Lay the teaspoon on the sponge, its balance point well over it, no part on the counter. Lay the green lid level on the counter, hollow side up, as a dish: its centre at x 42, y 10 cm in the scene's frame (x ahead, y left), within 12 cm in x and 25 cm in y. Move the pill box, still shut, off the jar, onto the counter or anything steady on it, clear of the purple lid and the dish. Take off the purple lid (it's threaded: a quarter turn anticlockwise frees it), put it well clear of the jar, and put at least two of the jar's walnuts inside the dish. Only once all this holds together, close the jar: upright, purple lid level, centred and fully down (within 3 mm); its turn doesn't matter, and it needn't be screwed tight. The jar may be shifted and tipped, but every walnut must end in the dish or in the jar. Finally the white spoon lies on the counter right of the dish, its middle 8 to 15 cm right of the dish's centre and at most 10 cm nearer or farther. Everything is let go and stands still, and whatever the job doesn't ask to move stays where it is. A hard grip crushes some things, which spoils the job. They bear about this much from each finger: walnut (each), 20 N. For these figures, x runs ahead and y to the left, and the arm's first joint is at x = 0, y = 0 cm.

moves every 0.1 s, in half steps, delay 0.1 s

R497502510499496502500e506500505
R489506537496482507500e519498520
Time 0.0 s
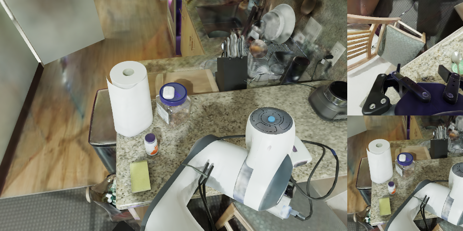C553 R565658302529596498423525559086e470573215

R473514578493464514500e538498545
R456522621489444523500e560498574
R440532655488428530500e575502601
R426542675486418533500e581510622
R417548680485414535500e580518632
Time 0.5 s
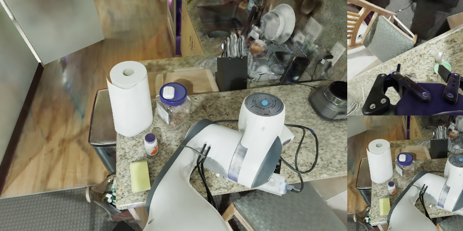C553 R555662321518598502406517529086e477573223

R414550667488418534500e572526631
R424544641490430529500e559528616
R446530601494450522500e542524587
R473514560496470513500e525518554
R490500529498484508500
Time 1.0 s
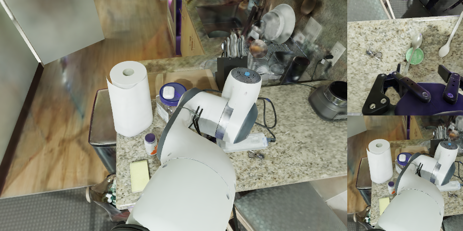C553 R541671344503600500400503491086e485576239

R502490510499492506500
R504488502500496504500
R502488501
R497492501
R497494501
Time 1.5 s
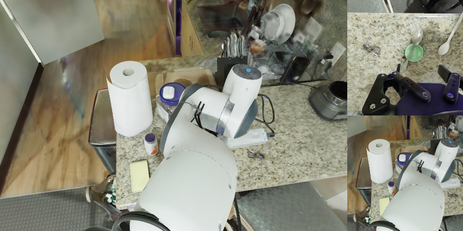C553 R541671346501600500401501486086e487577242

hold
hold
hold
hold
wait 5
R506520496500514500460
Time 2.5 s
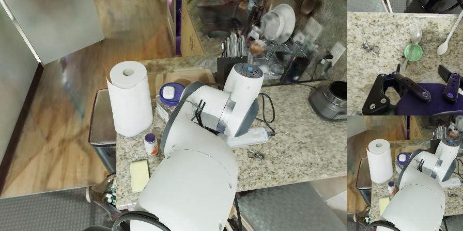C553 R541671346500600500401500486086e487577243

R512538490500530500460
R518558486500544500460
R519568485501552498460
R518578486502550496467
R514578489504546497477
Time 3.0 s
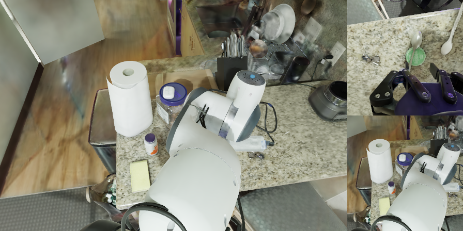C553 R543677344499600498400499505048e488578244

R511566492504536497488
R507556495504524497500
R504546497504514497500
R501540498504510495500
R500532500506508496500
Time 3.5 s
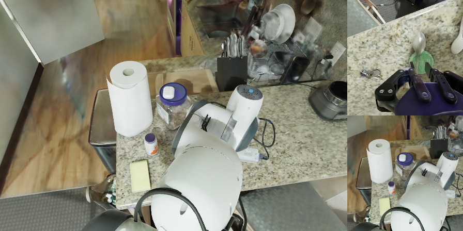C553 R545689343498600498402499521031e490579248

R500528500506506496500
R498524499504506497500
R499520497504504497500
R500518500504504497500
R500516500504504495500
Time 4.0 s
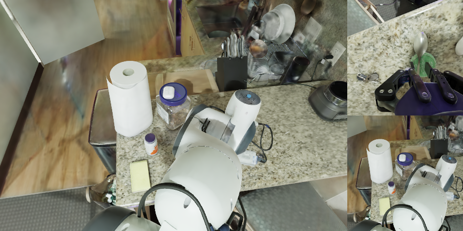C553 R545693343498600498402499521031e491580249

R500516500504504495500
R498516499504504497500
R498516499504504497500
R498514499504504497500
R500512500504504495500
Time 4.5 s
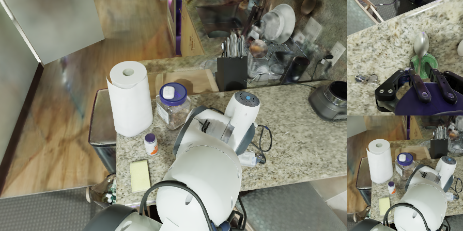C553 R545694343498600498402499521031e491580249

R500510500506504496500
R498510499504504495500
R499510497504504497500
R497510496504504497500
R495510496
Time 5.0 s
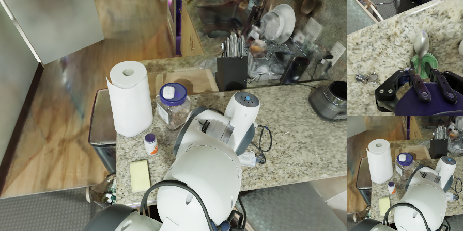C553 R546694344499600499402499522031e491580249

R495510493
R495508493
R495508493
R495508493
R495508491
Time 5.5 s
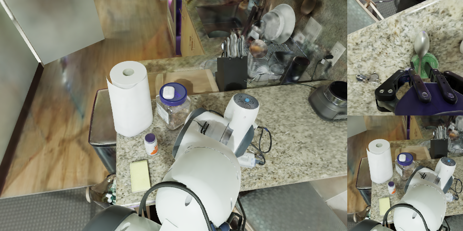C553 R546695344500600501403500523031e491580249

R495508491
R495508493
R495506491
R495504493
R495504493497500501470
R495504491497500501470
R495506493497500501472
R493506492497500501483
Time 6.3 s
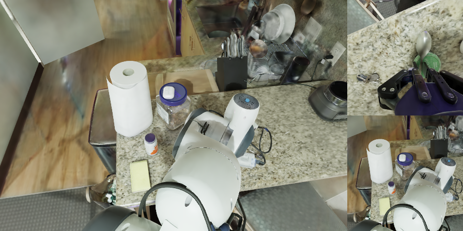C553 R546694344500600501403500523008e491580249

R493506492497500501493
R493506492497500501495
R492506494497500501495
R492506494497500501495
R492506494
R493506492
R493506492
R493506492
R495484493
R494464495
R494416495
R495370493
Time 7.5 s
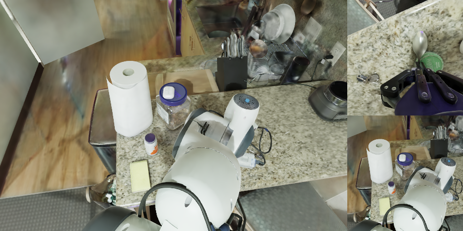C553 R545694343500600500403500524006e490579247

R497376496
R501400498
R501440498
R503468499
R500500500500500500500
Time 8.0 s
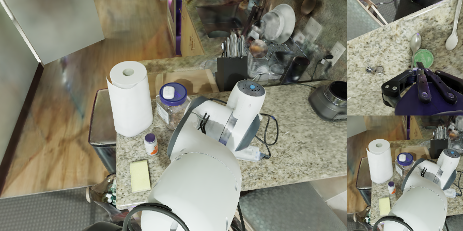C553 R545681343500600501403500524000e488577243

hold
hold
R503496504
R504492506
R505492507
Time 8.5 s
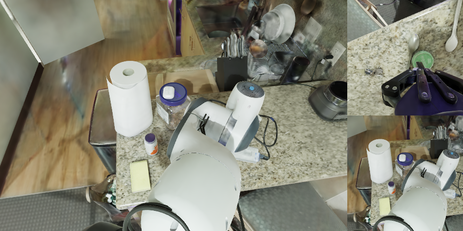C553 R544682342499600500403499524000e488577243

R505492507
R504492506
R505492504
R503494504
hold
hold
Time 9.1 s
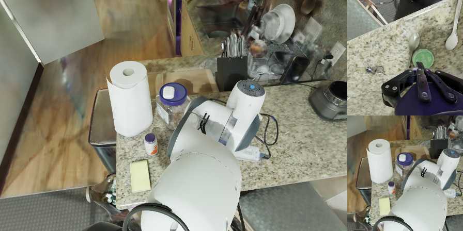C553 R545681343500600501403500524000e488577243

hold
hold
R513514511497508501528
R528528525497518501528
R542542538497524501526
R550552549497528501516
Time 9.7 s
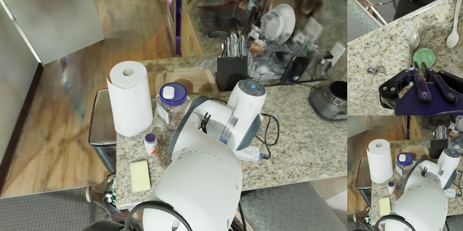C553 R547682345500600501405500530022e490579246

R549560551497526501506
R542562545497522501500
R533548534497514501500
R522544524498508499500
R514538516
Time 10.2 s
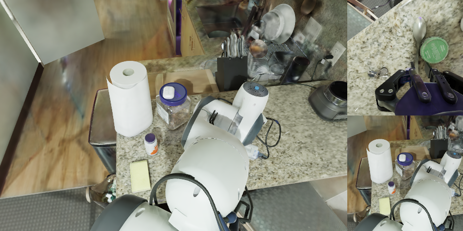C553 R552691350499600499409500542029e495583254

R511534510
R508532506
R506530505
R505526503
R504522502
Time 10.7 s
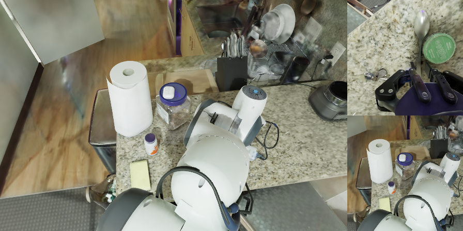C553 R553696352499600499409500542029e496585256

R504520502
R504518500
R503518499
R503518499
R503520499
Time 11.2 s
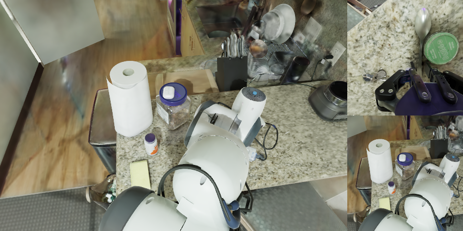C553 R553697352500600499409500542029e497585257

R503518499
R501516498
R501512498
R501510498
R501510498
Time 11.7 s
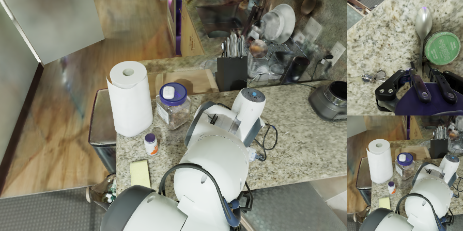C553 R553698352500600499409500542029e497586258

R501510498
R501510498
R501508498
R499506497
R499506497
R499506497
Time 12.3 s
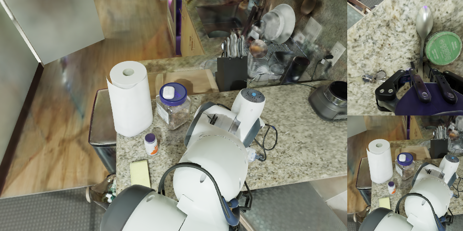C553 R554699352500600499409500542029e497586258

R499506497
R499506497
R499506497
R499506497
R499506497
R499506497
R499504497
R499504497
R499504497499500502472
R499504497499500502472
R496504498499500502474
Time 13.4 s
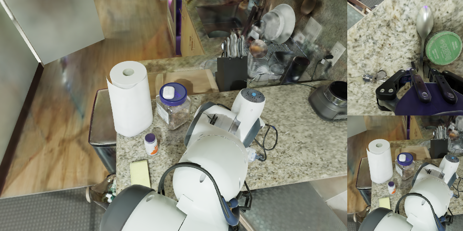C553 R554699352500600499410501543021e497586258

R491502500501500503484
R488502503501498503491
R488502503501498503491
R488502503501498503491
R488502503
R488502503
R488502503
R488502503
R488494503
R488484503
R488458503
R488432503
R488400503
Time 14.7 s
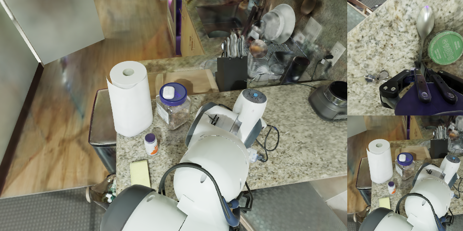C553 R555698352501600500410501543010e496585257

R489372499
R488390497
R489418495
R490450493
R490470493
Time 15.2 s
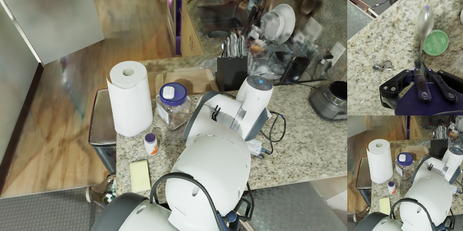C553 R555685353501600501410500543010e494583254

R492476494
R492476494
R493476496
R494480499
R496486500
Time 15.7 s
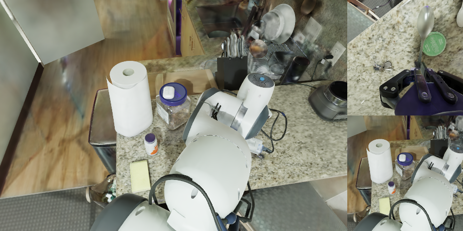C553 R554683352500600500410500543010e494583253

R496494498
hold
hold
R500504500
R501504498
R501504498
R501504498
R501504498
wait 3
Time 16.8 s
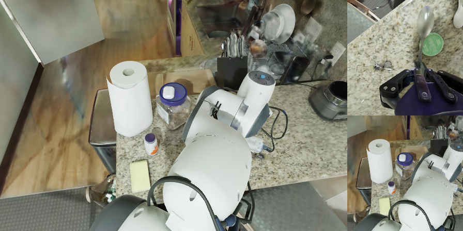C553 R554682352499600499409500542010e494582253

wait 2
R473498491500498500491
R445496480500494500491
R422492469501490498491
R432488471501492498491
R429484468502492496491
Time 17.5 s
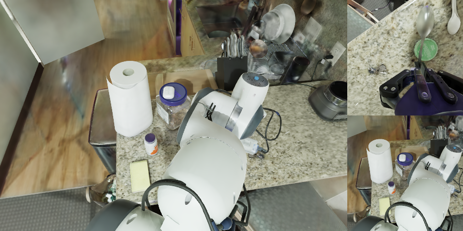C553 R545682349498600498408499539010e491580250

R426484464504492495491
R419488461504492495491
R436490467504494495491
R433490465503494495491
R429488463503494495491
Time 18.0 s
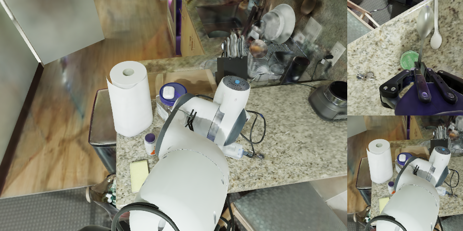C553 R532680344498600498406498533010e485576242

R420488463504492495491
R438488472504496495491
R434488470504496495491
R430488470504494495491
R418488467504494495491
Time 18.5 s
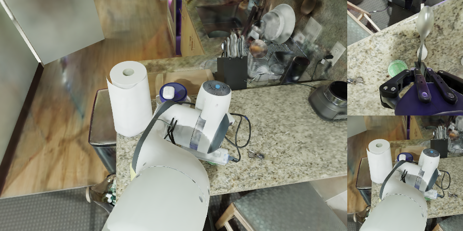C553 R520680339498600497404499527010e480574234

R434488475506496496491
R430486479506494496491
R426486479505492498491
R414486480505488498491
R433488487505492498491
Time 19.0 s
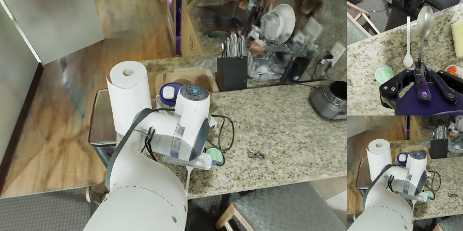C553 R505678334499600497402499519010e475573226

R429486490505488498491
R426486493505486498491
R413486495505482498491
R431488495505486498491
R428486501504482500491
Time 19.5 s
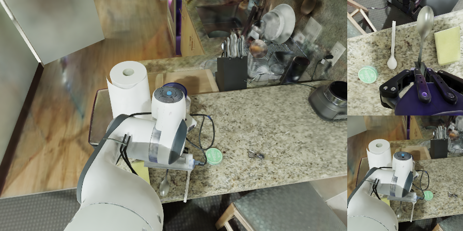C553 R492677332499600498400499509010e472573222

R426486506504478500491
R420486510504474500491
R431486509503478499491
R441486511503480499491
R452486512502482501491
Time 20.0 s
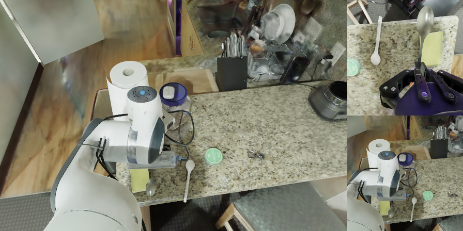C553 R478677332500600498400500495010e470573220

R457484515502484501491
R463484517502486501491
R467484517502488501491
R472486517502488501491
R474488516501490503491
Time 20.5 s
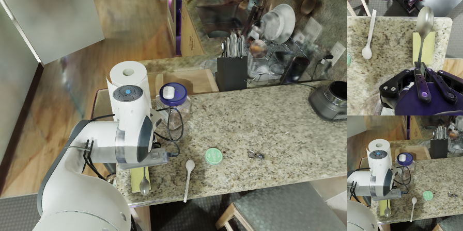C553 R471676333501600499401500486010e470573219

R476488517501492503491
R476488517501492503491
R476488517502492501491
R480490517
R485492517
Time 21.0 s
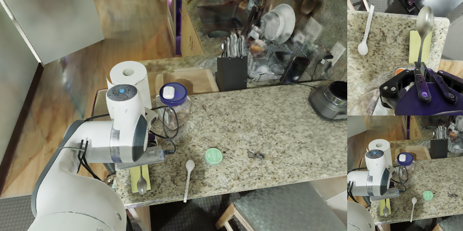C553 R467676334500600500402500481010e469573219

R492492516
R494492517
R495492515
R495492515
R495494515
R497496512
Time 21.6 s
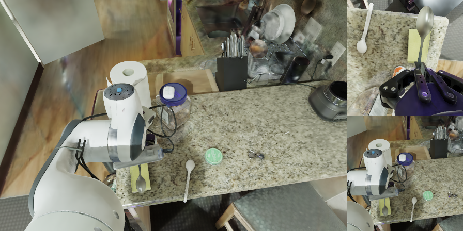C553 R466675334500600500402500480010e469573220

R499500506
hold
hold
R504498497
R502498496
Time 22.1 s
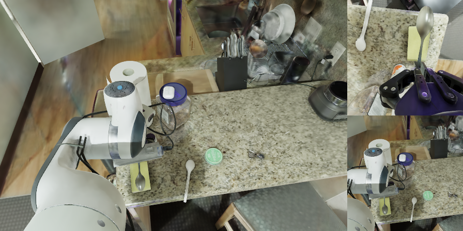C553 R466675336500600500402500479010e470573221

R502498496
R502498496
R502498496
R502498496
R502498496
hold
R495526496498502499491
R487556494
R485564495500504500491
R487576500
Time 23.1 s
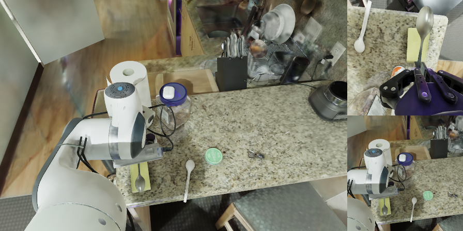C553 R465677335499600498402499479010e470573222

R491582505
R495570506
R495560506
R496544507
R496534507505502498491
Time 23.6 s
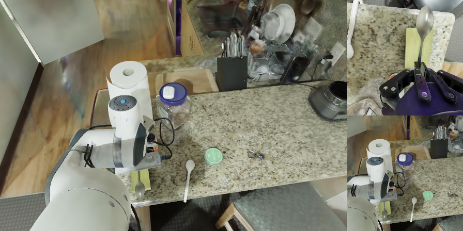C553 R464689334499600497402498480010e471573227

R496524507505502498491
R496518507505502498491
R498514508505502498517
R499514506505502498517
R499512506505502498517
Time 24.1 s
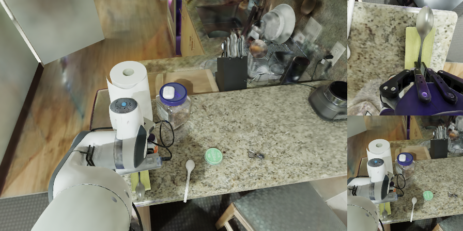C553 R464690335498600498402498480019e471573228

R498512504504502497507
R501508503
R502504501
R504502502
R504500500
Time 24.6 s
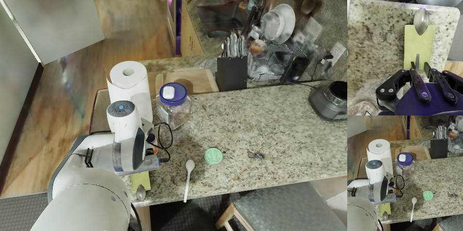C553 R463692335500600499402499481026e471573228

hold
hold
hold
R500478500500500500540
R500456500500500500540
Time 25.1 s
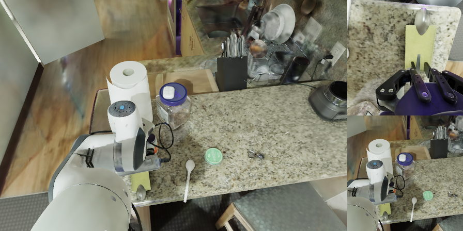C553 R464692335500600500402500481028e470573227

R500408500500500500540
R500364496498500499540
R500380491498500499539
R499414488497500501529
R498456486496500503519
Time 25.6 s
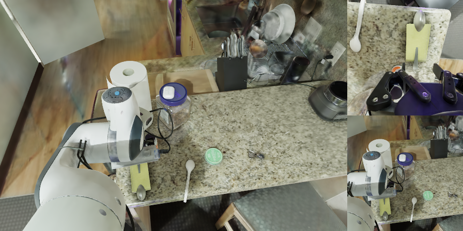C553 R464678337501600501402501481072e470573223

R498484486495500502510
R497492488494500504500
R499492488494500504500
R497492492
R497490496
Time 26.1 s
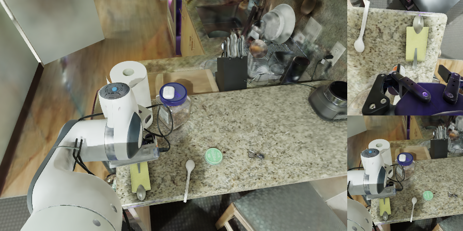C553 R464675335501600500402501481086e469573221

R496492498
R496496500
hold
hold
hold
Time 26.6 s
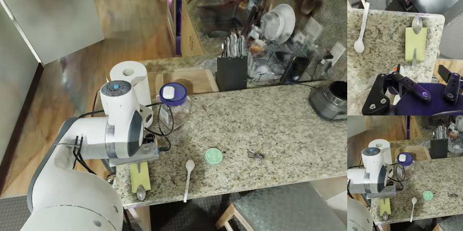C553 R464674335500600499402500482086e470573221

hold
R528504502496512507500
R556510505491526514500
R557510506492524512500
R570514512490530515500
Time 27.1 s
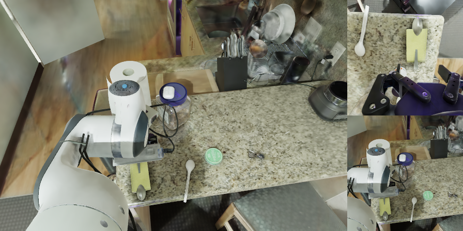C553 R469674335495600497401495489086e471573222

R574518516487534518500
R557516516489528514500
R566518519488530516500
R572520522487534518500
R557516519489528514500
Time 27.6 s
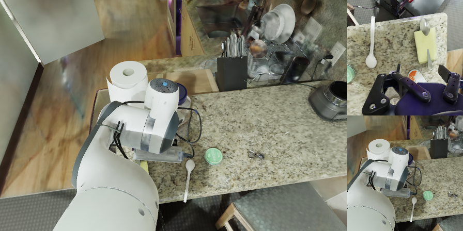C553 R480676335485599493401485506086e474573227

R568518520488532516500
R573518520485536517500
R558516517487530514500
R566518519486534515500
R572520522483538516500
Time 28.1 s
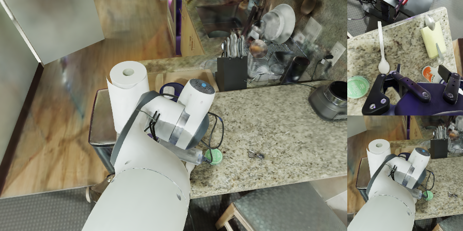C553 R493678337471595491407475527086e479574235

R579520521481544520500
R587522522481548522500
R584522523480548523500
R580524523480548523500
R571522523477548524500
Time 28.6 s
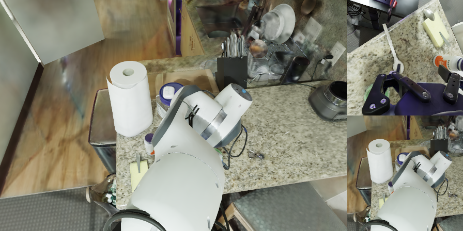C553 R506679338457590492420466550086e485577242

R567522522477550524500
R561520521477550524500
R557520519478550523500
R554518517477548524500
R548518517475548523500
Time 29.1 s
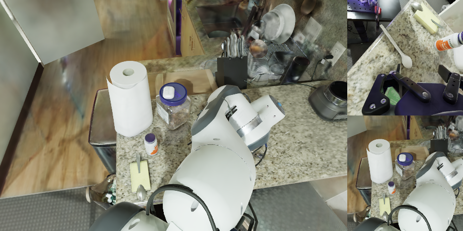C553 R517681340441581498444461573086e494581250

R544518515475548523500
R540518513475548523500
R537518511477548524500
R535516510476550526500
R535516510476550526500
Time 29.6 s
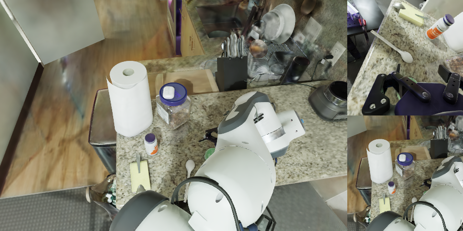C553 R525682342429570510476463590086e500585253

R534516508474548525500
R534518508474548525500
R534518508473548527500
R532518507475548528500
R531518504475548528500
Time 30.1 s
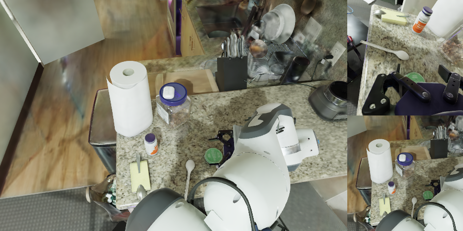C553 R531682344424560525508471595086e504586254

R530520501475548528500
R530520499474550530500
R526522497475548528500
R523522498477542524500
R519524498479538521500
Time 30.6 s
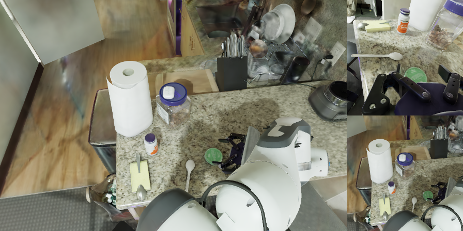C553 R536682345423551539535483592086e507587253

R520524501478536518500
R520526501478536518500
R522526500478536518500
R517526497482528514500
R511526496485520508500
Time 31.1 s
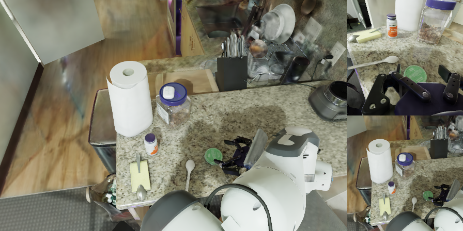C553 R539682346425546549552494585086e508587253

R504524495488514503500
R504522497488512501500
R502522496488510501500
R502520496488510501500
R497516496491508500500
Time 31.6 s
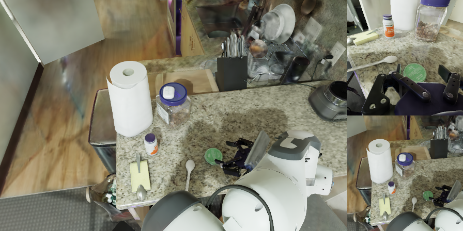C553 R541684346427546551557499582086e508587252

R496510498496504500500
R495502497
R496498498
R501496498
R501496498
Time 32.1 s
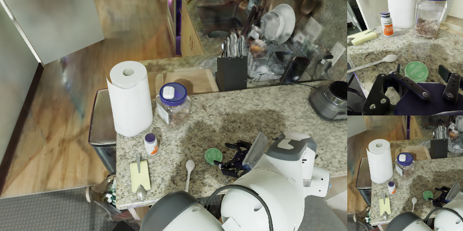C553 R540685346428547552559500581086e508587252

hold
hold
hold
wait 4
R489520508
R479538516
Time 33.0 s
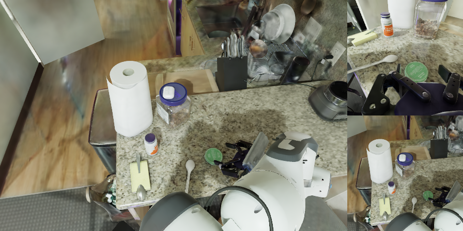C553 R540685346428547552559500581086e507587252

R472552522
R470560525
R477556524
R485548522
R494534517
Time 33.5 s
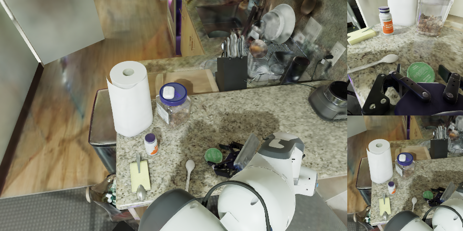C553 R534693348428547551558502581086e508588254

R500524513
R504516511
R505514509
R505512509
R505512509
R504512511
R505512509
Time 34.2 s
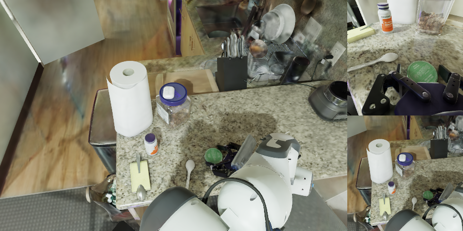C553 R534694349428547551559501581086e508589255

R503512508501500498460
R504508506500500500460
R504504506500500500460
R505500504500500500460
R504500502500498500460
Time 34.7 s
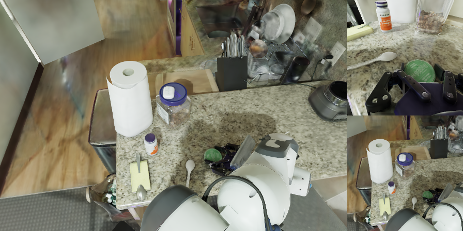C553 R534696350428547552559500581071e508590256

R503500499500498500460
R501500498500498500460
hold
R499500497
R497500496
R497500496
R497488496
R497478496
R497448496
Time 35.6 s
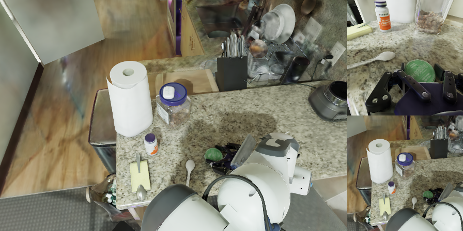C553 R535696350429547552559500581071e508589256

R497418496
R496392494
R495372491
R492398489
R491432487
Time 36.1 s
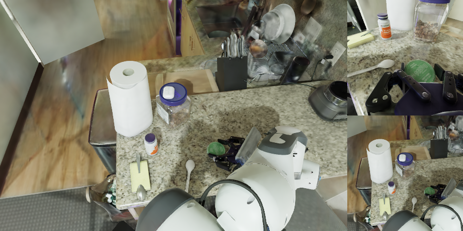C553 R536683351428546552558498582071e506587253

R489466486495502502490
R486486487494502504490
R486492487494502504490
R488490488
R491488491
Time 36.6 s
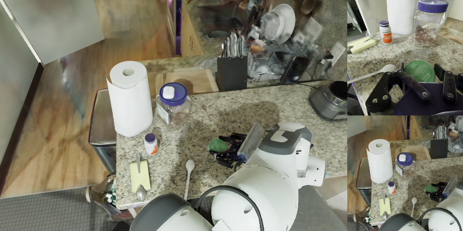C553 R535678351428546551558500581071e504585251

R494488495
R495492496
R498496499
hold
R501504503
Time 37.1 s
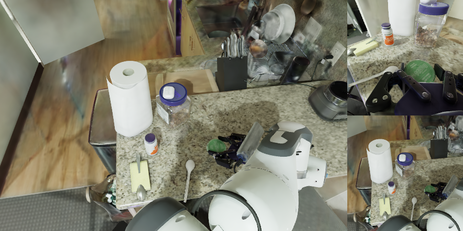C553 R534676349428547551558501581071e503584249

R503504504
R503504504
R503504504
R503504504
R503504504
R503504504
R503504504
R503504504532478476490
R503504504566458452490
R505504503591442433490
R506504501603434426490
R507502499608430424490
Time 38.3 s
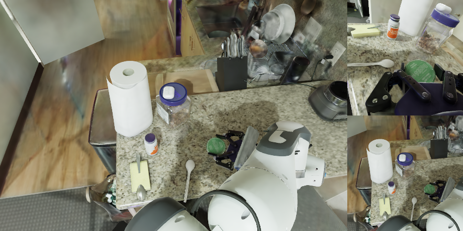C553 R533677350428547551538465586071e503584249

R507502499610428420490
R507502499612428421490
R507502499612428421490
R509502500613428419490
R509504500613428419490
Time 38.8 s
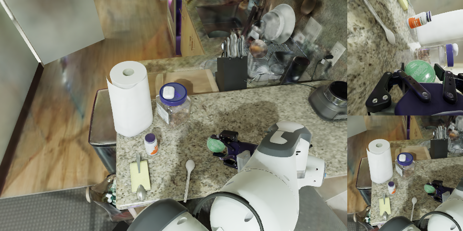C553 R533677350428547551468412535071e504584248

R509504500613428419490
R509504500613426419490
R508504502613426419490
R508504502613426419490
R510502503613428419490
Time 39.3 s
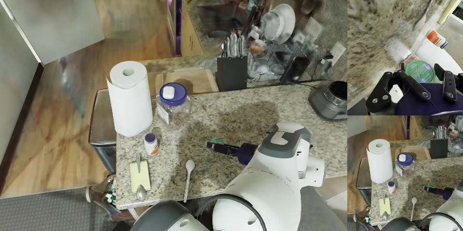C553 R533677349428547551432437462071e504584248

R512502503613428419490
R511510477584458443490
R510516447555486469490
R506518429532506489490
R501518416522518500490
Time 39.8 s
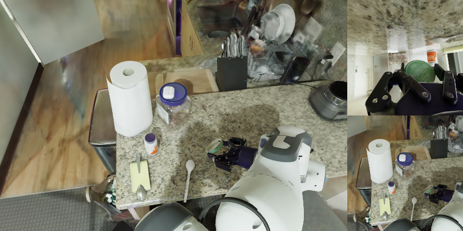C553 R534680344429545554438494422071e505583246

R496516411521524503490
R497510429516522503490
R494520448513518500490
R497532465512514499490
R497538483510510498490
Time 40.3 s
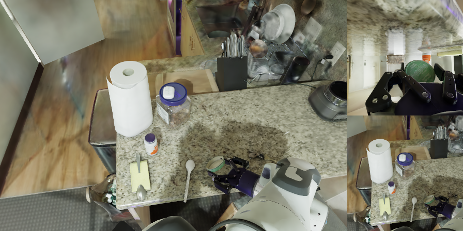C553 R534686332432539562431496428071e504581241

R501542494508506497490
R506534501508506497490
R511528505508504497490
R513518506508504497490
R512508508508504497490
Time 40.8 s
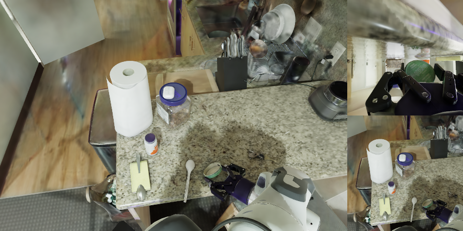C553 R532692330433539564430496429071e505582241

R514502509509504495516
R514498509509504495516
R514498509506504496516
R514498507506504496510
R511500505506502496500
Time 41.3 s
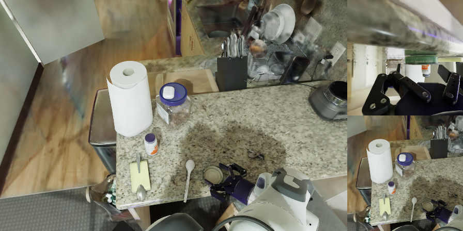C553 R533693330434538565429497430086e506582242

R508500502
R506502501
hold
hold
hold
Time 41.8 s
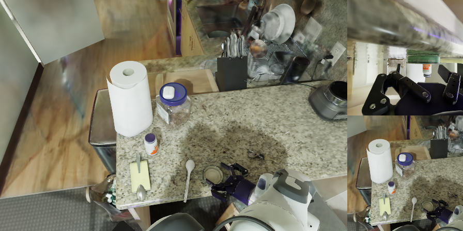C553 R534693330435538566429500430086e506582242

hold
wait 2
R499474502498500499500
R499452502
R498420499486500489500
R495394496475500479500
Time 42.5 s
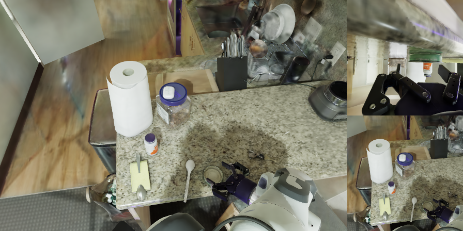C553 R535691331436538566428501430086e504581241

R490378493464500469500
R485370490460500463500
R481404489469502472500
R482442487479502483500
R486482484488502492500
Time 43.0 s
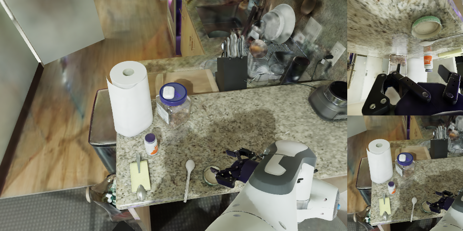C553 R536671333443558558429501429086e491575232

R491510482490502497500
R491520482492502498500
R492516485492502498500
R492508489494502499500
R494498495
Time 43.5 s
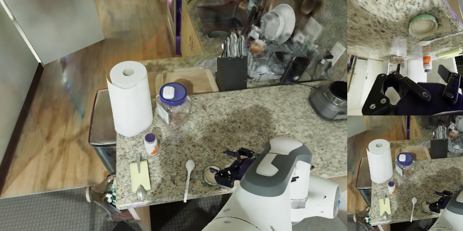C553 R535672331444561556429499430086e488574229

R495494497
R496492500
R496494500
R498496499
hold
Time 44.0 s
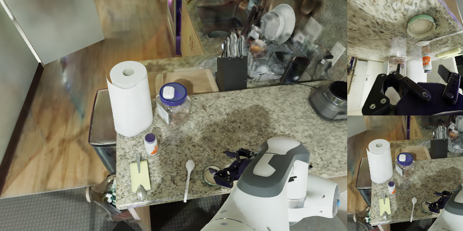C553 R534671330445562556428499430086e487574229

hold
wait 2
R487488522495498496500
R474472545492496489500
R465460563489496486500
R459448576487496485500
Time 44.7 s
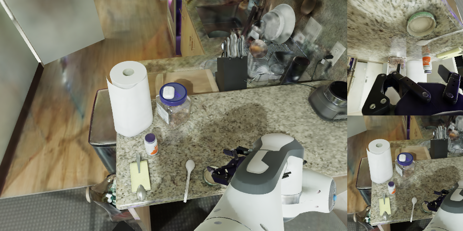C553 R532670333446564554429499430086e485574228

R459444576487496485500
R465448572487496485500
R467452573487496485500
R468456575486496484500
R468460575485496486500
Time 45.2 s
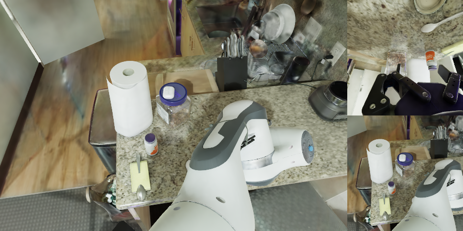C553 R523660346452574547431501428086e481573228

R466462579485496486500
R466466584485496486500
R470472585486496489500
R471476591484494488500
R471480595484494488500
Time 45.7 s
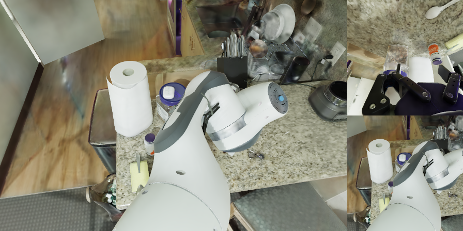C553 R513651359461584538433503426086e480574232

R471484595484494488500
R468486598483494489500
R466488597481494489500
R468490593480494490500
R466492592478494489500
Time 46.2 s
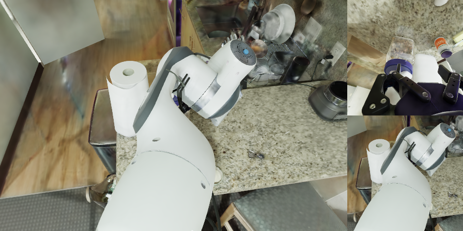C553 R505646374471591530435505424086e483576242

R467494591478494489500
R470498588478496491500
R482504569482496496500
R488508561484496497500
R494510553486496497500
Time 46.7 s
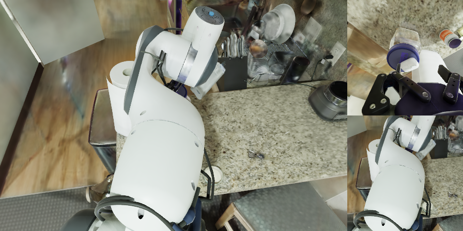C553 R498642386479595522437504422086e486581254

R495510547486498497500
R492510543486498497500
R493512537487498500500
R496514531487498500500
R498514526487498500500
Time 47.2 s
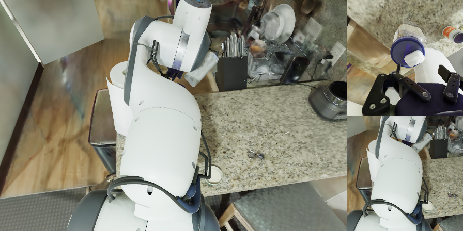C553 R495641393482597518438503422086e487586263

R500516522489498499500
R500516522489498499500
R499518520489498499500
R502518514490498502500
R506520510490500502500
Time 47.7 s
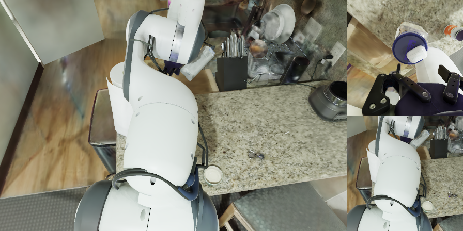C553 R493640396484597516439503421086e487590267

R509520504490500502500
R510522503490500502500
R509522500492498503500
R507522499492498503500
R508520502494498504500
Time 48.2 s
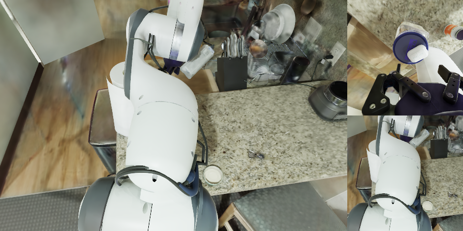C553 R493641397484598514438501421086e488592270

R507512504
R505504503
hold
R501494498
R500494496
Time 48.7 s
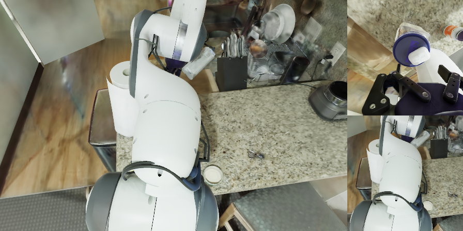C553 R494643398483598512438499421086e489594272

R500498496
R500500496
R500500496
R500500496
R500500496
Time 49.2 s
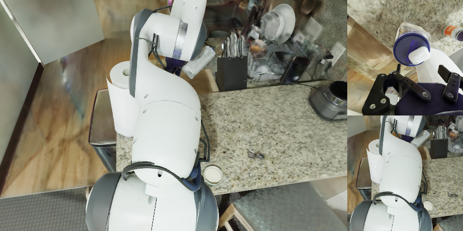C553 R494643398483598512439499421086e489594272

R498500495
R498500495
R498506495499486497500
R497510492497470496500
R497512492498460495500
R499514497498454495500
R498514504499452493500
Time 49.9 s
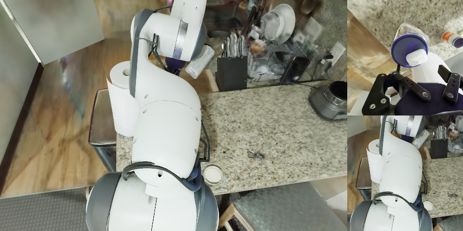C553 R494644395483598509451499413086e489594273

R497516510498450495500
R498518513500450496500
R499518515500448496500
R499530515500456496500
R498542517500462496500
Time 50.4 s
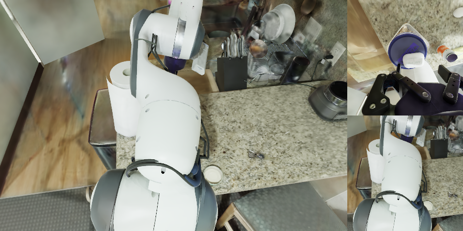C553 R494647393485599501484499401086e489597275

R498546517501476498500
R498546517501486498500
R499536515503494499500
R498526517
R500516518
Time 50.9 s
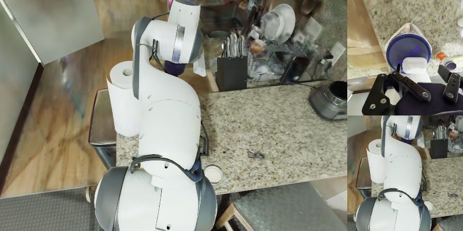C553 R493654394485599498494497400086e490599277

R501508516
R501506516
R501506516
R501506516505500498460
R501504512504500497460
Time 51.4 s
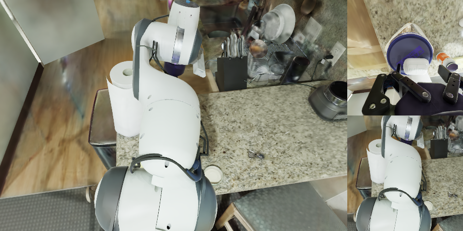C553 R494654394485599499494498400085e490599277

R500504509503500499460
R499502506502502501460
R501502503500502500460
R500502500500502500460
R500502500500502500460
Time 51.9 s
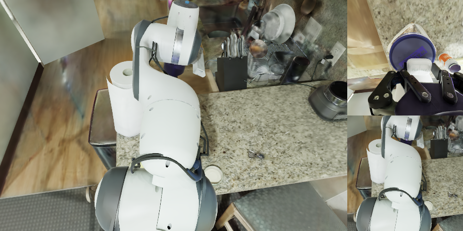C553 R494654395486599501495500400060e490599277

R500502500500502500460
hold
hold
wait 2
R498492499
R498484499
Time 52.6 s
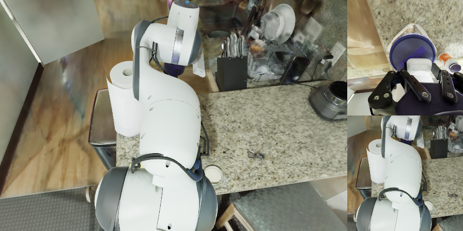C553 R494654396486599501494500400060e490599277

R498458499
R498432499
R498434499
R498450499
R497474501
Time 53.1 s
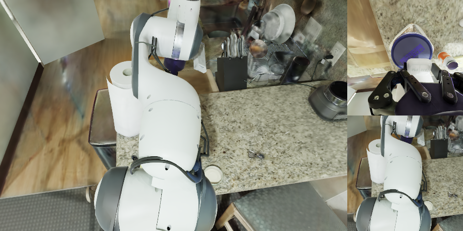C553 R494647396486599502493501400060e490599277

R496490500
R496494500
R496492500
R497488501
R500484504
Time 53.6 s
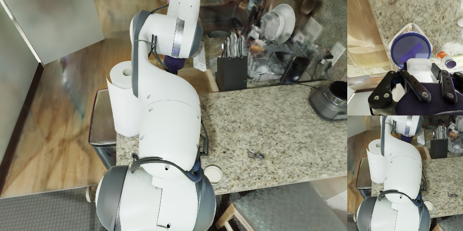C553 R493648395486599500494499400060e490600279

R503482504
R504486502
R503492499
hold
hold
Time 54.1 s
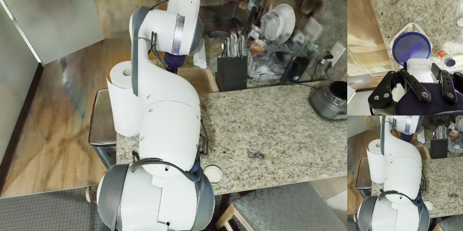C553 R493645396486599501494500400060e490602280

hold
hold
hold
hold
hold
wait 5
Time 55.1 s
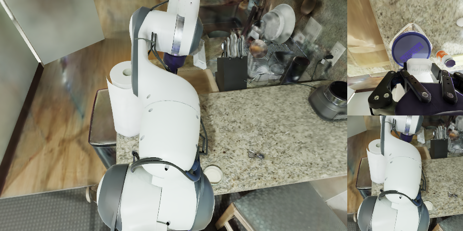C553 R494646396486599500494499400060e490601279

hold
R523498480500512500490
R545498462500524500490
R558496450500530500490
R565496436501534503490
R566496430501538503490
R556498431501536503490
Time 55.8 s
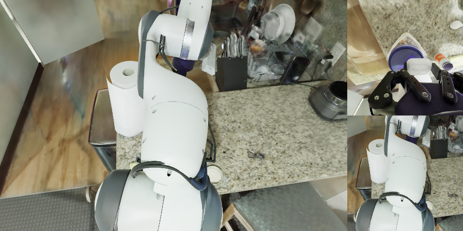C553 R505646389487599502477499403060e491594272

R555502429501538503490
R554504431501540503490
R547504436502536501490
R548518439504538502490
R544530441504542502490
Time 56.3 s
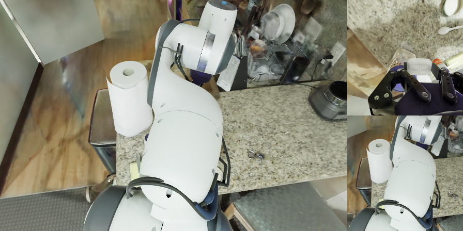C553 R517646378488599504457499410060e492586261

R534534452504536502490
R523552462503534504490
R511568472504530502490
R505582480504530502490
R500590487504528502490
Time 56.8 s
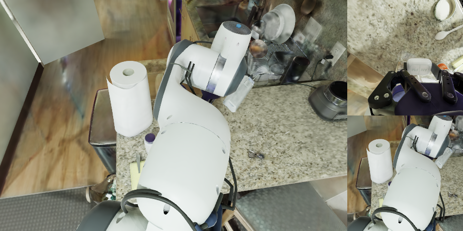C553 R526657370490599507436499423060e490582253

R495592493504526502490
R493592496504524502490
R490564502504518502490
R489562504504516502490
R491566509504518502490
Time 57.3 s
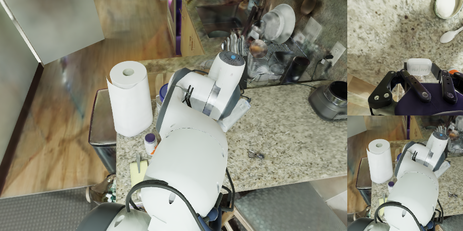C553 R526674367491599508426499433060e490581253

R493576510504518502490
R492588512504516502490
R492594516504512502490
R490588520504508502490
R489578522
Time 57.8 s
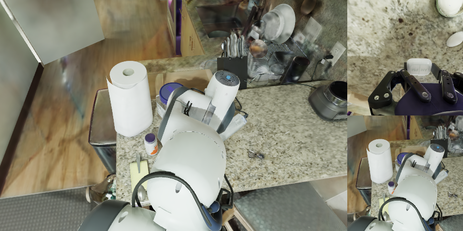C553 R527690365492599509420499440060e491582254

R490556524
R490538526
R490520526
R490508526
R490502524504500502520
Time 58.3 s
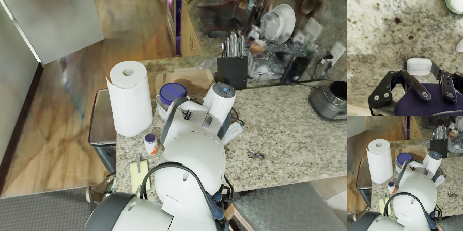C553 R527697365492599509419499441060e493584257

R490502524504500502520
R490502524504500502520
R492502521502498501513
R496502518
R500502513
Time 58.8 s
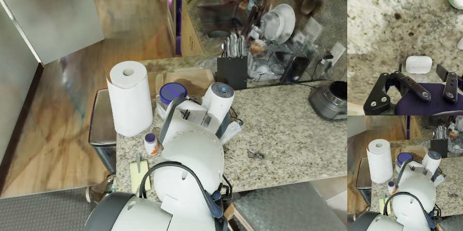C553 R525697367492599511420500440080e493584257

R502502510
R502500505
hold
hold
R500498496
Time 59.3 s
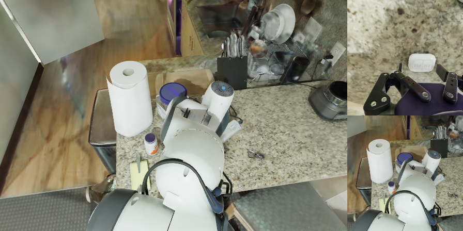C553 R526698369492599511420500440080e493585258

R498498495
R498482495
R498464495
R499426493496512500486
R498394490492522498486
R497366488488534497488
R499352484486538493500
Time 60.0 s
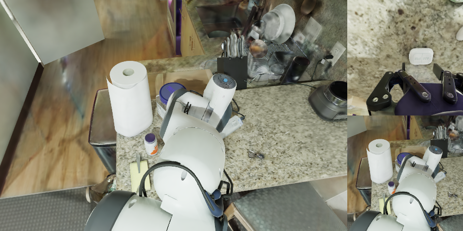C553 R526687370491599510415498448065e492584257

R502350483485540490500
R504354482485542490500
R508360484483544489500
R509362486483544489500
R510406489486572493500
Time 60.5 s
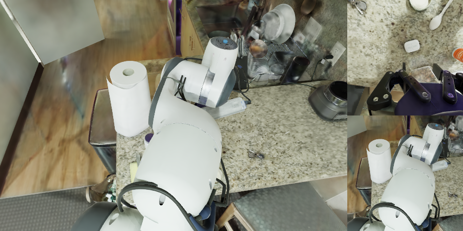C553 R524662369496600504405497469065e489581253

R511446492489602495500
R512484493493624496500
R512502493493632496500
R511506492493636496500
R508504493495638497500
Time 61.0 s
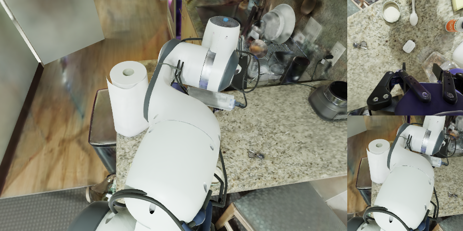C553 R525652369498600501407497536065e488581254

R507502495495598497500
R507502495496556498500
R507502495497526496500
R507502495497512496500
R507502495497506496500
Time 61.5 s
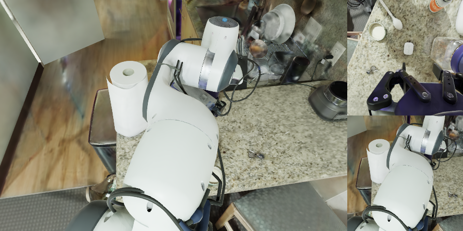C553 R525652369498600501436498577065e487581254

R505502494
R504502495
R504502495
R502502496
R502502496
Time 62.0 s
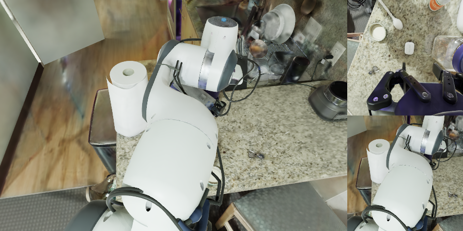C553 R525653368500600500437500578065e487581254

hold
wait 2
R496498503499502502500e501502503
R492496512500508500500e501506512
R485492531500518500500e502512523
R476488549500528500500e503522539
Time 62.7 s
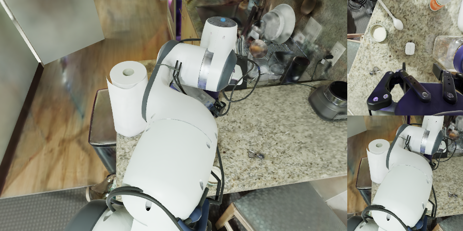C553 R525653368500600499439500579065e487582255

R466486566500538500500e504532555
R460486578500546500500e505540567
R453488588500554500500e504550578
R448488593500558500500e501558585
R443490594500560500500e499564589
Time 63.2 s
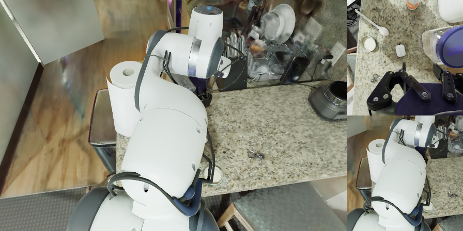C553 R517650379500600500462500592065e487586263

R440494591500560500500e495568587
R441496585500560500500e493572583
R443498577502558501500e491572578
R447498568502552501500e490568571
R454500558502546501500e490562562
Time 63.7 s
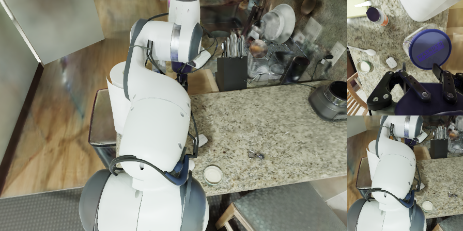C553 R504650392500600499499501600065e485596275

R462498546502536501500e492554549
R476498535502526501500e495544538
R491498522502514501500e501530525
R500496513502508501500
R505496509
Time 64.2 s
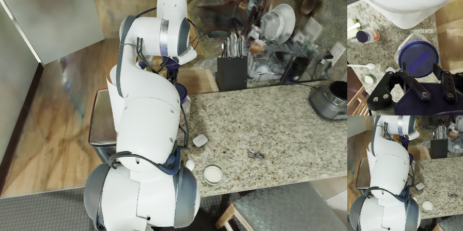C553 R497650398501600499517501598065e483603282

R504496506
R502496505
R503498504
hold
hold
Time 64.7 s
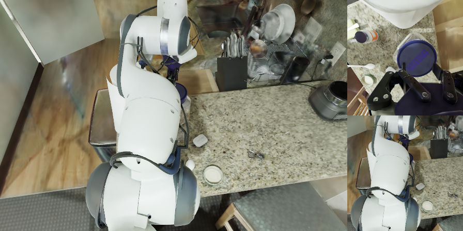C553 R498649399501600500519500598065e483604283

hold
R496502500
R494500499
R496500500
hold
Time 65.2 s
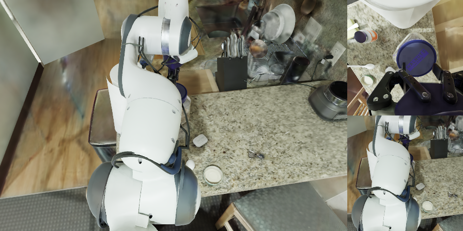C553 R498650399500600500519500598065e483604283

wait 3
R496516498
R494532499
R492544498
R494546499
R494538499
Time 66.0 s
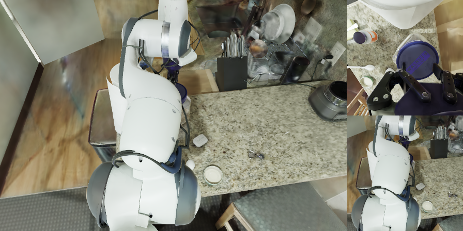C553 R497655400500600499518501598065e483604283

R495526496
R496516494
R496514494
R496514494
R497514492
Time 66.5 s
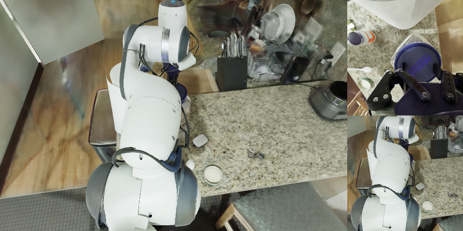C553 R497657400500600499518501598066e483603282

R497514492502462501500
R497514492502422501500
R499514493502390501500
R505514494501376498500
R507514495502370496500
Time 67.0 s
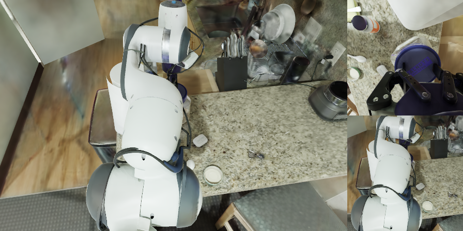C553 R496657400498600499475500597066e484603282

R507514495502366496500
R506514496502364496500
R506514496502364496500
R506516496502364496500
R506516496502364496500
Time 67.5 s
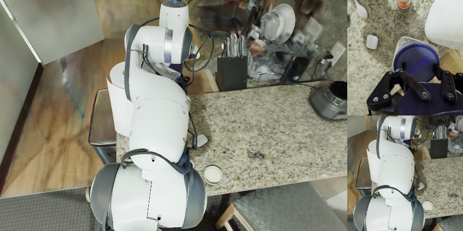C553 R496657399498600500411498546066e486602281

R506516496502402496500
R506516496500442496500
R505516498501470494500
R505516498501484494500
R505494498501490494500
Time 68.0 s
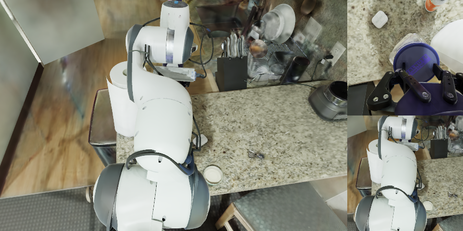C553 R496657399498600500400498508066e488602281

R507472499500492496500
R516466494503500508483
R529460492506504523483
R537466487508508537485
R543470481509510545500
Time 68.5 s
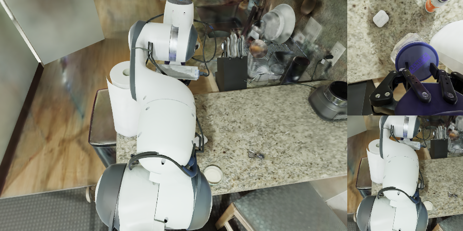C553 R499654399490599502401490508048e491602280

R544470479510512547500
R536472477511512546500
R529474476509512545500
R525476477509512545500
R521482479509512545500
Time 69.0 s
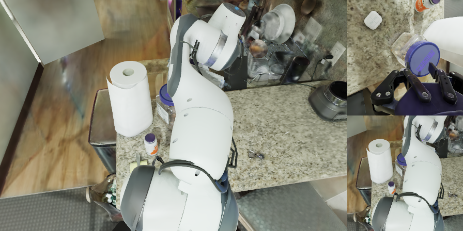C553 R508649396460591510410459515048e502602275

R519490480509512545500
R513502482511514546500
R510512485511514546500
R507520490511514541500
R504524493510514534500
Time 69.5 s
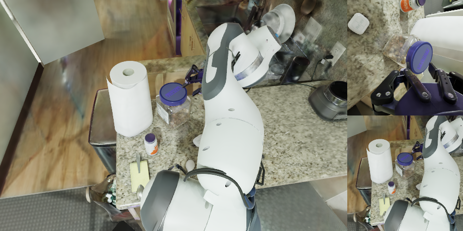C553 R512649393435574519428433519048e510601271

R499522497508512529500
R496514500506510519500
R496512503506510516500
R498512504507510517500
R501514503508510520500
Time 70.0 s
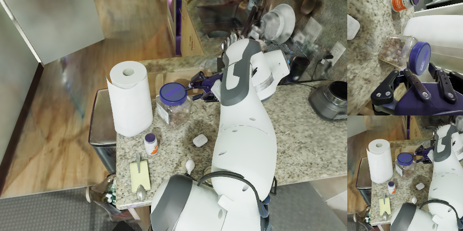C553 R512653393425562524441422520048e514601268

R505518503507510521500
R505516503506510514500
R505512504505508507500
R501506507504506502500
R498500508
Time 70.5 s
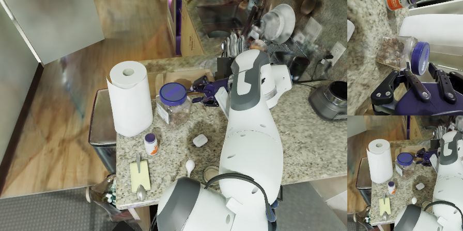C553 R513655392421554527449416519048e516602266

R498498508
R501500507
R503502504
hold
hold
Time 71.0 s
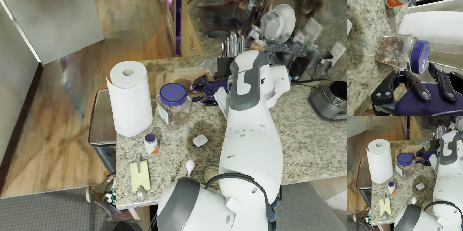C553 R513655393421554529450416519048e516601266

R500498496
R500496496
R502498496
R502500496
hold
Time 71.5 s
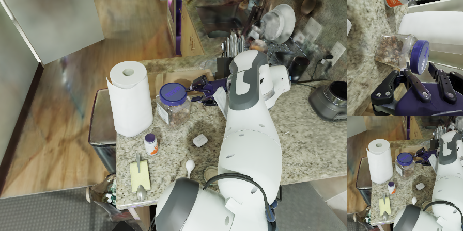C553 R513655393421554530449416519048e515601266

hold
hold
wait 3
R493508505
R486516506
R483520507
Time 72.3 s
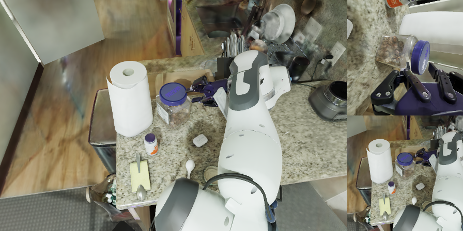C553 R513655393422554530449416520048e515600266

R480518508
R482514509
R482512509
R485508508
R485508508
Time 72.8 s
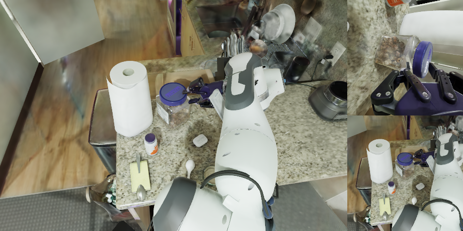C553 R510658394421554529449416520048e514600266

R483508507
R488504507
R488504505
R491504505
R492504503
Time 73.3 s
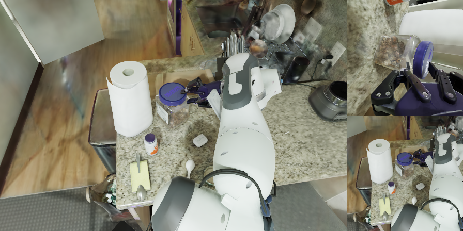C553 R508659395422554530449416520048e514600266

R492504503
R492504503
R495504502500500500460
R495504502500500500460
R497504501500500500460
R498500499500500500465
R503504499498500499474
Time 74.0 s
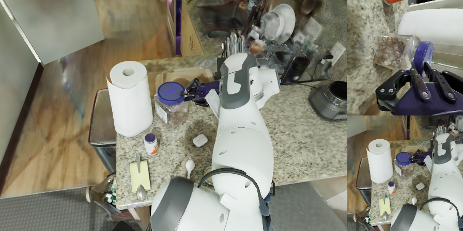C553 R507659395421554530450416519026e513600266

R504504497498498499475
R504504497498498499475
R504504497
R504504497
R504504497
R504504497
R504504497
R504504497
R503504499
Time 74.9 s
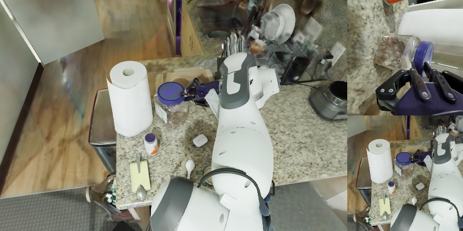C553 R507659395422554530449416519026e513600266

R503504499
R503504499
R503504499
R503504499
R503504499
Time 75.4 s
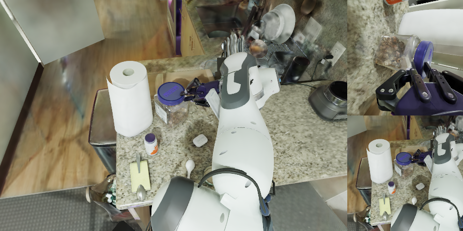C553 R507659395421554529449416519026e514600267

R503504499
R501504498
R501504498
R501504498
R501504498
R505504498
R511502496
R514502494
R517502493
R519502494
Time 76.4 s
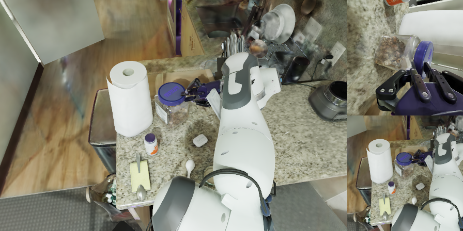C553 R508659394421554529449416519026e514601267

R520500496
R520500496
R519500498
R519500498
R519498498
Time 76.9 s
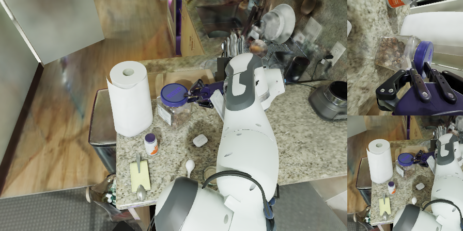C553 R511659393421555528449416520026e515601266

R515498501
R513500502
R507500504
R505498503
R505498504
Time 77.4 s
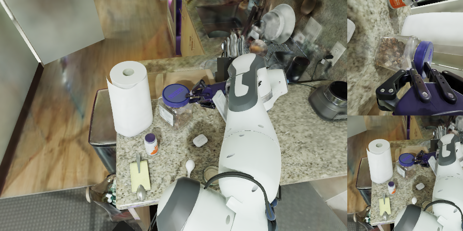C553 R512659392421555528449416520026e516601266

R505498504
R505498504
R505498504
R505500504
R503500504
R500500504
R498500504
R496500503
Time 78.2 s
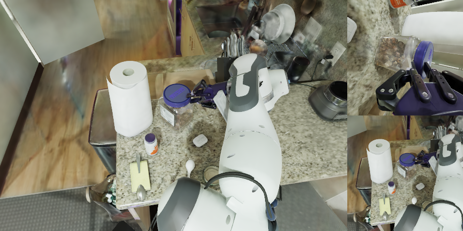C553 R513659392421555529449416520026e516602266

R496500503
R501498503502496501490
R505498503502492501490
R510498503502488501490
R514498503502484501490
R517498502501482498490
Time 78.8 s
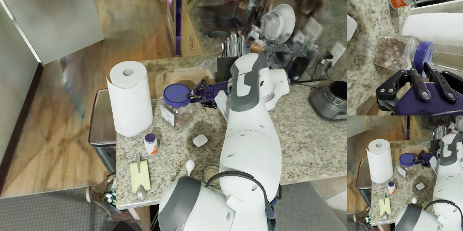C553 R514659393420554526449416517026e517605268

R519498502499482497490
R521498502499482497490
R523498502498482499490
R520500501498486499490
R515500501496492498490
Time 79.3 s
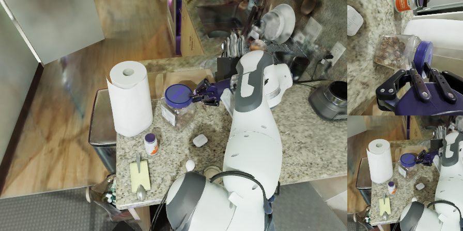C553 R516659393417553518448415511026e519612273

R513492500
R512484499
R510476498
R508468497
R504460495
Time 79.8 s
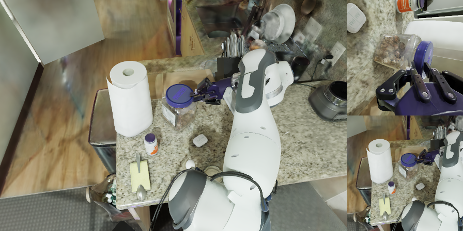C553 R517659394417554517447416510026e520617276

R503452495
R503424495
R503400495
R503412495
R503434495
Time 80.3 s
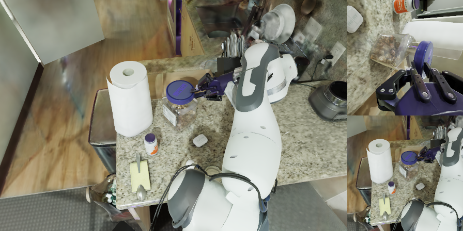C553 R517650393418555516446416510026e520618277

R502460496
R502474496
R500478496
R500476496
R500474496
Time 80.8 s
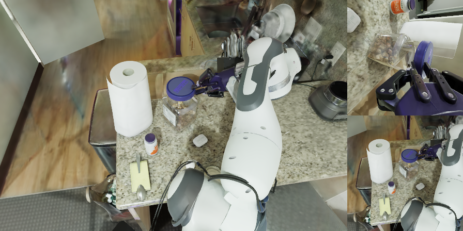C553 R517648393418555516446416511026e519619278

R500478496
R499486497
R499496497
hold
R501504498
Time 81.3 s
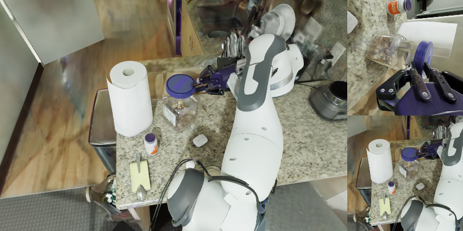C553 R517644393418555516447416511026e519619278

hold
hold
hold
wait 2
R516500472
R533500450
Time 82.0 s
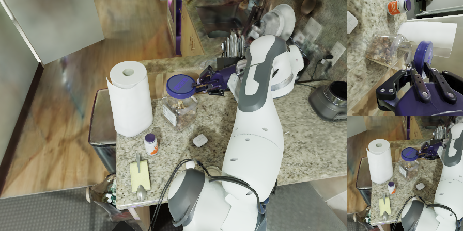C553 R518645393417554516447416511026e520619277

R549498426
R555496411
R554494404
R546494405
R541498407503504499490
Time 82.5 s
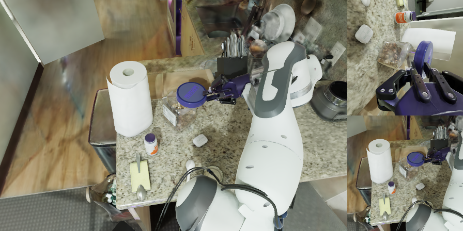C553 R529646380418554516447416512026e524612268

R540504408503508499490
R542508409502512501490
R543516412503520499490
R545522417503526499490
R546528420504532497490
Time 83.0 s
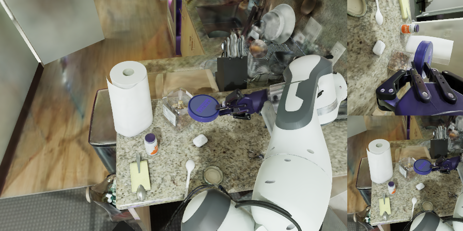C553 R538647366418553519449415515026e525603258

R545534422504538495490
R544540424504542495490
R535536433504540495490
R535540433504544495490
R535544433504548495490
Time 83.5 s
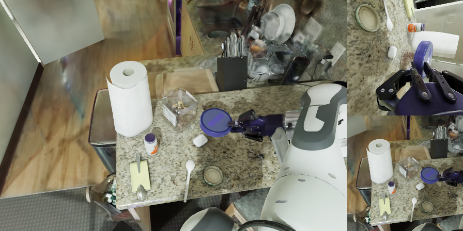C553 R548654353422553534453415524022e520592246

R528534447505542494481
R530536443504544493488
R535538442504548493495
R500500500500500500500
R500500500500500500500
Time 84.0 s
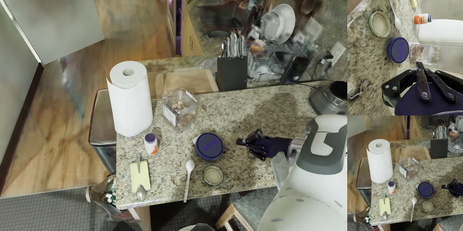C553 R554663342432553551461415535000e513585239

R499492515
R505496512
R512498508
R515498505
R515498505
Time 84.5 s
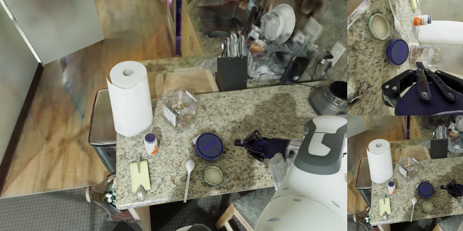C553 R552662343431552550460415534000e512584239

R513496504
R513496504
R510498503
R505500503
hold
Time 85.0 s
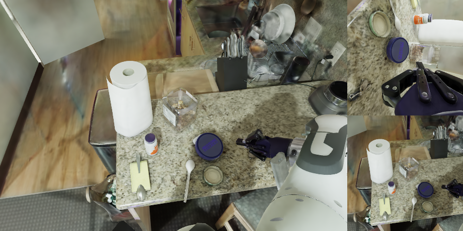C553 R554662344431553550459415533000e513585239

hold
hold
hold
hold
hold
R488512505489504490540
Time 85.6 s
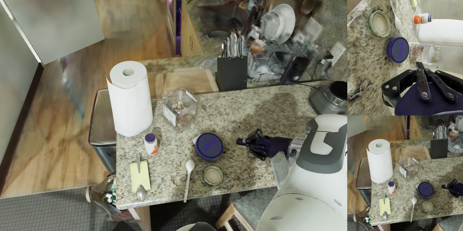C553 R554662344431553550460415534000e513585240

R476526513478510481540
R467538522470514470540
R457540524467518464540
R451542518466520461540
R452542512467522459534
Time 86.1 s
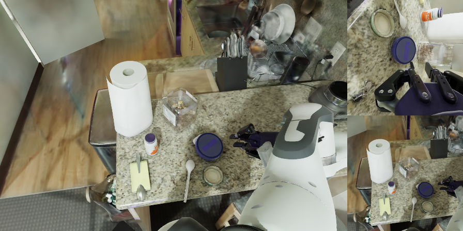C553 R549668349441569543451428550041e507583242

R454544507467522459524
R455544505467520459514
R457546506467520459505
R459546507467520459500
R460546509467520462500
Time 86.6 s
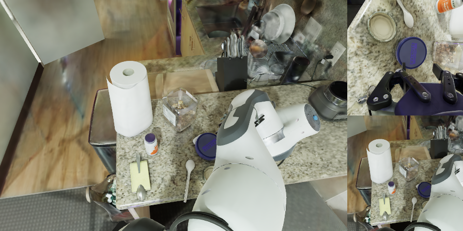C553 R542676354464589529444455569066e498580243

R460546509467520462500
R463554511475518465500
R467562513479516470500
R475564510487510480500
R485564508495506488500
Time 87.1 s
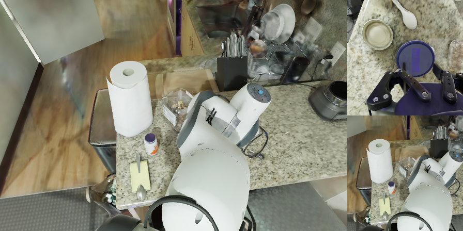C553 R534685356485598513444481581066e494580246

R495552506
R501542503
R499532502
R496526503
R497520501
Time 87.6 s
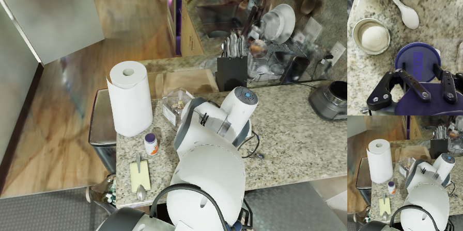C553 R534691357486598511445483582066e496581249

R496516500
R505516494
R514516489
R526516484
R532514480
R533514478
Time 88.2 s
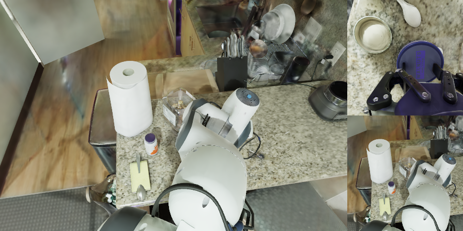C553 R536692356487598511446483583066e496581249

R529512481
R524510483505496498500
R512508488504494500500
R510508489504494500500
R510508489504496500500
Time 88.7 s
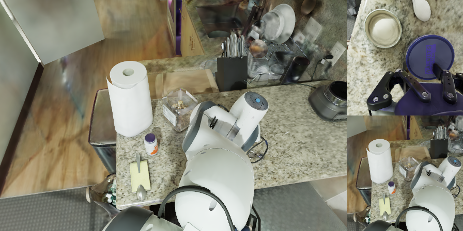C553 R542693353487599512446483583066e497581249

R512508488
R512508488
R507508490
R501508494504496500500
R497506496504496500500
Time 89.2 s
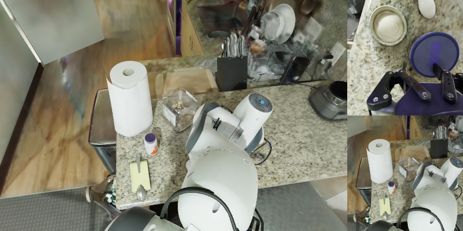C553 R544693352488599512447483583066e498581248

R495506497504496500500
R495506497504496500500
R496506498
R496504498
R496500498
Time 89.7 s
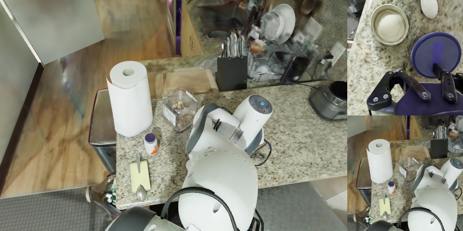C553 R544694352488598512445483582066e498581248

R496498500
R495498497
R495498497
R495498497
R496498498
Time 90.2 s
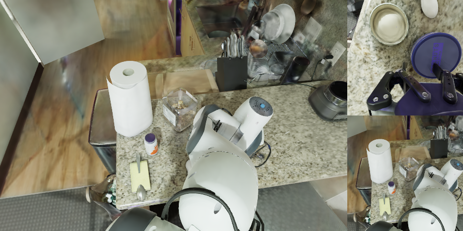C553 R544694352487598514445482582066e498581248

hold
hold
hold
hold
R494468508500496500521
R486440515498490499521
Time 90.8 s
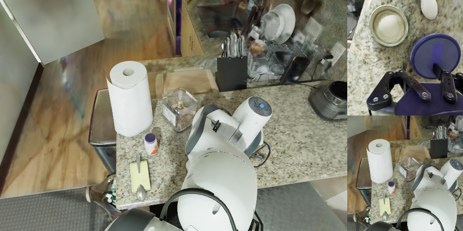C553 R544694352487598514445482581067e497581248

R480440519499476497519
R477448520497462496509
R478470518497452496500
R481488515495448496500
R486498515495444493500
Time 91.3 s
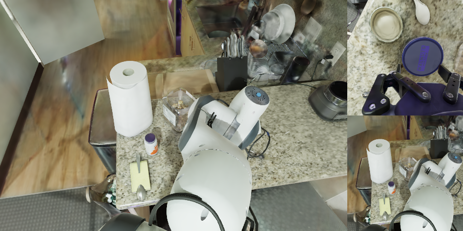C553 R539686355487598513429482568087e495580247

R489500517495444493500
R489502522495444493500
R492504525495444493500
R492506525495444493500
R492506525495444493500
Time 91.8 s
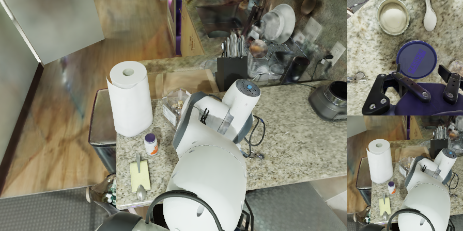C553 R535685357489599509410486540087e495580248

R492506525495444493500
R494504526495444493500
R494504526495444493500
R493504528495444493500
R493504528495444493500
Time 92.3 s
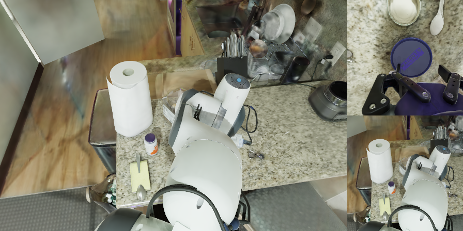C553 R531685360491599505401491508087e495581250

R494504526495444493500
R494504526495444493500
R496504527495444493500
R496504527495444493500
R496504527495444493500
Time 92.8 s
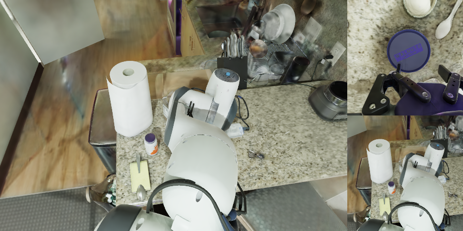C553 R527686362494600503403495477087e496582252

R500502522495460496500
R503502521495464496500
R503502521496462494500
R504502520496464494500
R501504521496464494500
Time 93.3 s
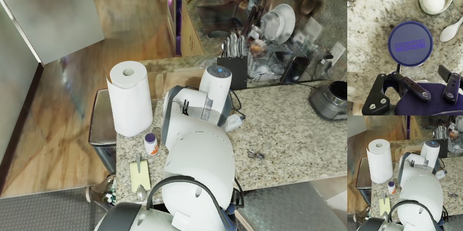C553 R525686365497600502413498450087e496583253

R500504522496462494500
R502504523496464494500
R506504521495474496500
R509502518495486497500
R513502515495492497500
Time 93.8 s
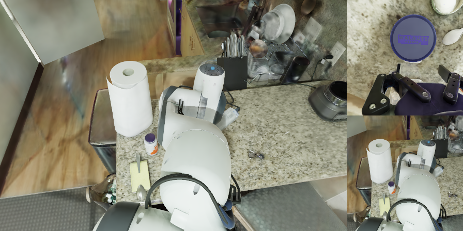C553 R523686366499600501423500436087e496584254

R514502513496496498500
R514502511
R514502511
R513502511
R508502511
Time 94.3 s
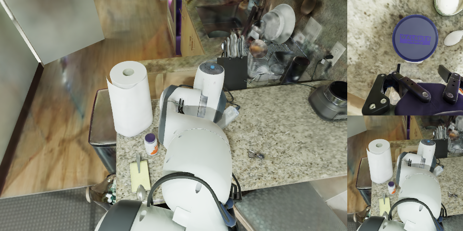C553 R524686367500600500424500434087e497584255

R504502506
hold
hold
hold
R502498496
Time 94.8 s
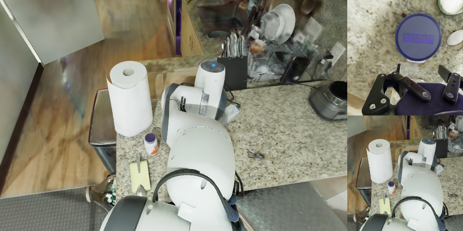C553 R524686368499600500425499434087e498586257

R502498496
R502498496
R500498496
R499498497
R499498497
R499498497
R502518496
R504540497
R505560498
R505576503
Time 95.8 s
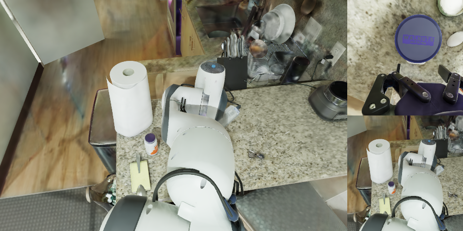C553 R525689367500600498425499434087e498586257

R503574508
R502566510
R509546504
R517530497
R522518491
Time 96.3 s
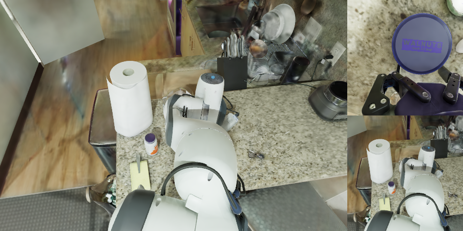C553 R526698366499600497425498434087e501588259

R525512485
R528510483
R532508480
R533504478504496500500
R530502479504494500500
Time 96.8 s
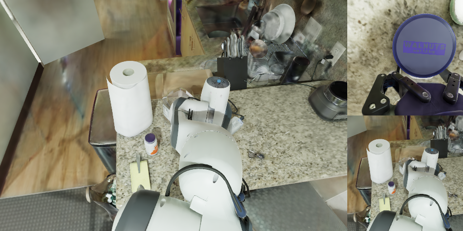C553 R532699363500600497424498435087e502588258

R524502483504494500500
R513502486504496500500
R510502489504496500500
R510502489504496500500
R512502488504494500500
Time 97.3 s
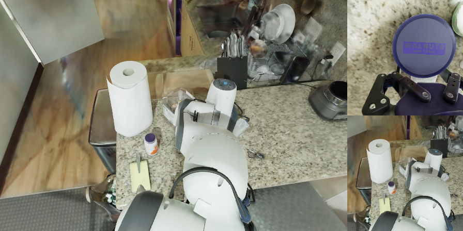C553 R535699361500600497425498433087e503588257

R516502486506494501500
R514502489506494501500
R509502491506496501500
R503502495
hold
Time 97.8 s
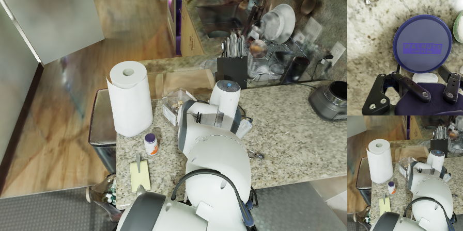C553 R538699360500600497427498432087e503587256

R496502498
R496502498
R495500497
R495500497
R494498499
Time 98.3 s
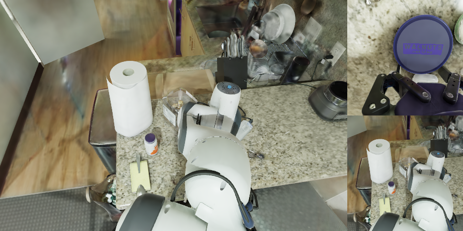C553 R538700359500600499427499431087e503587256

R495498502
R496500503
hold
hold
hold
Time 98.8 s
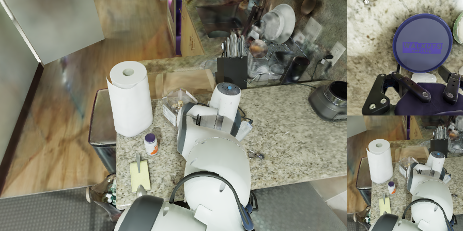C553 R538699359500600500427500431087e502586255

hold
R516500490500496500500
R533500478500490500500
R546500465500486500500
R551500454500484500500
R550498449500484500500
R544498446500484500500
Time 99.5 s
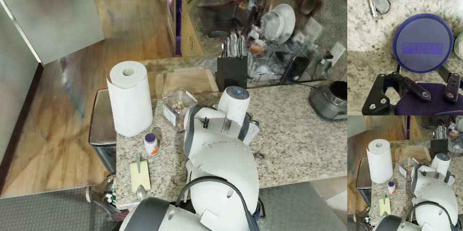C553 R544700354499600500432499427087e504586253

R537496442498482499500
R533496441499480497500
R532494438501476498500
R531494437501474498500
R532494435501468498500
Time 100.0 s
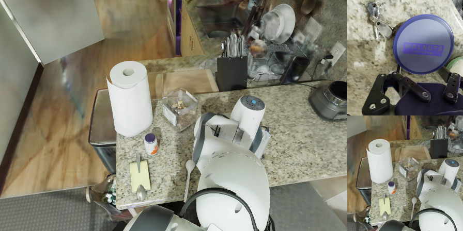C553 R552700344499600499442499419087e503584248

R529494436501464498500
R526494442501460498500
R526494446501458498500
R525494454501456498500
R524494460501456498500
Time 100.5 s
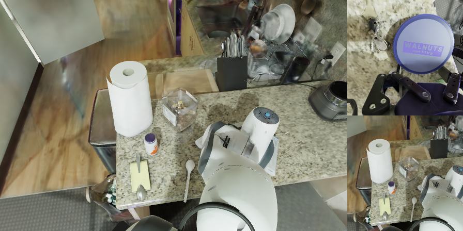C553 R559700332499600500465499406087e502581243

R523496467501456498500
R525496472500458500500
R524496478500460500500
R524496483500462500500
R524496487500464500500
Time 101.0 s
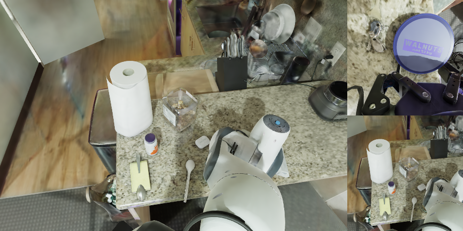C553 R564700327499600499491499400087e502580241

R526496488500464500500
R529496492500464500500
R530496493501464498500
R519484498501474498500
R504470502501484498500
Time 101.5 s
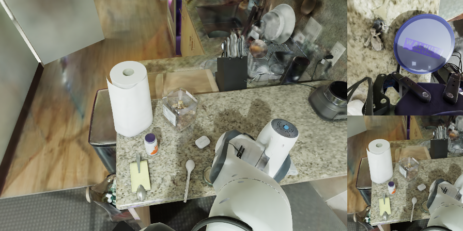C553 R568700324499600500513500401087e501580240

R491434505498492499500
R480398504
R474370498
R473354496
R478392494
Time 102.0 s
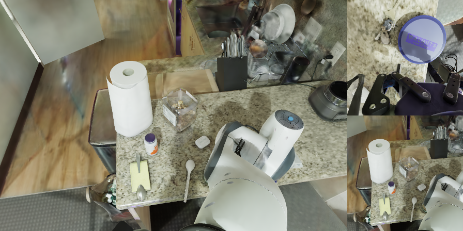C553 R567688325500600501516501401087e497578238

R486434493
R491474496
R495494497
R496500498
R496500498
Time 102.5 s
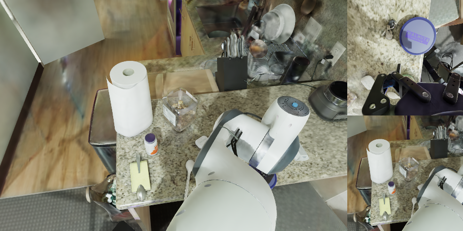C553 R565677324502600500516500401087e490576236

hold
R500496504
R504496506
R504498506
R502500505
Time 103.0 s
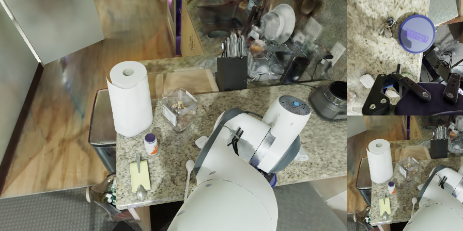C553 R564677324500600499516499401087e490576236

hold
hold
hold
hold
hold
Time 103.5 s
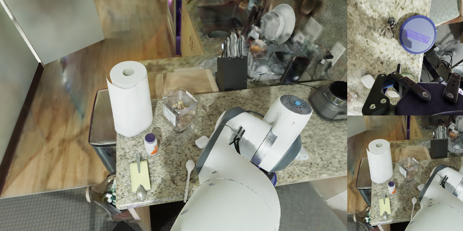C553 R564677324499600499516499401087e491576236

hold
hold
hold
R480490519506514505500
R458482540511528510500
R459482538509528509500
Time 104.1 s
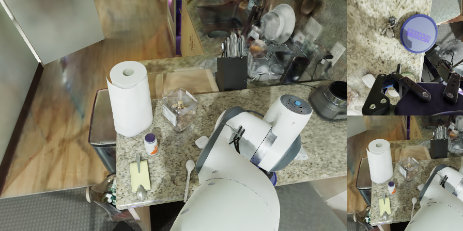C553 R562676327497600502512502401087e491576236

R450476543510534512500
R443474548512540512500
R453478537508534511500
R449474540508536511500
R442472545510542512500
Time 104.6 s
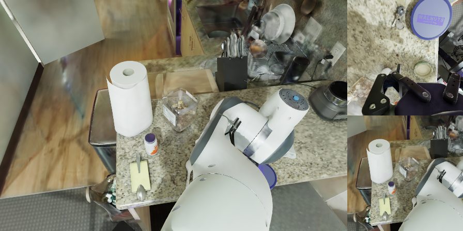C553 R554673336489599510492509401087e490576237

R453476537509534509500
R449476542511538510500
R445474549513542511500
R457480539510536507500
R454480544512538508500
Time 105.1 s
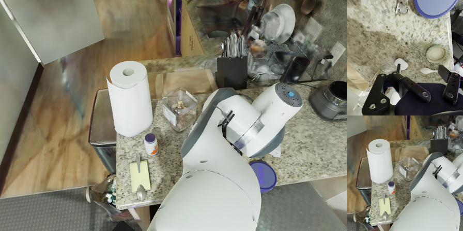C553 R543668345482597519470513406087e487575237

R449480549514542509500
R459486538511536505500
R455486538510540507500
R449484544512544508500
R459488533511538505500
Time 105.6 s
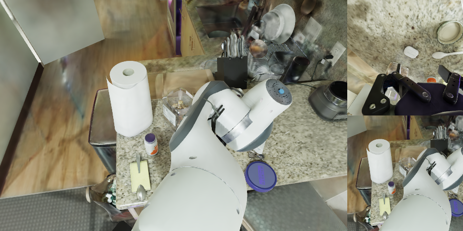C553 R535665353479594528452516414087e485575237

R456486536511540505500
R449484540512544508500
R461488530510538507500
R457486534510540507500
R452484539512544508500
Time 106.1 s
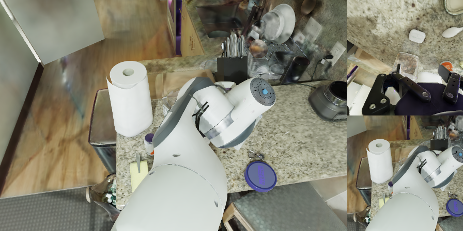C553 R525661363478589539434516427087e482575236

R463488531509538504500
R457488534510540507500
R452486539511546510500
R464490529510538507500
R459488533510542507500
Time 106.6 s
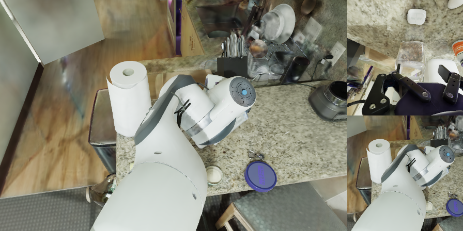C553 R516657372481585549418514444087e479574236

R455484538512546508500
R466488528510538507500
R457486533512540508500
R456484536513544511500
R466488528510538507500
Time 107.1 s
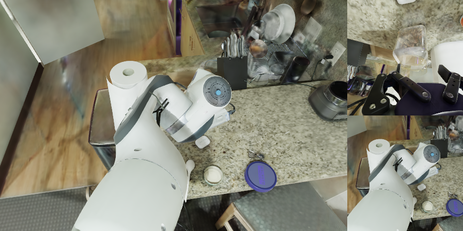C553 R507653381486580558407510464087e476574236

R460488532511538510500
R466490533510536507500
R471490532510536507500
R480498523507526504500
R482500523507524504500
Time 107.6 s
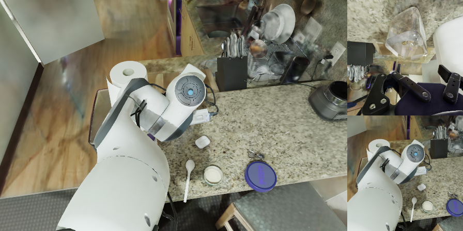C553 R497649389493575566401504485087e475575237

R488502521507522504500
R488502521507520504500
R487502518505518503500
R489502517506516501500
R489500517506514501500
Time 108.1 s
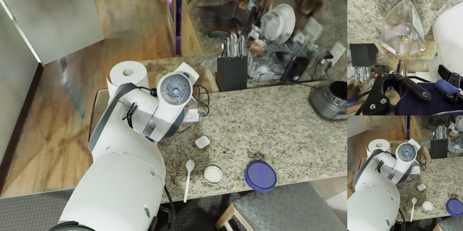C553 R495648392497574568400501495087e475575238

R488500516506514501500
R488500516506512501500
R489500514506510501500
R492500512506508501500
R496500507504506500500
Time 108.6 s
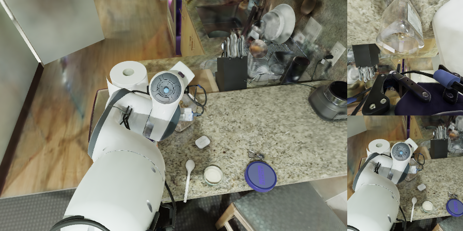C553 R493647394501572569400499502087e476575239

R497502505
R499500506
R499502506
R498502504
hold
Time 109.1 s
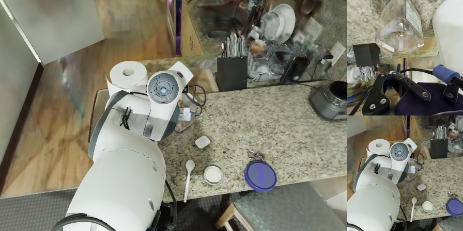C553 R492647395501572570400499503087e477575240

R504504497
R504502495
R504502495
R502500496
hold
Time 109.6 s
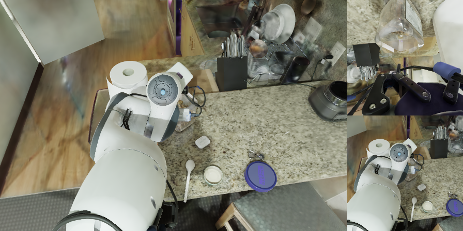C553 R493648395502571570400499503087e477575240

hold
hold
R500512509500500500460
R500524522500500500460
R500538531500500500460
R500546536501498503460
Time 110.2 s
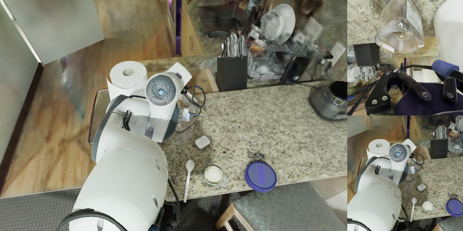C553 R492649395503571570400501504069e478576241

R502548532501498503467
R500546527500498504477
R498540521500498504488
R498536517
R497526514
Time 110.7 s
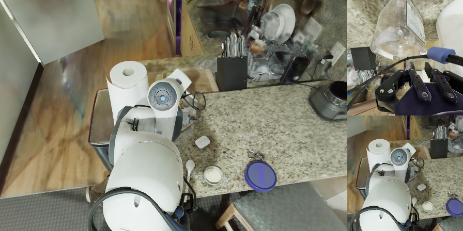C553 R492658398502571570400500503031e484578246

R499520511
R500514509
R500508509
R501506507
R501504507
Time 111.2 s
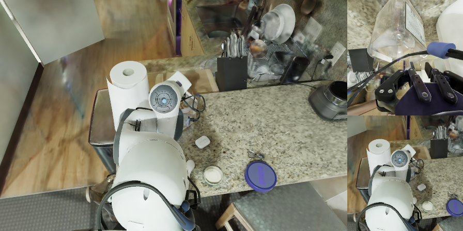C553 R492660399502571570400500503031e485578248

R501504507500500500470
R501504507500500500470
R501502507500500500472
R499500506500500500483
R500500504500500500492
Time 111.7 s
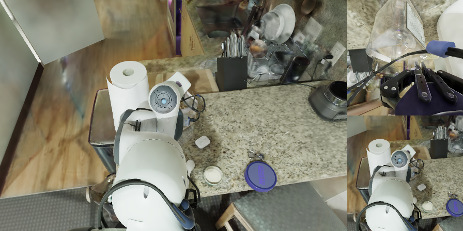C553 R492660399502571570400500503006e485579248

R501500503500500500495
R501500503500500500494
R499500502500500500494
hold
hold
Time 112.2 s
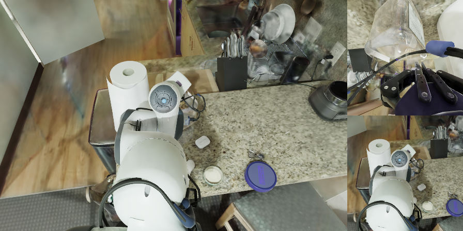C553 R492660400502571570400500503006e485579249

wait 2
R500486500
R500470500
R500426500
R501382498
R501392494
R502418487
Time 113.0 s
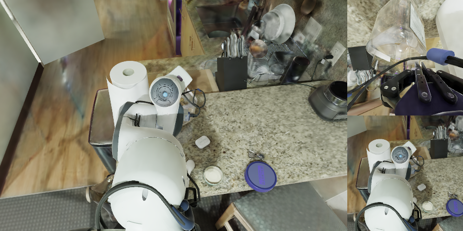C553 R493651402501571571400497504006e485578248

R500454482
R500480482
R502488483
R503488484
R503486486
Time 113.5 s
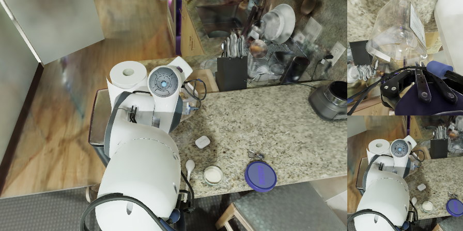C553 R492647401501571571400498503006e482577245

R500488487
R498492490
R499498493
R500504496
R503504499
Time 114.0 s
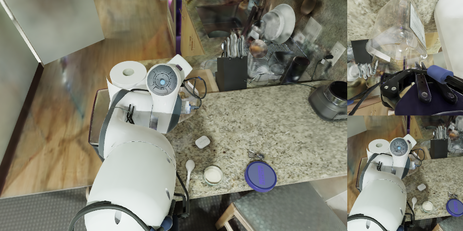C553 R492645400502571570400500503006e481576243

R502504501
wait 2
R500498504
R500498504
R500498504
R500498504
R500498504
R519496485492500516495
R540492464485500531495
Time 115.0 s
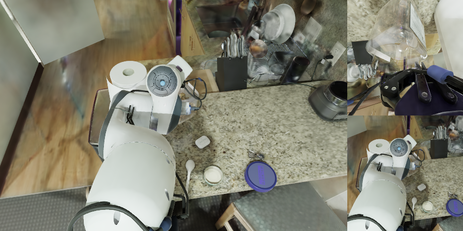C553 R493646399502572570400499503006e480576243

R556486445481502540495
R563474435481504544495
R540474450487504531495
R536474449490506533495
R534478443493510537495
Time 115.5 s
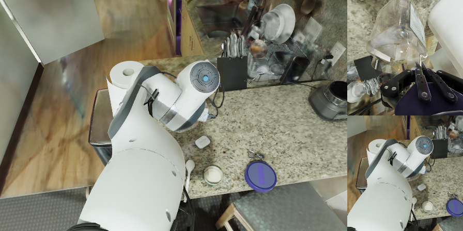C553 R504644390486576563404474509006e478575239

R525484452494508530495
R536486444496512531495
R541490435495514538495
R529494445496510531495
R536498435497512534495
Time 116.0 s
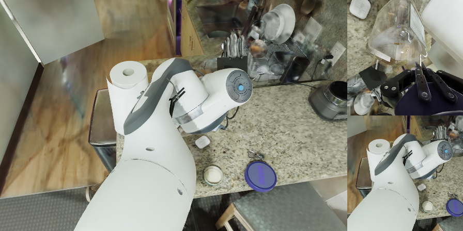C553 R511641382475574563412456517006e477574236

R539502430497514538495
R526504442498512532495
R532508435499514535495
R532510429500516540495
R519508443500512531495
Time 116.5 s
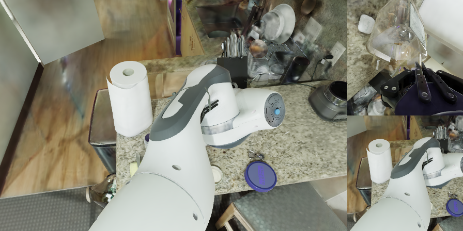C553 R520642371465566566427437525006e476574232

R523512435500512536495
R524512432502514541495
R525516421505518549495
R530520415506520552495
R528526416508520553495
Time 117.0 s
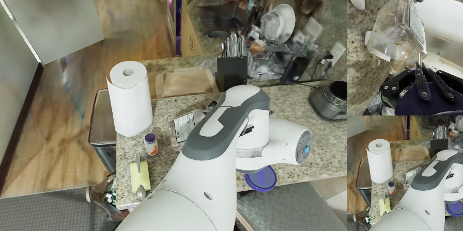C553 R528644360458555572448420530006e476573230

R520528418509520554495
R513532424511520554495
R506534427514520554495
R502536432516520554495
R499536437517520553495
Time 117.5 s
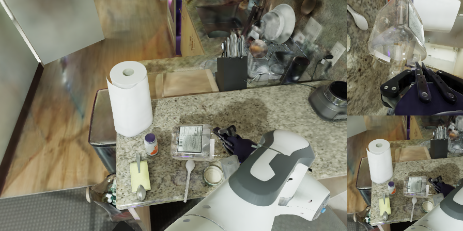C553 R533650347455538581475408529006e478573228

R494526457512512539495
R493526465513512537495
R493522474513510537495
R493522474515510538495
R494518479512506530495
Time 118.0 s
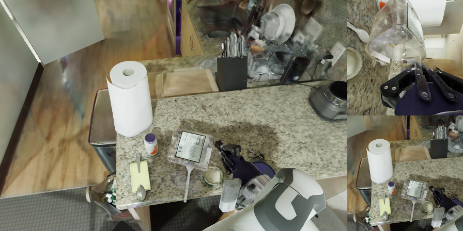C553 R534657339457520588501403523006e481573227

R495516482511506528495
R495512487510504525495
R492510489510504525495
R492512489511504523495
R493512488511504523495
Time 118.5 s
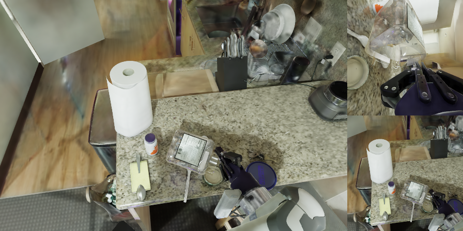C553 R534660336460512591511402518006e484573228

R493512488511504523495
R495510488509504522495
R493504492508502520495
R494500495506500514495
R493496496505498512495
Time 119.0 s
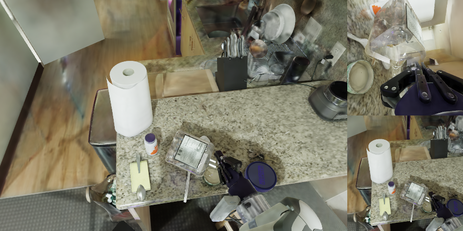C553 R534663334462507592518403515006e487574228

R494494499505498512495
R492492498504498511495
R492494498504498511495
R494496499504498511495
R496498498502498510495
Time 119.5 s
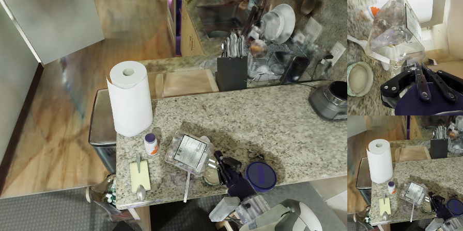C553 R534662334462505592519403513006e487574228

R500500500499500506495
hold
hold
R499496502
hold
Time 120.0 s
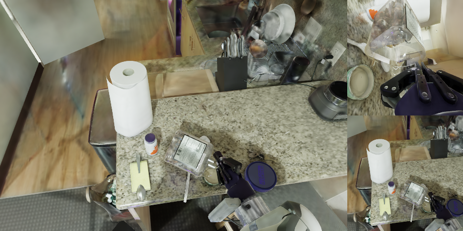C553 R534663334461503592523403513006e489574229

hold
hold
hold
hold
hold
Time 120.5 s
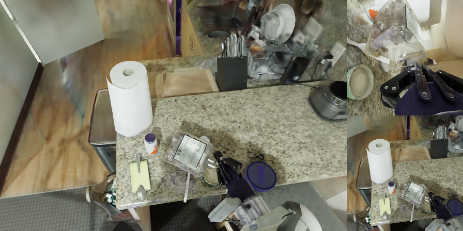C553 R534662334461503592523404513006e488574229

hold
hold
hold
R499504502
R500506500
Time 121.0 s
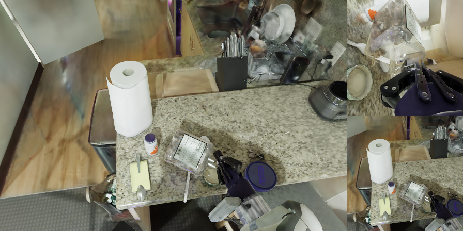C553 R533662334461503592523403513006e488574228

R500506500
R500506500
R500504500
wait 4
R496498500502498510495
R491492500502496519495
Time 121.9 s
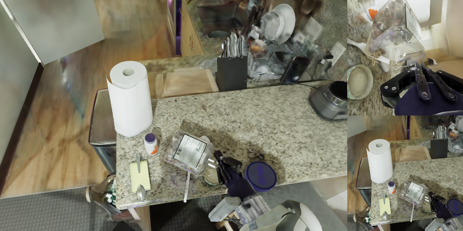C553 R534662334461504592523404513006e488574229

R499500497507496526495
R508508493515498529495
R519518489519498529495
R527524486519500529495
R531522486519500525495
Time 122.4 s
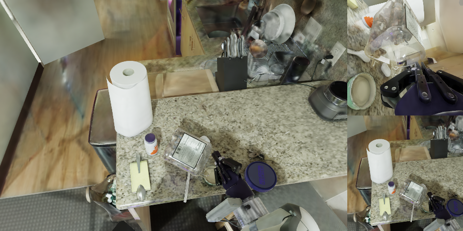C553 R533664333461496592537408511006e493575230

R531518491519500520495
R529512494518500518495
R528510493517500515495
R526510493518500513495
R523508494515500510495
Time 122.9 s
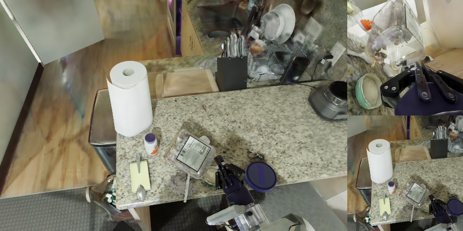C553 R535667332462487592547412507006e502578232

R519504494514500507495
R516500494512500503495
R513496495511500501495
R512494495511500501495
R512494495511500501495
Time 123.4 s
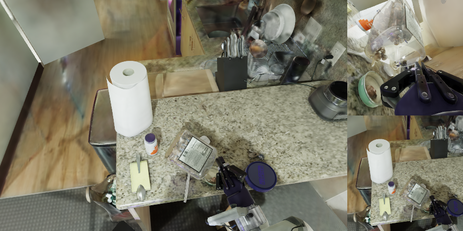C553 R537668332462484591550413505006e506580233

R510498494508500502495
R509502495
R504502497
hold
R496500500
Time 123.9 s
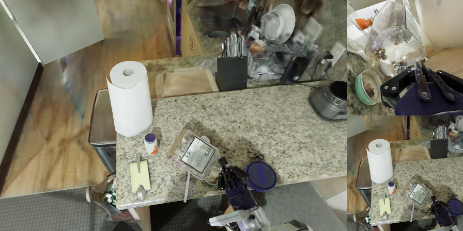C553 R539668331463479591550414501006e509581234

R496498500
R494498499
R494498499
R494498499
R494498499
R496498500
R496498500
R497498501
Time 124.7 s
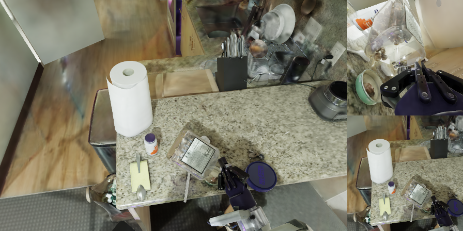C553 R538668331463480590550413501006e509582234

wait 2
R500500500499502502495
R503504499500506504495
R505506498501510507495
R508508497500512509495
R512510497501516512495
R514510498501516512495
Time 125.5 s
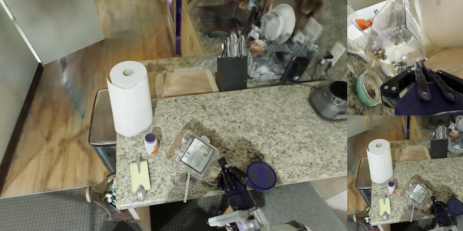C553 R538668331465479591552415500006e509582234

R512508497502514510495
R510506498501510507495
R509504500502508505495
R509502500503508504495
R509502500501506503495
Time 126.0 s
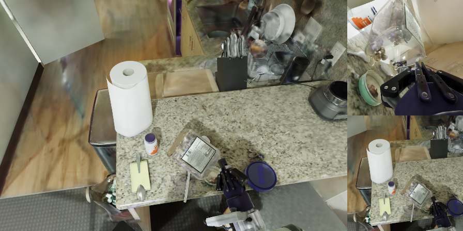C553 R539669331469478593554416498006e509582234

R507502499
R503502499
hold
hold
hold
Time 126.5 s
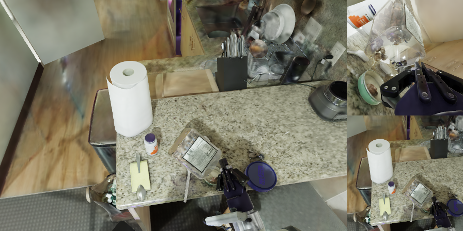C553 R540669331471477593555417497006e509582234

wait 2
R501502503496498503495
R503504504494496504495
R502504505490494506495
R503504508487492509495
R504506511483492507495
R503506512481490506495
R499504511485490504495
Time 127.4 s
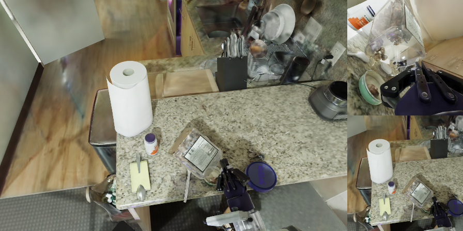C553 R541670331471479594559419500006e509581234

R496502509486490502495
R494502508489492499495
R492504507489494499495
R492504507492494498495
R493504505491494500495
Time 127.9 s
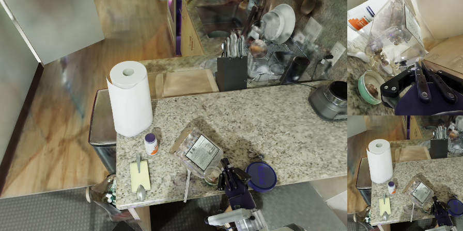C553 R541670332470481594560420503006e508581234

R495502506494494499495
R498500504496496500495
hold
hold
hold
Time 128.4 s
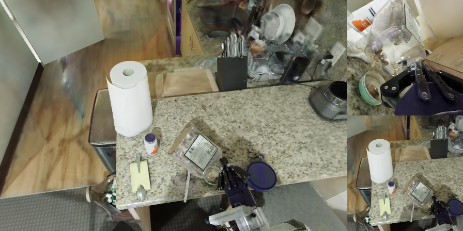C553 R540670332468484593560420507006e507580234

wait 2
R500504500497496501495
R499504502494494504495
R500504504493490505495
R504504506493490505495
R504504506492488507495
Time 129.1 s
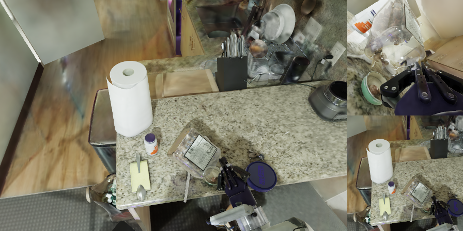C553 R539670332464487592561422512006e507580234

R503506508492488507495
R504508506493492505495
R504508506496496503495
R505508504
R503508504
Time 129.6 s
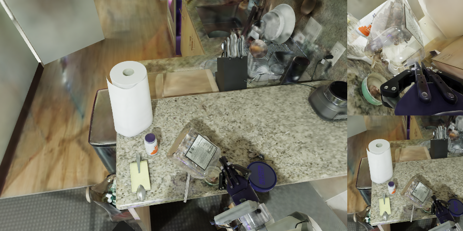C553 R540670333460490591562424518006e507581234

R503508504
R504506502
R504506502
R504504502
hold
hold
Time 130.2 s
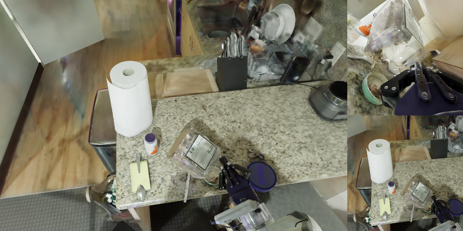C553 R540671334460490591563424519006e508581234

hold
R499496497
R499496497
R499496497
R496496498
R496496498
R496496498
R498498499499498502495
R499498502496496505495
R499500502493494505495
R502500505490494506495
R504502506488494507495
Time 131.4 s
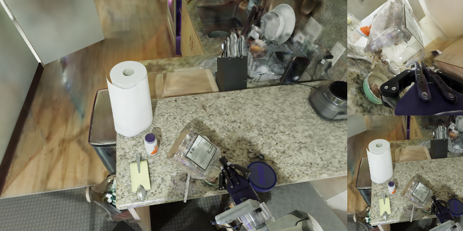C553 R540671334458490590563425521006e508581235

R505504507488494507495
R505506507488496505495
R506506505489498504495
R506508505492500503495
R505508503493502501495
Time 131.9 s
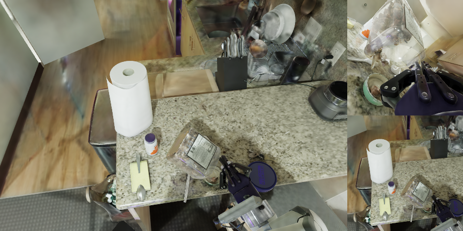C553 R540671334456492589564428526006e508581235

R505508503493502501495
R503506504
hold
hold
hold
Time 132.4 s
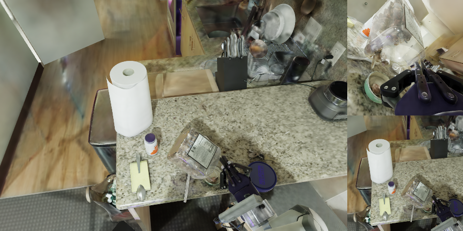C553 R540672334456494590565429527006e508581235

R500496500
R501496498
hold
hold
hold
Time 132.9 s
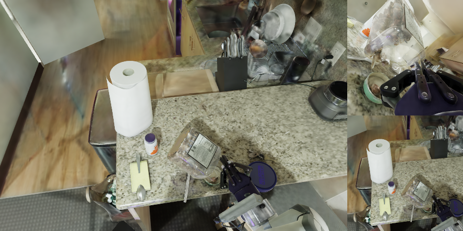C553 R540672335456495590565429528006e508581235

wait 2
R497502501496498503495
R499504502493496505495
R498506504490492506495
R497506505488490505495
R498504508491492505495
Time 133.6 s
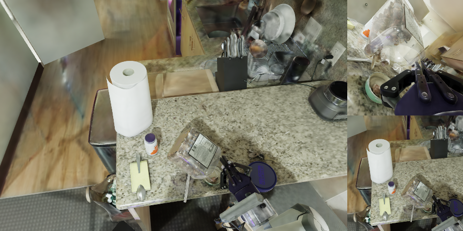C553 R540672334455497589567432531006e507581235

R501502507495494502495
R499502506
R500502504
hold
hold
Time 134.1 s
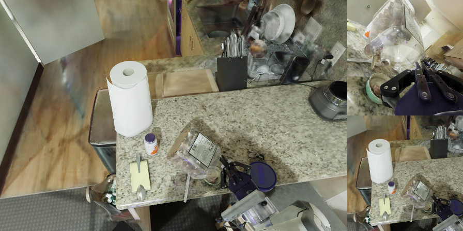C553 R540672335453498588567434534006e507581235

hold
hold
hold
hold
hold
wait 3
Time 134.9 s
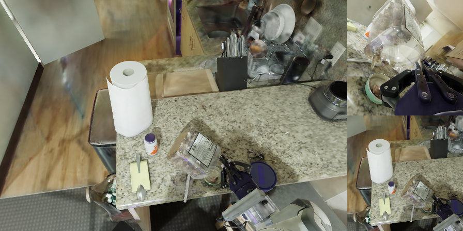C553 R540673335452499588566434535006e507581235

hold
hold
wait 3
R498500499497498501495
R497502501494496504495
R499502502491494505495
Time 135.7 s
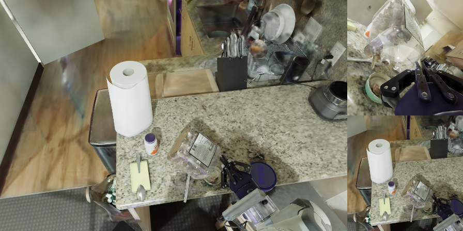C553 R540673335452499588566434535006e508581235

R500504504490494506495
R502506505488494505495
R504508506488494507495
R502506505491496505495
R503506504494498504495
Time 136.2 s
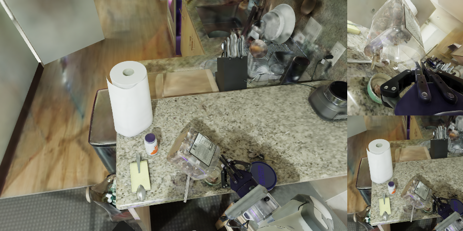C553 R540673336448502586567438542006e508581236

R503504504
R502504501
R502504501
hold
hold
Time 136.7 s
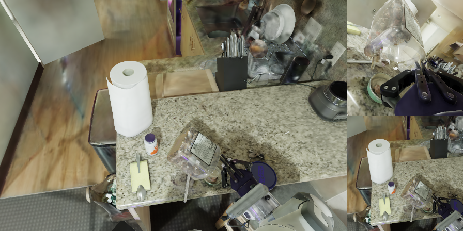C553 R540674336448503585567440543006e508582236

hold
hold
hold
R500502500496498503495
R500504500494496504495
R501504503493494505495
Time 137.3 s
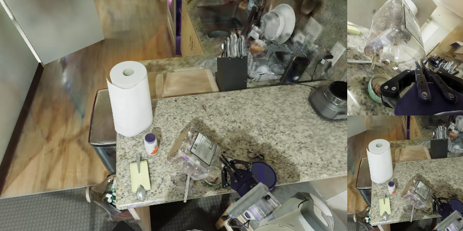C553 R540674336447504585567441545006e509582236

R501504503492494507495
R500506504491494509495
R500506504491494509495
R501504503493496505495
hold
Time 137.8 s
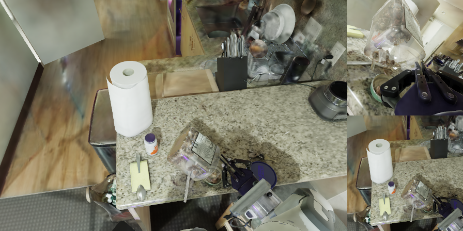C553 R540675337444506583568446550006e509582237

hold
hold
hold
hold
hold
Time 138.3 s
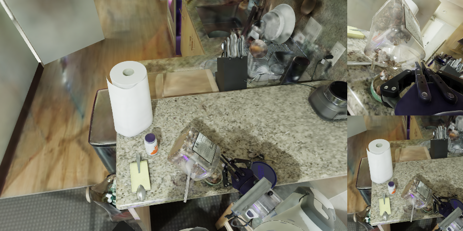C553 R540675337444507582568448551006e510583237

hold
hold
hold
hold
R499494502498502495495
R498488504495506491495
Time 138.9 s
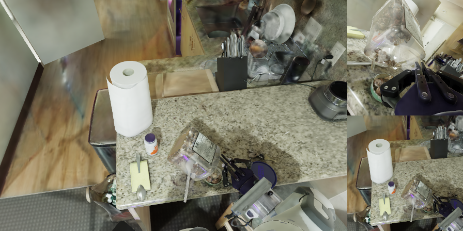C553 R540675337444507582568448551006e508582237

R490476506488506479495
R480460510484504468495
R466444510482500460495
R454436507480498455495
R448430506485488453495
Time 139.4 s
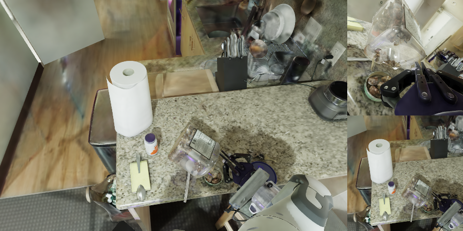C553 R540671341446523581558441556006e500579235

R447430503491480454495
R450432502495472455495
R457434506497470456495
R464436514500468458495
R466436519503468457495
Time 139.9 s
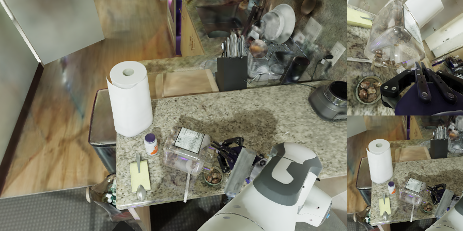C553 R531659343442542570529431566006e487574230

R468436520507466459495
R470438521509464458495
R471440519512462457495
R472442520513460460495
R473444518517458461495
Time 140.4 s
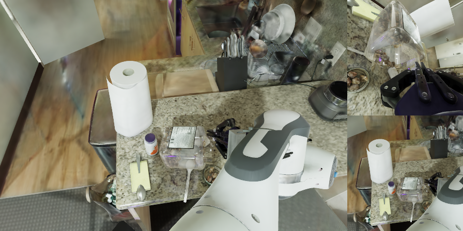C553 R527649347441554560500426567006e483574230

R473446518518456462495
R477450515519454465495
R479454516519454465495
R484458519521454466495
R488464521522452468495
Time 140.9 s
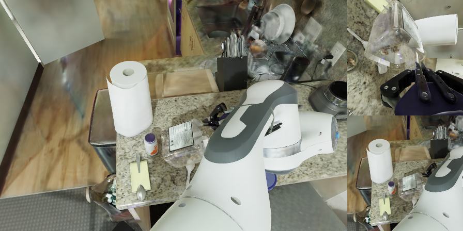C553 R523640351442563551466424556006e482574230

R491470522522452468495
R498474523524452469495
R501480525525450472495
R506482525525450472495
R508486524524452474495
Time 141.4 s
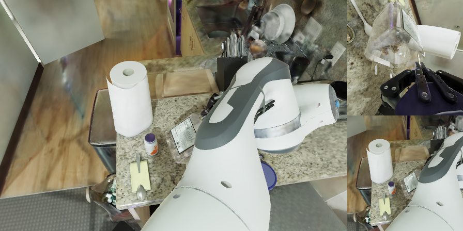C553 R521634354443570544437429532006e484574233

R510490525524456478495
R508492520520460481495
R509494518520462483495
R509496518519464485495
R511496519520462485495
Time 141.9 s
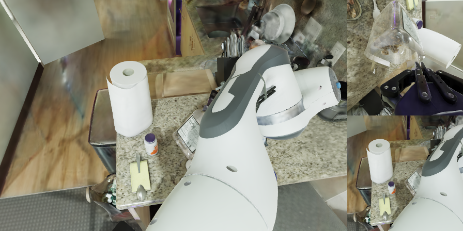C553 R523633358444572540425435512006e488575236

R506496514516470490495
R505498509511478492495
R502498505506484496495
R499498502505488498495
R497496501505490498495
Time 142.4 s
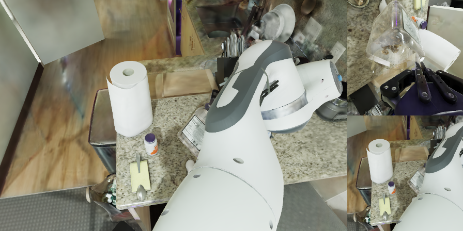C553 R525633360444573539421439500006e490576238

R497498501505490498495
R497498501503492499495
hold
hold
hold
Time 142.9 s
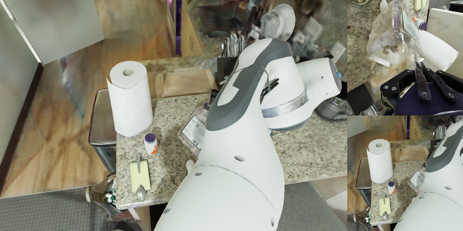C553 R524633360443573537421439496006e491577239

hold
hold
hold
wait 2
R508502506510488494495
R516506512517476488495
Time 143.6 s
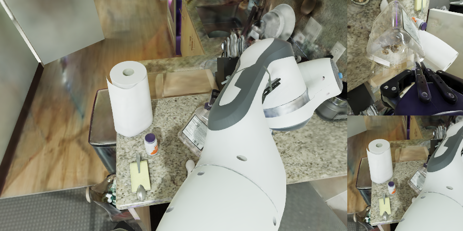C553 R525633360442573537420440494006e492577240

R525510521524466483495
R532512527525460481495
R535520533528458480495
R539526535528456483495
R542534536530456484495
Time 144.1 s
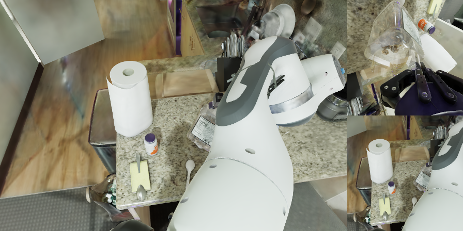C553 R529635362443574536418452470006e496579243

R544540537530456484495
R546542538532456484495
R546542538532456484495
R546542538535458484495
R546542538537460483495
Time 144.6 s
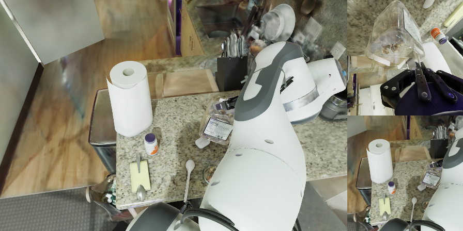C553 R538644368442574534427471438005e506585250

R547542541539462484495
R549544542542464483495
R544552542537470483495
R538562541532476484495
R524558534523484489495
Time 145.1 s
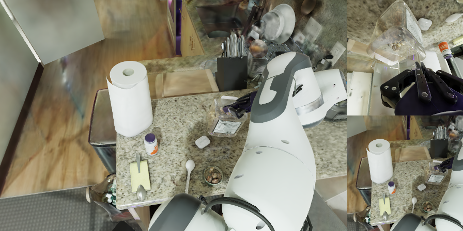C553 R546653372440571536442492419005e513591254

R512550526515492492495
R506536521510496494495
R503526517507500495495
R502518514504502495495
R501518512
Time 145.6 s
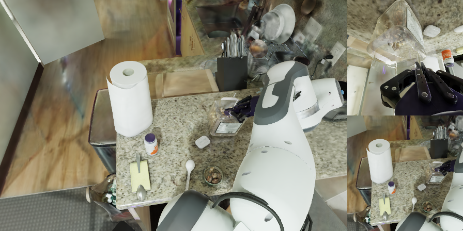C553 R547658374439570537445497416005e515593256

R501518512504502497521
R501518512504502497521
R501518512504502497521
R502518510504502497510
R498518508
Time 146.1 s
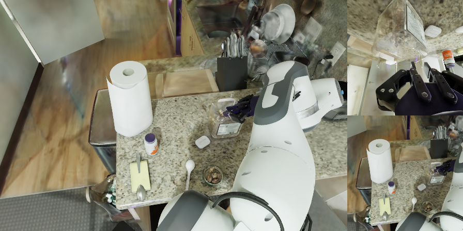C553 R548659375440570538445498417027e515594256

R496514505
R495508502
R496500500
R496496498
R498496499
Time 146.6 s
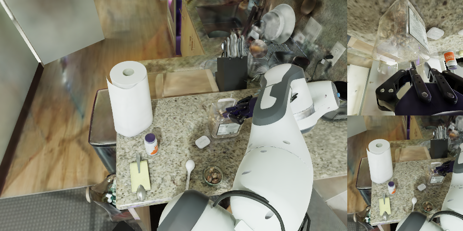C553 R548661376441570539445499417026e515594256

R498496499
R498496499
R498482499
R498468499
R499452497
R499442497
R513416482497500501534
R527396468495500502534
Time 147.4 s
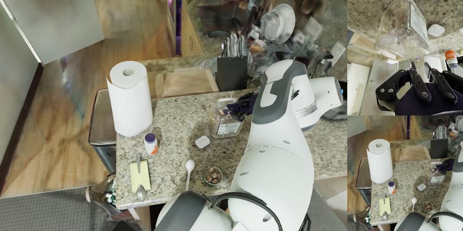C553 R548655376442571540444502417027e515593255

R527418468495500502532
R523448471495500502522
R512480479494500504513
R504498487491500505500
R502500487491500505500
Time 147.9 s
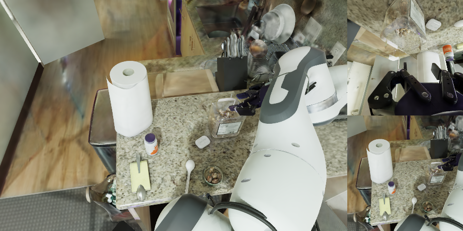C553 R551644374442570542444503417061e514591253

R503500490491500505500
R506500492495498502500
R506500496
R507504499
R505504503
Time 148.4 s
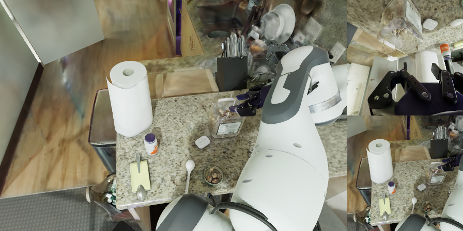C553 R551643372441570539444500417061e515592254

R504504502
hold
hold
R497498501
R496498500
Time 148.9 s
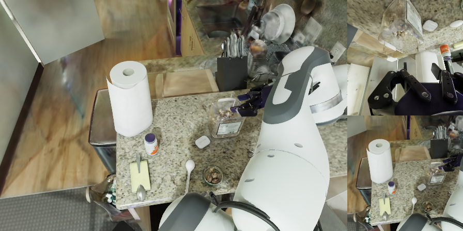C553 R552644372441571539445499417061e515593254

hold
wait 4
R499500497499504502500e497496496
R501502498496514507500e491490491
R502506496493528514500e485480481
R508510493492544525500e475468470
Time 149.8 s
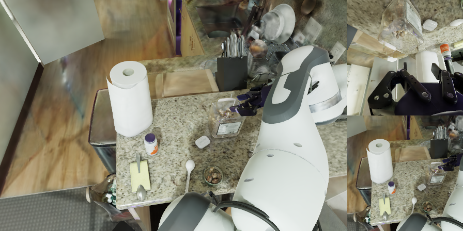C553 R552644372441570539442496419061e515592253

R516514486490564535500e461456457
R528520469486580542500e447444445
R542528451482596551500e434436434
R553536428478608558500e423432425
R563546402477618565500e411430419
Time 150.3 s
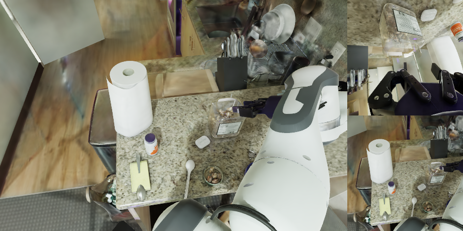C553 R557648371444560557419473449061e511588249

R569558373477626571500e403432412
R568570346477630575500e394436411
R564582320478632581500e390442411
R553590301480630582500e389450413
R536596290483626581500e389458417
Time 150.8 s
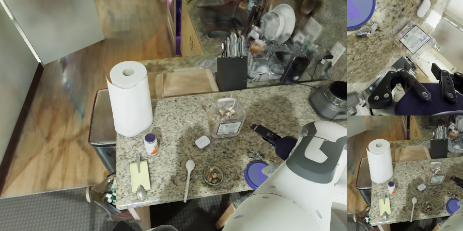C553 R574660350473550582430431519061e500579237

R516596290487618576500e393466423
R497590301491606569500e401474429
R484578323493592559500e410480438
R476560357497574547500e425486448
R476538399498552532500e441490460
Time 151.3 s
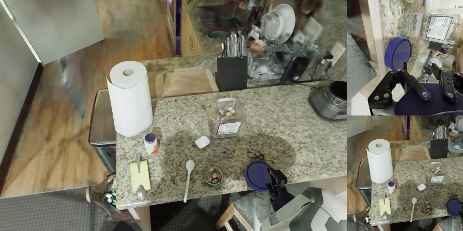C553 R579679314510553584497416554061e487574226

R480516441499532520500e458494473
R488502470500518509500
R494496484500512504500
R497496488499510502500
R499498488499510502500
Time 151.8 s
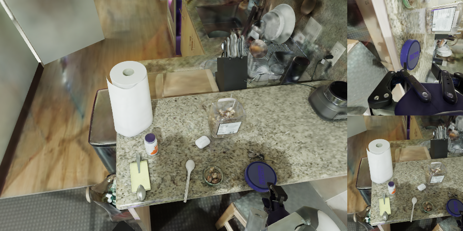C553 R577682308514554583509416553061e482573223

R496498489499508502500
R495498491500506500500
R496496494
R498498495
hold
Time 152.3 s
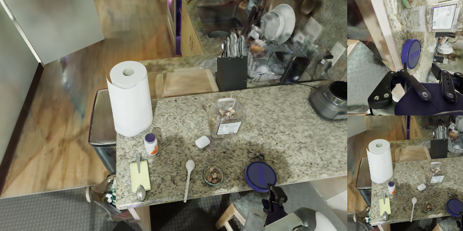C553 R576681306517554582511416553061e481573222

hold
hold
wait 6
R504528511
R503550517
R503554517
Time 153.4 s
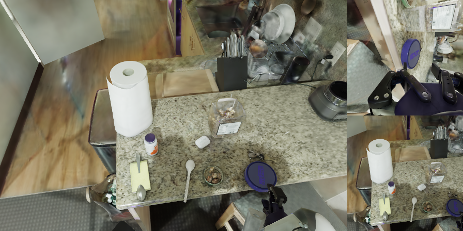C553 R576682307518553583511415552061e481573222

R504562520
R508556520
R513550524
R514542522
R514532527
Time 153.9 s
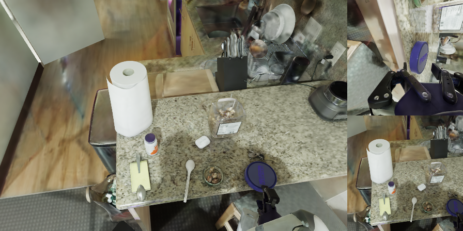C553 R575692309518554582512416553061e487574226

R514524527
R513518528
R512514526
R513512524
R513512524
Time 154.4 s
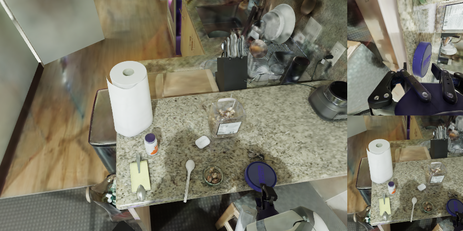C553 R576694312517554582512416553061e491575229

R513512524
R511512519
R511510514
R510510512
R509508509
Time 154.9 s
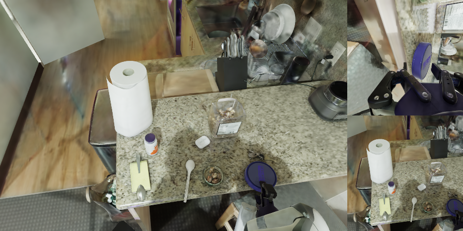C553 R577695314517554583511416552061e492575230

R509508509498500499460
R509506509498500499460
R508506506498500499460
R506506505498500499460
R504504500500500500463
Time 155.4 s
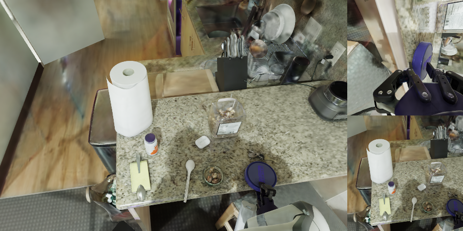C553 R577696315517554582511416553029e493576231

R503502499500500500472
R502502496500500500472
R502502496500500500472
R500502496
R500502496
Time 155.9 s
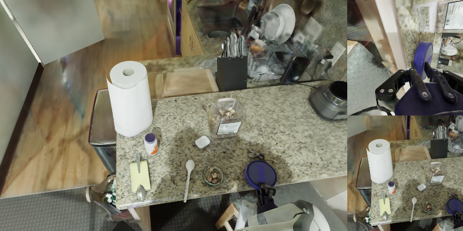C553 R578696315517554582511416553028e494576231

R500502496
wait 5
R499486497
R498470499
R494428513
R487388527
R479350543
R470328552
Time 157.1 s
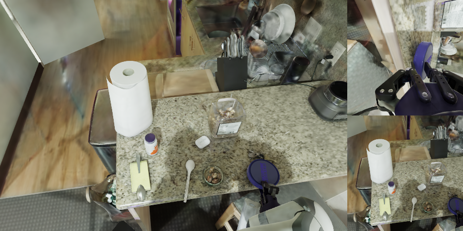C553 R579688317517554582511416553028e490575229

R467364540
R469410523
R473454509
R478482500
R479492501
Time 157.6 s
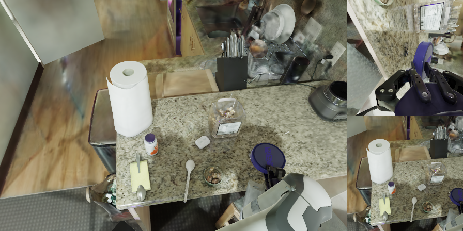C553 R578672322518553583510415552028e481573225

R479490501
R483486503
R485484504
R490486502
R495492497
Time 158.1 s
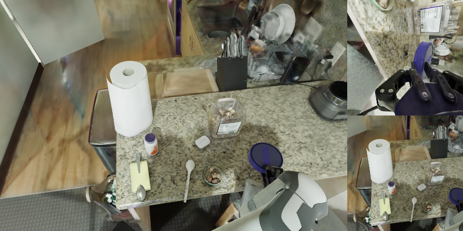C553 R576671322517554582511416553028e480573224

hold
R502504496
R503504499
R504504502
R503502504
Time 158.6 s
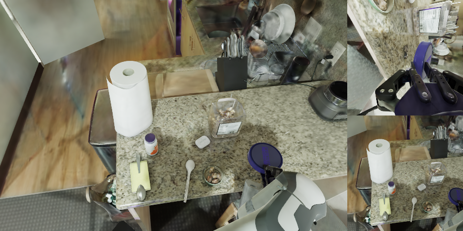C553 R575671321517554582511416553028e478573223

R503502504
R503502504
R503502504
R503502504
R503502504
R492466530496488500490
R482430556490476502490
R471394582488468503490
R468374593488466503490
R459376602489468504490
R455386607489468504490
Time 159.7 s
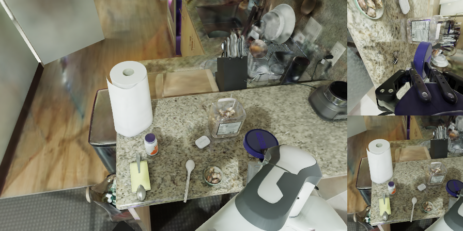C553 R570655334502561579499421561028e478573223

R456418603491476505490
R462448601494482504490
R467472600496488505490
R477492574496492507490
R482500574497496505490
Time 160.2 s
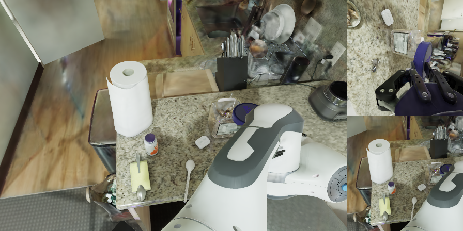C553 R562643351493564576492423564027e479573226

R481504580
R479504588
R483502576
R485502571
R491502560
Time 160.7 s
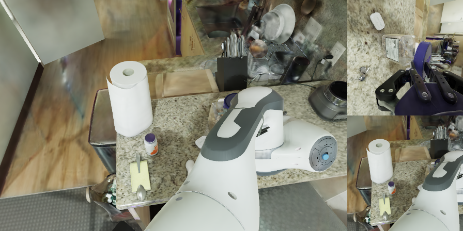C553 R557643363491565576491424564027e483574232

R493502555
R493502550
R496502545
R497502538
R499502533
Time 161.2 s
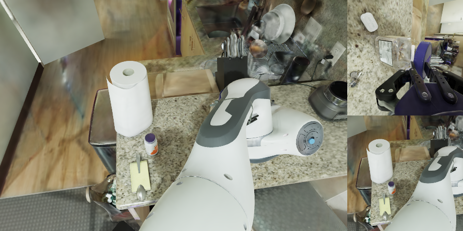C553 R555643370491565576491424564027e485575235

R499500530
R499500530
R499500530
R499500524
R502502519
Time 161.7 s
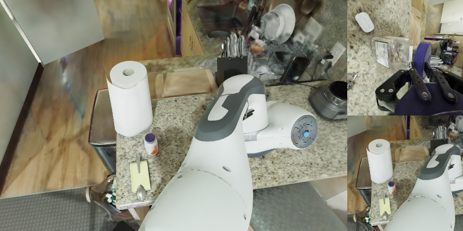C553 R554644373491565576491424564027e486575236

R504502515
R503500512
R503500512
R504500511
R502500510
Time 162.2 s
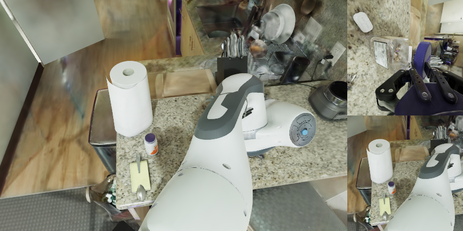C553 R554644375491565576492424564027e487575237

R504502506
R504502502
hold
hold
hold
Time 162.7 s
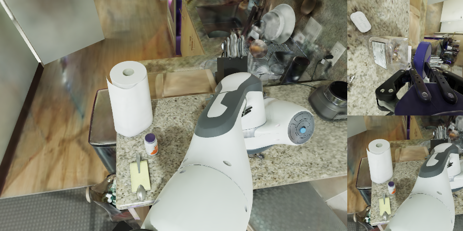C553 R554644376492565576493424564027e488576238

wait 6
R498516499502496501490
R497532501504492502490
R497538501504492500490
R496540500505492503490
R494532499504494502490
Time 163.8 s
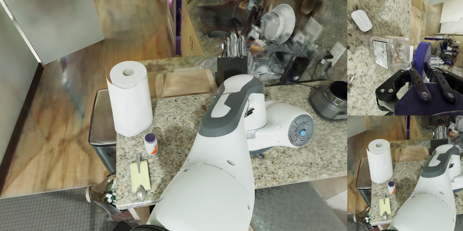C553 R554647376490564576492423564027e489576239

R494524499504496502490
R492514498
R492508498
R493504492
R495504487
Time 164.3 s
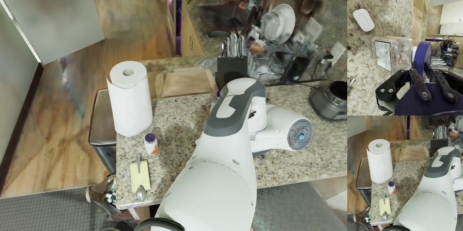C553 R555650376489564576492423564027e490577240

R496504480
R496502476
R494502471
R493500468
R492498467
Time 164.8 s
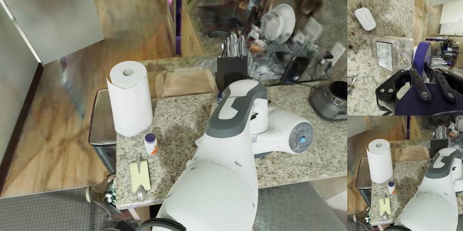C553 R556652375490564576492423564027e490577240

R489498468
R488500470
R487502472504496500490
R488506474506496501490
R488506474508496502490
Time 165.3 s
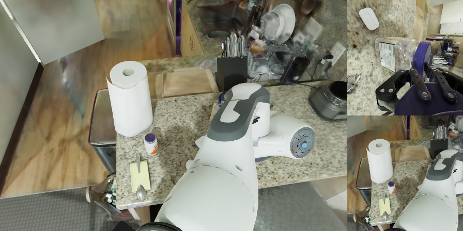C553 R556652373490564576491423563027e489576239

R488506474513496502490
R488508474514496503490
R489510472516496503490
R489512472516496503490
R488508474513496502490
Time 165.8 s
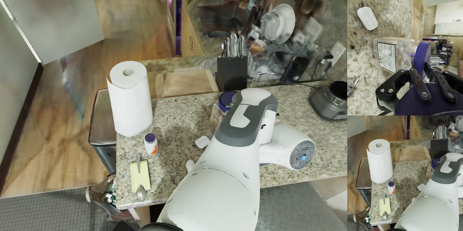C553 R556654372488557581492418557027e489576238

R487508476506498501490
R488502479
R487502480
R487502480
R487502480
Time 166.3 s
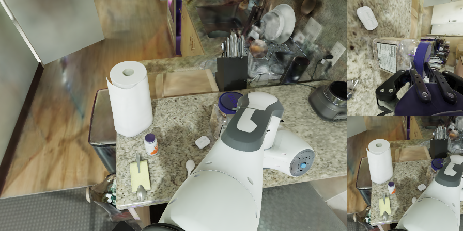C553 R556654371488556582493417555027e489576238

R488502483
R491500487
R494500495
R496500500
R498500504
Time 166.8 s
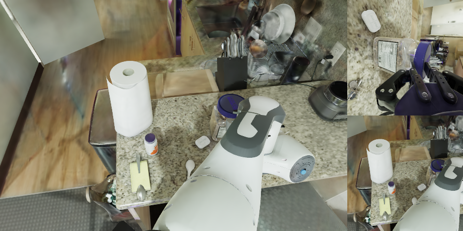C553 R555654368488555583492416554027e488575236

R499500506
R499500506
R500500504
R502500505
R503500504
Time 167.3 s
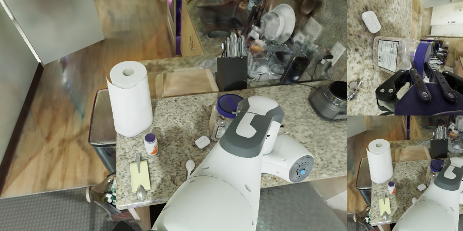C553 R554654368487555583492416554027e487575236

R503500504
R503500504
R503500504
R500500504502506501490
R498500504503512499490
R496502503503516499490
R496502498501520498490
R494500495502522496490
R493496492502522496490
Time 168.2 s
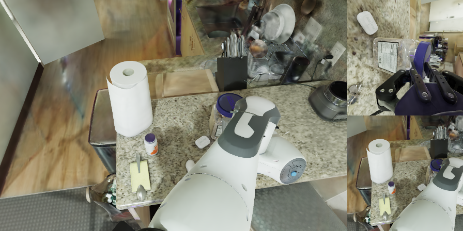C553 R554656369493553585498415553027e487575237

R494492490500516496490
R496492489500510496490
R498490490499506497490
R501492489499506497490
R501494489499506497490
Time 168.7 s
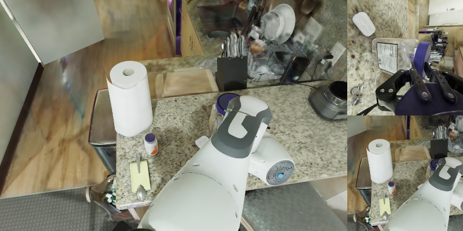C553 R553655369497552585500415552027e485575236

R500494491
R499496493
R501498494
hold
hold
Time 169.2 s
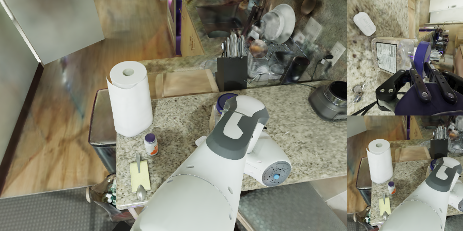C553 R553654368500553585500415553027e483575235

hold
hold
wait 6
R501504503502498501490
R501508503506498501490
R501512503509498500490
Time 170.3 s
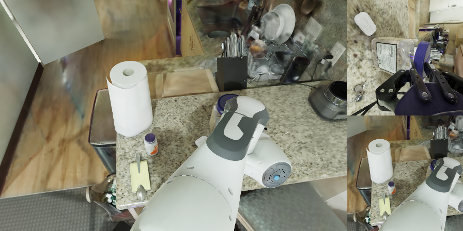C553 R553655368501552585501415552027e483575235

R501516503509498500490
R501520503507496499490
R500520504505496498490
R500520504505496498490
R498520504504496500490
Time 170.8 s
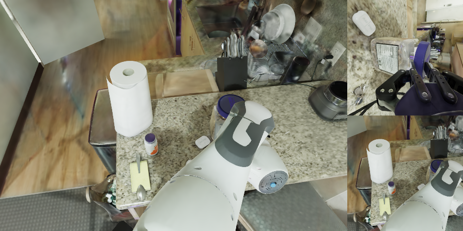C553 R553657368501549587501413549027e484575235

R498516504
R500512504
R500508504
R500506504
R500504504503496499516
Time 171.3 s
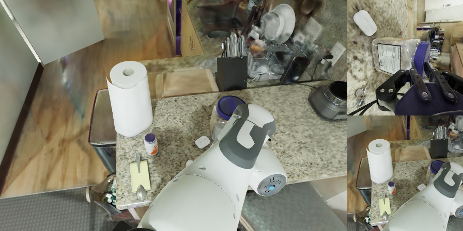C553 R553658368501548588501412548027e485575236

R500504504503496499516
R500504504501496498516
R500504504500498500509
hold
hold
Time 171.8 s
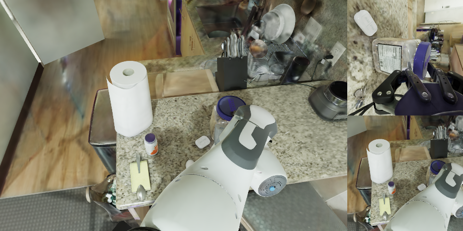C553 R553659368500547588500412547042e485575236

hold
hold
hold
hold
hold
R499500488
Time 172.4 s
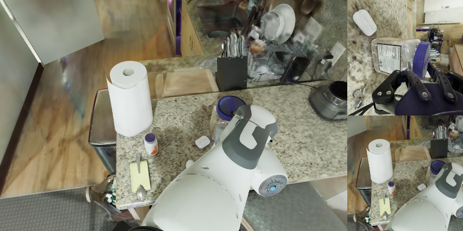C553 R553659368500547588500412547043e485575236

R499498475
R500490449
R496482431
R489480430
R485442430500498500491
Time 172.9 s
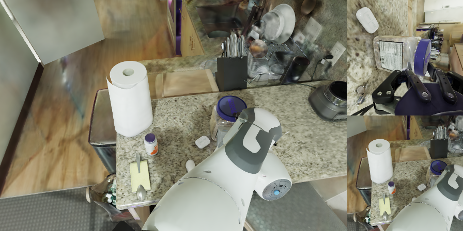C553 R555658365500547588500412547043e484575235

R481408433500498500491
R482418447499500502492
R479442456
R478476467
R480500472
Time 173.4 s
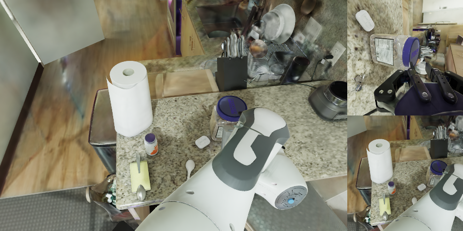C553 R555646359501545589499411545033e478573227

R485508477
R487506480
R490500484
R493496488
R495494493
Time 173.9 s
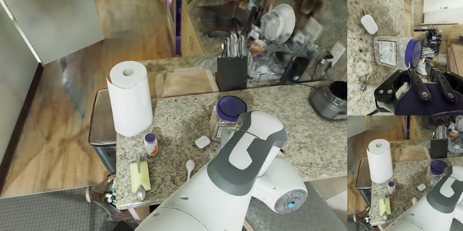C553 R554647356500547588500412547033e476573226

R495496497
hold
hold
R504502502
R505502503
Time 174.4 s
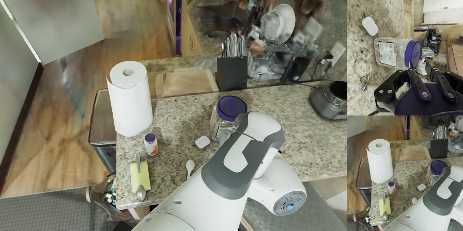C553 R553646355500547588500412547033e474573225

R505502503
R503502504
R503502504
R503502504
R503502504
R498504504498498499500e503500504
R487508505495492496500e501500503
R469516505492484489500e497500501
R449524504486476484500e494500499
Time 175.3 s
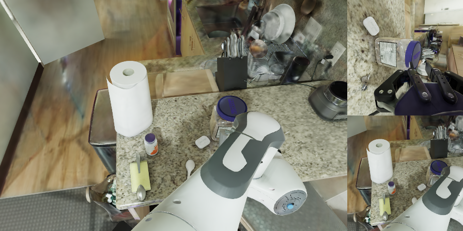C553 R552647355499548588498412548033e474573225

R430534502480466477500e488500497
R413542495476458473500e481500493
R401548488471452468500e476500490
R394554475468446465500e469500485
R392558461466442461500e464500482
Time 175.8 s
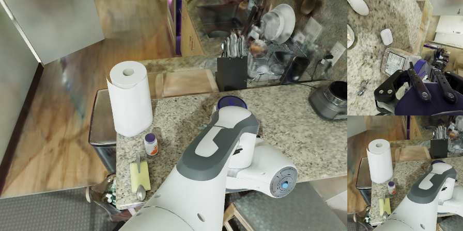C553 R536656356485564575468425558033e472573225

R394562448463440457500e460502478
R400564436462438455500e456502476
R409566427460438454500e454502475
R421564419460438454500e455504474
R435560415461440457500e455504474
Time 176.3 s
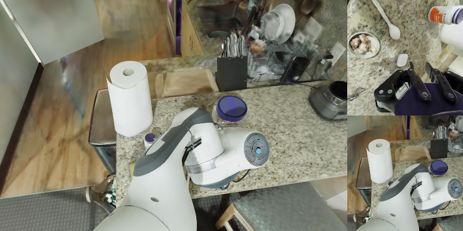C553 R520669347480584550432451554033e468573224

R449552413463442457500e457504474
R463544415465446458500e459504475
R476534422467450462500e460506476
R485526430472456466500e464506478
R490516442476462471500e468504478
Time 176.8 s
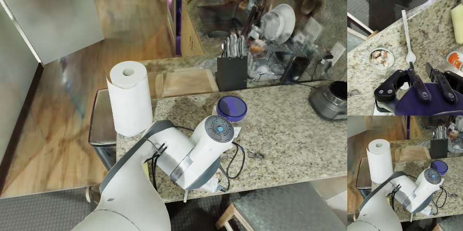C553 R512681332491598519408484535033e463573222

R496508454483470476500e472504480
R497500470489478481500e476504481
R495494482496486489500e481504484
R495490491501490494500
R494488495502492496500
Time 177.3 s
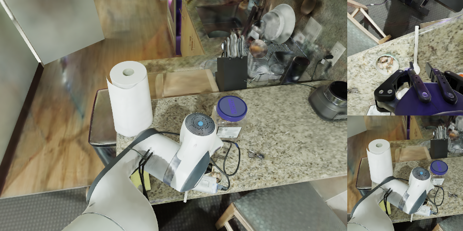C553 R512684324501600507403499522033e461574221

R494488499502494496500
R494488499503494499500
R493488501503494499500
R493490501503494499500
R494492499
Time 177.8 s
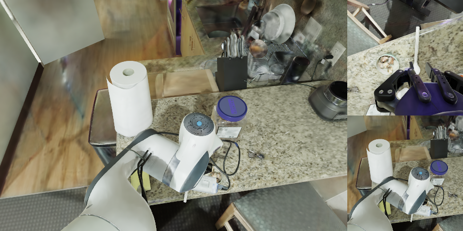C553 R512683324502600508402500520033e460574220

R494496499
hold
hold
hold
hold
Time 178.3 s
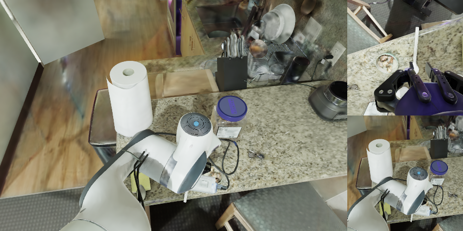C553 R511683324502600508402501519033e459574219

hold
hold
hold
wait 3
R504528502
R504548502
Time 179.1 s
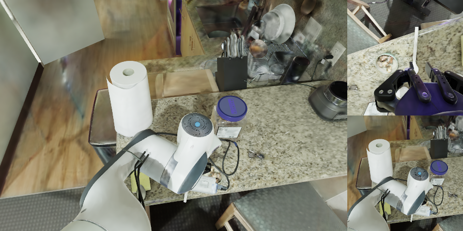C553 R511683324501600508402500519033e459574220

R505556503
R506560510
R505554513
R506548516
R506536516
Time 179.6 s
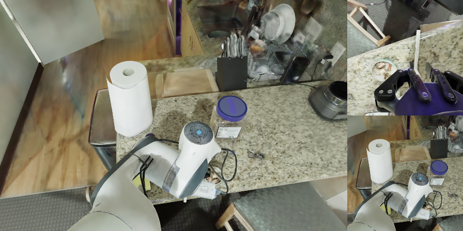C553 R511691323500600507402498520033e462574222

R506532514
R507528512
R507524512503498495500
R508520511503498495500
R510518512501498494500
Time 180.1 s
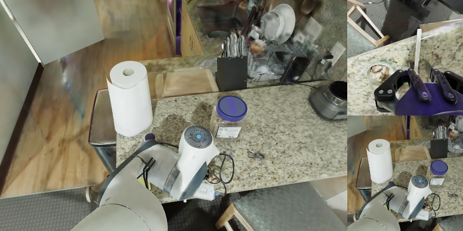C553 R511695323499600508402497520033e465573225

R510516512501498494500
R510516512501498494500
R511518510503500495500
R513518511503500495500
R511516510501500494500
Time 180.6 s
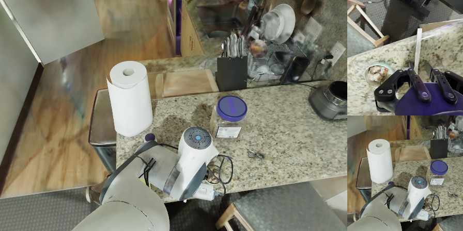C553 R510697324499600508402497519033e466573226

R511512510501500494500
R511508510501500494500
R511506510501500494500
R513506511501500494500
R510506507
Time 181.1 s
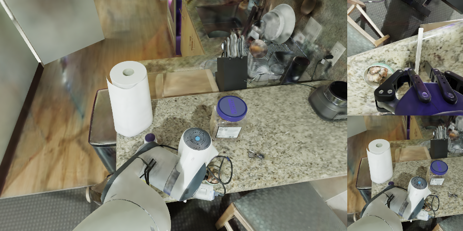C553 R511698324500600508402499518033e467573226

R506504505
R503504504
R501504503
hold
hold
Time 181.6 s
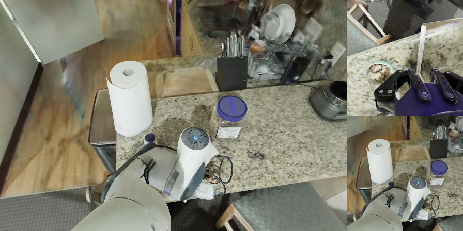C553 R512698325502600508402500519033e467573227

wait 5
R498504499
R498504499
R498502499
R498500499
R498500499500500500467
R499500497500500500467
R497502496500500500470
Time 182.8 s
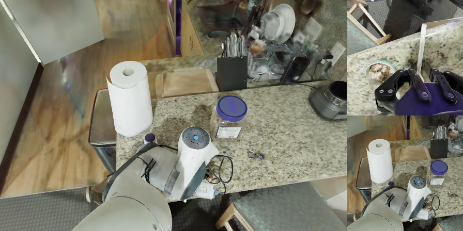C553 R512698325502600508402500519026e467573227

R493502496499500502480
R491502496499500502491
R491502496499500502492
R491502496499500502492
R491502496499500502492
R491502496
R491502496
R491502496
R491502496
R491490496
R491476496
R491442491
R492406489
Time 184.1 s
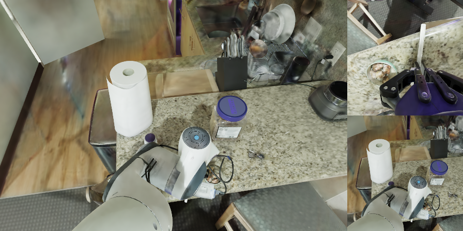C553 R512698325502600508402500519009e467573227

R497368488
R501340489
R503366490
R500406491505498498492
R500444491
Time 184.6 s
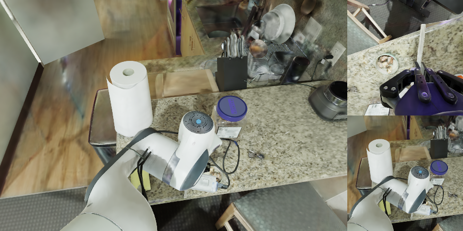C553 R512682324501600507402500520009e460574221

R500466491
R502472492
R502472492
R501474494
R499478497
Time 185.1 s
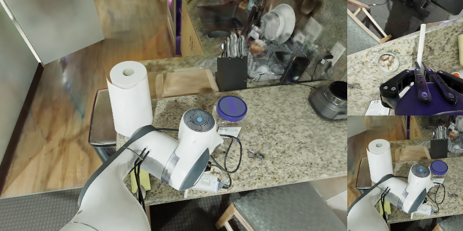C553 R512678323501600508402499520009e458574218

R498486499
R497494501
hold
R502504501
R502506501
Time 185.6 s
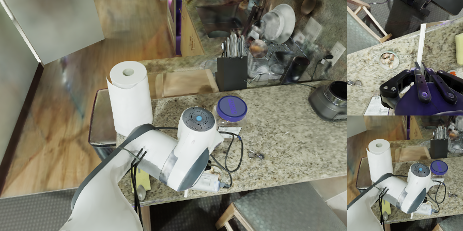C553 R511676323501600509402500519009e456575216

R502506501
R502506501
R502506501
R502506501
R502504501
R502504501
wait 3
R504498502
R504498502
R531504504501516498492
R560510505501532498492
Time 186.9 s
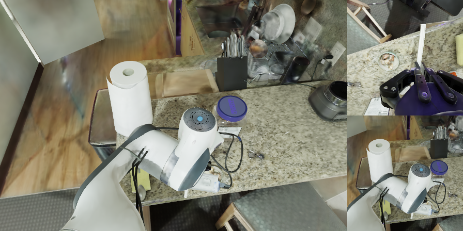C553 R512677323501600508402499520009e458574218

R584514510501546498492
R596520513499552497492
R600522518499552497492
R599522521499554497492
R596522522499554497492
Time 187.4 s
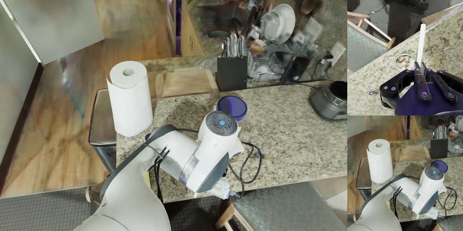C553 R528679322503600508413499549009e463574223

R595520524498554499492
R595520524498554499492
R597520525499554497492
R597522525499554497492
R597522525499556497492
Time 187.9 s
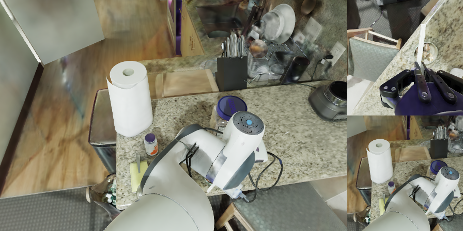C553 R546683323506600506435499576009e475574230

R596522527501556498492
R596522527501554498492
R596526527501554498492
R597530525501554498492
R571524523500540500492
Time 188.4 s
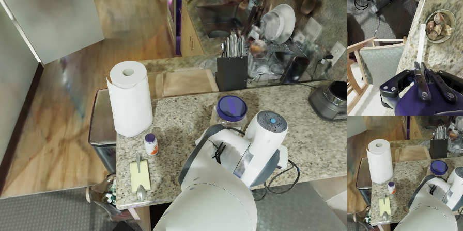C553 R562686324507600503462500592009e487575235

R552542521500528500492
R535558519501520498492
R521556517499512497492
R513548515499506497492
R507534512
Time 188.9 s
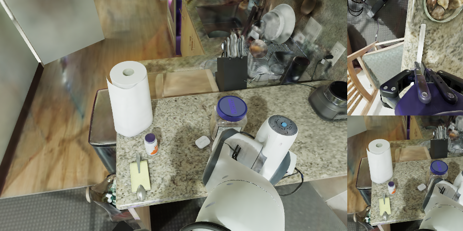C553 R570695325506600502477500597009e498578239

R505522512
R505512512
R504506511
R504502511500502496520
R502502510500502496520
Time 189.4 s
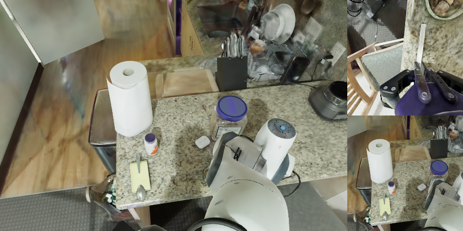C553 R570698326506600502477499597009e501580240

R502502510500502496520
R502502510500502496510
R502504510
R501502507
R501502503
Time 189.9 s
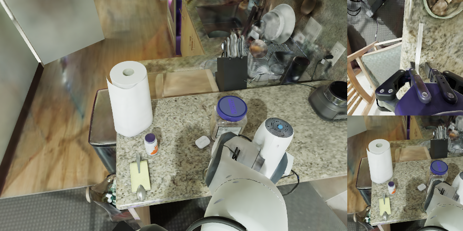C553 R570698327508600502478500598029e501580240

hold
hold
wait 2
R500488500
R500476500
R498444499500498500540
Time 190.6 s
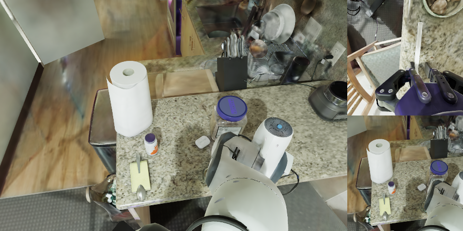C553 R571698327508600502478500598029e501580240

R494414495500498500540
R487386489497498501540
R480366486496498503540
R474360485496498505536
R471360486497496505527
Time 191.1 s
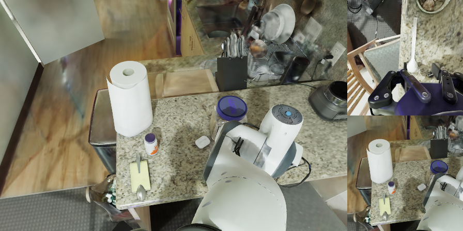C553 R573680328511599503480500598069e495578238

R471402486499496506517
R475444488499496506507
R475480488498496508500
R478498489498496508500
R478500489498496508500
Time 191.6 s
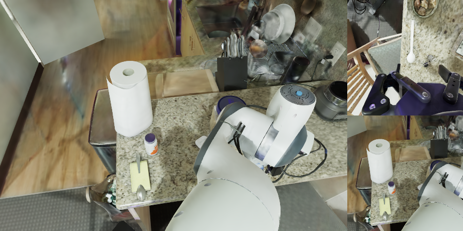C553 R572668328512599503480500598087e490576236

R480500490498496508500
R485498490497496505500
R490496493
R494494495
R497494496
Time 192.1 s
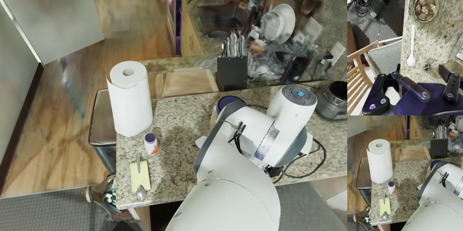C553 R570669327508600502478500598087e490576236

R499494497
hold
hold
hold
hold
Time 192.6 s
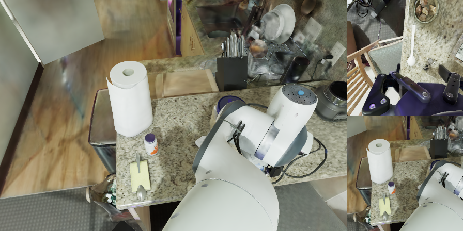C553 R570668327508600502478500598087e489575235

hold
hold
hold
hold
hold
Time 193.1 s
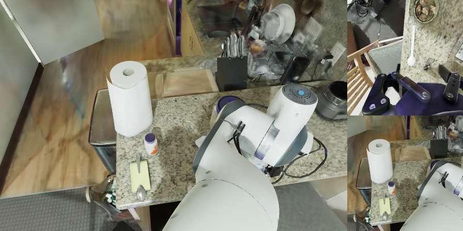C553 R570668327508600502478500598087e489575235

hold
hold
hold
hold
hold
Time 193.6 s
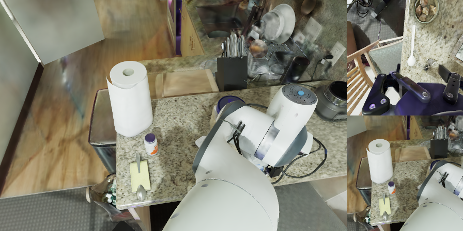C553 R570668327508600501478500598087e489575235

done
